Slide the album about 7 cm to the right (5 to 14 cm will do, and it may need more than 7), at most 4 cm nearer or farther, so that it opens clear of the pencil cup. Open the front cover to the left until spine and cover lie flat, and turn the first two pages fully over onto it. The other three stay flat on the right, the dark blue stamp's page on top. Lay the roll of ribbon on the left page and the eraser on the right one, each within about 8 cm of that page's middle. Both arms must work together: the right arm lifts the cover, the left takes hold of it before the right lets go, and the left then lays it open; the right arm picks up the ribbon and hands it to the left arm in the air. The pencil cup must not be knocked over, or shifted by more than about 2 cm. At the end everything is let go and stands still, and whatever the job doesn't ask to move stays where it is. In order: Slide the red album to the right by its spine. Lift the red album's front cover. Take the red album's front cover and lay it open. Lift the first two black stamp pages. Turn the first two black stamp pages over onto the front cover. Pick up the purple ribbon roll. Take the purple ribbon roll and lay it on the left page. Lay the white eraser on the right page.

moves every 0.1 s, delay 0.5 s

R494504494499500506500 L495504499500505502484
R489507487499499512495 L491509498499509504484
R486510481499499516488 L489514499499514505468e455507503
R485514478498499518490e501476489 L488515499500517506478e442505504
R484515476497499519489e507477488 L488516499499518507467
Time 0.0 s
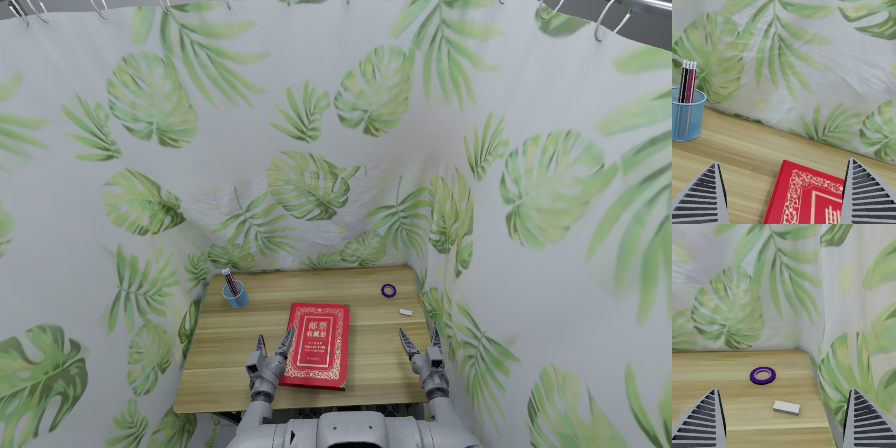C547 R567761357500535593600500500119e547720194 L436759355498534594594469514119e454720191

R481515475497499519493 L487515499499518506479
R481515476498499520489 L489517499499518506471
R484515476498499520493e508484493 L490519499500517507484
R485515476497499519488e513486493 L493520499500517507478
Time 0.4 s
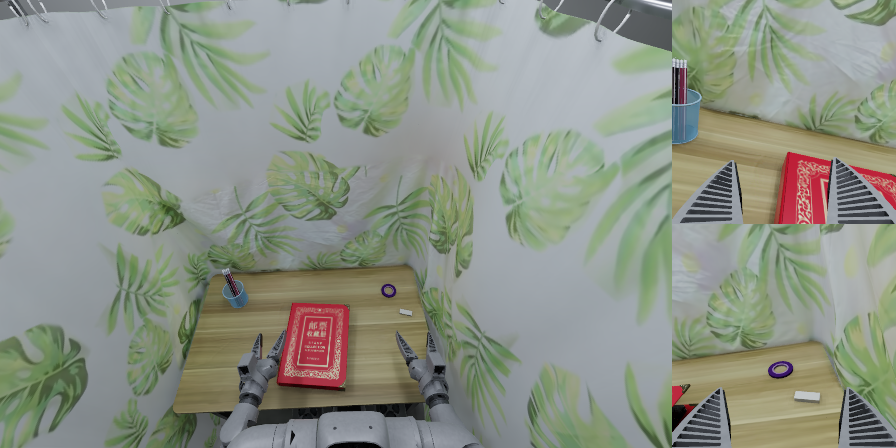C547 R562763353493536593599515502110e544716193 L432762354506536593596473504089e447722192

R481515476497498519493 L494522499500518508488
R481515476498498519489 L497524499500518508485
R483515476498499519493 L499525499499517508493
R485514478498499518488 L502523499499516507490
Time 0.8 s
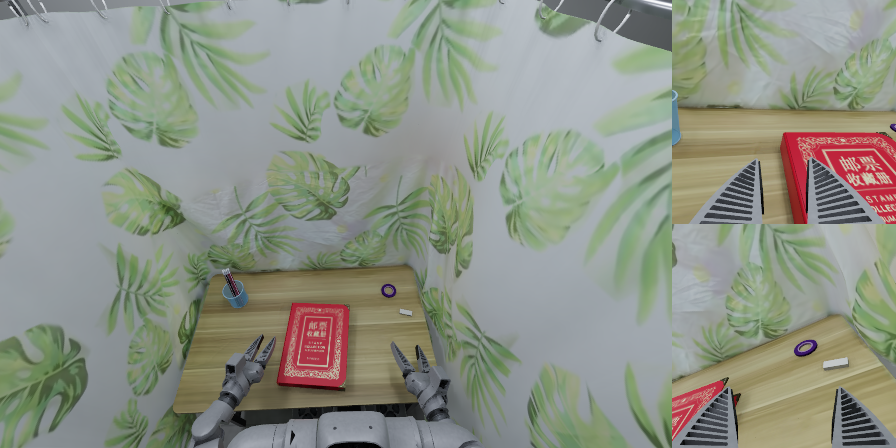C547 R554769343480535592589546502094e545708189 L426770352528539588596483477039e425723196

R486512481498499515493e509499498 L502519499500514505495
R488511485498499512500e509500498 L501515499500511504500
R492506491499499507500 L500509500500506503500
R494504493499499506493 L501505501500504502495
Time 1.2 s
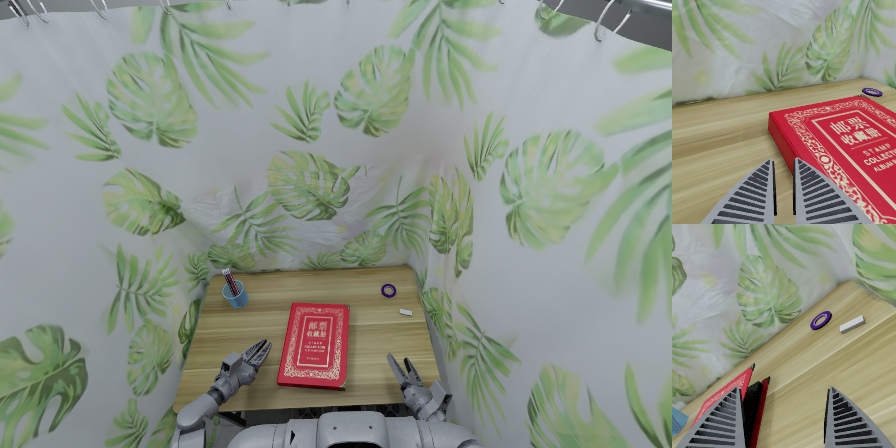C547 R547773335469531590575566502080e548705188 L424778351542543580590491457018e412723202

R493504493499499507493 L501505500500504502495
R493505493499499506495 L501505500500504502500
R494504494499500505500 L501505500500504501500
R495503495500500505500 L501504500500503501500
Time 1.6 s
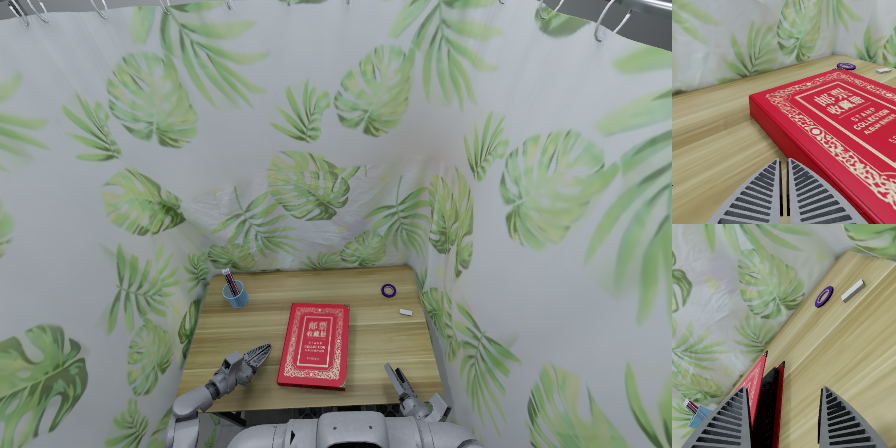C547 R541777328462526589559581501068e550704187 L425787350553548570581497441005e402723210

R495503495500499504500 L500503500501502501500
R496503496499499504500 L501503499501502501500
R495502496499500504500 L501504499500503501500e491494505
R496502497500500503500 L501503500e490492506
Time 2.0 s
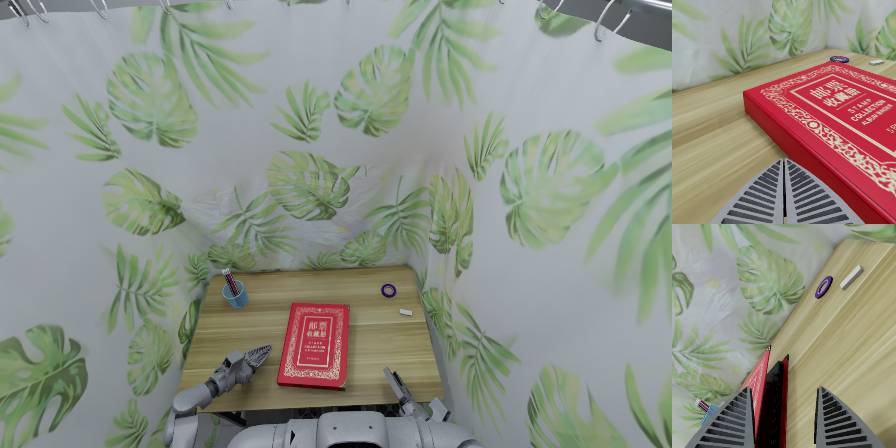C547 R539779325459524588552586500061e551705187 L425789349556549567577498436000e400723213

R498501498
hold
hold
hold
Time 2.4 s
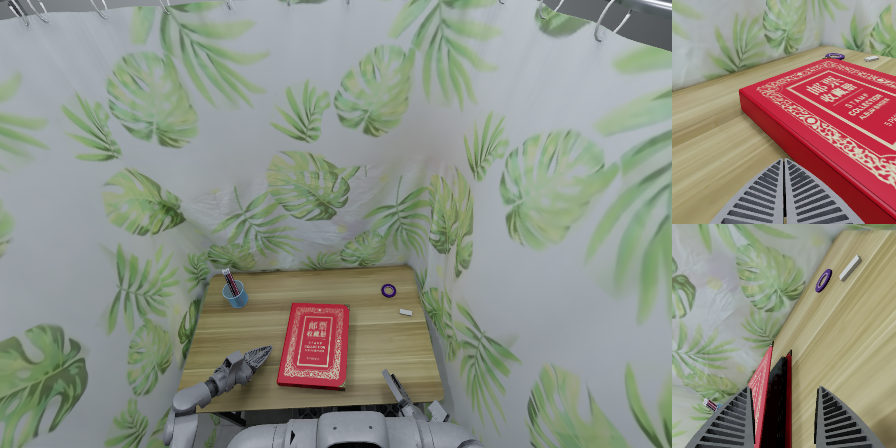C547 R538780323458522588547588500061e552705187 L425790349557550565575500434000e398723214

R498501499500500503500 L508510499
R496502496500500505500 L516519498
R493505493499499507495 L519517498
R491506491499499508495 L519509500
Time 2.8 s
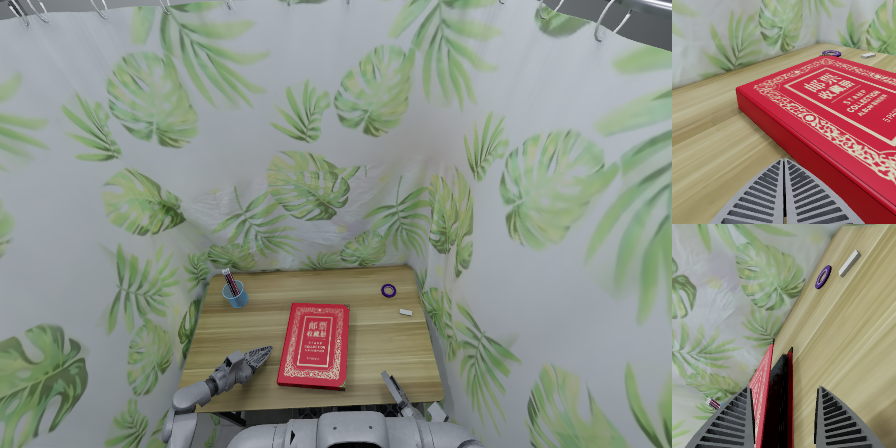C547 R537780322457522588545589500061e552705187 L425791349558550564574500433000e396722215

R490506490499499508494 L523503500501499501500
R489506490499499509500 L525502499500498501500
R489506489499498510494 L527501497499497500500
R489507489498498510500 L527501497
R489507489498499510494 L527501498499497500500
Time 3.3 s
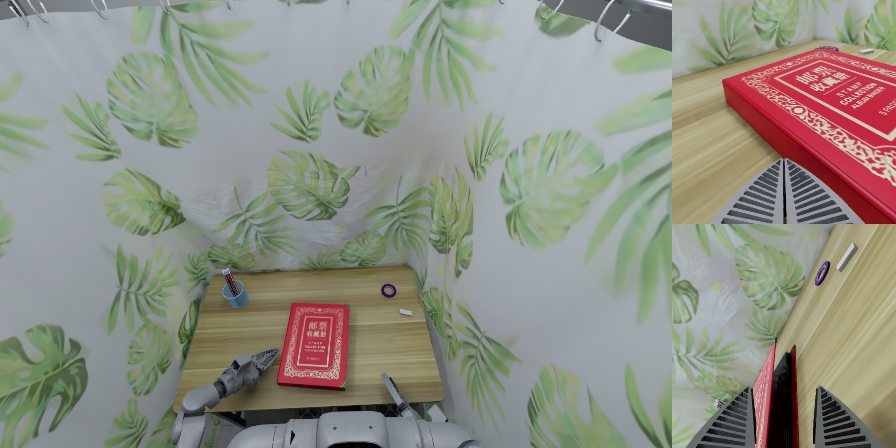C547 R536781320456519588539592500057e552706188 L432797349558550564574499433000e398724215

R489506489499499510500 L526501498500497500500
R493504493500499506500 L516500498
R494504495499499505500 L513500498500499500500
R494503495499499505500 L514501499499498501500
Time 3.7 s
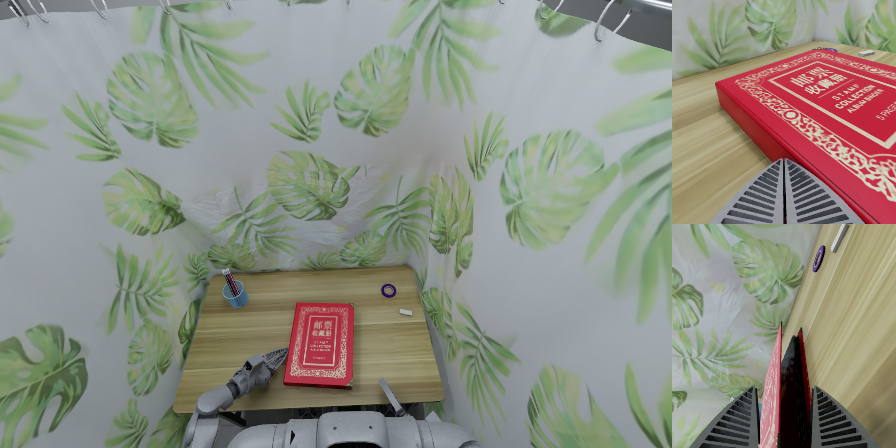C547 R532783316453514587527596499050e553708188 L442797349556550566576500435000e401725212

R494503494499499505500 L516501499
R496502496500500503500 L509501499
R497501497500500502495 L508501499500499500500
R498501498500500502495 L508501499
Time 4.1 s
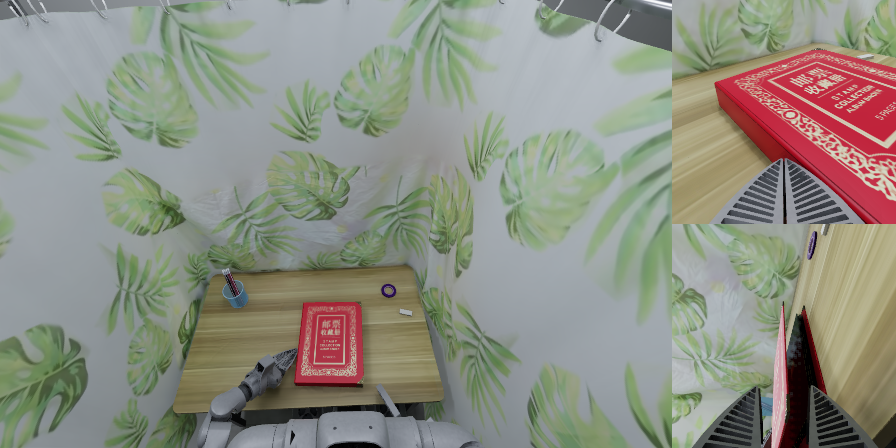C547 R529785313451510586516599498045e554711189 L450797349554549568578500438000e404726210

R498501499 L508501499
R497501499 L506501499500499501500
R497500499500499502500 L506501499
R498501498 L506500499
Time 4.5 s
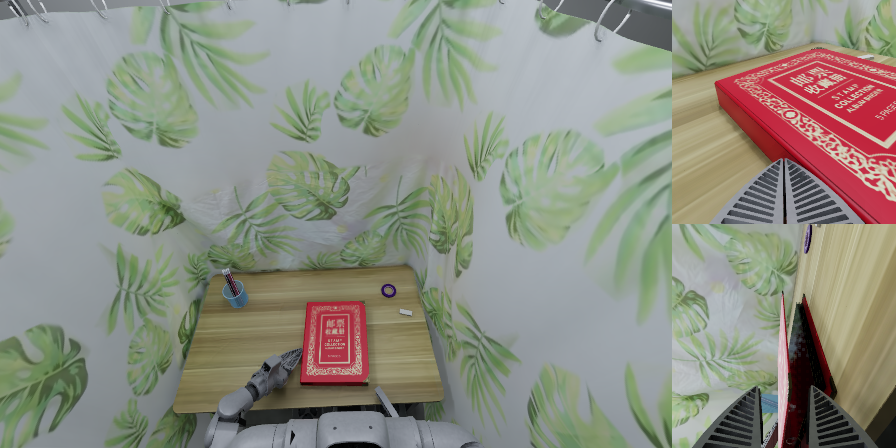C547 R528786311450509586511599497044e555712189 L455797349553550569579500439000e406726209

R498501498 L506500499
R498501499500500501500 L505501499499499500500
L503501499
hold
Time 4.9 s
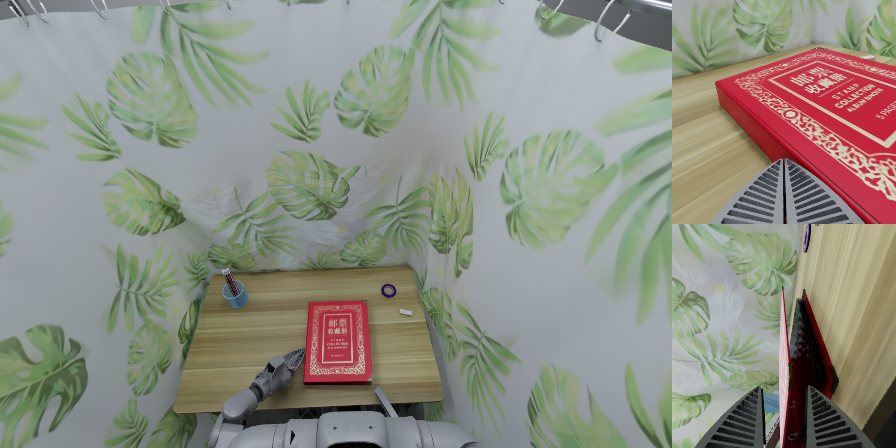C547 R527786310450508586510599497040e554712190 L458797349552550569580500440000e407727209

hold
hold
R494500510499499501500 L493495492504500502500
R488501521499498501500 L486489486508499504500
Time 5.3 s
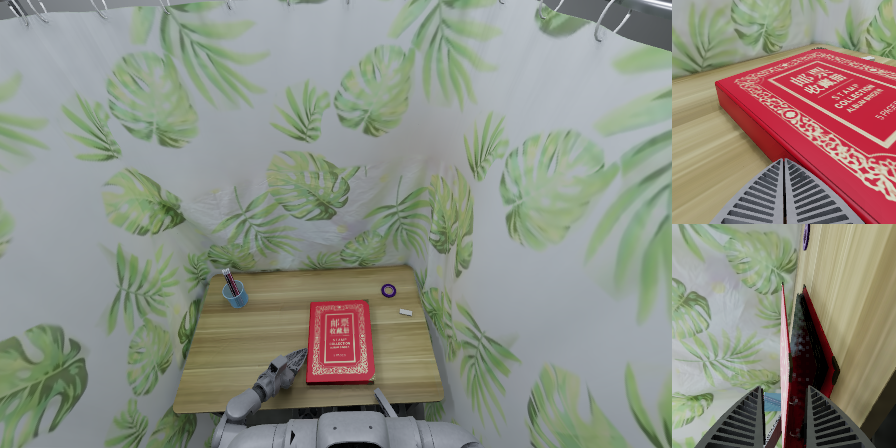C547 R527787310449507586508600497040e555713190 L460797349551550570581500441000e407727208

R486500526500498500491 L480485479510498505500
R487499525501499500491 L477484475511497505500
R491499517 L482489480509497504500
R491499517501500500492 L486489479510497504514
R488499520501499499492 L487485476513497506506
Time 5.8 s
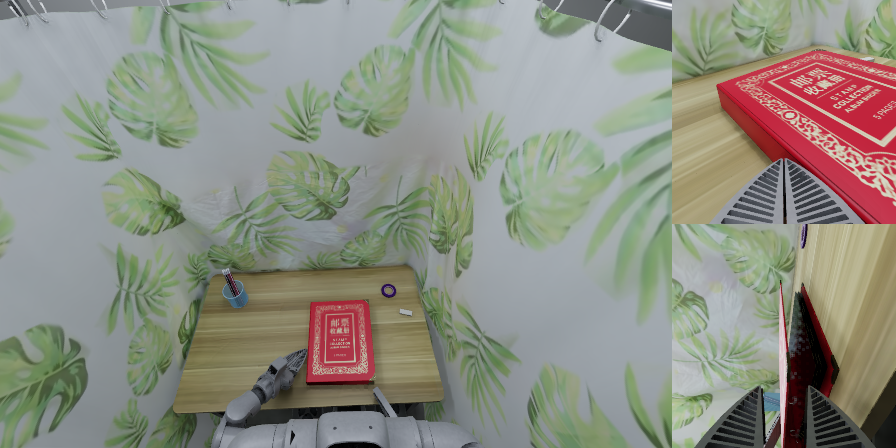C547 R525788312449508586508600496040e554714190 L459795347550548572581504441000e409725206

R490492514502499496482 L493485471514497506507
R493486506503500494487 L500486471514497506500
R496483502502501492491 L503487472514497506505
R497482501501500491500 L504486473514496506505
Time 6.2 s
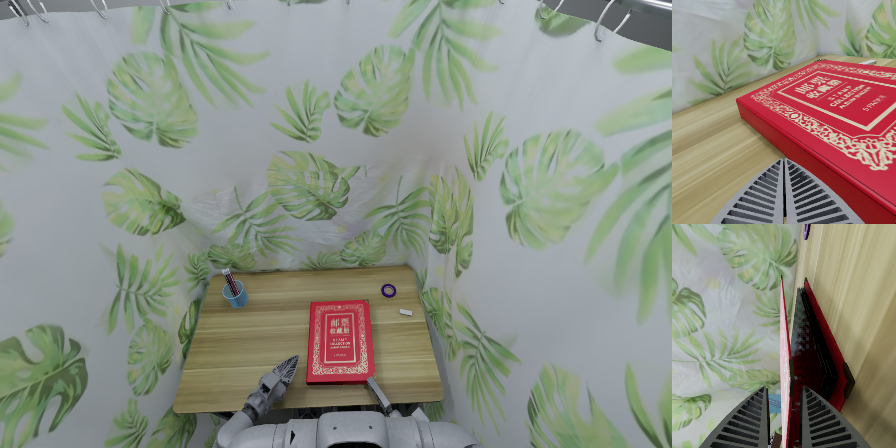C547 R521788320448507585507600496029e553719193 L452789340545540580582517445001e415715196

R494474500501500487500 L504486473515496506508
R491467500501501483500 L505486473515497506506
R496477500500501489500 L503492485509498503500
R495479500500501489500 L504491487509498503506
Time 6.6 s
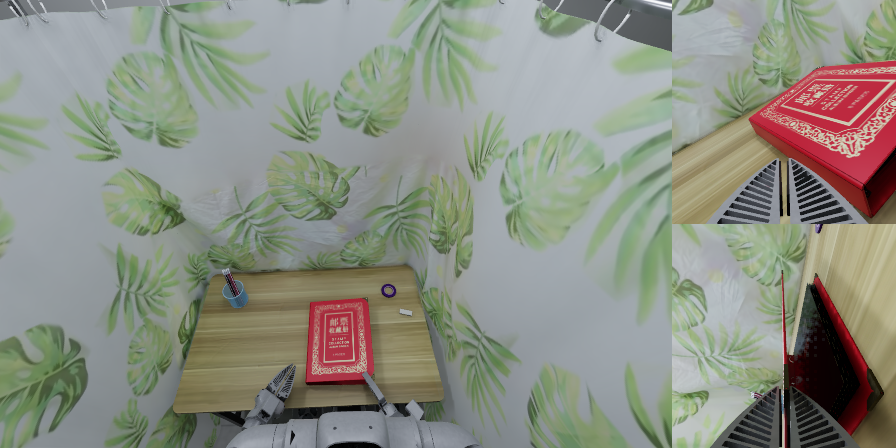C547 R517785324447507585511599499006e552720193 L450784331539530587581533452005e423710190

R488474500500501484500 L508488483512497505506
R493478500500501489500 L506490487509498503500
R495479500499501489500 L515490493509497503510e513506502
R487475500500501485500 L526489493512497505509e525509504
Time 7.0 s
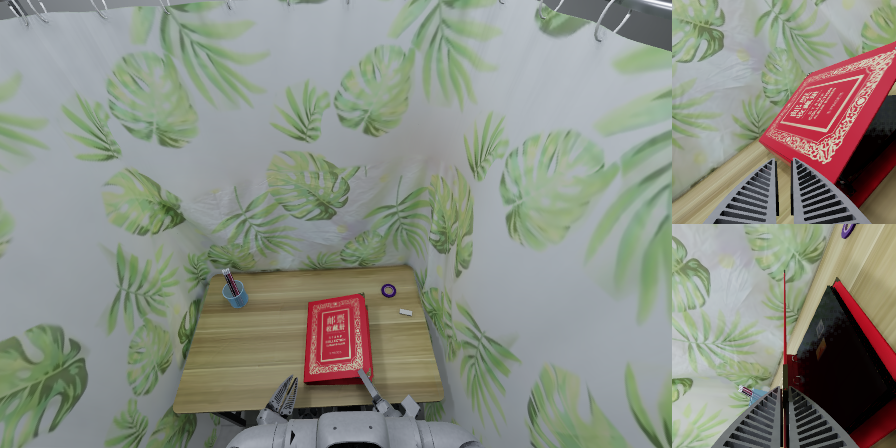C547 R513776325449515584529596501004e548708189 L453779320534515593579549464013e435709187

R491478501500501489500 L522490494509498503506
R493482500503500492506e518483495 L518491500507498501510
R488481501506498492505e525493494 L521493501506499502509e518505504
R486481500506497493500 L520493503506498501506e512503503
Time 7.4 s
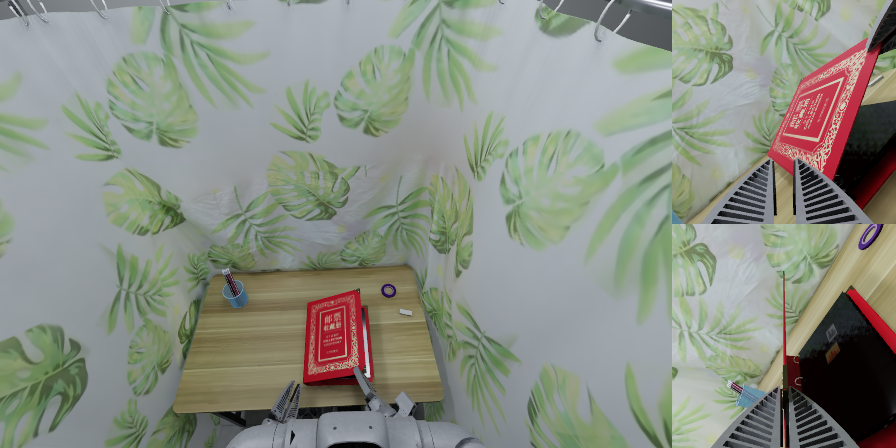C547 R508767324452524585545589501004e545693186 L456775314530504595577559474020e445712187

R488485500505497494500 L515495502504499502500
R494490501503499496500e518502497 L509498501
R496492501502499497500e523507497 L508497501503499501506
R494491501503497497500 L509496501503499501506e489499498
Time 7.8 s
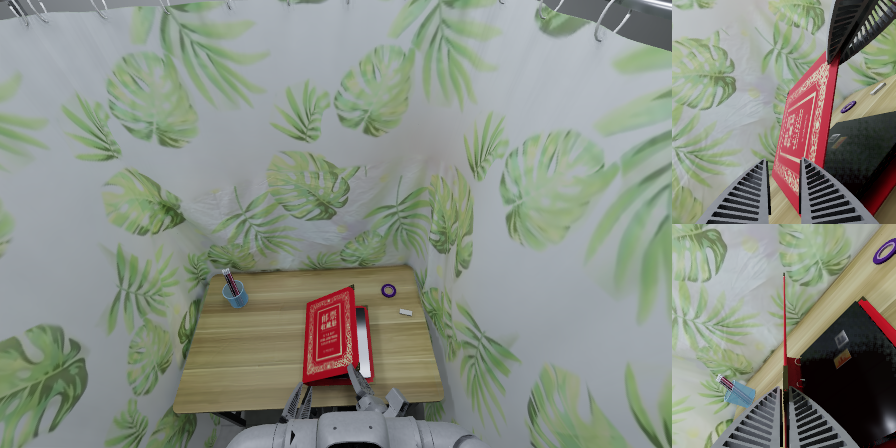C547 R503759324456528585558581503006e546682185 L466772312528495596574565482031e454715189

R494491502503497498500 L507496502e480497496
R496492502502498498500 L506501498501501502500
R496494501502498498500e521510499 L506501498
R496495501e525512500 L505500500
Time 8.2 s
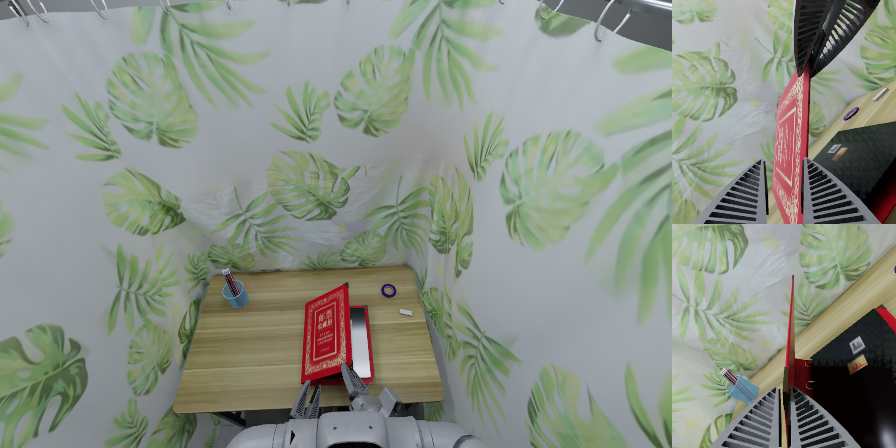C547 R498755324455527585563577509007e552681184 L472771313527491596572567486035e457715189

R495493501502498499500 L505500501501499500500e481499498
R496493501502498499500 L505499501e475499498
R498495501 L503502498
R499497501e512507501
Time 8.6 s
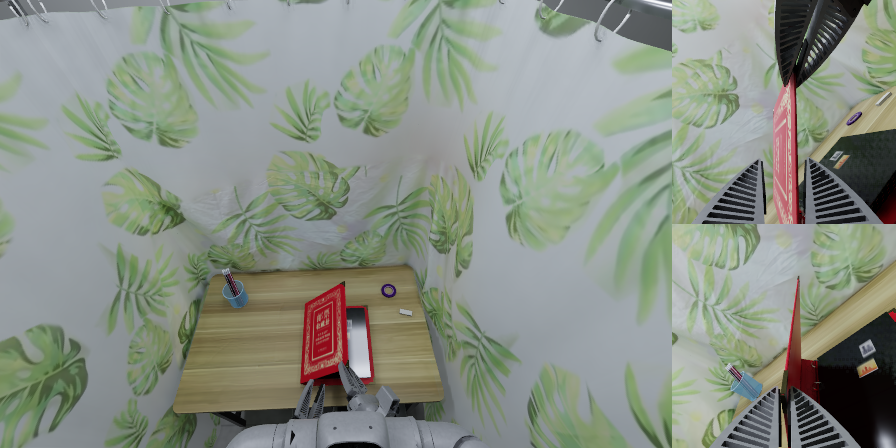C547 R496753324453526584565575513007e557683183 L475770313527488596572568488039e453715189

R500498501e512506501 Le493501500
R500496502 L498499501e493501500
R502497502
R502497502
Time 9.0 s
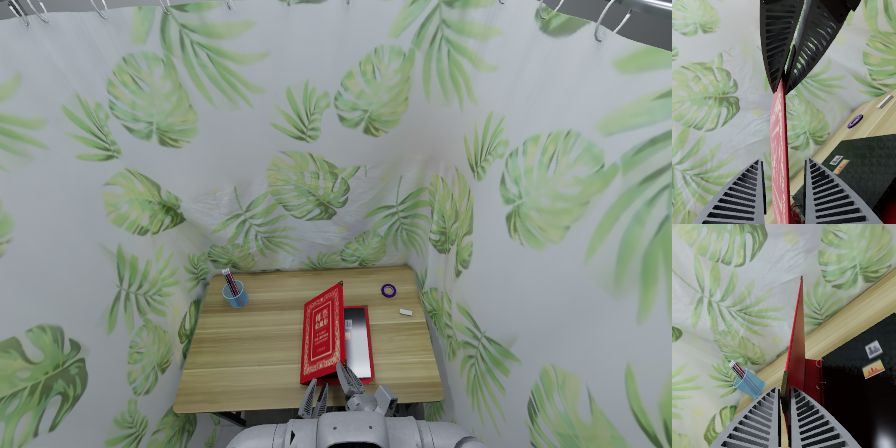C547 R495751324452526584566574516008e563686183 L478769313526487596572568490039e449715188

R502498501
R501498501
hold
hold
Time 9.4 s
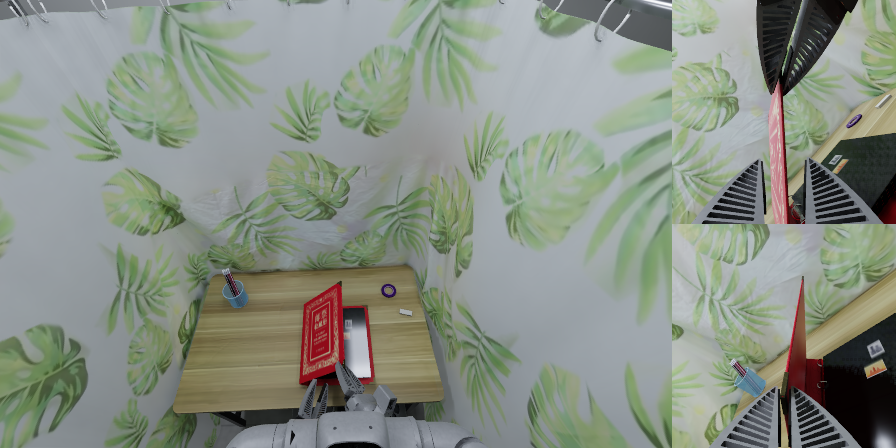C547 R494751324451526583566573516008e565687184 L478769313527487596572569490039e447714188

hold
hold
L501501512501499500496
L501502524500498499500
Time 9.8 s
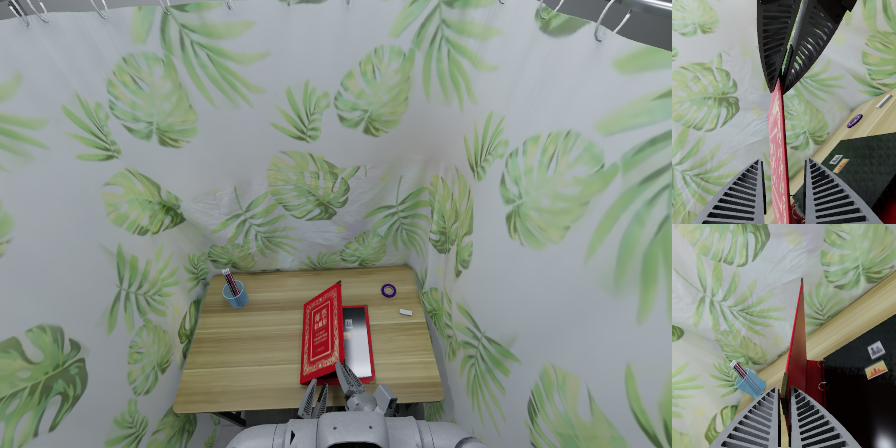C547 R494751324451525584566573516009e566687184 L477769313526487596572569490039e447715188

L504500530500499499484e490515508
Re515508502 L506497529500500499487e485514507
Re515508502 L505499516500501501479
L503500505501500501486
L501500501500500500495
R501502500
R500502499
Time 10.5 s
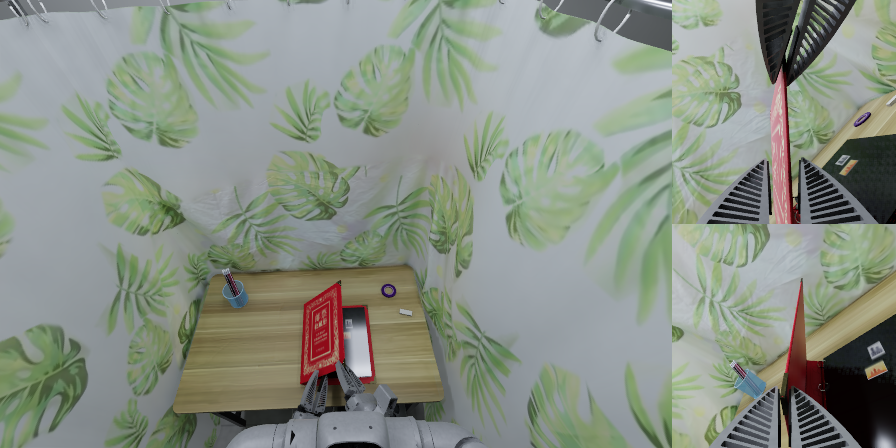C547 R495751324452525584566573516009e566688184 L478769322524486596573567491024e446718190

L502501499
R500501500500500499491
R500501500500500500491
R500500500500500500492
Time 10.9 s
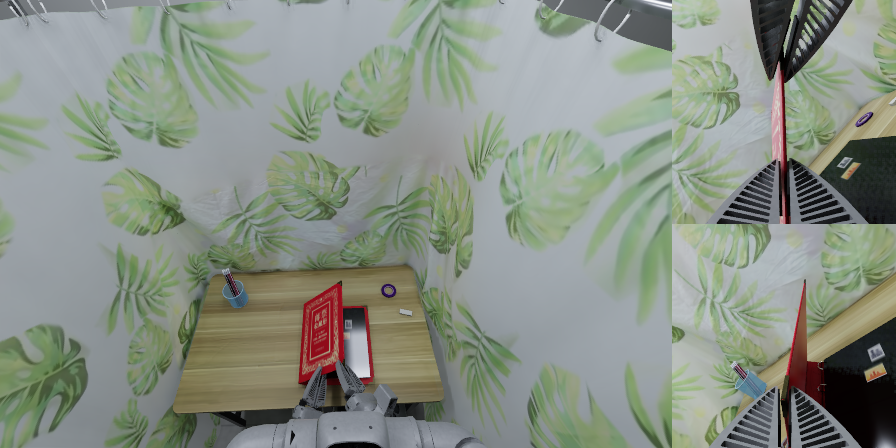C547 R494750324451525584566573516009e569689184 L478769325524486596573568491006e444720191

R500500500500500500493
R500500500500500500493
hold
hold
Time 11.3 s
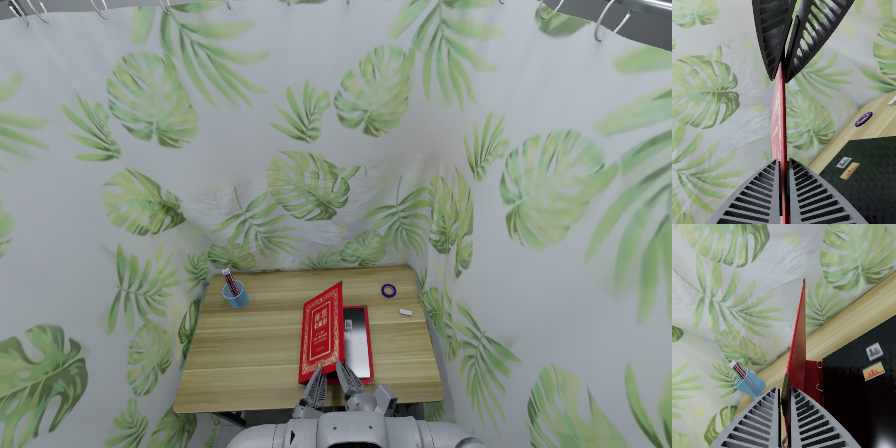C547 R494751324452525584566573516008e569689184 L478769325524486596573568491006e444720191

hold
hold
R500500500500500500528
R500499500500500500528
R500499500500500500523
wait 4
R507497488503500501507 L492497501499499495500
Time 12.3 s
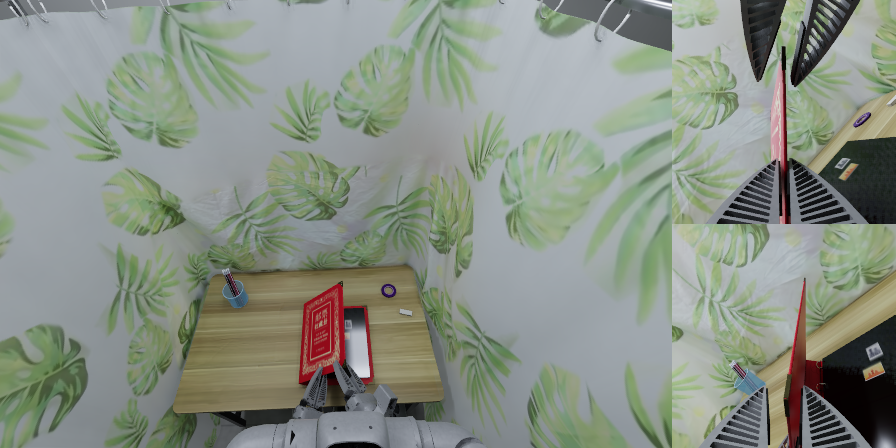C547 R494751324452525584566573516030e569689184 L479769325525487596573568491006e444720191

R513493475506500503507 L485494501498498489500
R521506473501501506511 L481494499496497484500
R526518479496503508508e532491506 L479495498495497482500e481496500
R517514488496502505505e529500507 L487498498497499489500e483497500
R514519496493502504500 L488502498496500491500
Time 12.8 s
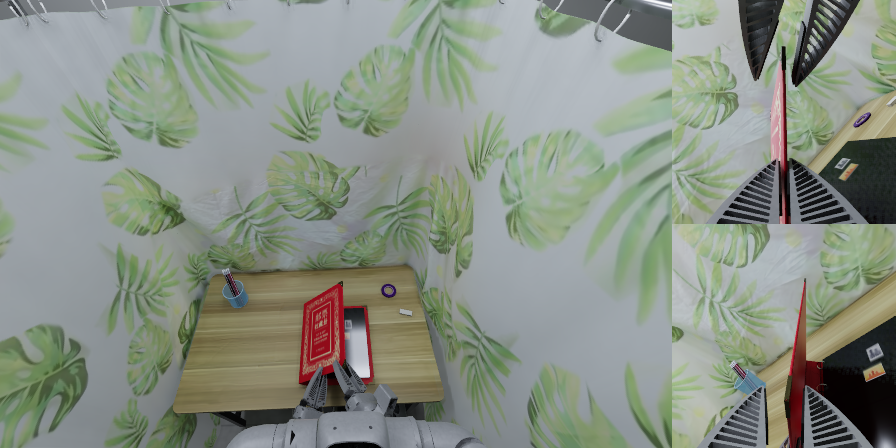C547 R495750324452524584566573517035e570688184 L478769325524486596574567491006e444720191

R519527503488504506500 L483502499494498487500
R514523502490503505500 L486501498495498489500
R513523502490503506507e520509508 L487501498494499489500
R518529504487504507507e525511510 L483502499492499487500
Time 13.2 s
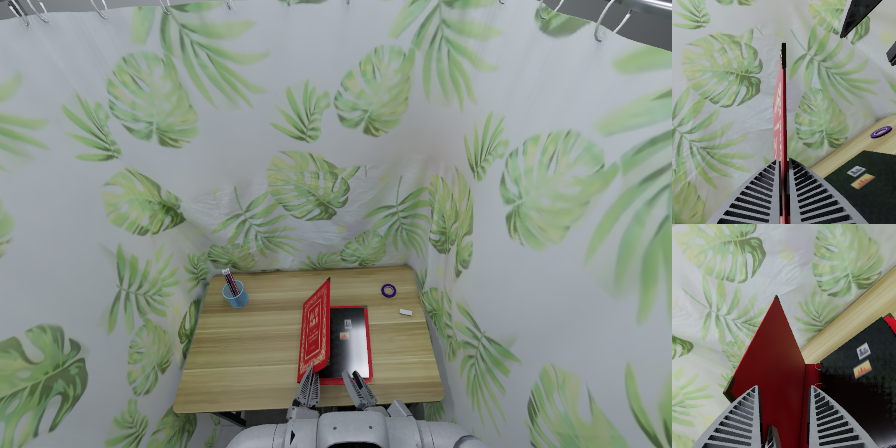C547 R503751316452519586560578516046e578683185 L471766325517485597587549492006e440719190

R514521504491503505500 L487503499494499490500
R512521503491502505500 L488504498493500490500
R518528504488504507500 L484505499491500487500
R513521503491503505500 L489504499493500490500
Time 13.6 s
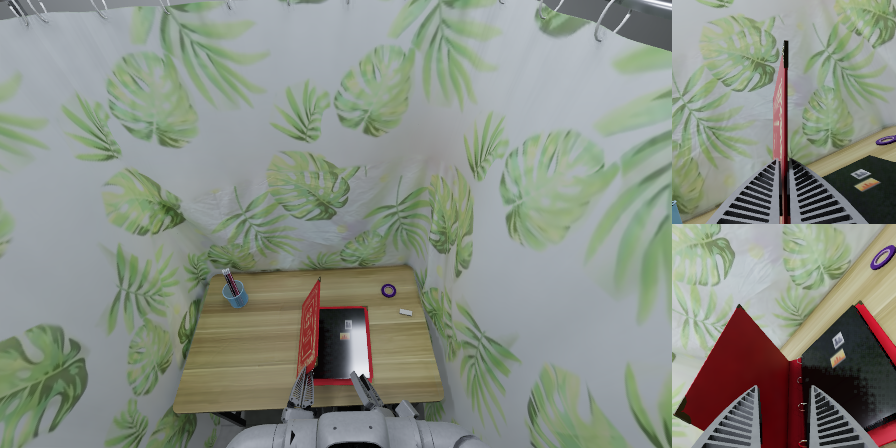C547 R510760317455527585554584502048e584684187 L465765325512489599594534492006e435717190

R512521503491502505507e517509509 L491505498493501490500
R517527505488503507506e520511512 L486506499491500487500
R512521504490502506500 L490505499492501490500
R506522505490503506500 L490505498493502489500
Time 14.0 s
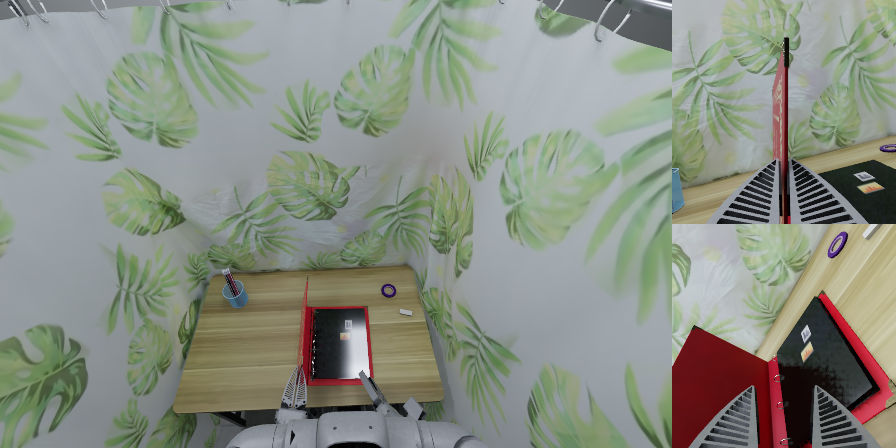C547 R517770319457536583547587486052e591687190 L458766324509496600598516492006e428712189

R505529509488504507500 L483507498493502484500
R501528512489503506500 L481508498492503482500
R495524513492502505500 L484507499492504482500
R495512509496501503500 L485507499492504482500
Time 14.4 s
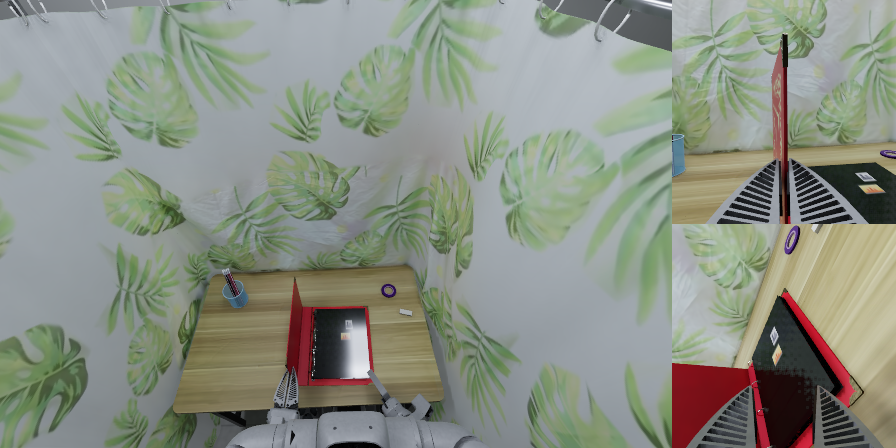C547 R524780321458545579538587470057e596691194 L452767324508504600600498492006e419706190

R498504504 L486508498492505483500
L486510498491503483500
L486512498490500482500
L487514498490498483500e485482515
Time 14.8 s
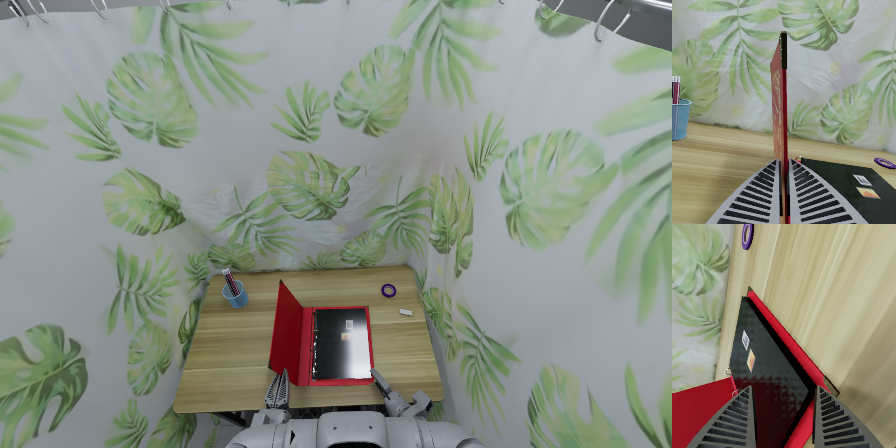C547 R526790324458554573529584455057e598699196 L444770324510512599596474493006e406701196

L487515498489498483500e490482511
L487518497488497483500
L489520495488496483500
L490523495488496484505
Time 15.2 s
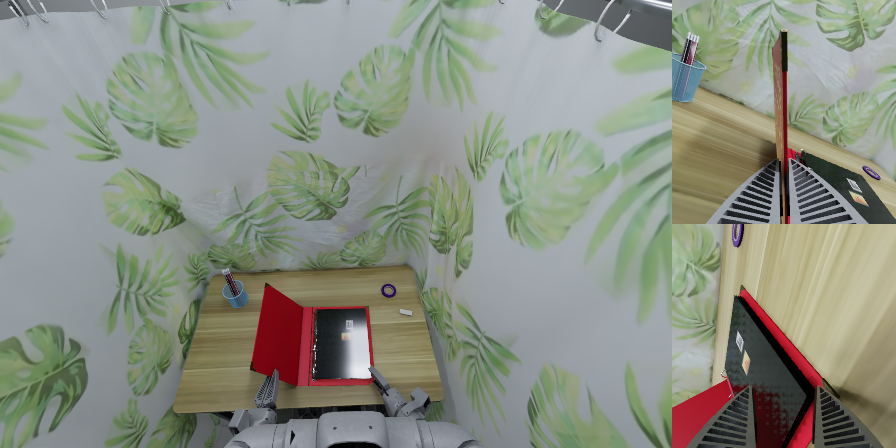C547 R525792325458554573527584453057e598703197 L435774324516519597586449496005e392693206

L491524496488495484500e502489495
L493524496489495484505e507493488
L492522497489493483500
L492522498489493484507
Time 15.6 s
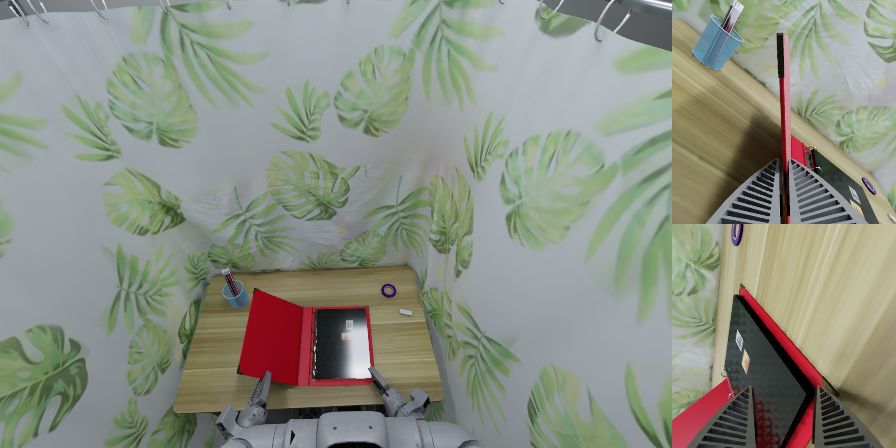C547 R525792325457554572527584453057e598703197 L428778324517527595573432507005e387687211

L495522498489493484506e507501489
L498518498490493484508e513503482
L496511499492491485506
L498505494495494490500
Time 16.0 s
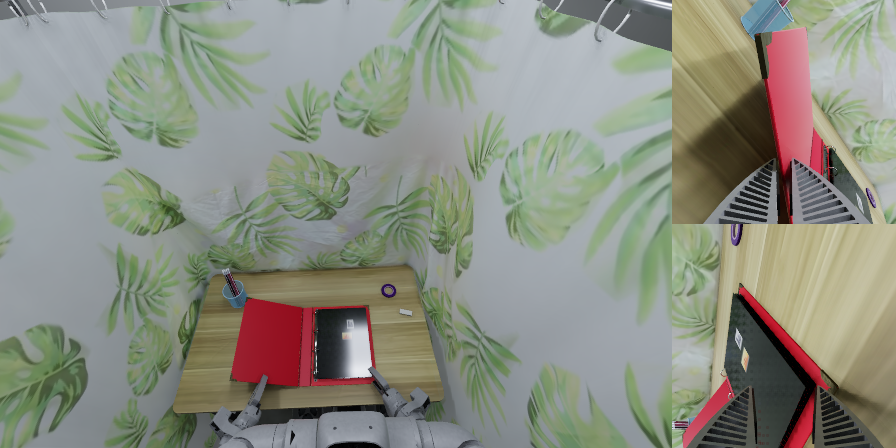C547 R525792325457554572527584453057e598703197 L422789322516539590552419526011e387682211

L501502489497497494500
L502500482e521497476
L501498480500500500500e527497471
L498499485
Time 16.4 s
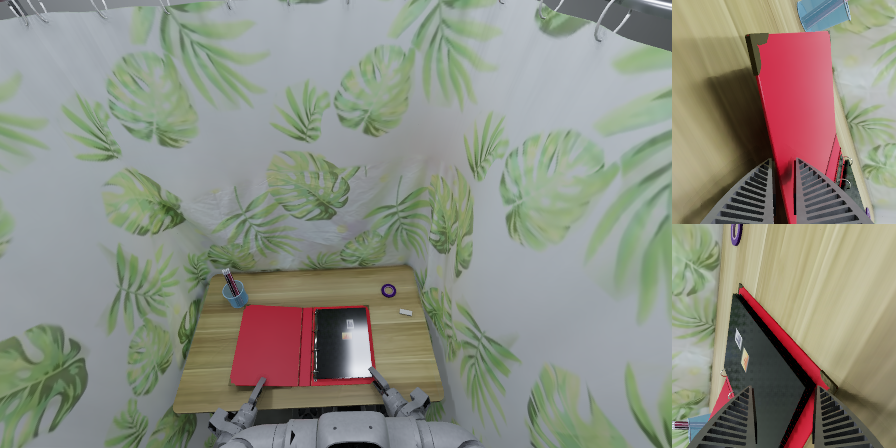C547 R525792325457554572527584453057e598703197 L420797321516548586529414542020e390682208

L499495490501500502508
L502492491500501503508e520494483
L501491493500501503505e525495479
L499492495501501503500
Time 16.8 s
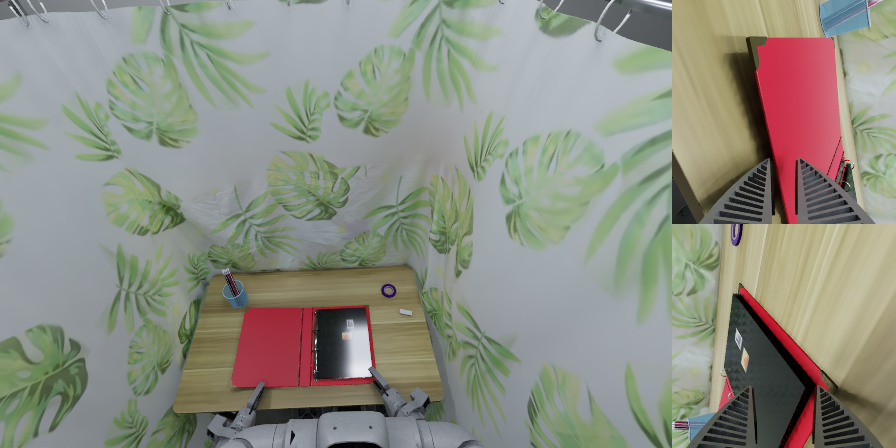C547 R525792325457554572527584453057e598703197 L420798316516550585521414546022e394680203

L500494497
L501494497501501502500e519500487
L501494497e524501484
L500495497500500502500
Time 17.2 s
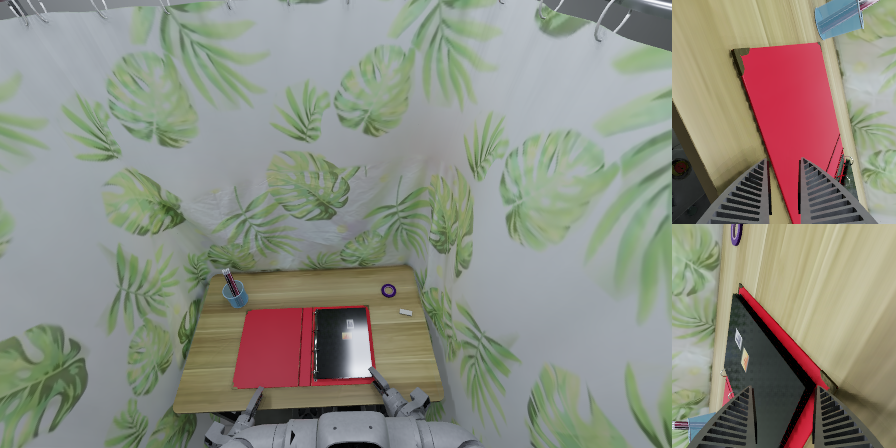C547 R525792325457554572527584453057e598703197 L420796312515550585524414546028e400679197

L501495498
L501497498e512501493
Le510503494
hold
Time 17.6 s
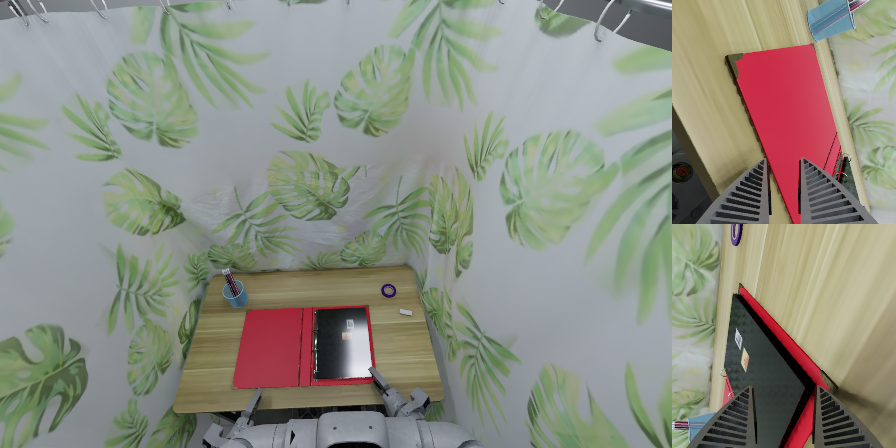C547 R525792325457554572527584453057e598703197 L420793310514549586528415544028e407678192

hold
hold
hold
hold
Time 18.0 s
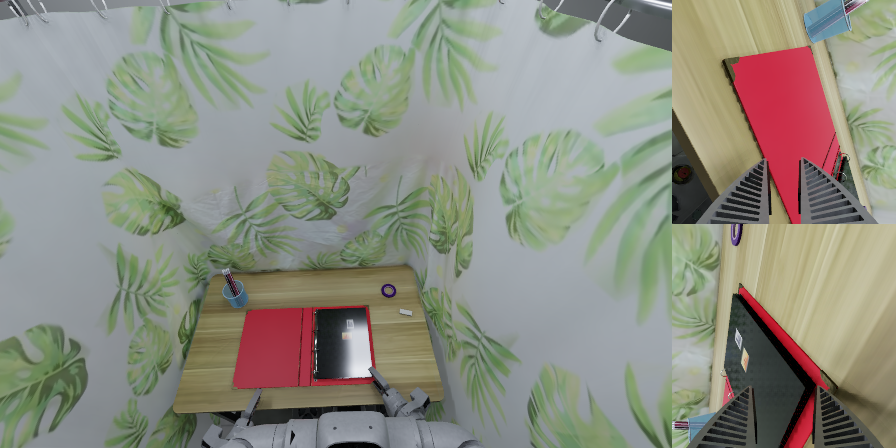C547 R525792325457554572527584453057e598703197 L419791310513550586529415544028e412678189

hold
hold
R501502505 L505498501503502505500
R502505509 L511496502505504509500
R500503511 L514492504507504512500e531512487
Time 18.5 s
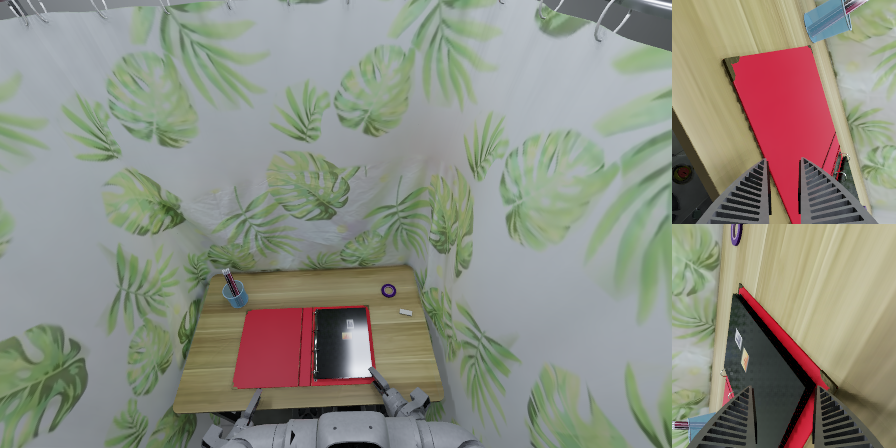C547 R525792325457554572527584453057e598704197 L420791310514550586529415544028e414678188

R497501510 L515491505508504515500e538514485
R495499507 L516490506509504515500
R496499504 L515489506509504515500
R497500502 L516489505509504515500
R497501501 L516490505509505516500e532513494
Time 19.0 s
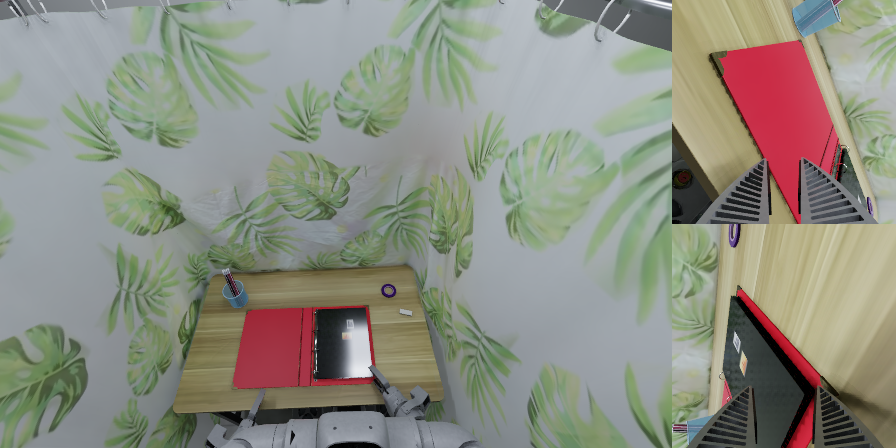C547 R525793327458555572527584452057e598706198 L423791310514548587539417540028e417680187

R498501500 L515491504509505516500e532514495
R498501500 L515491504509504515500
R497500500 L516491503509504515500
R497499500 L516491503509505515500
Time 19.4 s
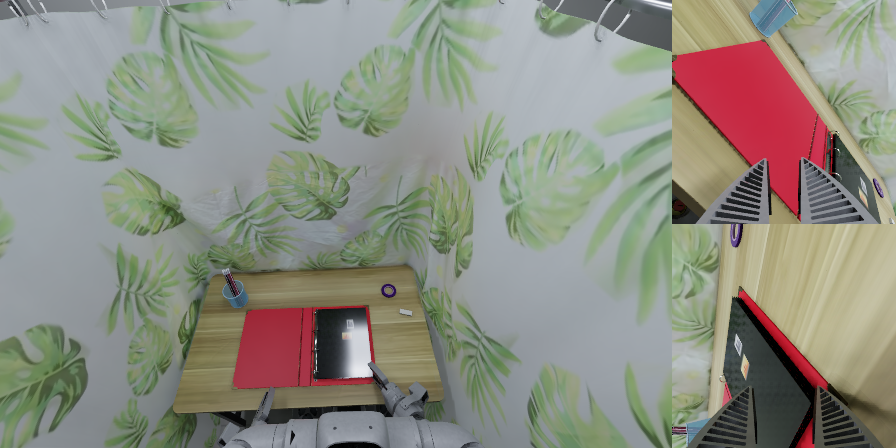C547 R525793330458555572527584453057e597709199 L432788311511541590559424527028e429685183

R496498499 L517491504509505515500
R495495500 L518491504509505515500
R497491502502500501500 L518491503508505516500e500513502
R498489503504500502500 L518491503508505516500e495513503
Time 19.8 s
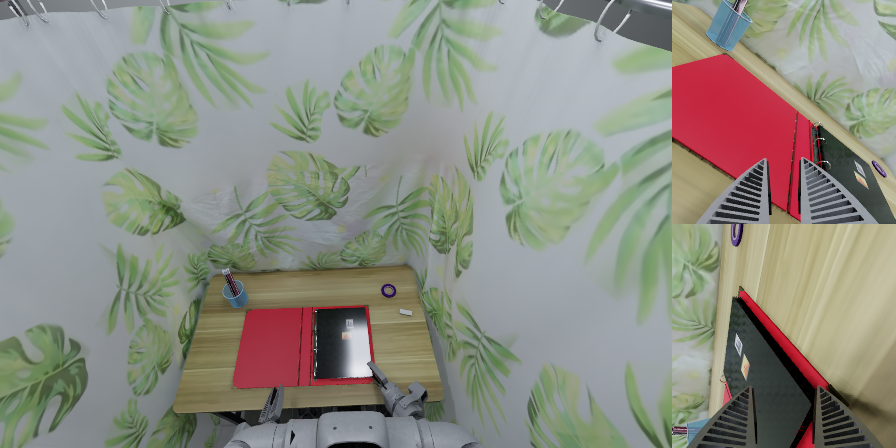C547 R524794330458554572527584453057e597710200 L439785313511533594577438513028e439690182

R499488501507500503500 L520492503509506515500
R500490499508500504500 L520493503509506515500
R501491497509500505500 L519493504509505515500
R501491497510500506500 L518493504509505515500e497516504
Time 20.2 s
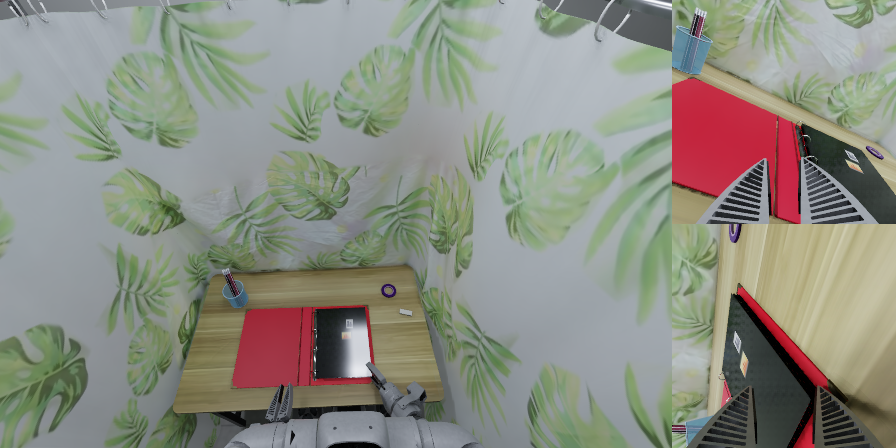C547 R523793330457555572527584453057e597710199 L447782314512525596590455501028e445695182

R500492497510500506500 L518495504509505515500e492516505
R499492498510500506500 L521495503508506515500
R497490501509500505500 L521495503508506515505
R495489504508500504500 L518495503509505515505e501514505
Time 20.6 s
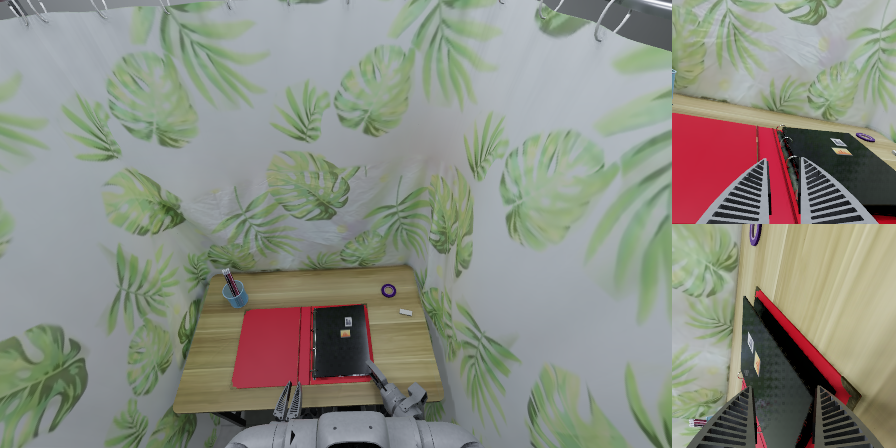C547 R522789331455547576523588460057e597708199 L454780315515518597596475490028e445700183

R493485506505500502500 L518495504509505515505e497514505
R492483507 L520495503509506515500
R490480506503499495500 L520495503509506515500
R490481503504497491500 L519495504509505515500
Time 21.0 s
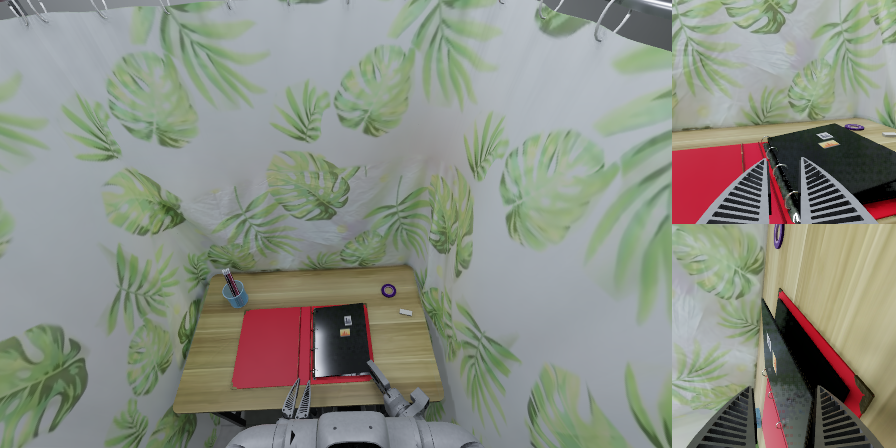C547 R523785330452530582514595474058e596708198 L463778317521511597598501479029e446706185

R489476501506497487500 L519494504509505515500e497508503
R485472500507496484500e493488492 L519494504508505515500e490506502
R483469500507496484500e491489491 L521495503508507515500
R482470500506496485500 L518496503508506514500
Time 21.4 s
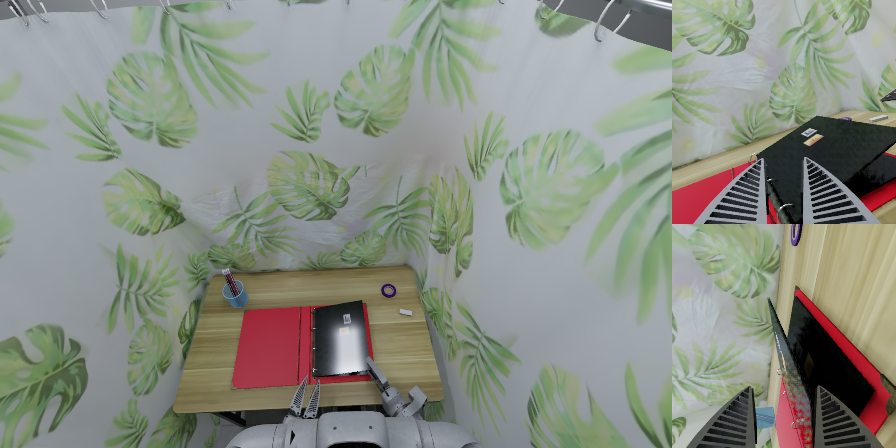C547 R520780332451525584514597479058e594710198 L471777318527506596593526472034e447711187

R487480499504497491500 L512494503506503508500
R488484499504498493500 L510494503505502507506e486500500
R486485498504497492500 L511496502505503508506e478499499
R487483500503497493500 L511499499503504508500
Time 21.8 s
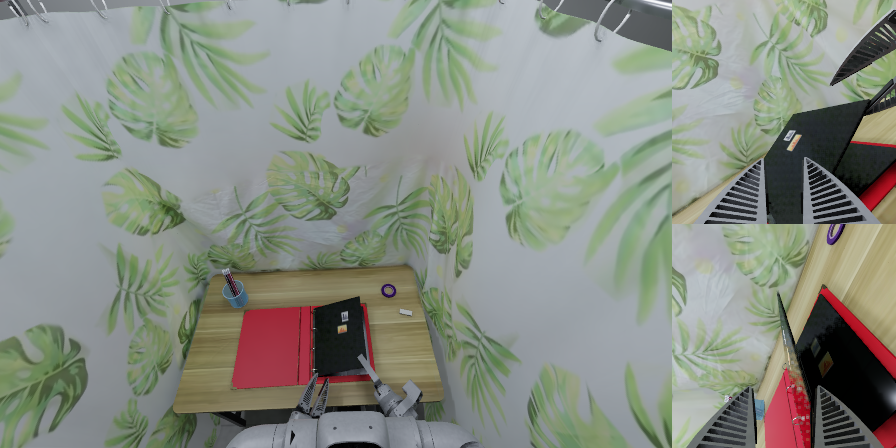C547 R514771332451527583534593489058e593707196 L479776319534502594582549469034e448714188

R489485500503498494500 L509499500503503506500
R492490500502498497500 L505499500502502503500e487499500
R494493500502499497500 L504498501501501503500e484499500
R494492500502499496500 L505499499501502503500
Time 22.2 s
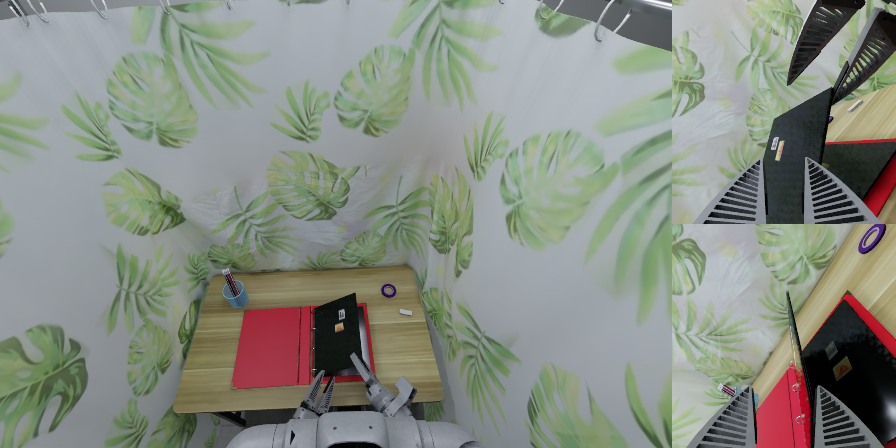C547 R509764332452529583548588497058e592705194 L484775321538500592572563470037e448716189

R493492500502499497500 L505500498501502503500
R494492500502499498500 L504500499501501503500
R495493500502499498500 L503499501501501502500
R495493500502499498500 L503500500501501502500e492500501
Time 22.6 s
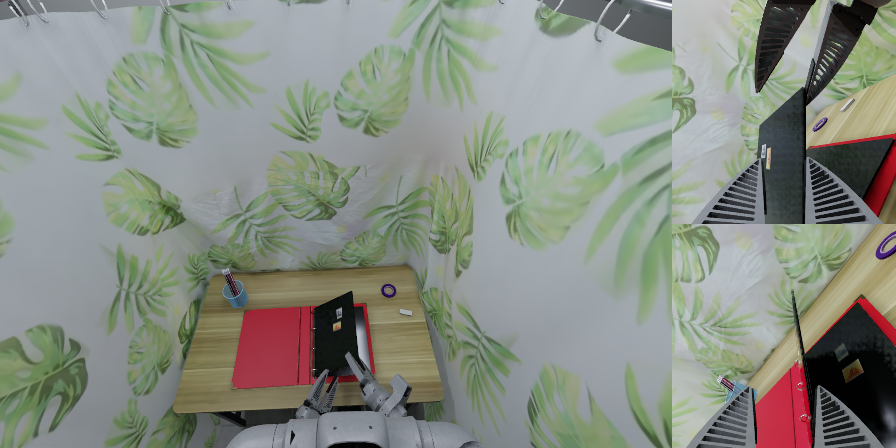C547 R506761332452530582554584500058e591704194 L487775321541500591566569470039e444716189

R495493501501499497500 L504500500501501503500e490500501
R496494501 L504500499
R497494501 L502500499
R499496500
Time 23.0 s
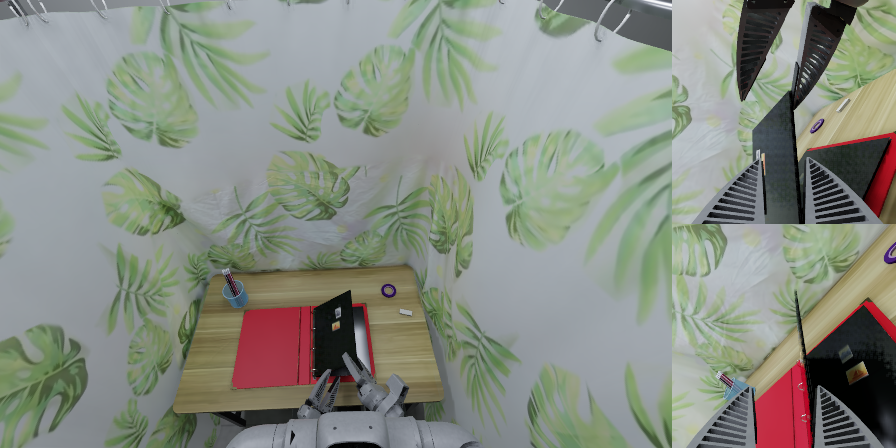C547 R504759331452531582558581503058e590705193 L489774321543500590562572470039e441716189

R499497500
R499497501 L502500499
R499497500e504501502 L502500499
R500497500
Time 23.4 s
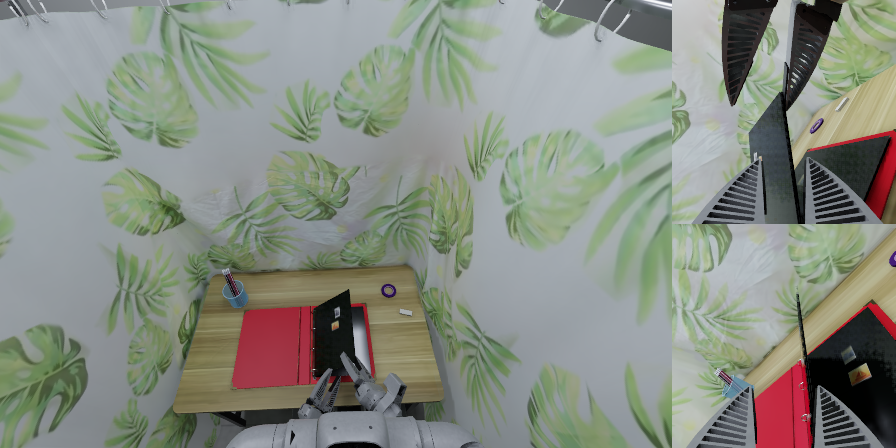C547 R502758331452532582561579504058e590705193 L489774321544500590560575471039e439716189

R500498501
R501499501
hold
hold
hold
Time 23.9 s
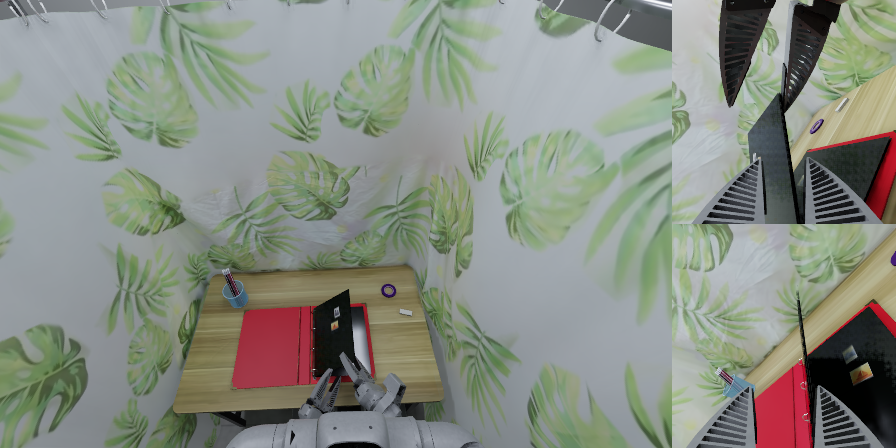C547 R502757331452532582561579505058e590705194 L490774321544500590560574471039e439716189

hold
R508507501498501505500
R516514502496503510500
R521524500494504514500
R523529500493505517500
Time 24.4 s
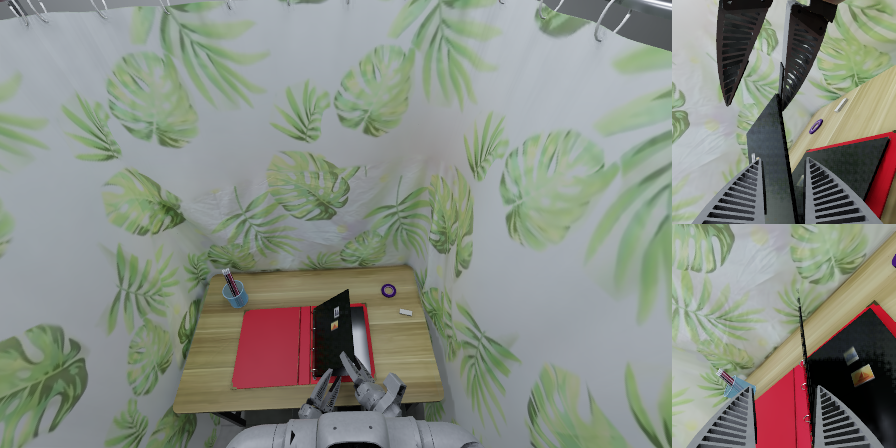C547 R502757331452531582561579505058e590705194 L490774321544501590560574470039e439715189

R515520499496503510500
R514520499496503510500
R518525500494505515500
R520531499492505517500
R518529500493505517500
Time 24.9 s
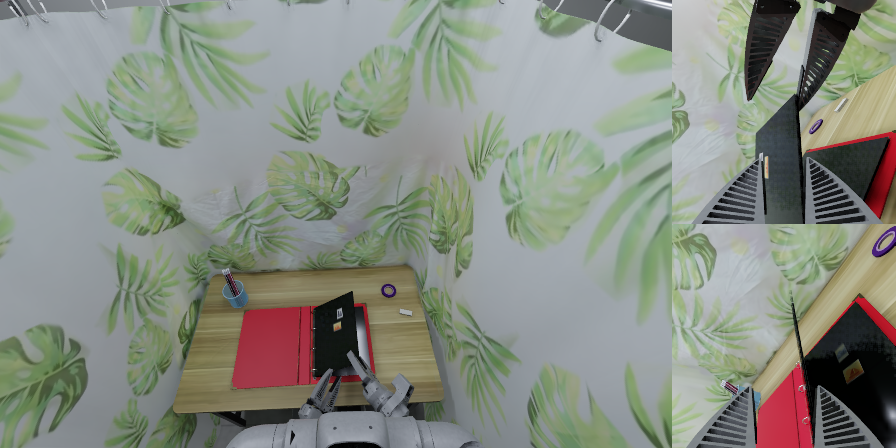C547 R508762333451528583547588497058e593705195 L490774321544501590560574470039e439715189

R512529499492503511500
R509530500491502505500
R506528500490501500500
R504525500491500497500
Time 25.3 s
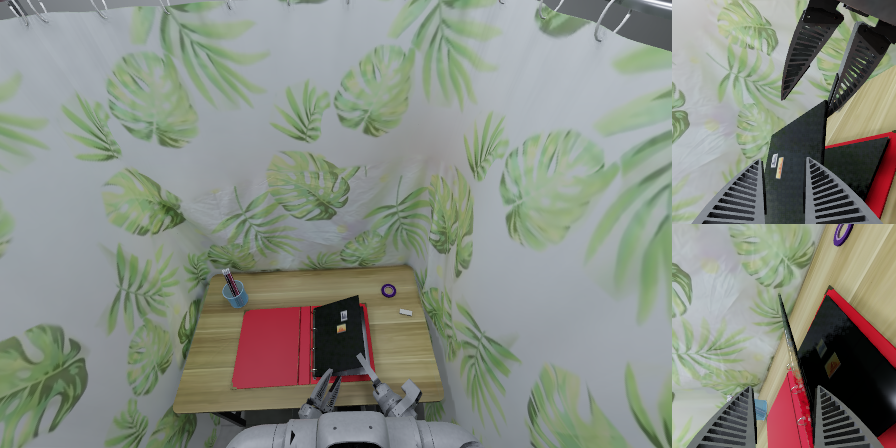C547 R516771333452526583529595487058e594707196 L490774321544501590560574470039e439715189

R502516500493500496500e495504499
R502507496496500498500e496497496
R503500492
R503500489
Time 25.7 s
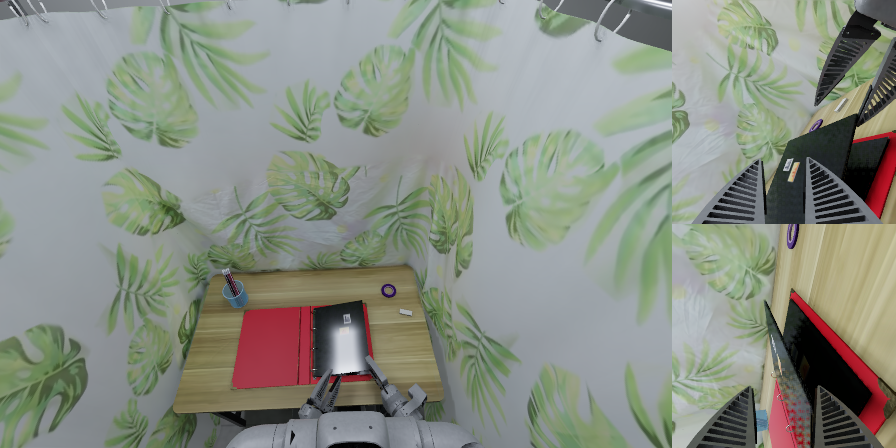C547 R521782333452529583515596476058e595710198 L490774321544501590560574470039e439715189

R502500491
R501503492497499499500
R501505493494499497500
R499504494493500497500
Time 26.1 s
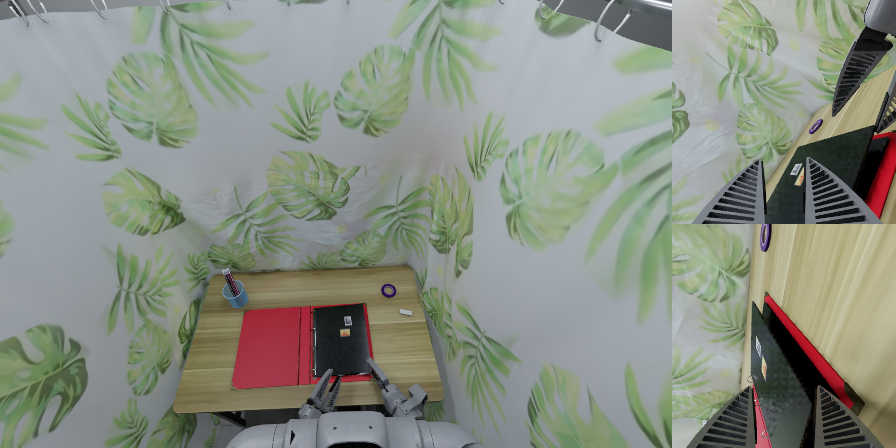C547 R523789333455539580520592466058e594711198 L490774321544501590560574470039e439715189

R500503495492500497500
R501504496491500496500
R500502497493500497500
R500500499497500499500
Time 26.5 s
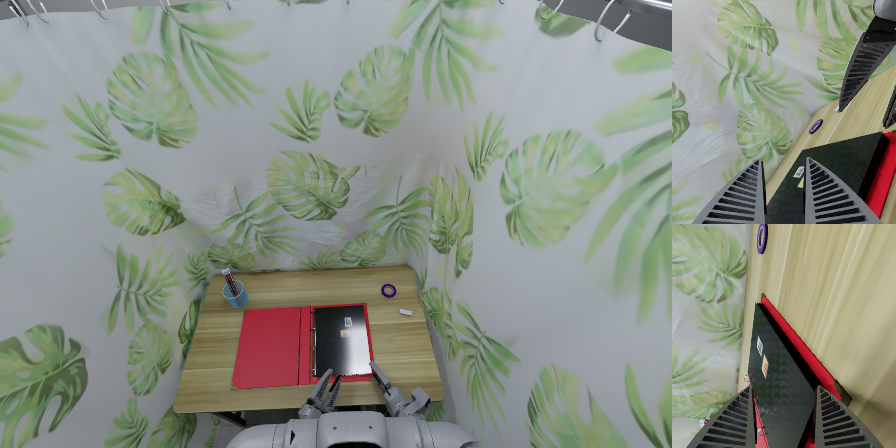C547 R525790330455542579521591464058e595707197 L490774321544501590560574470039e439715189

hold
hold
hold
hold
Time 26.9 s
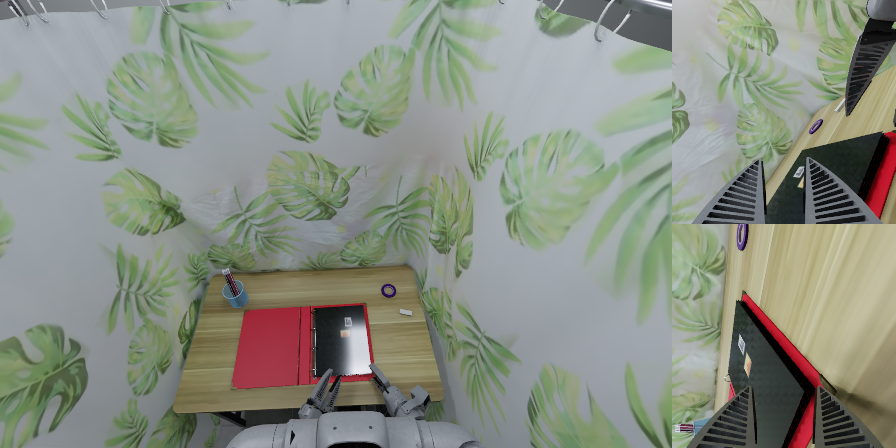C547 R525792328458552574526586455058e596706197 L490774321544501590560574470039e439715189

R498502505
R496504510
R495503512 L499500500
R496501511 L499500501
R496500507
R497500505
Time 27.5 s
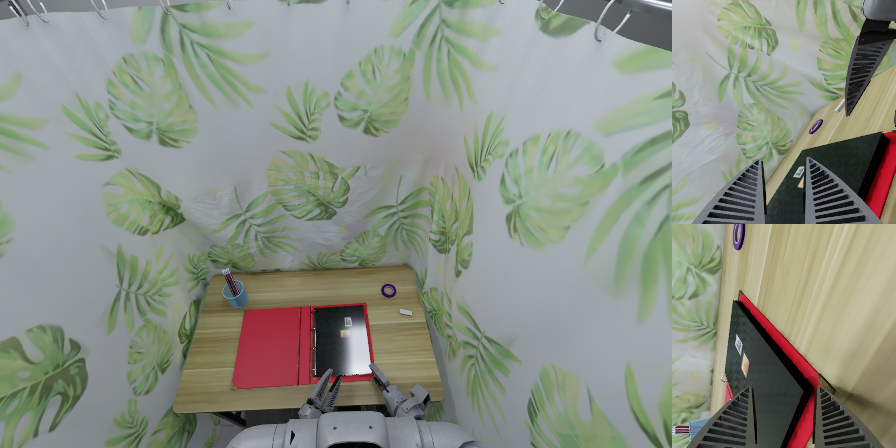C547 R525792328458554573527584453058e596707198 L490774321544501590560574470039e439715189

R498501503
R498502502 L499500502
R499502502
R500502502
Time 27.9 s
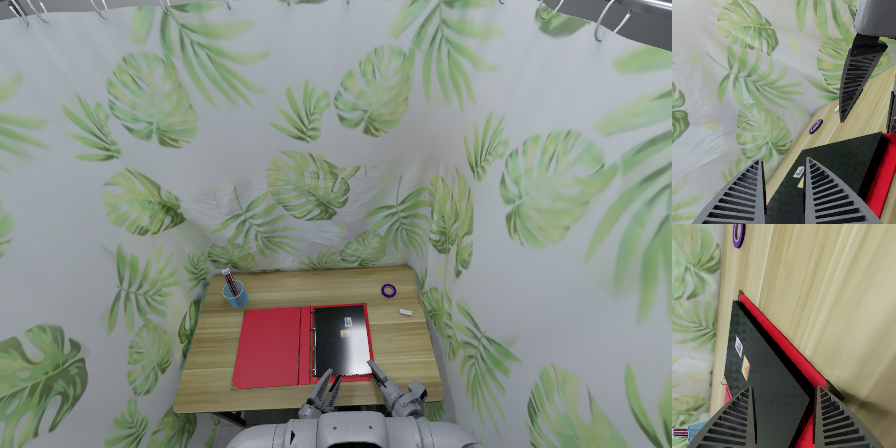C547 R524793332458554573527584453058e596711199 L490774321544501590560574470039e439715189

R499501501 Le495501501
R497500500 Le495501501
R496498500 L501499501
R496495502
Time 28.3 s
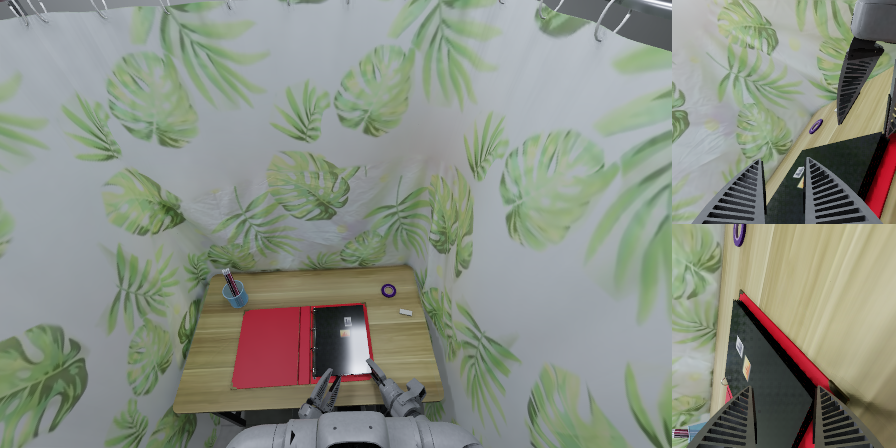C547 R523793333458554573527584453058e596713200 L490774322544501590560574470039e439716189

R497492502502500501500
R498490503504500502500
R500490501507500503500 L500500501
R501492499508500504500
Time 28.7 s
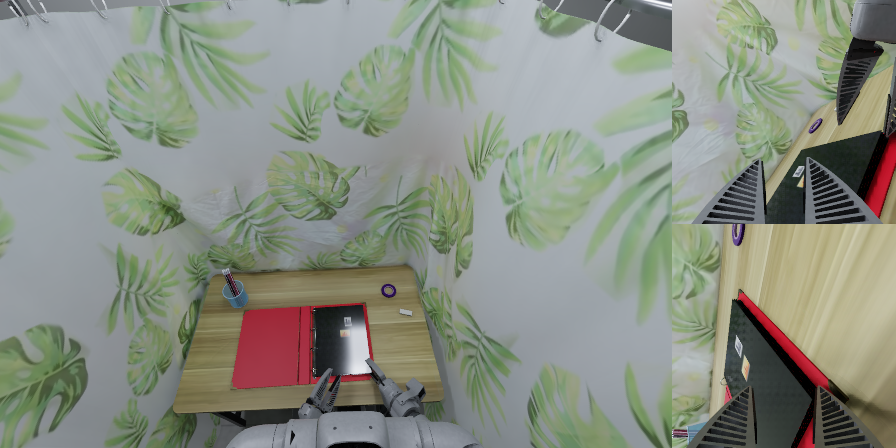C547 R523793333458554573527584453058e595713200 L490774322544501590560575470039e438716189

R501493497509500505500 L500500501
R500493497510500505500
R499493497510500505500 L500500501
R498493497510499506500
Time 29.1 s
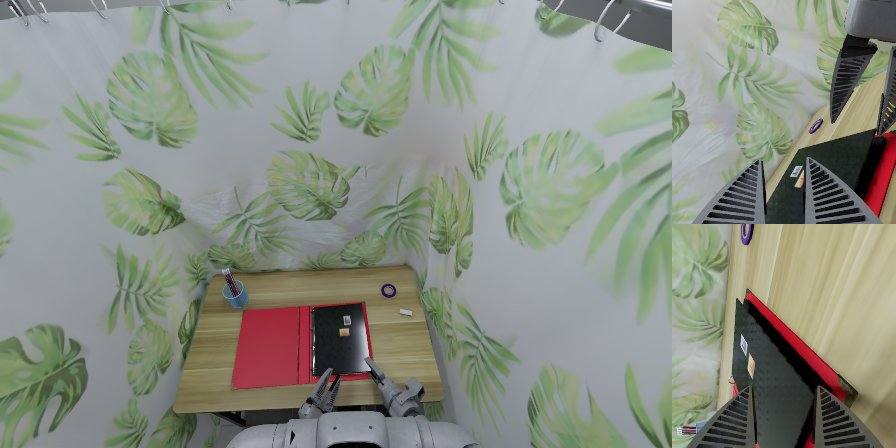C547 R521790334457551575525586456058e595713200 L490774322544501590560574470039e438716189

R496492500508499505500 L500500501501499500500
R494491503507500504500e491508499
R492487506504500502500e492505498 L500502500
R491485507
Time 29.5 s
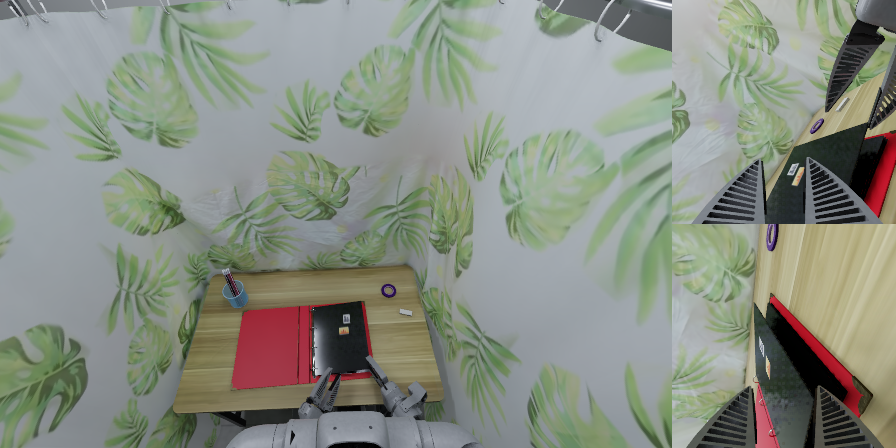C547 R522786334454537581518593468058e595711198 L490774322544501590560574470039e438716189

R489481505503498496500 L500501501
R489482502505497491500
R487479500505496487500
R484474500506496484500
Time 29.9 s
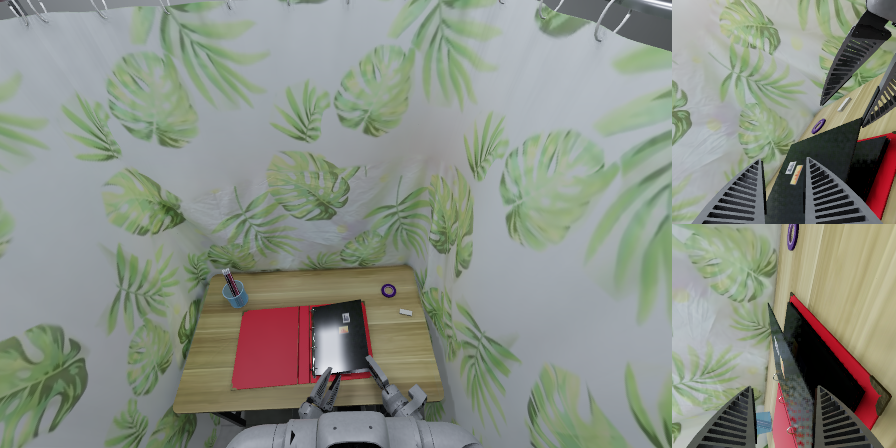C547 R521783334452526584513597478058e593712198 L490774323543500590560575471039e438716189

R481471499507495484500 L500500501
R482472499507495485500
R488482499504497491500
R488486499503498492500e493498496
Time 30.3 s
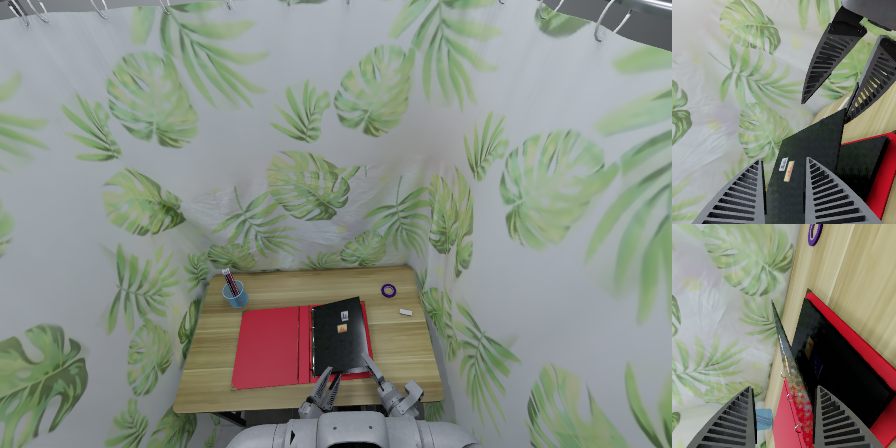C547 R517776336452526584522596483058e592711197 L490774323543500590560575471039e439717189

R486487498503497491500e493499496
R486486498503497492500 L500500501
R488488499503497493500
R492493500502498496500
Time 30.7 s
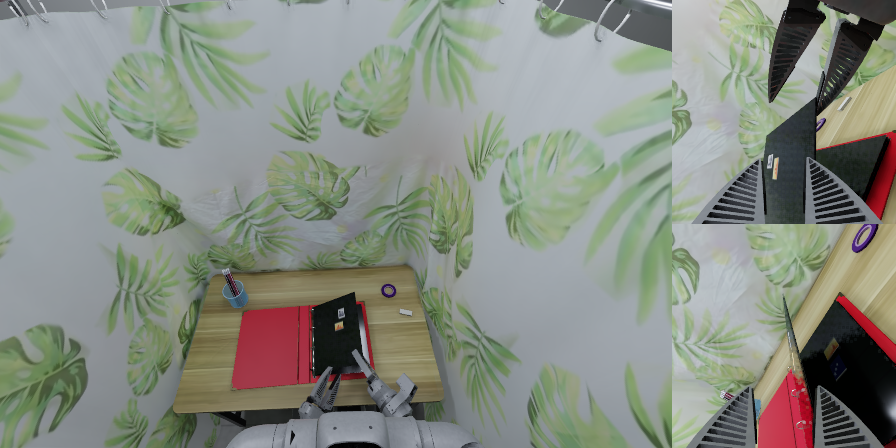C547 R511766335452528583543590494058e592709196 L490774323543500590560575472039e439717189

R493495500502498497500
R492495499502498497500
R492495499501498497500
R493495499501499497500
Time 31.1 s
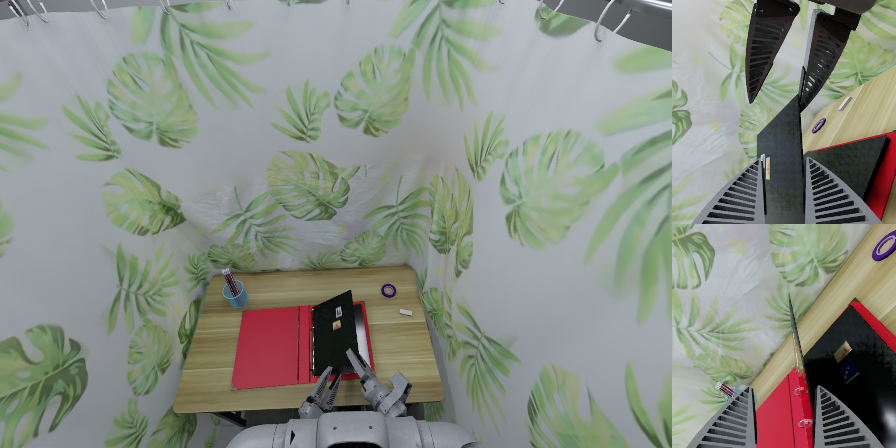C547 R506761334453530583553585499058e590708195 L490774323543500590560575472039e439717189

R493495499501499497500
R494496500501499497500
R494496500502498497500
R495497500
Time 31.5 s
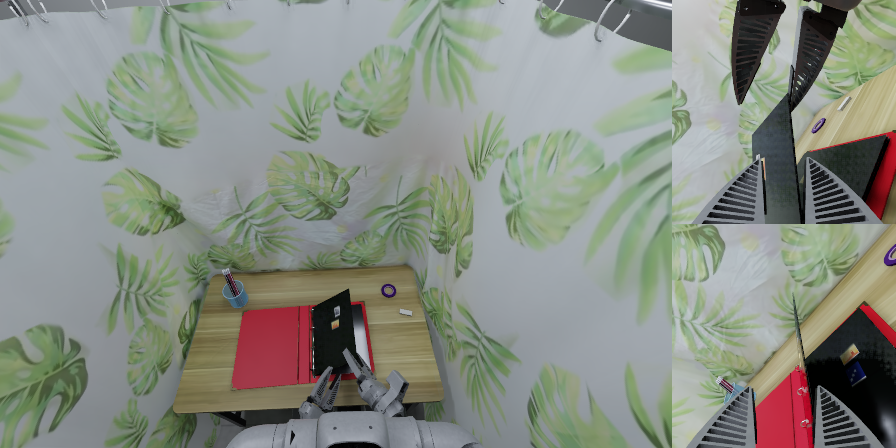C547 R504759334453530583557582503058e590708194 L490774323543500590560575471039e439717189

R497498499
R497499499
R498500499
R498501499
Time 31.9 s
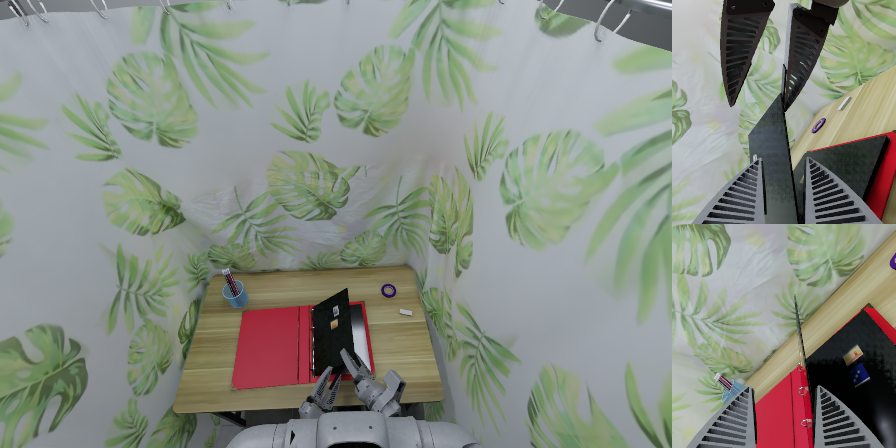C547 R502757334453531583560580504058e589709194 L490774323543500590560575471039e439717189

R498500499
hold
hold
hold
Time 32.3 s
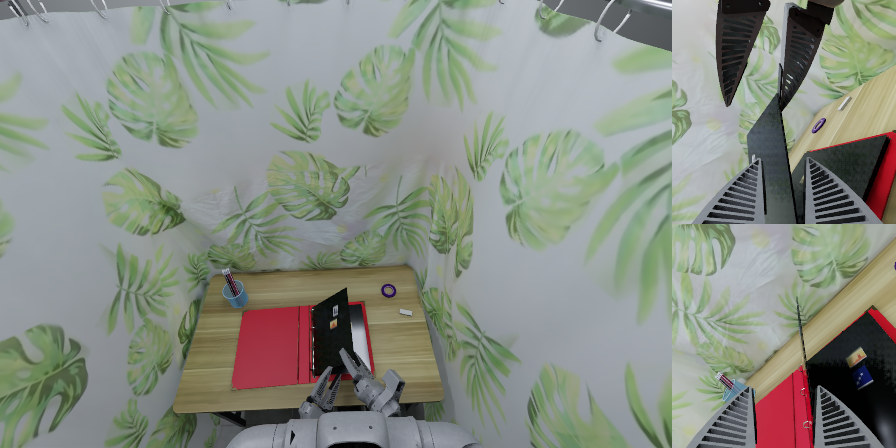C547 R502757334453531583561579506058e589709194 L490774323543500590560575471039e439717189

hold
L507500511
L514500521500501501500
L514498527501500501482
L512497528501500501482
R510499489502500500500 L507498517501500500491e498511507
R520498479505501501500 L502498507e493504503
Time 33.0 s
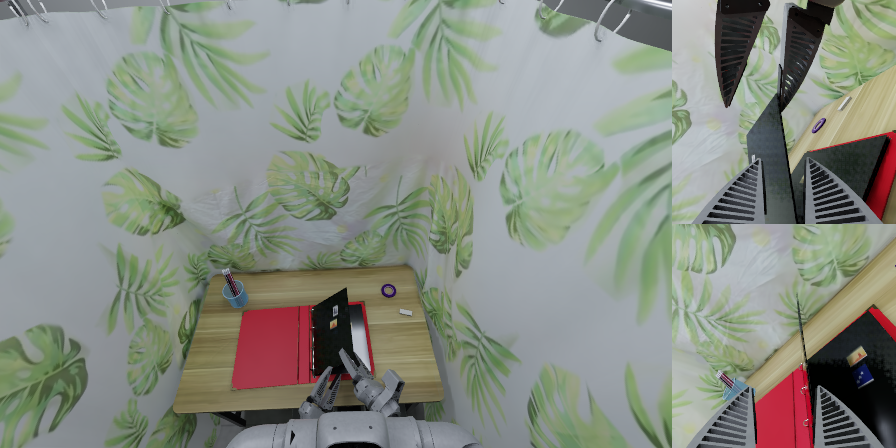C547 R501757334453531583561579506058e589709194 L490774324543500590560575471039e439718190

R528507490504503493500 L495496500498499496500
R530515508503505485500 L489492499495497491500
R529514522503507482500 L486490498493496486500
R526512526503507482500 L484489497492495484500
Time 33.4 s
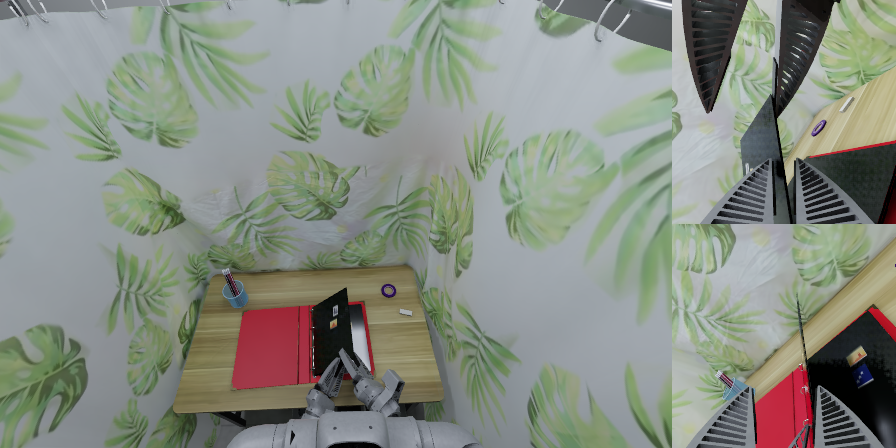C547 R502756334453530583561579507058e589708194 L495774333544500590559575471019e442723192

R525511528504507482500 L483489496492495483500
R525510528504506482500 L483490496491495483500
R526512527503506482500 L483493497491495484500
R525512527503506482500 L482493497491494484500
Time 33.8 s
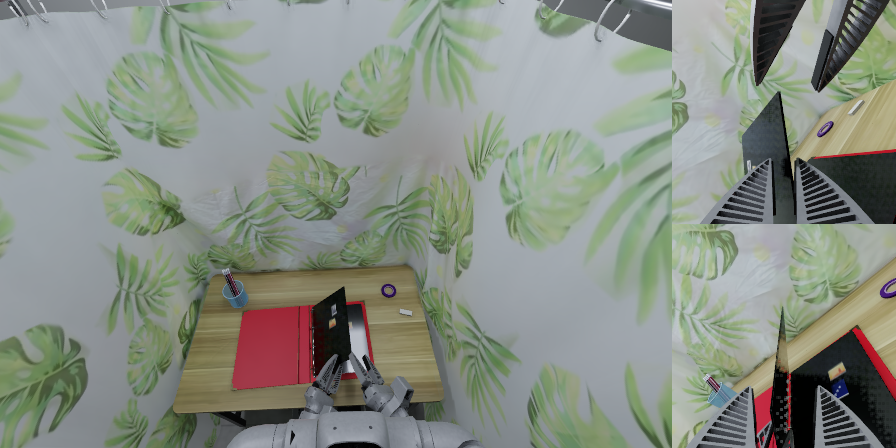C547 R512759333460530586571570509058e591702193 L492772334541500591567568470019e440722192

R525512527504506482500 L481495496492494484500
R525512527504506482500 L480496496492494483500e491485495
R525513528503506483500 L481498497492494484500
R524513529503506483500 L483498497493495485500
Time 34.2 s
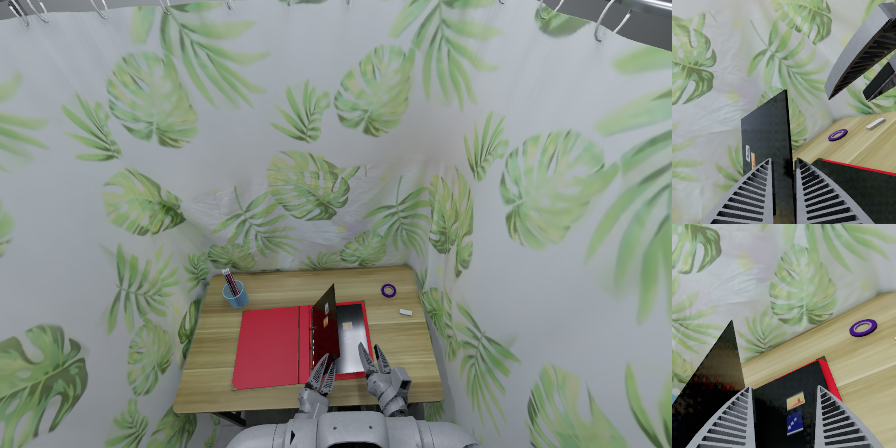C547 R521763343476534591587548505058e584713194 L485767334533501594584545470020e440717190

R516508520502504489500 L489499497496497490500
R515508521500502492500 L490500497497497492500
R518511526498502492500 L488500498496496490500
R520514531498502491500 L486500498495495489500
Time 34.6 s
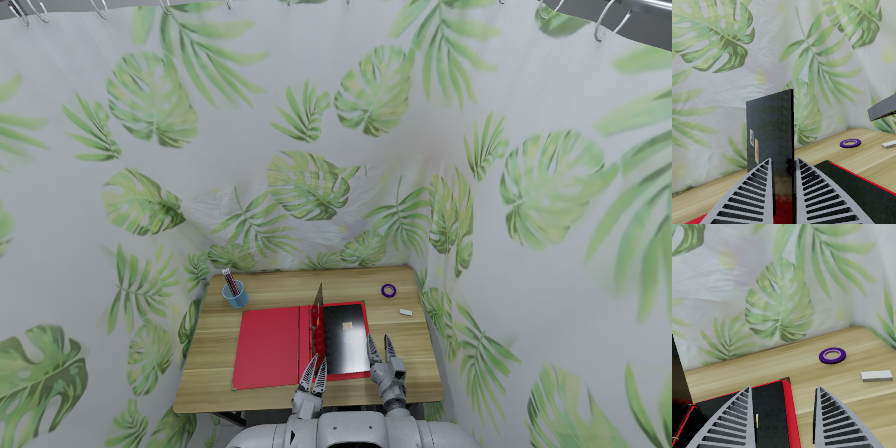C547 R531768354492533594597524500058e579725199 L477764333525504597595520475020e438712187

R513508521499501495500 L492500498497497494500
R511508522498500498494 L492501498498497494495
R512512527496499498494 L488502499497496490495
R515512533495499498500e488526531 L486503498496496489500
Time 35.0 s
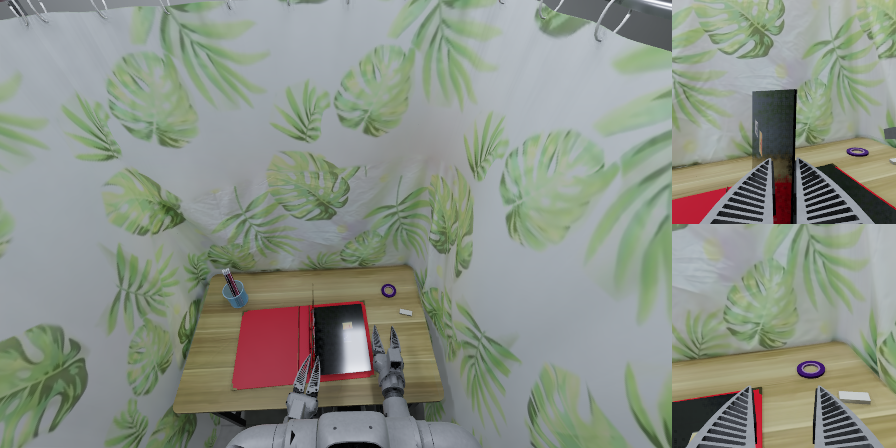C547 R537771361501531595599510496058e576734205 L472764333520506598598505479020e436709186

R509507521497499499500e489517521 L493502498498498493500
R509507522496499500495 L493502498498497493500
R511512527494498500495 L488503498497495491500
R513512534494498500500 L486504498497495489500
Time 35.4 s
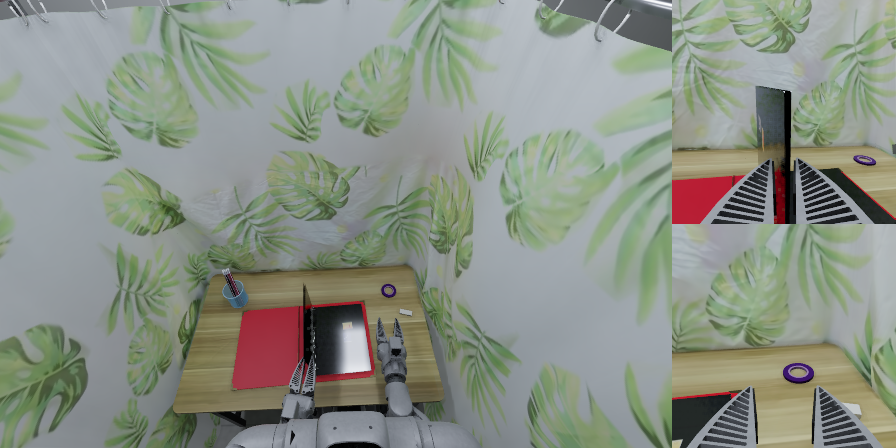C547 R543776373504534594600501495054e573743214 L466764332514508599599490486016e436707186

R508507522496499501500 L492502499498497493500
R508506523496499501494 L492503499498497493500
R510511528494498501494 L488505499498496491500
R513511534494498500500 L487506498497495489500
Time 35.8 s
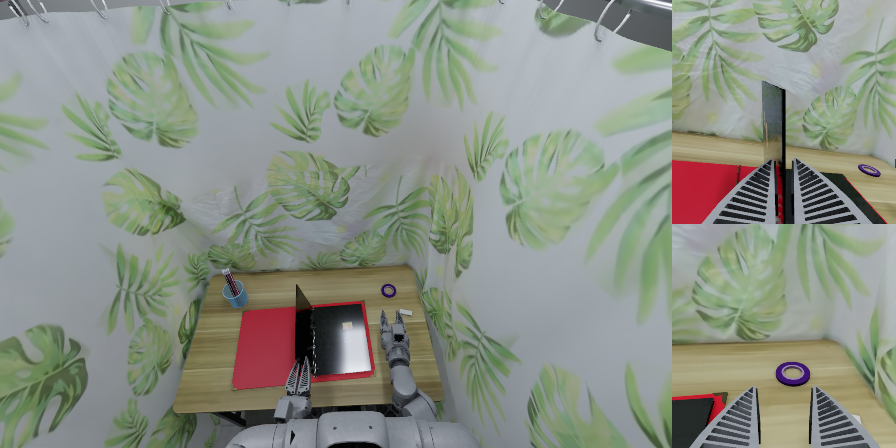C547 R547780382503540592600499497048e570751224 L462765332510510599597477492015e434706186

R508506523497498500500 L493504498498497493500
R508506523496498501495 L493504499498497493500
R511511528494498501495 L489507499497496491500
R514511535494498500500 L487508499497495489500
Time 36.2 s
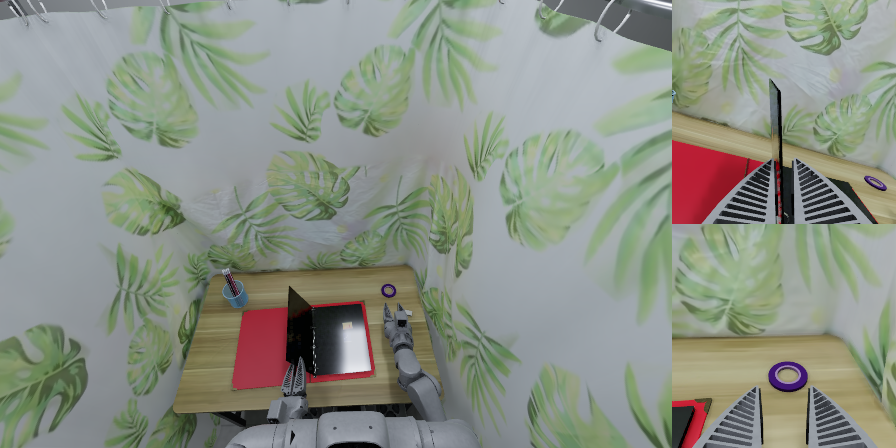C547 R551783392501547588600499499042e568758238 L457766332505511599594465499015e434705185

R508505523497499500500 L493504499498497494500
R509505523496499500500 L491507499497496492500
R510510527494498501500 L485512498494494487500
R510506522496499501500 L490509498496496490500
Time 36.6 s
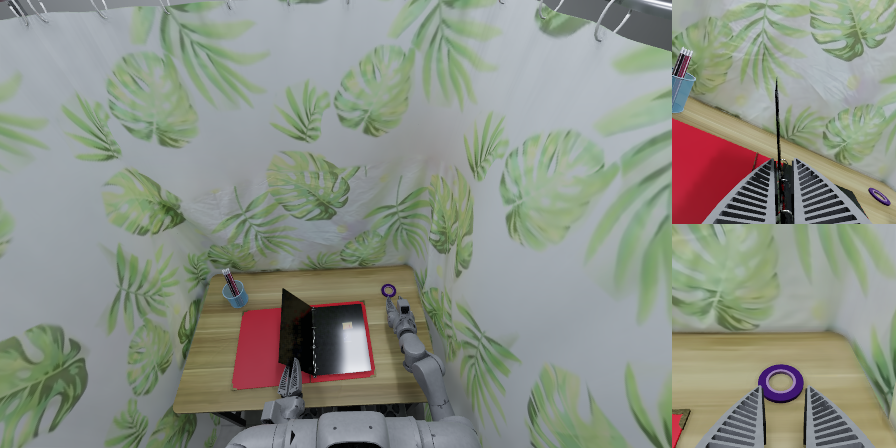C547 R555787402498553585600499502037e568761253 L452768331501514599588453506015e433704185

R505500510e512497512 L490510499496496490500
Re512498501 L486515499494494486500
R503500501 L484518499493494484500
L485519498493495483500
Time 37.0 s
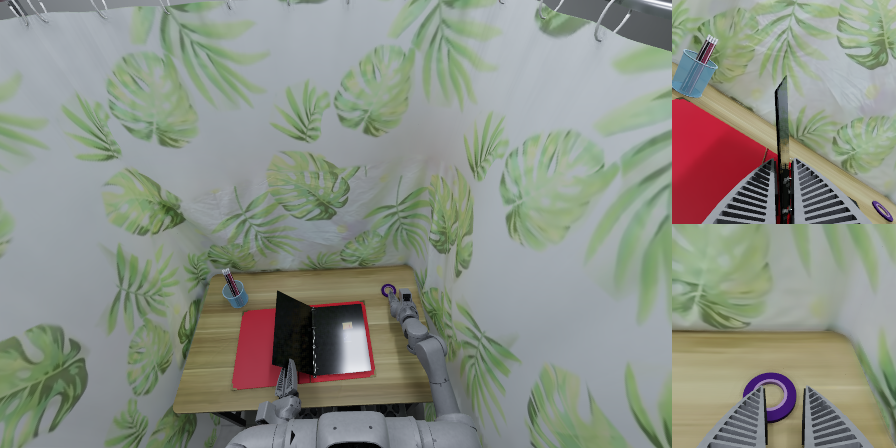C547 R558791412497559581600499505036e569762267 L448771331496518598580442514015e432704185

L487520498493495483505
L490520499493494483505
Re510498499 L491521499493494483506
Re512498499 L491521500494494483500
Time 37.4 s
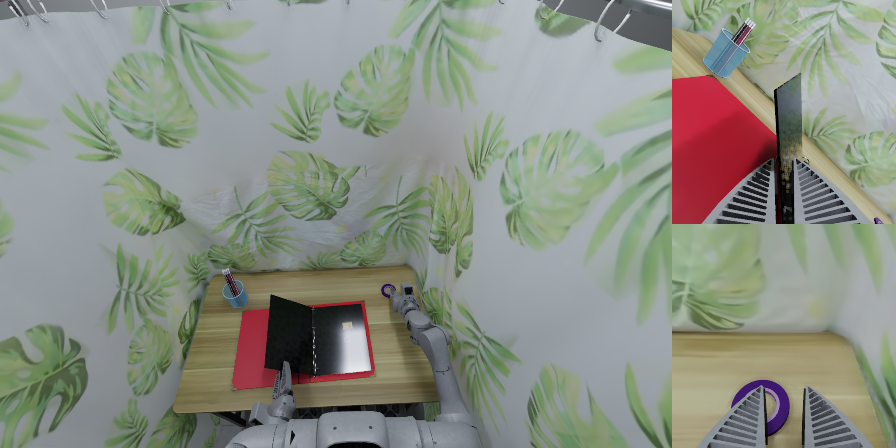C547 R560792416496561579600500505036e572761274 L443776330493525597568431523015e431703185

R503500500 L493521501494493484500
L495521501494493484500
L496517501495493484505
L497514501495492485505
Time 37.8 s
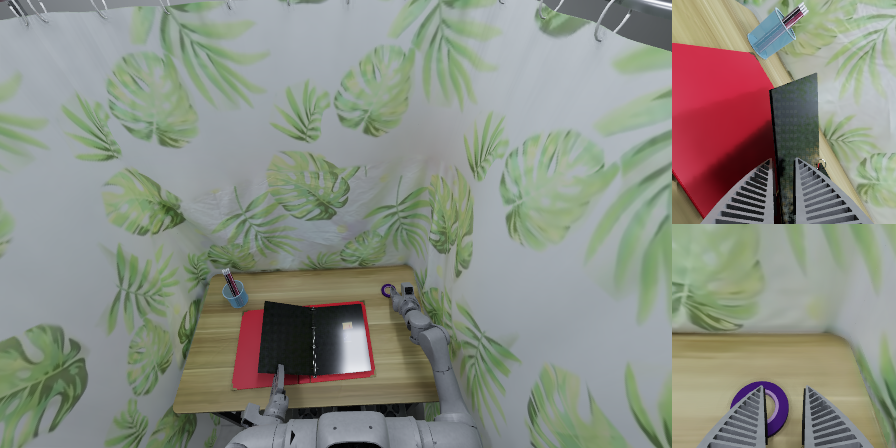C547 R560792416495560580600500505036e573761274 L437785329493537593543417536019e427702186

Re512497499 L498508494497495491500
Re513497499 L499503488499498496500
R504499501 L499501480
L499500478499500501500
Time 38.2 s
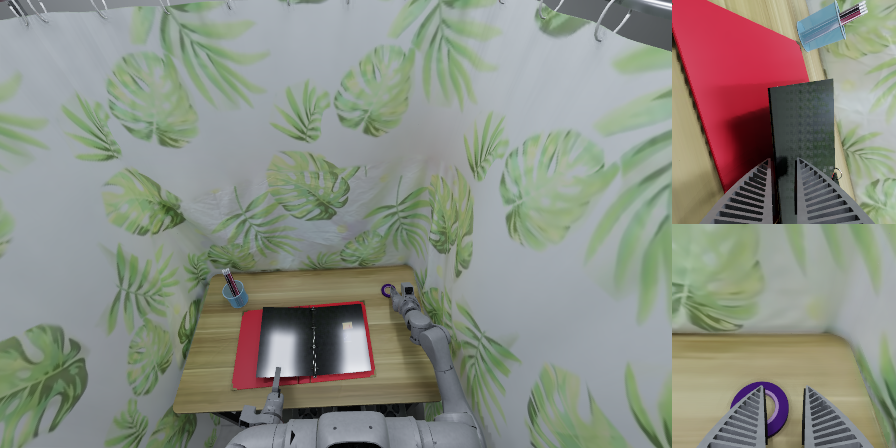C547 R560792417496560580600500505036e575761274 L434793329493545589521413546021e425703187

L499501481
L500498486499501504505
Re510497500 L499494490500502505505
Re511497500 L497492493500501505500
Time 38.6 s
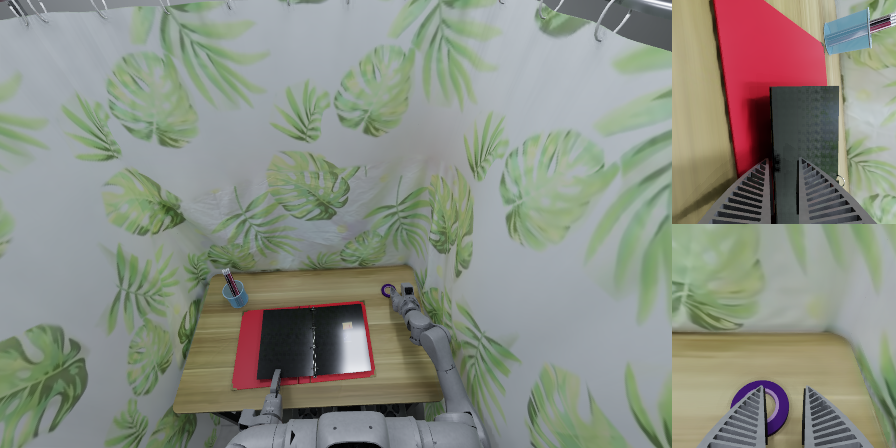C547 R560792416496560580600500505036e578760274 L434796328494549587504413549025e425703187

R503500501 L497493495500501504500
L497494496500501503500
L497494496500501503500
L497494496500501504500
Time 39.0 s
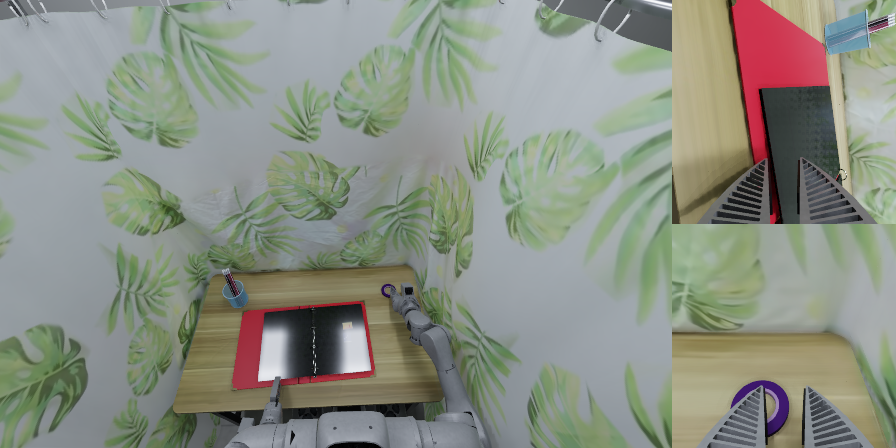C547 R560792416496560580600500505036e578760274 L435796321494550587506414550026e426697185

L498494497500501504500e506493497
Re509497500 L498496497
Re508497500 L499498498
R502499501
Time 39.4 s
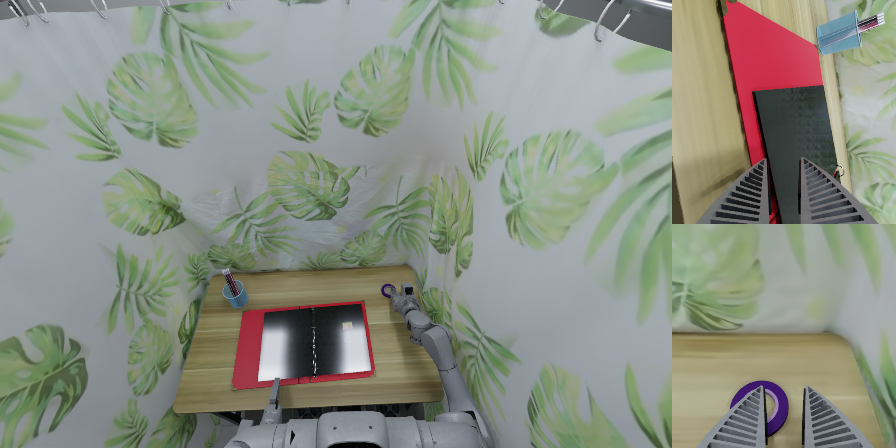C547 R560792416496560580600500505036e580759274 L435793319494549587511414549028e427693184

hold
hold
hold
hold
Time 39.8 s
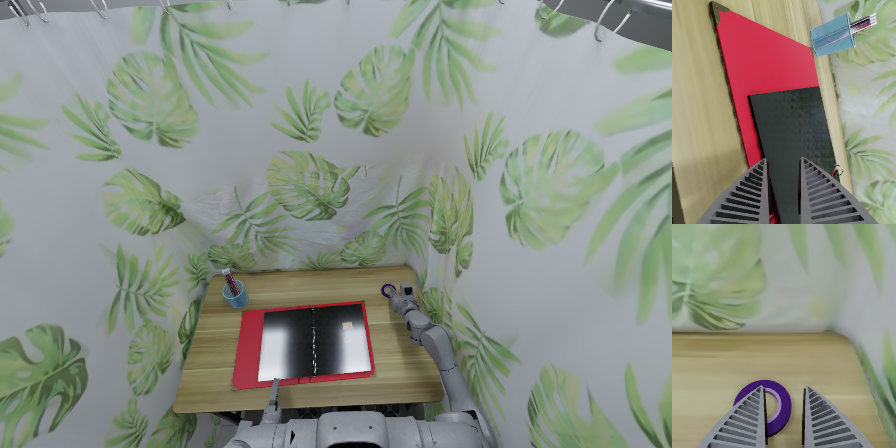C547 R560792416495561579600500505036e582759274 L434791318493549587514414549028e428691184

hold
hold
hold
hold
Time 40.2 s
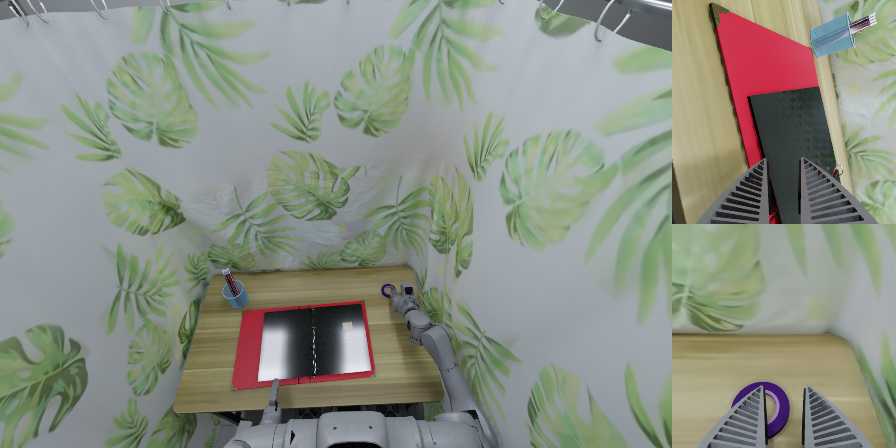C547 R560792417496560580600500505036e582759274 L434791318493549587515414549028e428690183

R499509505 L504498506502504503500
R498518511 L509496511504507507500
R499518511 L514495516506511510500
R500514510 L515494519507512511500
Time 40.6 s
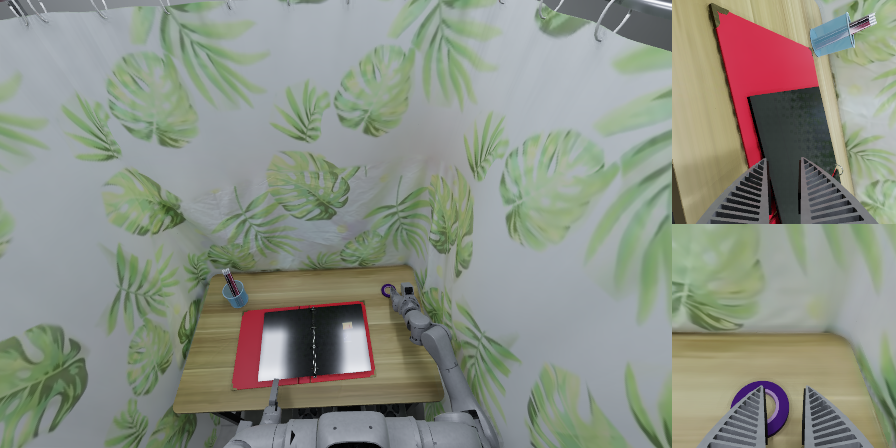C547 R560792416496561580600500505036e582759274 L434791318493549587515414549028e428691184

R500511507 L514493521508513512500
R501510505 L515492522508513512500
R501505502501499500473 L515493522508513512500
R501501501501499500473 L515492522508514512500
R502501499500500499488 L515493521508514512500
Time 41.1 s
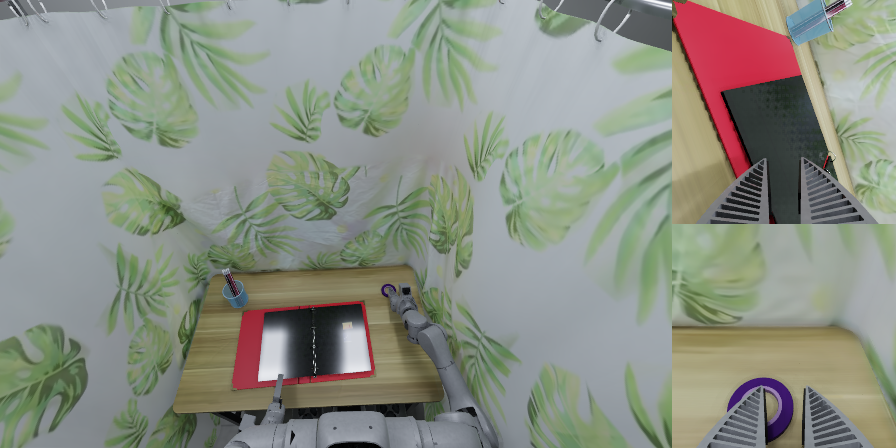C547 R559798419496561579600500505036e582759275 L438789322497544590527414543028e427693184

L518493521508514511500e487519512
R501489499 L518494521508514511500
R500477499 L517493521508514512500
R488471495501499500504 L516493520508513512500
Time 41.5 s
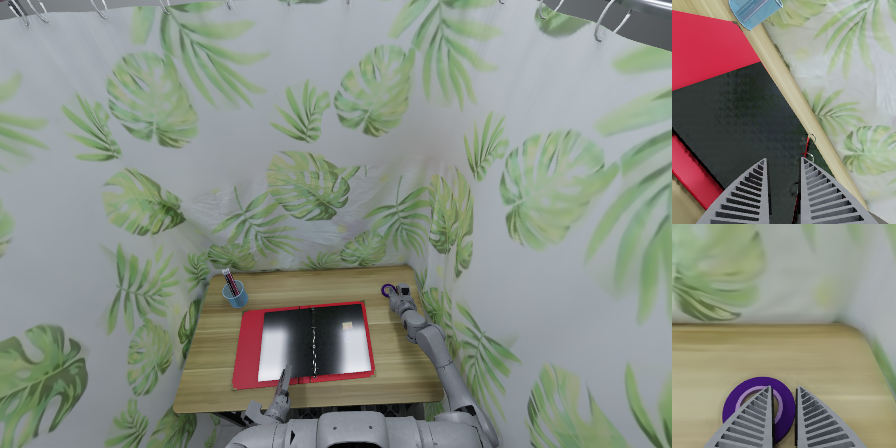C547 R559801421495560580600501506017e583759275 L445786331509534594551418525029e421702188

R477473490502497501500 L516494520507513511500
R480483491502498501500 L511496514505509507500
R479492488502498500500 L511497512504508506500
R471496483502497500500 L512498513505508508500
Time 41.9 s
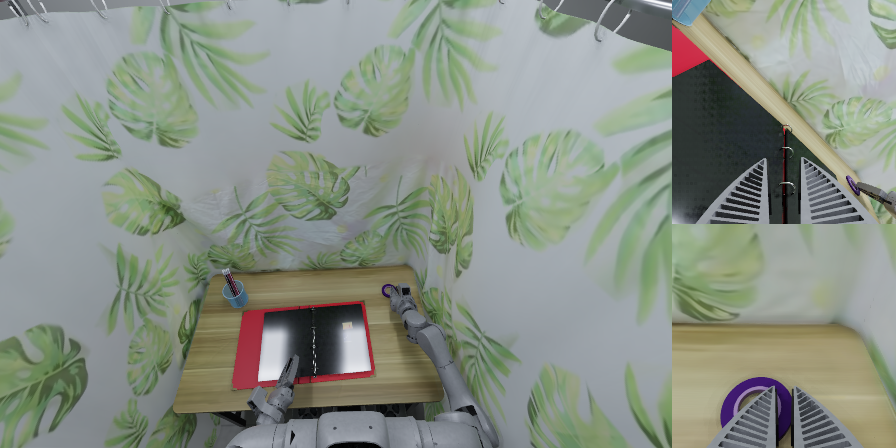C547 R559799421496560580600500506013e583758275 L451783339522527594567426505029e415708193

R470495483502497501500 L512498515505509508500
R471493484503497501500 L513499515505509508510
R469493483503497500500 L515499516505510508510
R471494483503497500500 L515499516505509507506
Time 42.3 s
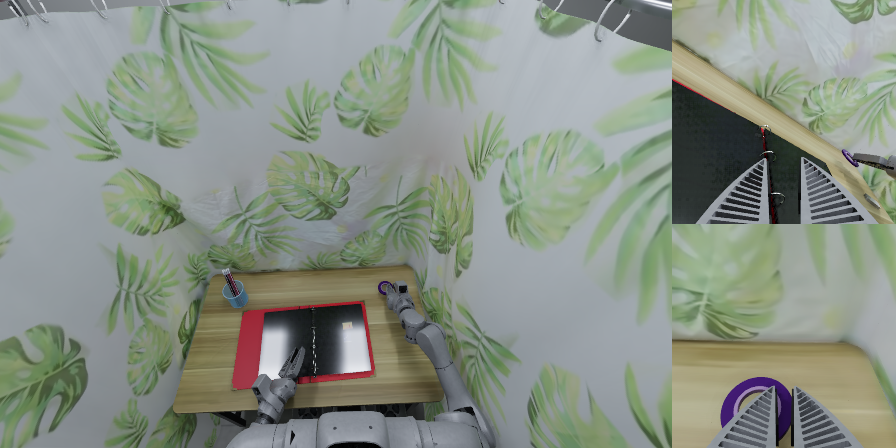C547 R553790418494558581600500508013e581759275 L456781345533523592576436489029e408714199

R471493484503497501500 L514500517506509508510
R470493483503497501500 L516502517506510509510
R471493485503497501500 L515502516505509508506
R471492485503497501500 L516501516505509508510
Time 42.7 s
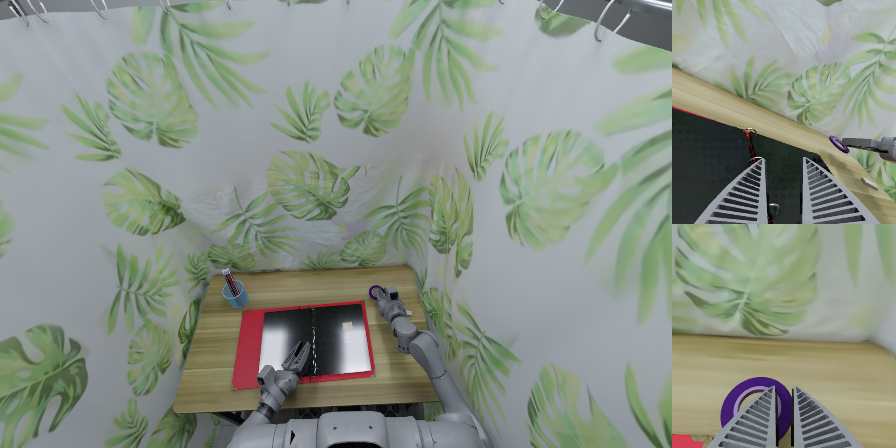C547 R541788411490556582599500513013e579760270 L461780350541521589581446475034e404718205

R470492484503497501500 L517502517505510508509
R472492484503498501500 L516502517505510508506
R474493485503498501500e491501486 L517502519506511509510
R473493486503498501500 L521502522508513511510e491515536
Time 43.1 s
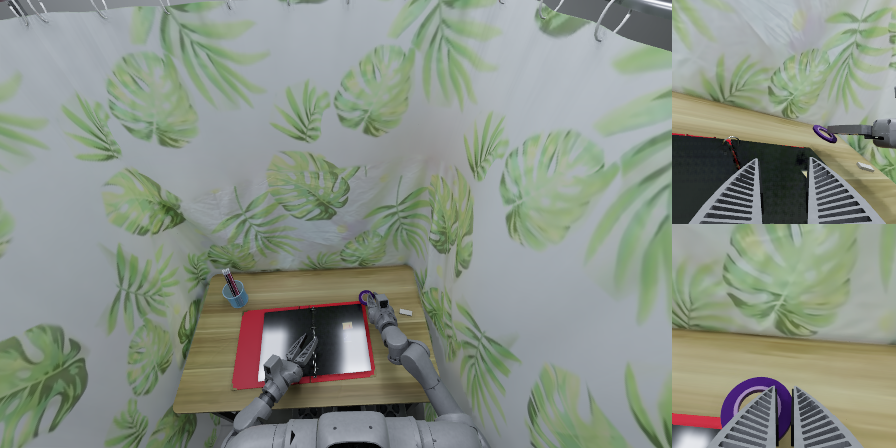C547 R529786405485553584598500517013e577761264 L467781357550520584582458461045e399723213

R481495491 L522502525508514512514e491515541
R495496497 L521500527508513512510
R501497500 L521500527509513513514
R501498500 L520500526508513512510
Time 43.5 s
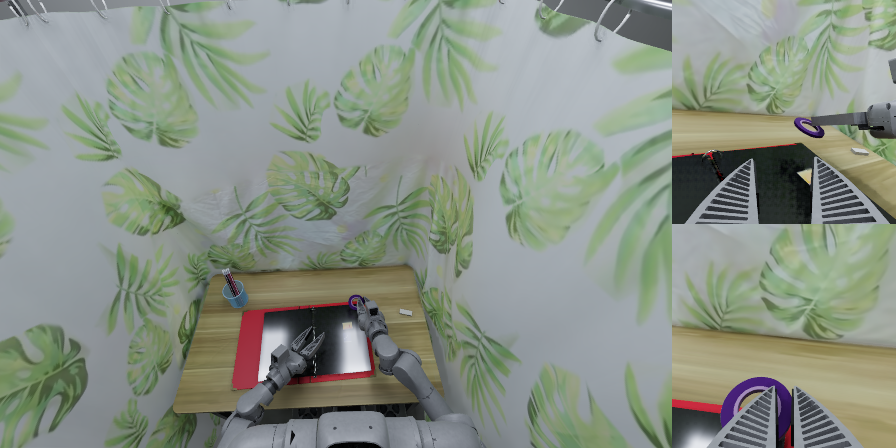C547 R518784398482549585598500521013e576761260 L473782363559521578580470448055e395727224

R501498501 L511499519505508508506
R501498501 L509498517505506506510
L512501513504507506510
L510500515505507507506
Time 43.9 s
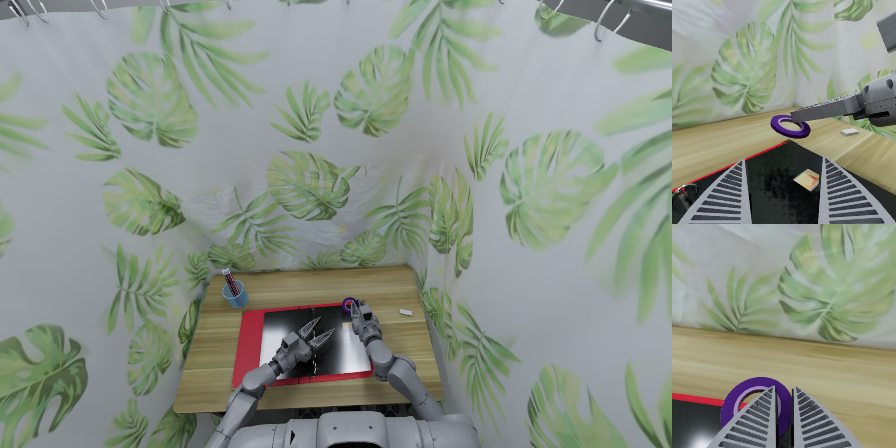C547 R512783395480548586597500523013e574761257 L482783371569524568572489431072e391732238

L507500514504506506500
L503499509502503503500
L502499507502502502507
L504502505502503503507
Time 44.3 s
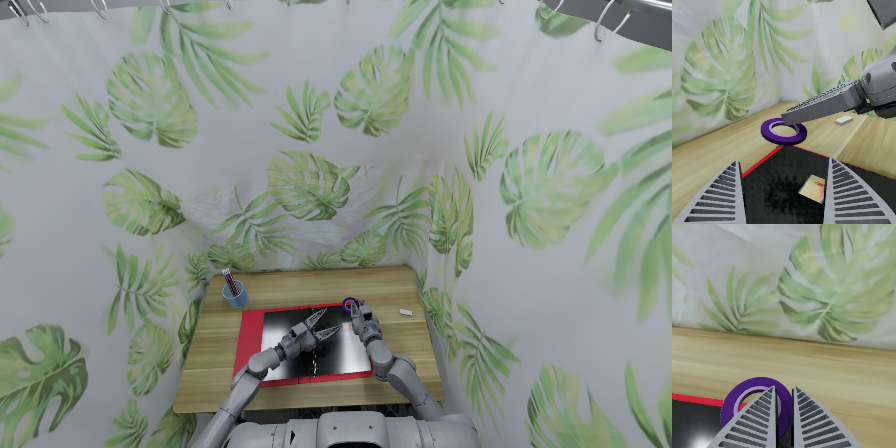C547 R512782395480547586597500523013e574761257 L488784377574528561563502423084e389734251

L505501506502503503500
L504499507502503502500
L503500505501502502500
L503500506501502502500
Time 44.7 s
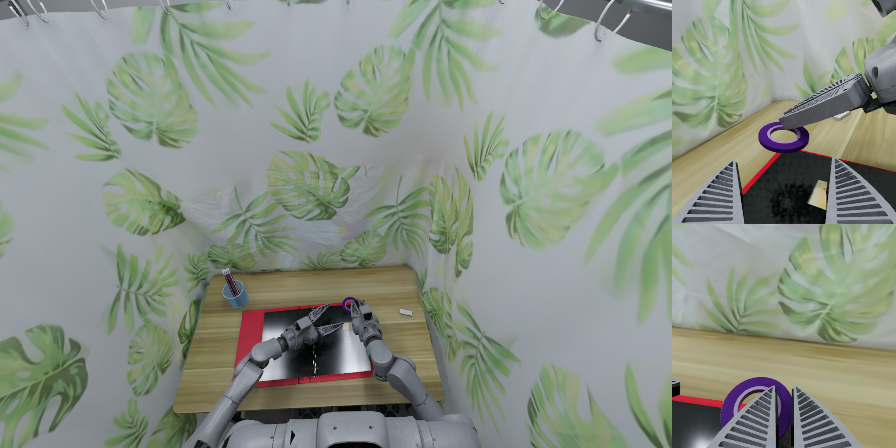C547 R512782395480547586597500523013e574761257 L491784381576530557558509419088e388734259

L504501505501503502500
L501500504
L499499503
L500500501
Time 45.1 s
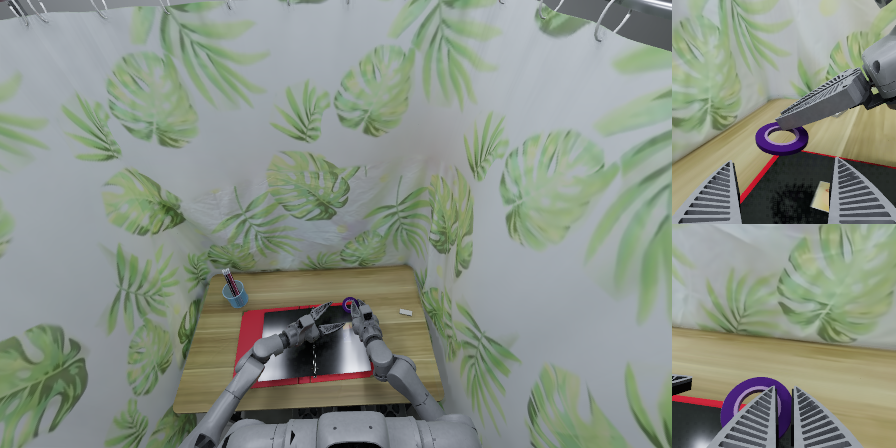C547 R512782395480547586597500523013e574761257 L493784383577532555554513417092e388735262

hold
hold
hold
hold
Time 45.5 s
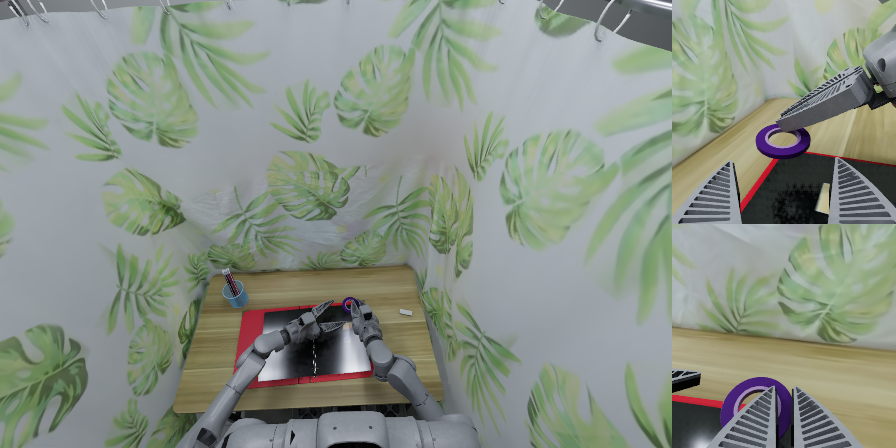C547 R512782395480547586597500523013e574761257 L494784384578533553551514415092e389735265

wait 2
L508500504
L516500509
L511499509
L509497510
L511500509
L511499509
L506498507
L505499506500499501494
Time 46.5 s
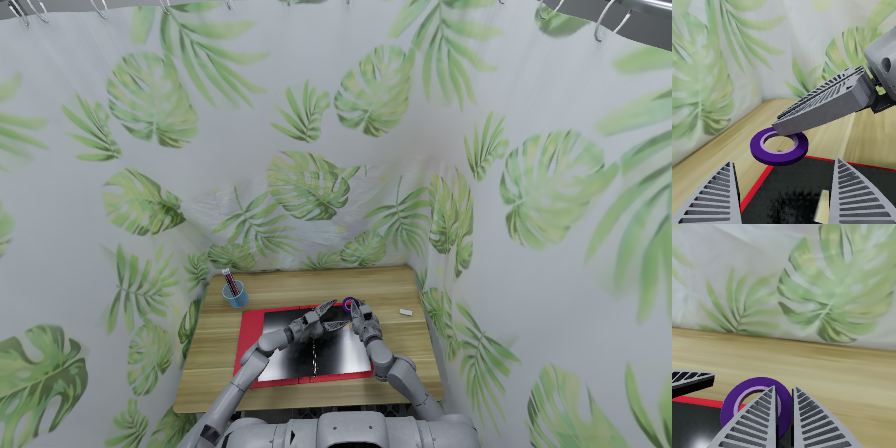C547 R512782395480547586597500523013e574761257 L497785386579533552551514415092e390736268

L505500505500499501494
L506498505
L506498504
L505499504
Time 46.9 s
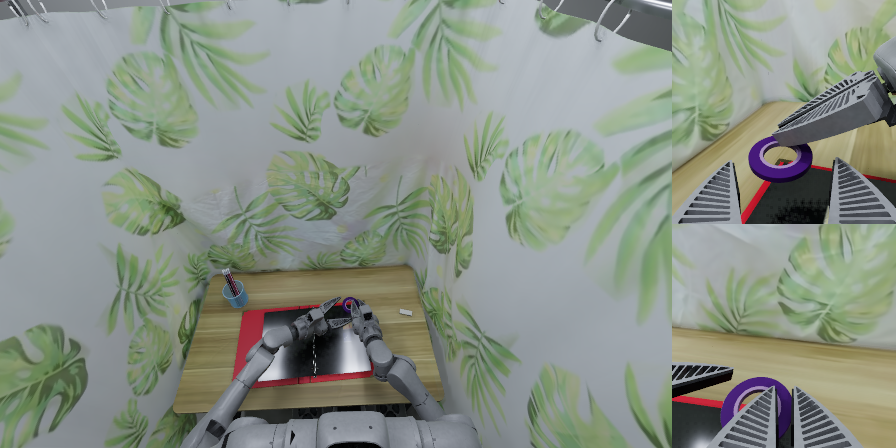C547 R512782395480547586597500523013e574761257 L502784388579533553551515415092e392738271

L505499505
L504499505
L502500503500500500474
L500501502500500500474
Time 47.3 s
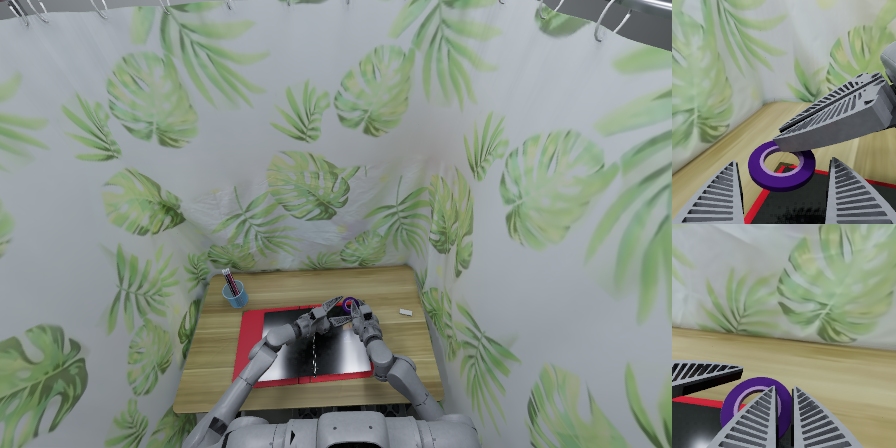C547 R512782395480547586597500523013e574761257 L504784390578533553551515415086e393739272

L500500501500500500488
L500500500500500500495
L500500500500500500495
L500500500500500500495
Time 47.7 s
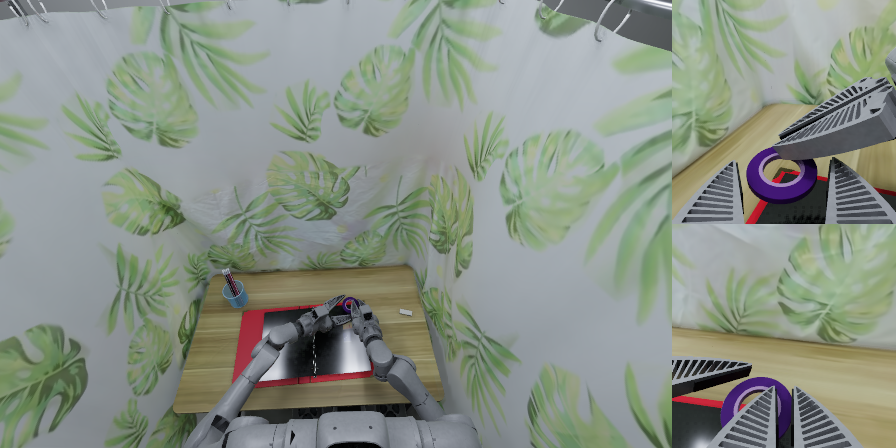C547 R512782395480547586597500523013e574761257 L506784391578533553551515415079e394740274

L500500500500500500505
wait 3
R499500500500500500514
R499500500500500500514
R500500500500500500511
hold
hold
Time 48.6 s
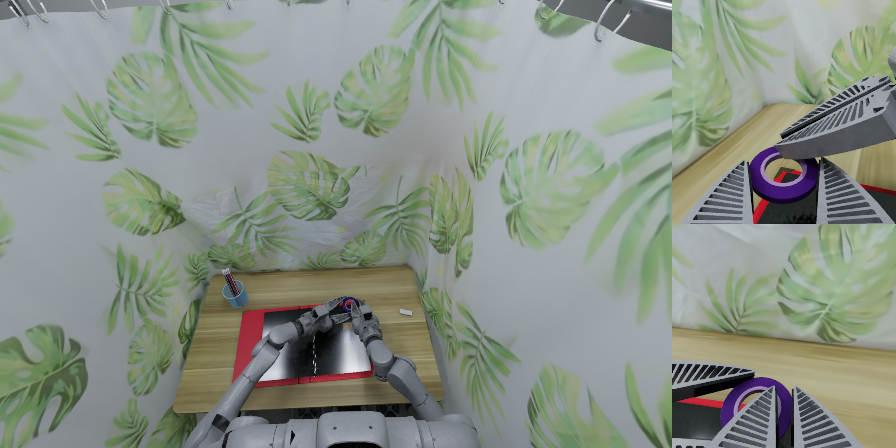C547 R512782395480547586597500523013e574761257 L505784391578533553551515415065e394740274

hold
hold
R502490494
R504480489
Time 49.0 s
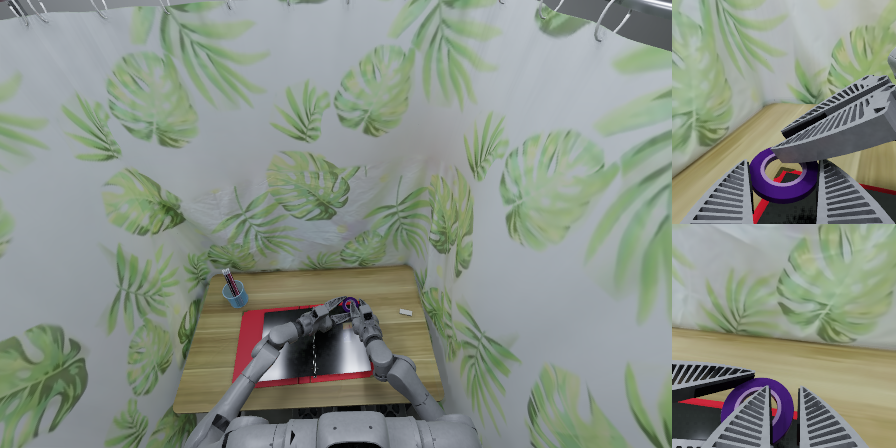C547 R512782395480547586597500523026e574761257 L505784391578533553551515415065e394740274

R517484488 L490500495499497499500
R529491490 L480501490499494499500
R527498490499500499500 L481503487498495499500
R526507491498504499511e500497485 L479504484498494499500
R529513493497507500511e493499484 L472502483498492499500
R530515494496508500507 L472504479497492499500
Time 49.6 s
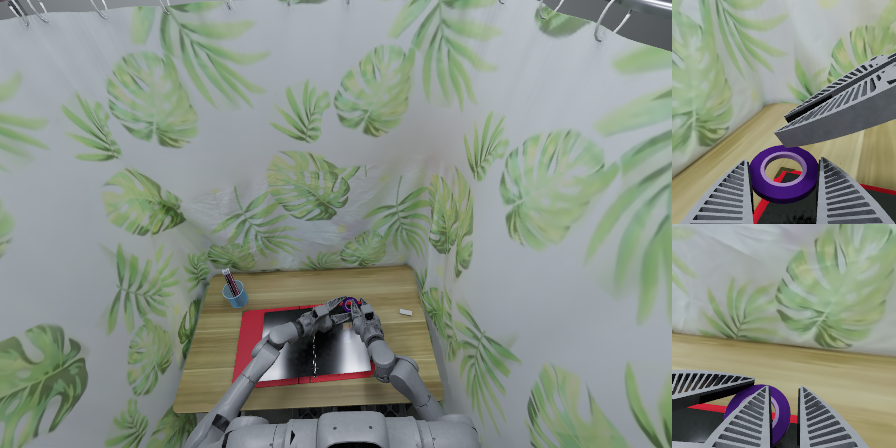C547 R514776394480546586598500522026e574761256 L505784391578533553552515416065e394740273

R532515495497508500511 L471505478497492499500
R533516495497509500511 L470505478497491498500
R532517496497510500507 L472505478497492498500
R533516496497510500512 L472505478497492498500
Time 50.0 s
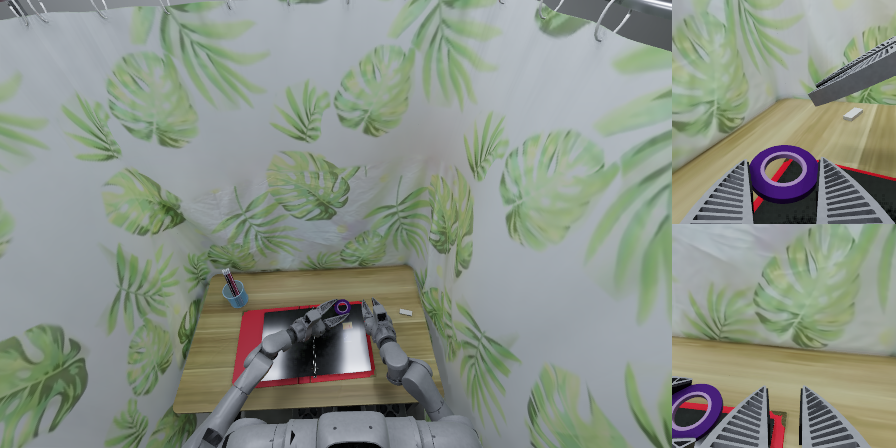C547 R525774392483546587598500519030e578760252 L497784389574533559558514420065e391738266

R535516496497510500511 L470504479498491498500e502489461
R533516496497510500506e482500490 L471504479497492498500e505490462
R533516496497510501511e479501491 L471504479497492498500
R532518495497509501511 L471503479497491498500
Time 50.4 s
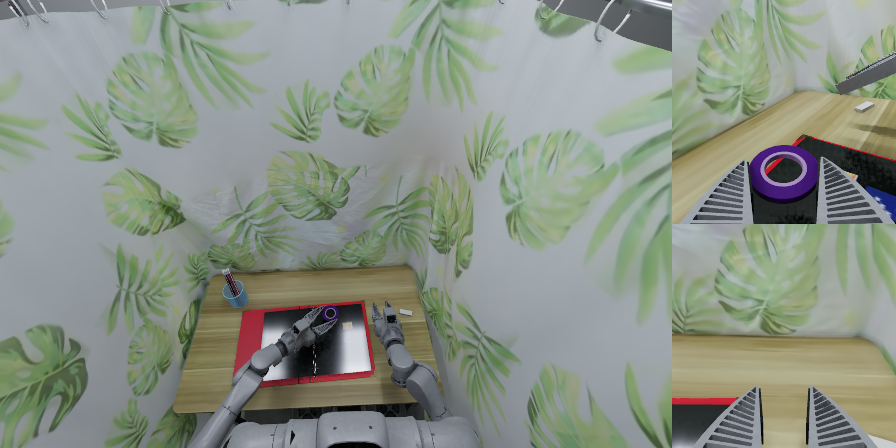C547 R539780391495550587600500506045e575759246 L483784381566534567569510428065e388732250

R531518495497509500507 L471503480498491498500
R527514496497508500508e484501498 L471503480498491498500
R525511497498507501507e483501500 L469503481497491498500
R519513496498506501505 L470502482497491498500
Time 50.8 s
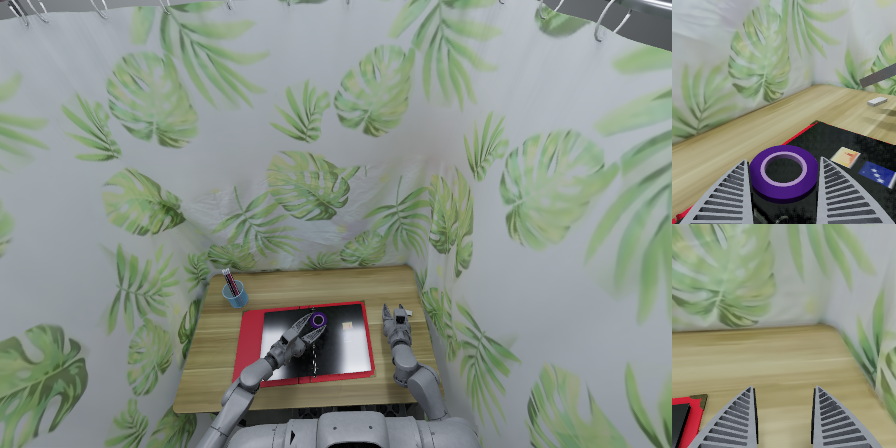C547 R553784390507552585600500492057e571759243 L470785374558535574577507436065e389728236

R511510497498503500500 L474505484498492499500
R505504499 L479508487499494499500
R501502499 L482508490499495499500
R499503499e492500500 L485507492499496500500
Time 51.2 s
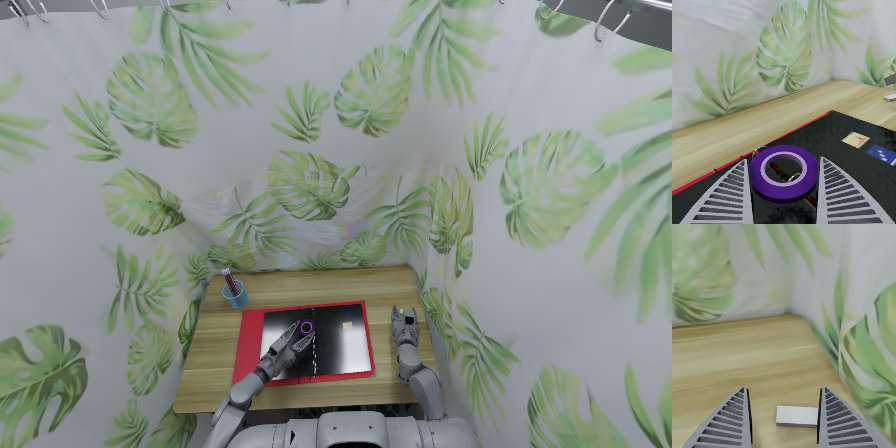C547 R564789390516554582598500480068e566759242 L458786367549536579584504446065e391723223

R500503499e491500500 L489506494
R499502499 L490507496500498500500
L492506497
L495505497500498500500
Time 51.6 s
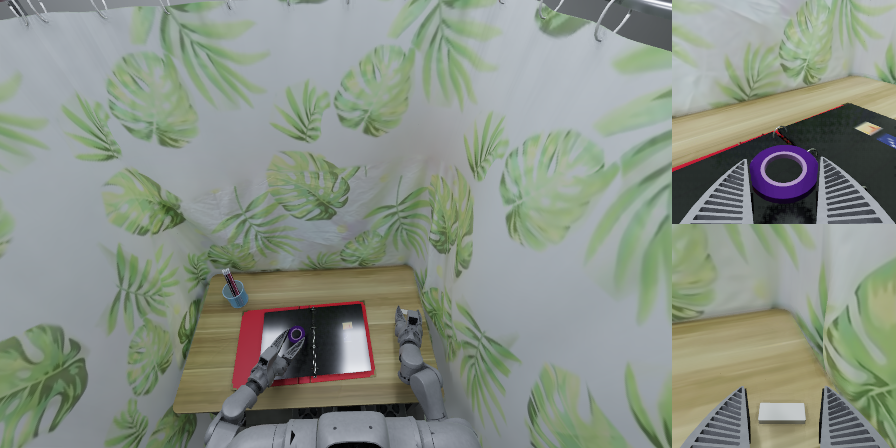C547 R568791389519555581597500477071e563759241 L449788361543537583588501453065e394719216

L497504497
L496504498
L495504498500499500500
L496504498
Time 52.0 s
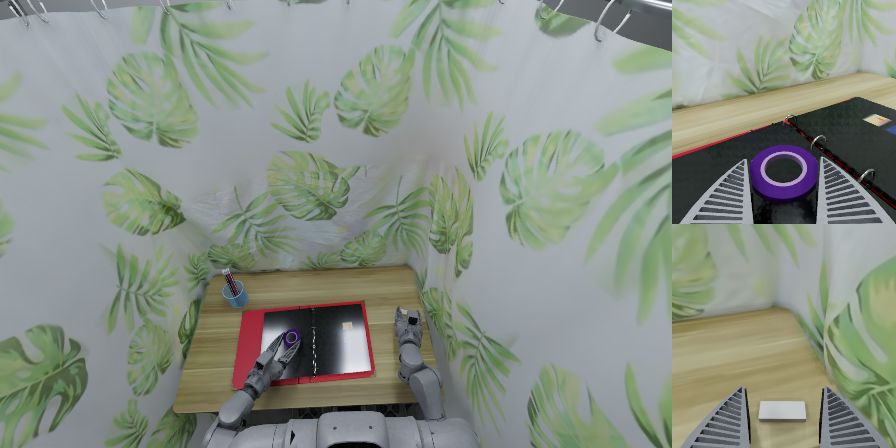C547 R568792389519556581597500477071e561759241 L444790359540538584590501457065e396718213

L498502498
hold
hold
hold
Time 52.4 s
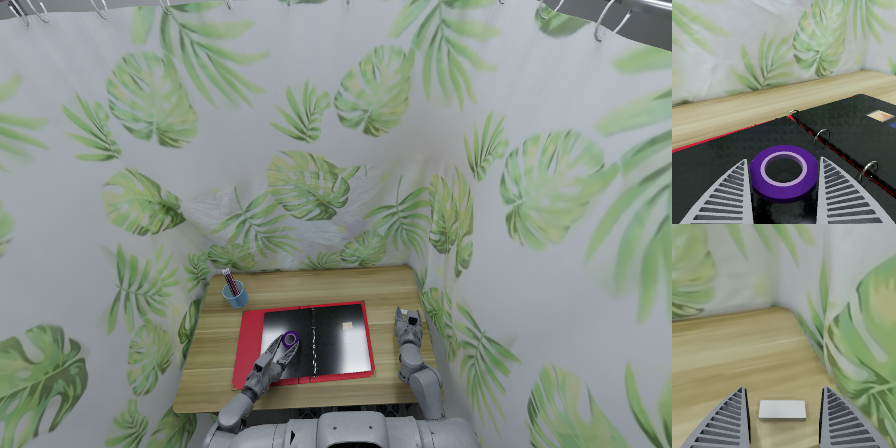C547 R568792389519556581597500477071e561759241 L443792358538538584591501459065e396718212

hold
hold
hold
R500508505 L500505500500499500500
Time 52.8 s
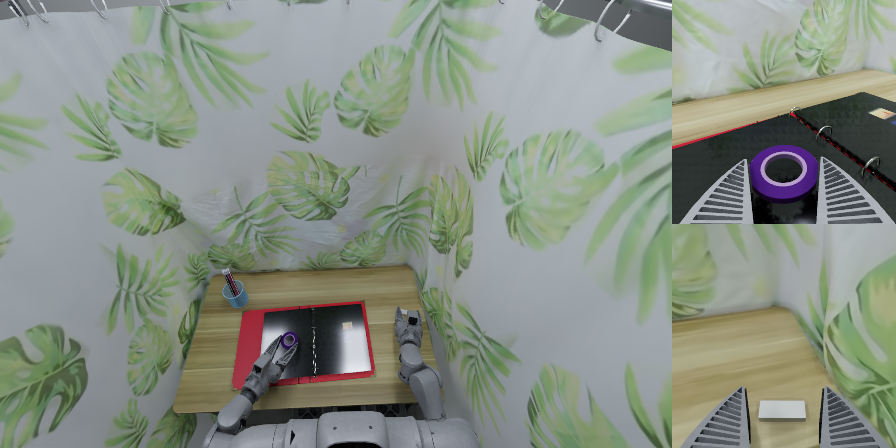C547 R568792389519556581597500477071e561759242 L442793357538538585591501459065e397718212

R501516510 L500510500
R500519511 L499511502
R500517510 L498509503
R500514507 L498505502500500500521
R500512504 L499501502500500500521
R500507502500501500473 L496487493500499500518
R499503501500501500473 L492475485500499499507
R499500501500500501487 L495482486
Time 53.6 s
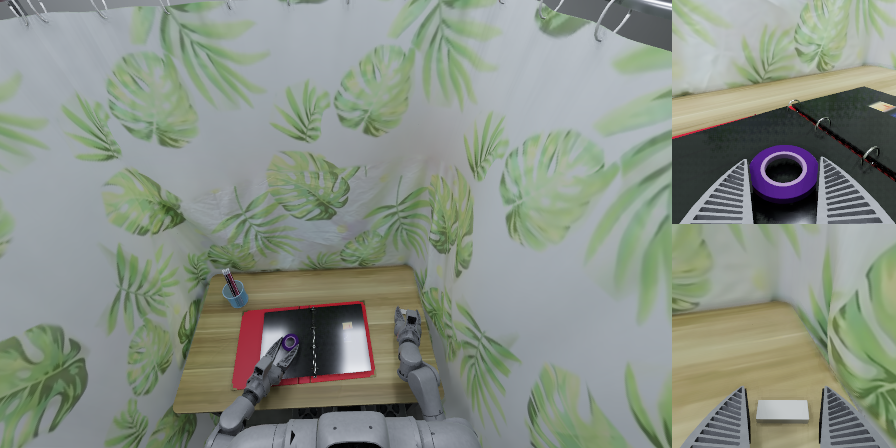C547 R569797392519556580597500477071e561760243 L442797357537538585591500460065e397719212

R500501500500500501493 L496484483501496499500
R499501500500500500492 L492477479503493499500
R498501500500500500492 L488474475503491499500
L491483482501494499500
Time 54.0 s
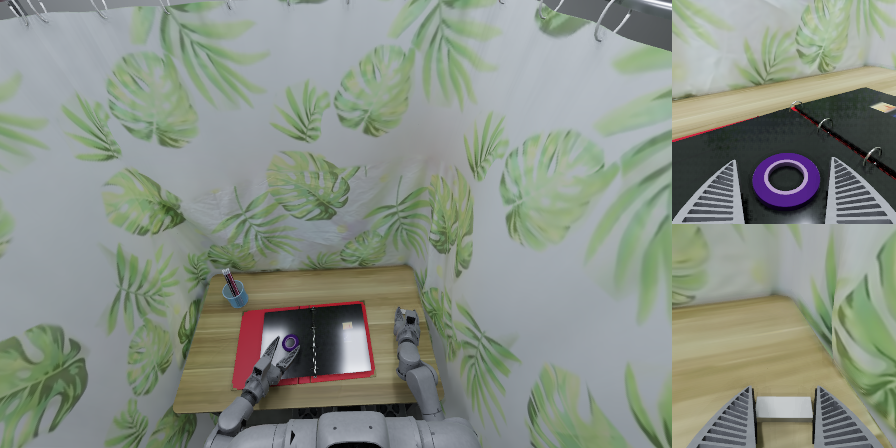C547 R569801393520556580597499476055e562760244 L440794356537537585592501460087e398718211

R501485500 L491482482502493499500
R501470500 L489476478504491499500
R487468498501496500490 L492484483502493499500
R473474496500493500490 L496495493500497499500
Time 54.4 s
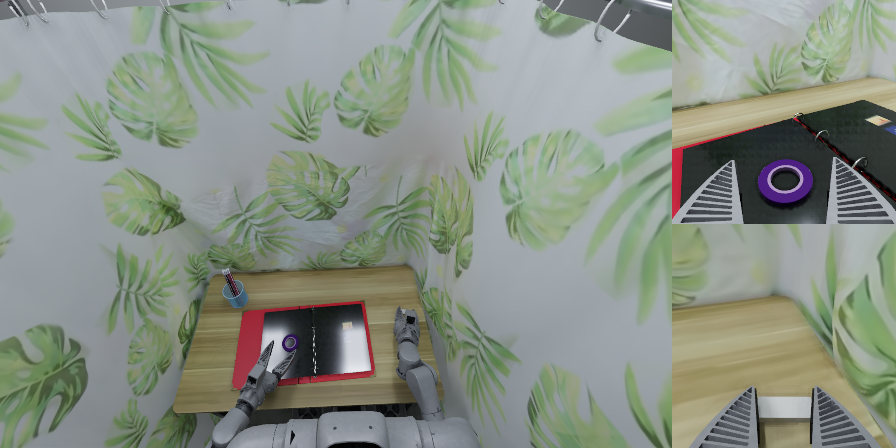C547 R569801393520556580597500476052e561760244 L438786349532535588594500466088e401710203

R473483495500493500490
R471490495500492500490
R465497493500490500490
R461500491499489500490
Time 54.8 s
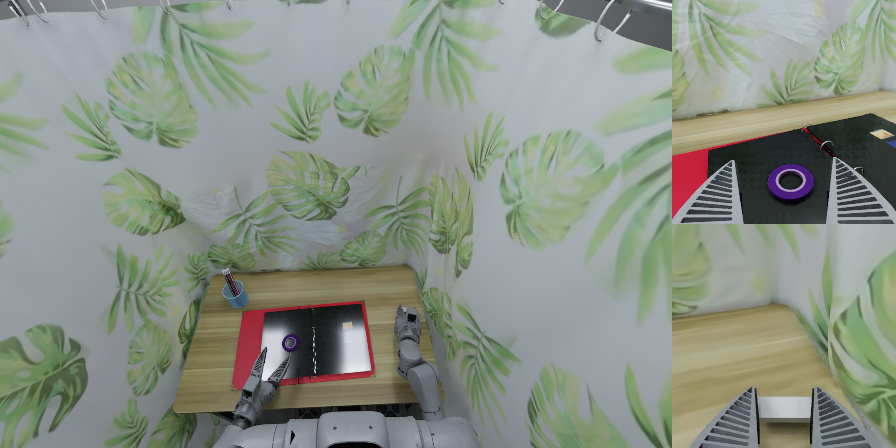C547 R569796393520556580597500476052e561760245 L435779342525532592596501474088e408702195

R474501493499493500490
R474500494499493500490
R466500493500491500490
R461499492500489500490
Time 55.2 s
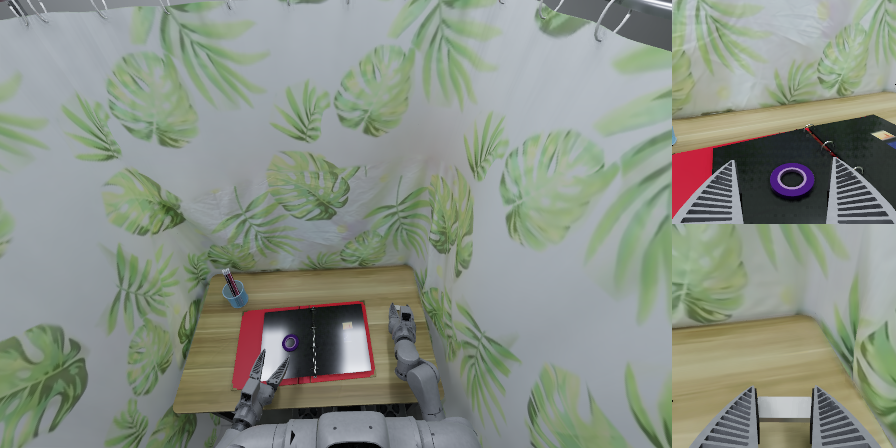C547 R557788392511555583599500487052e561761245 L435778340523531592597500476088e409700193

R476498495500493500490
R476498495500493500490
R466499493500491500490
R461498492500489500490
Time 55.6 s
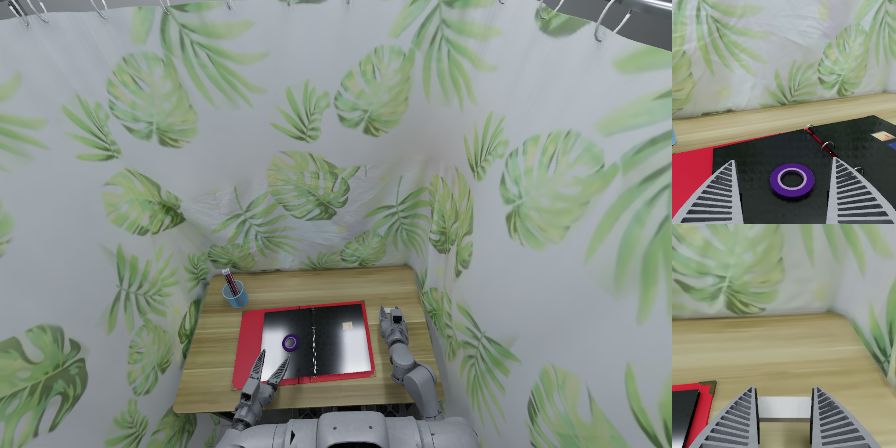C547 R545788389502556583600500498052e564760244 L434778340523531592597500476088e409700193

R475498495500493499490
R475498495500493499490
R469499494500491499490e511501508
R464498493500489500490e513501511
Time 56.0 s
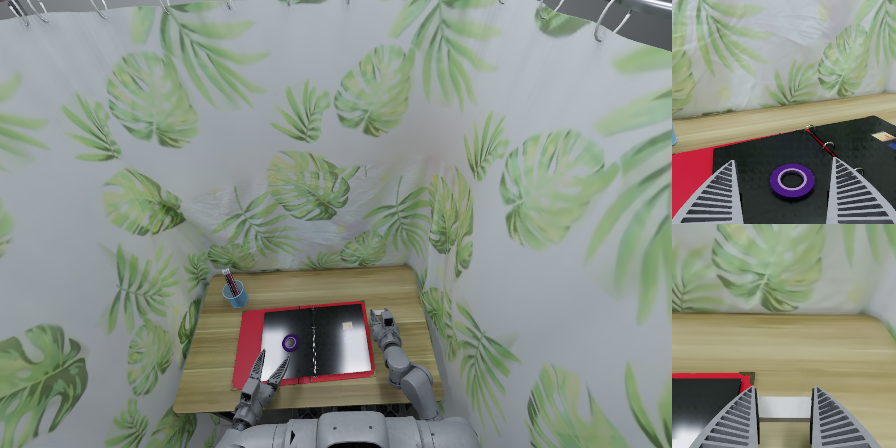C547 R534788386492556582600501509052e566760244 L434778340523531592597500476088e409700193

R477499496500493500490
R476500496500493499490
R467502493500491499490
R464501493500490500490
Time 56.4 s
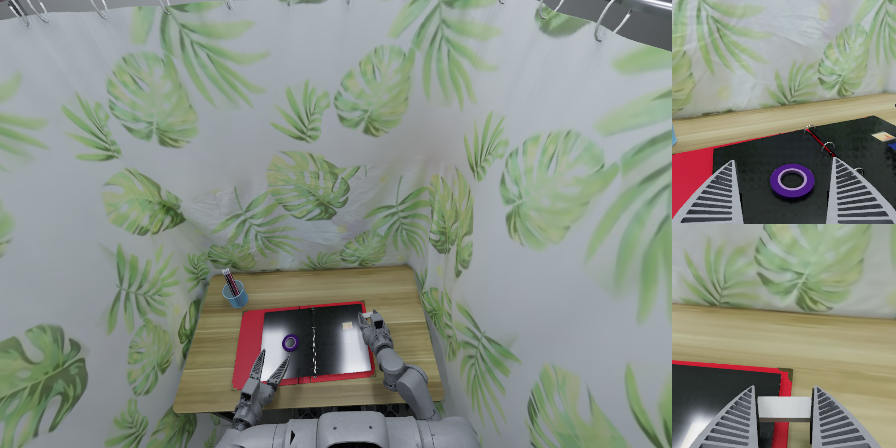C547 R521787384483556581598500520052e568760245 L434778340523531592597500476088e409700193

R480501497500494500490
R484505497500496499490
R480509495500496499490
R480507497500496500490e507500508
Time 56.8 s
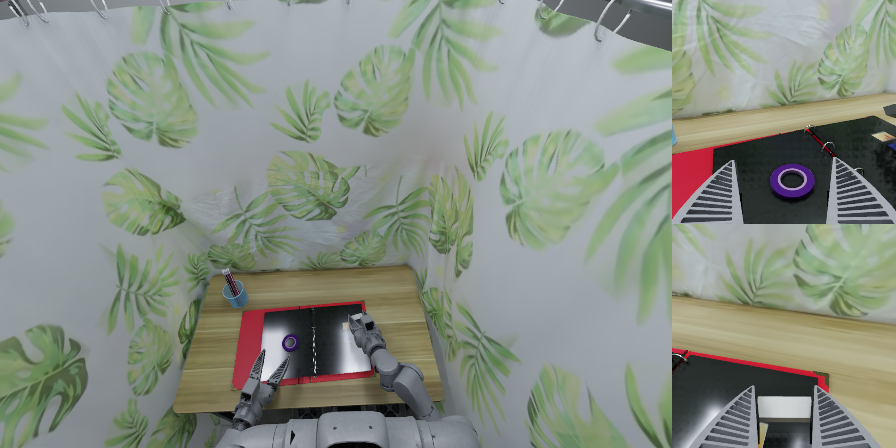C547 R510786381474556579595501531052e571761249 L434778340523531592597500476088e409700193

R486504499500497500490e507500508
R490503500
R490504499501498500490
R491503499
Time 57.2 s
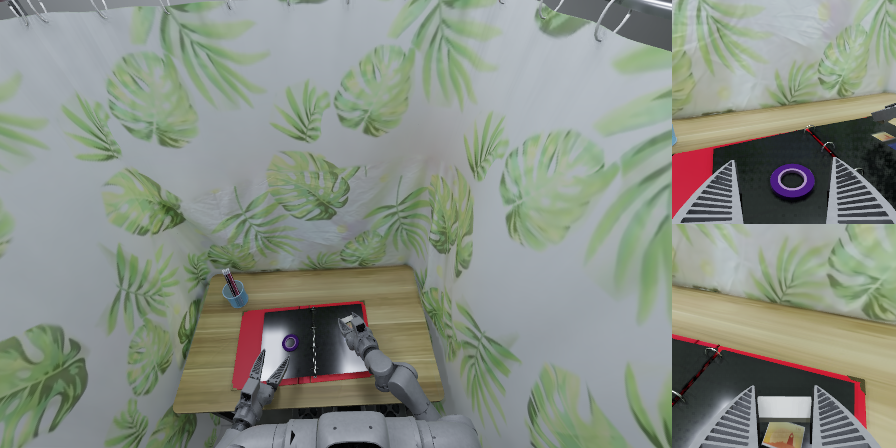C547 R500788379467556576592500539052e571761252 L434778340523531592597500476088e409700193

R493504499
R494503499500499500490
R495502500
R494502500
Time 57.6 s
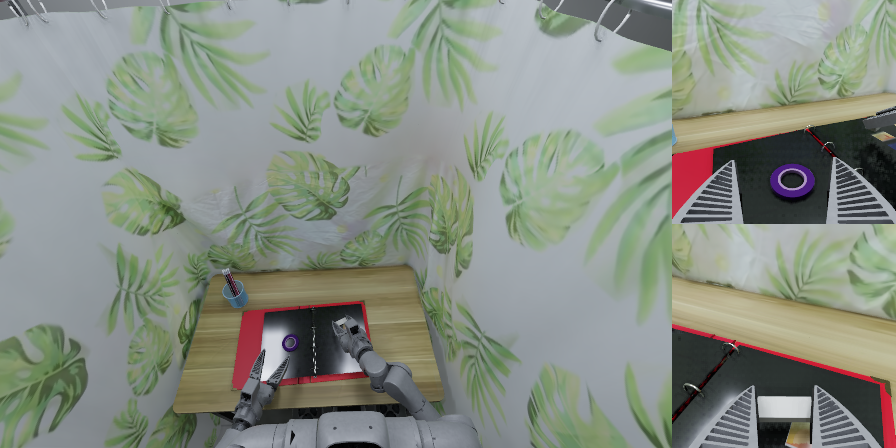C547 R494790378464556575590500543052e573761254 L434778340523531592597500476088e409700193

R494502500500499500490
R495501500
R497500500
Le504502498
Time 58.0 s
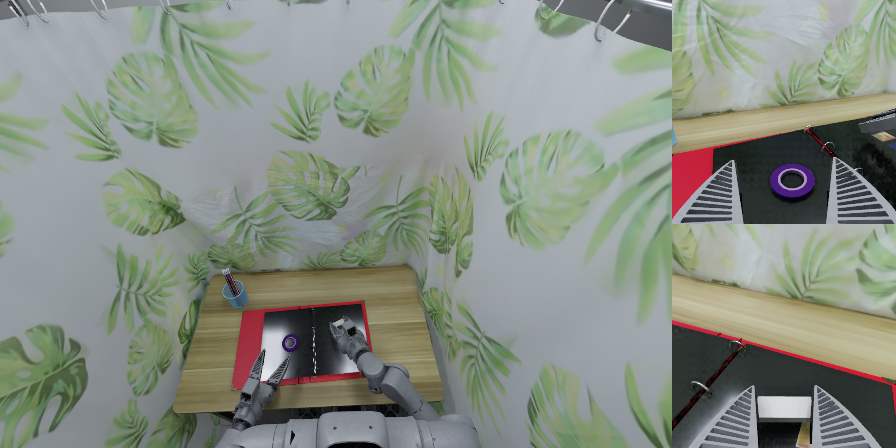C547 R492792377463556574590500544052e573761254 L434778340523531592597500476088e409700193

Le504502498
hold
hold
hold
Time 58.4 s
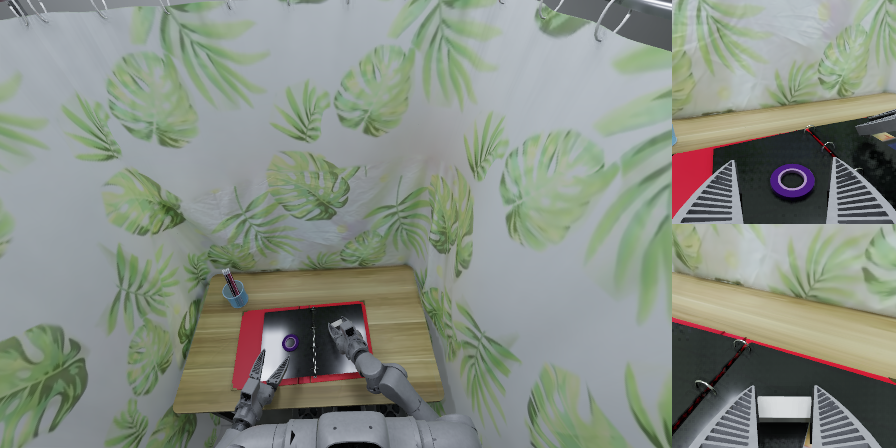C547 R490792377463556574589500545052e573761255 L434778340523531592597500476088e409700193

R499504500
R499509500
R500512499
R501513499
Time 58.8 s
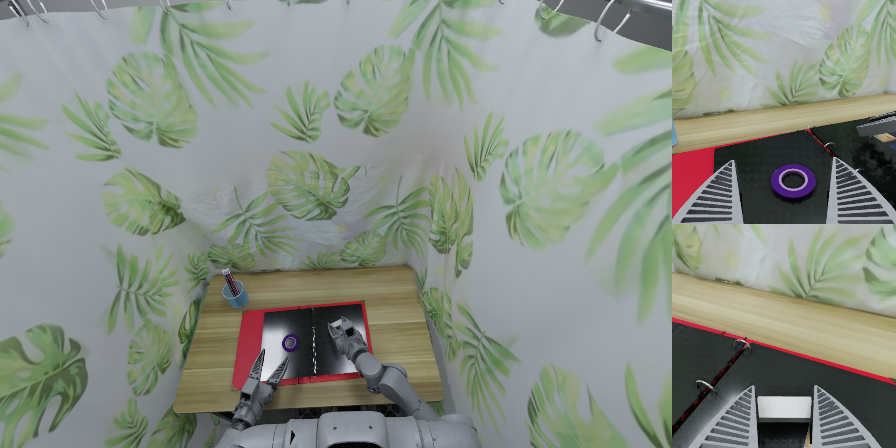C547 R490792377463556574589500545052e573761255 L434777340522531592597500477088e410701193

R501509498500499500521
R501505498500499500521
R501502498499500500516
R501502498
R501502498
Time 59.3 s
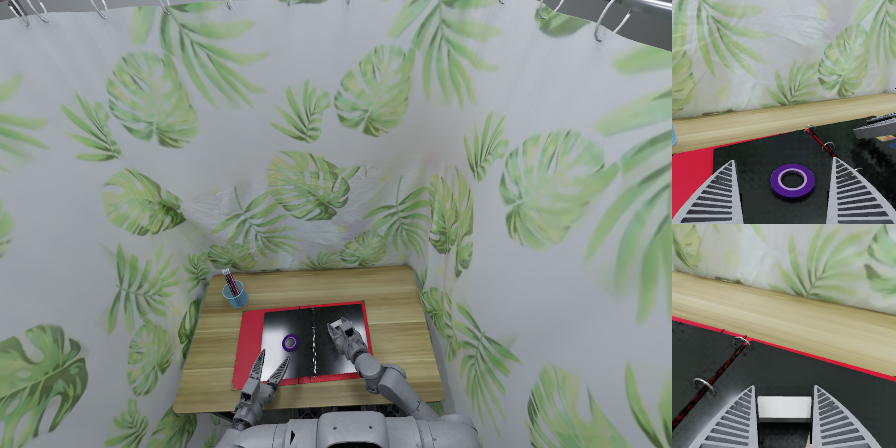C547 R489795378463556574589500545052e573761254 L434778340523531592597500476088e410701193

R501502498
R501502499
R503490496
R504478494
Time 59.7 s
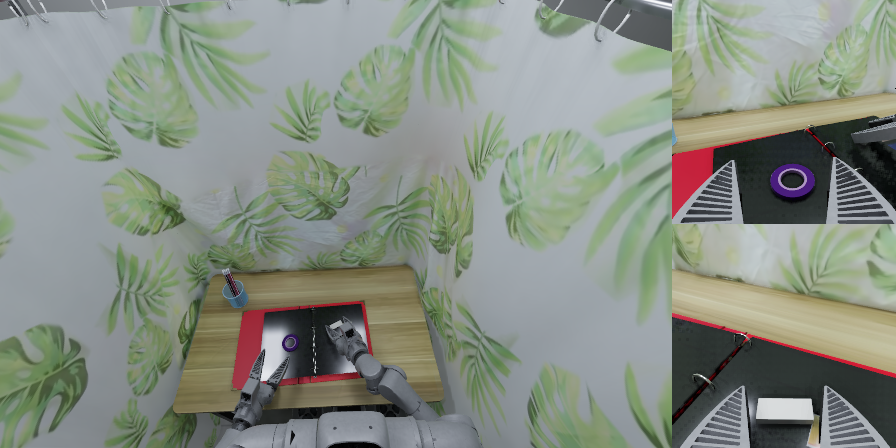C547 R489796378462555574589500546070e575761254 L434778340523531592597500476088e410701193

R512472494504505501500
R520474496507510502500
R521482496507510503500
R516489497506508503500
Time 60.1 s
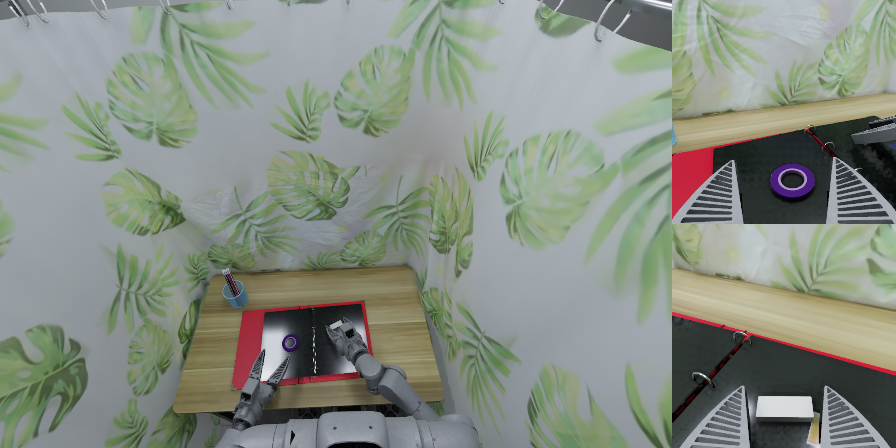C547 R490796377462556574589500545071e574761253 L434778340523531592597500476088e410701193

R513493497505507502500
R510494498504506502500
R506497499502503501500
R505498499502502501500
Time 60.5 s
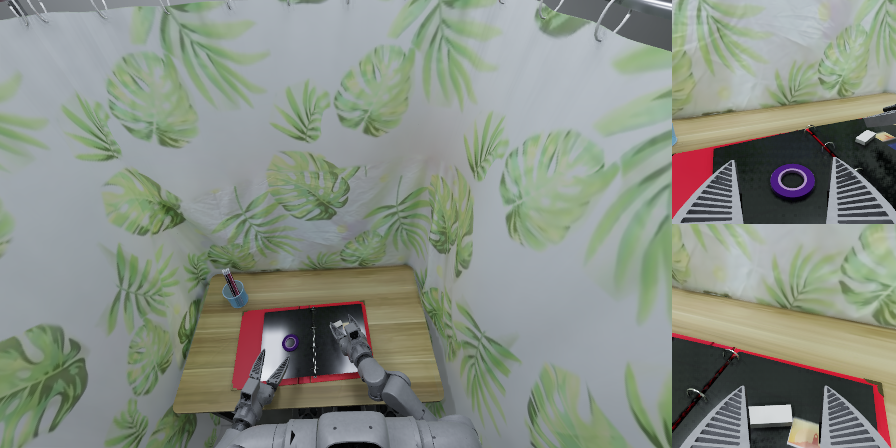C547 R496786376468551580593499538071e575760248 L434778340523531592597500476088e410701193

R506497500502503501500
R506497500502503501500e497498491
R505498500502503500500
R504498499502503501500
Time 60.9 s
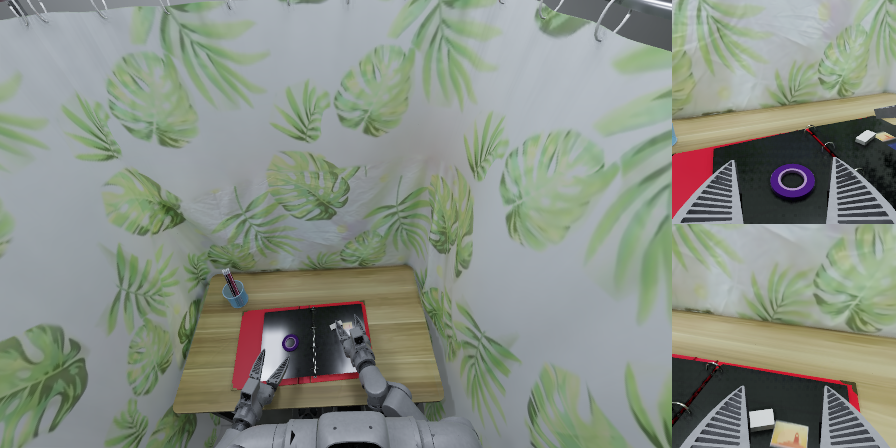C547 R501783375474545585596499529071e577757241 L434778340523531592597500476088e410701193

R504497499501502501500
R504498500501502501500
R503498501
hold
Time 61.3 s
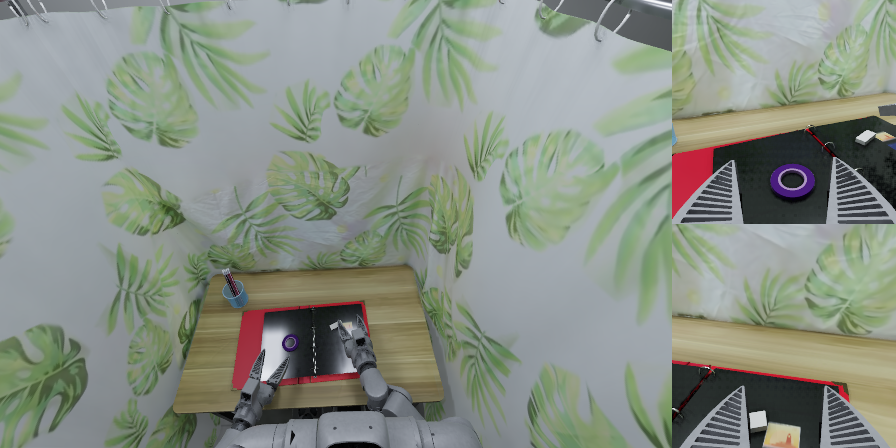C547 R503782375477543588597499526071e577756238 L434778340523531592597500476088e410701193

hold
hold
hold
hold
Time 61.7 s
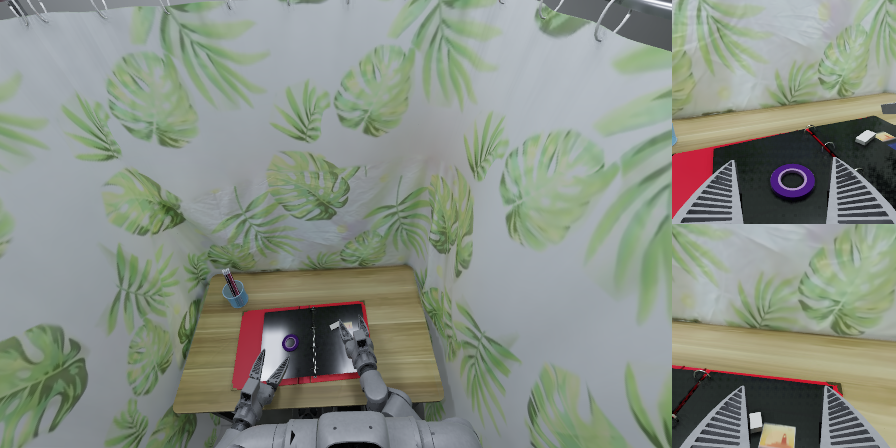C547 R505782375479541589597500523071e577756236 L434778340523531592597500476088e410701193

hold
hold
hold
hold
hold
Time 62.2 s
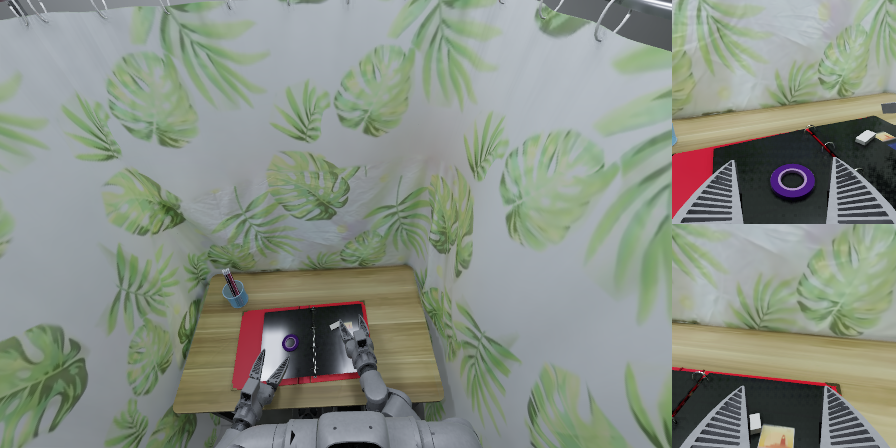C547 R505781375479541589597500523071e577756236 L434778340523531592597500476088e410701193

hold
hold
hold
hold
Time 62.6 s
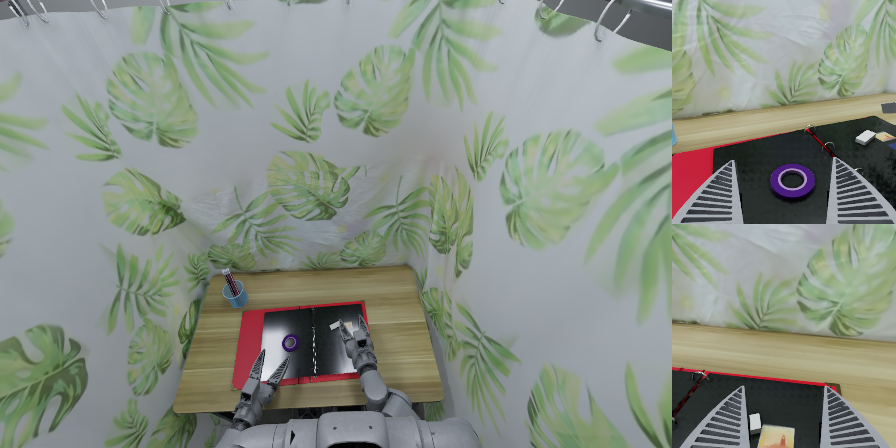C547 R505781375479541589597500523071e577756236 L434778340523531592597500476088e410701193

done
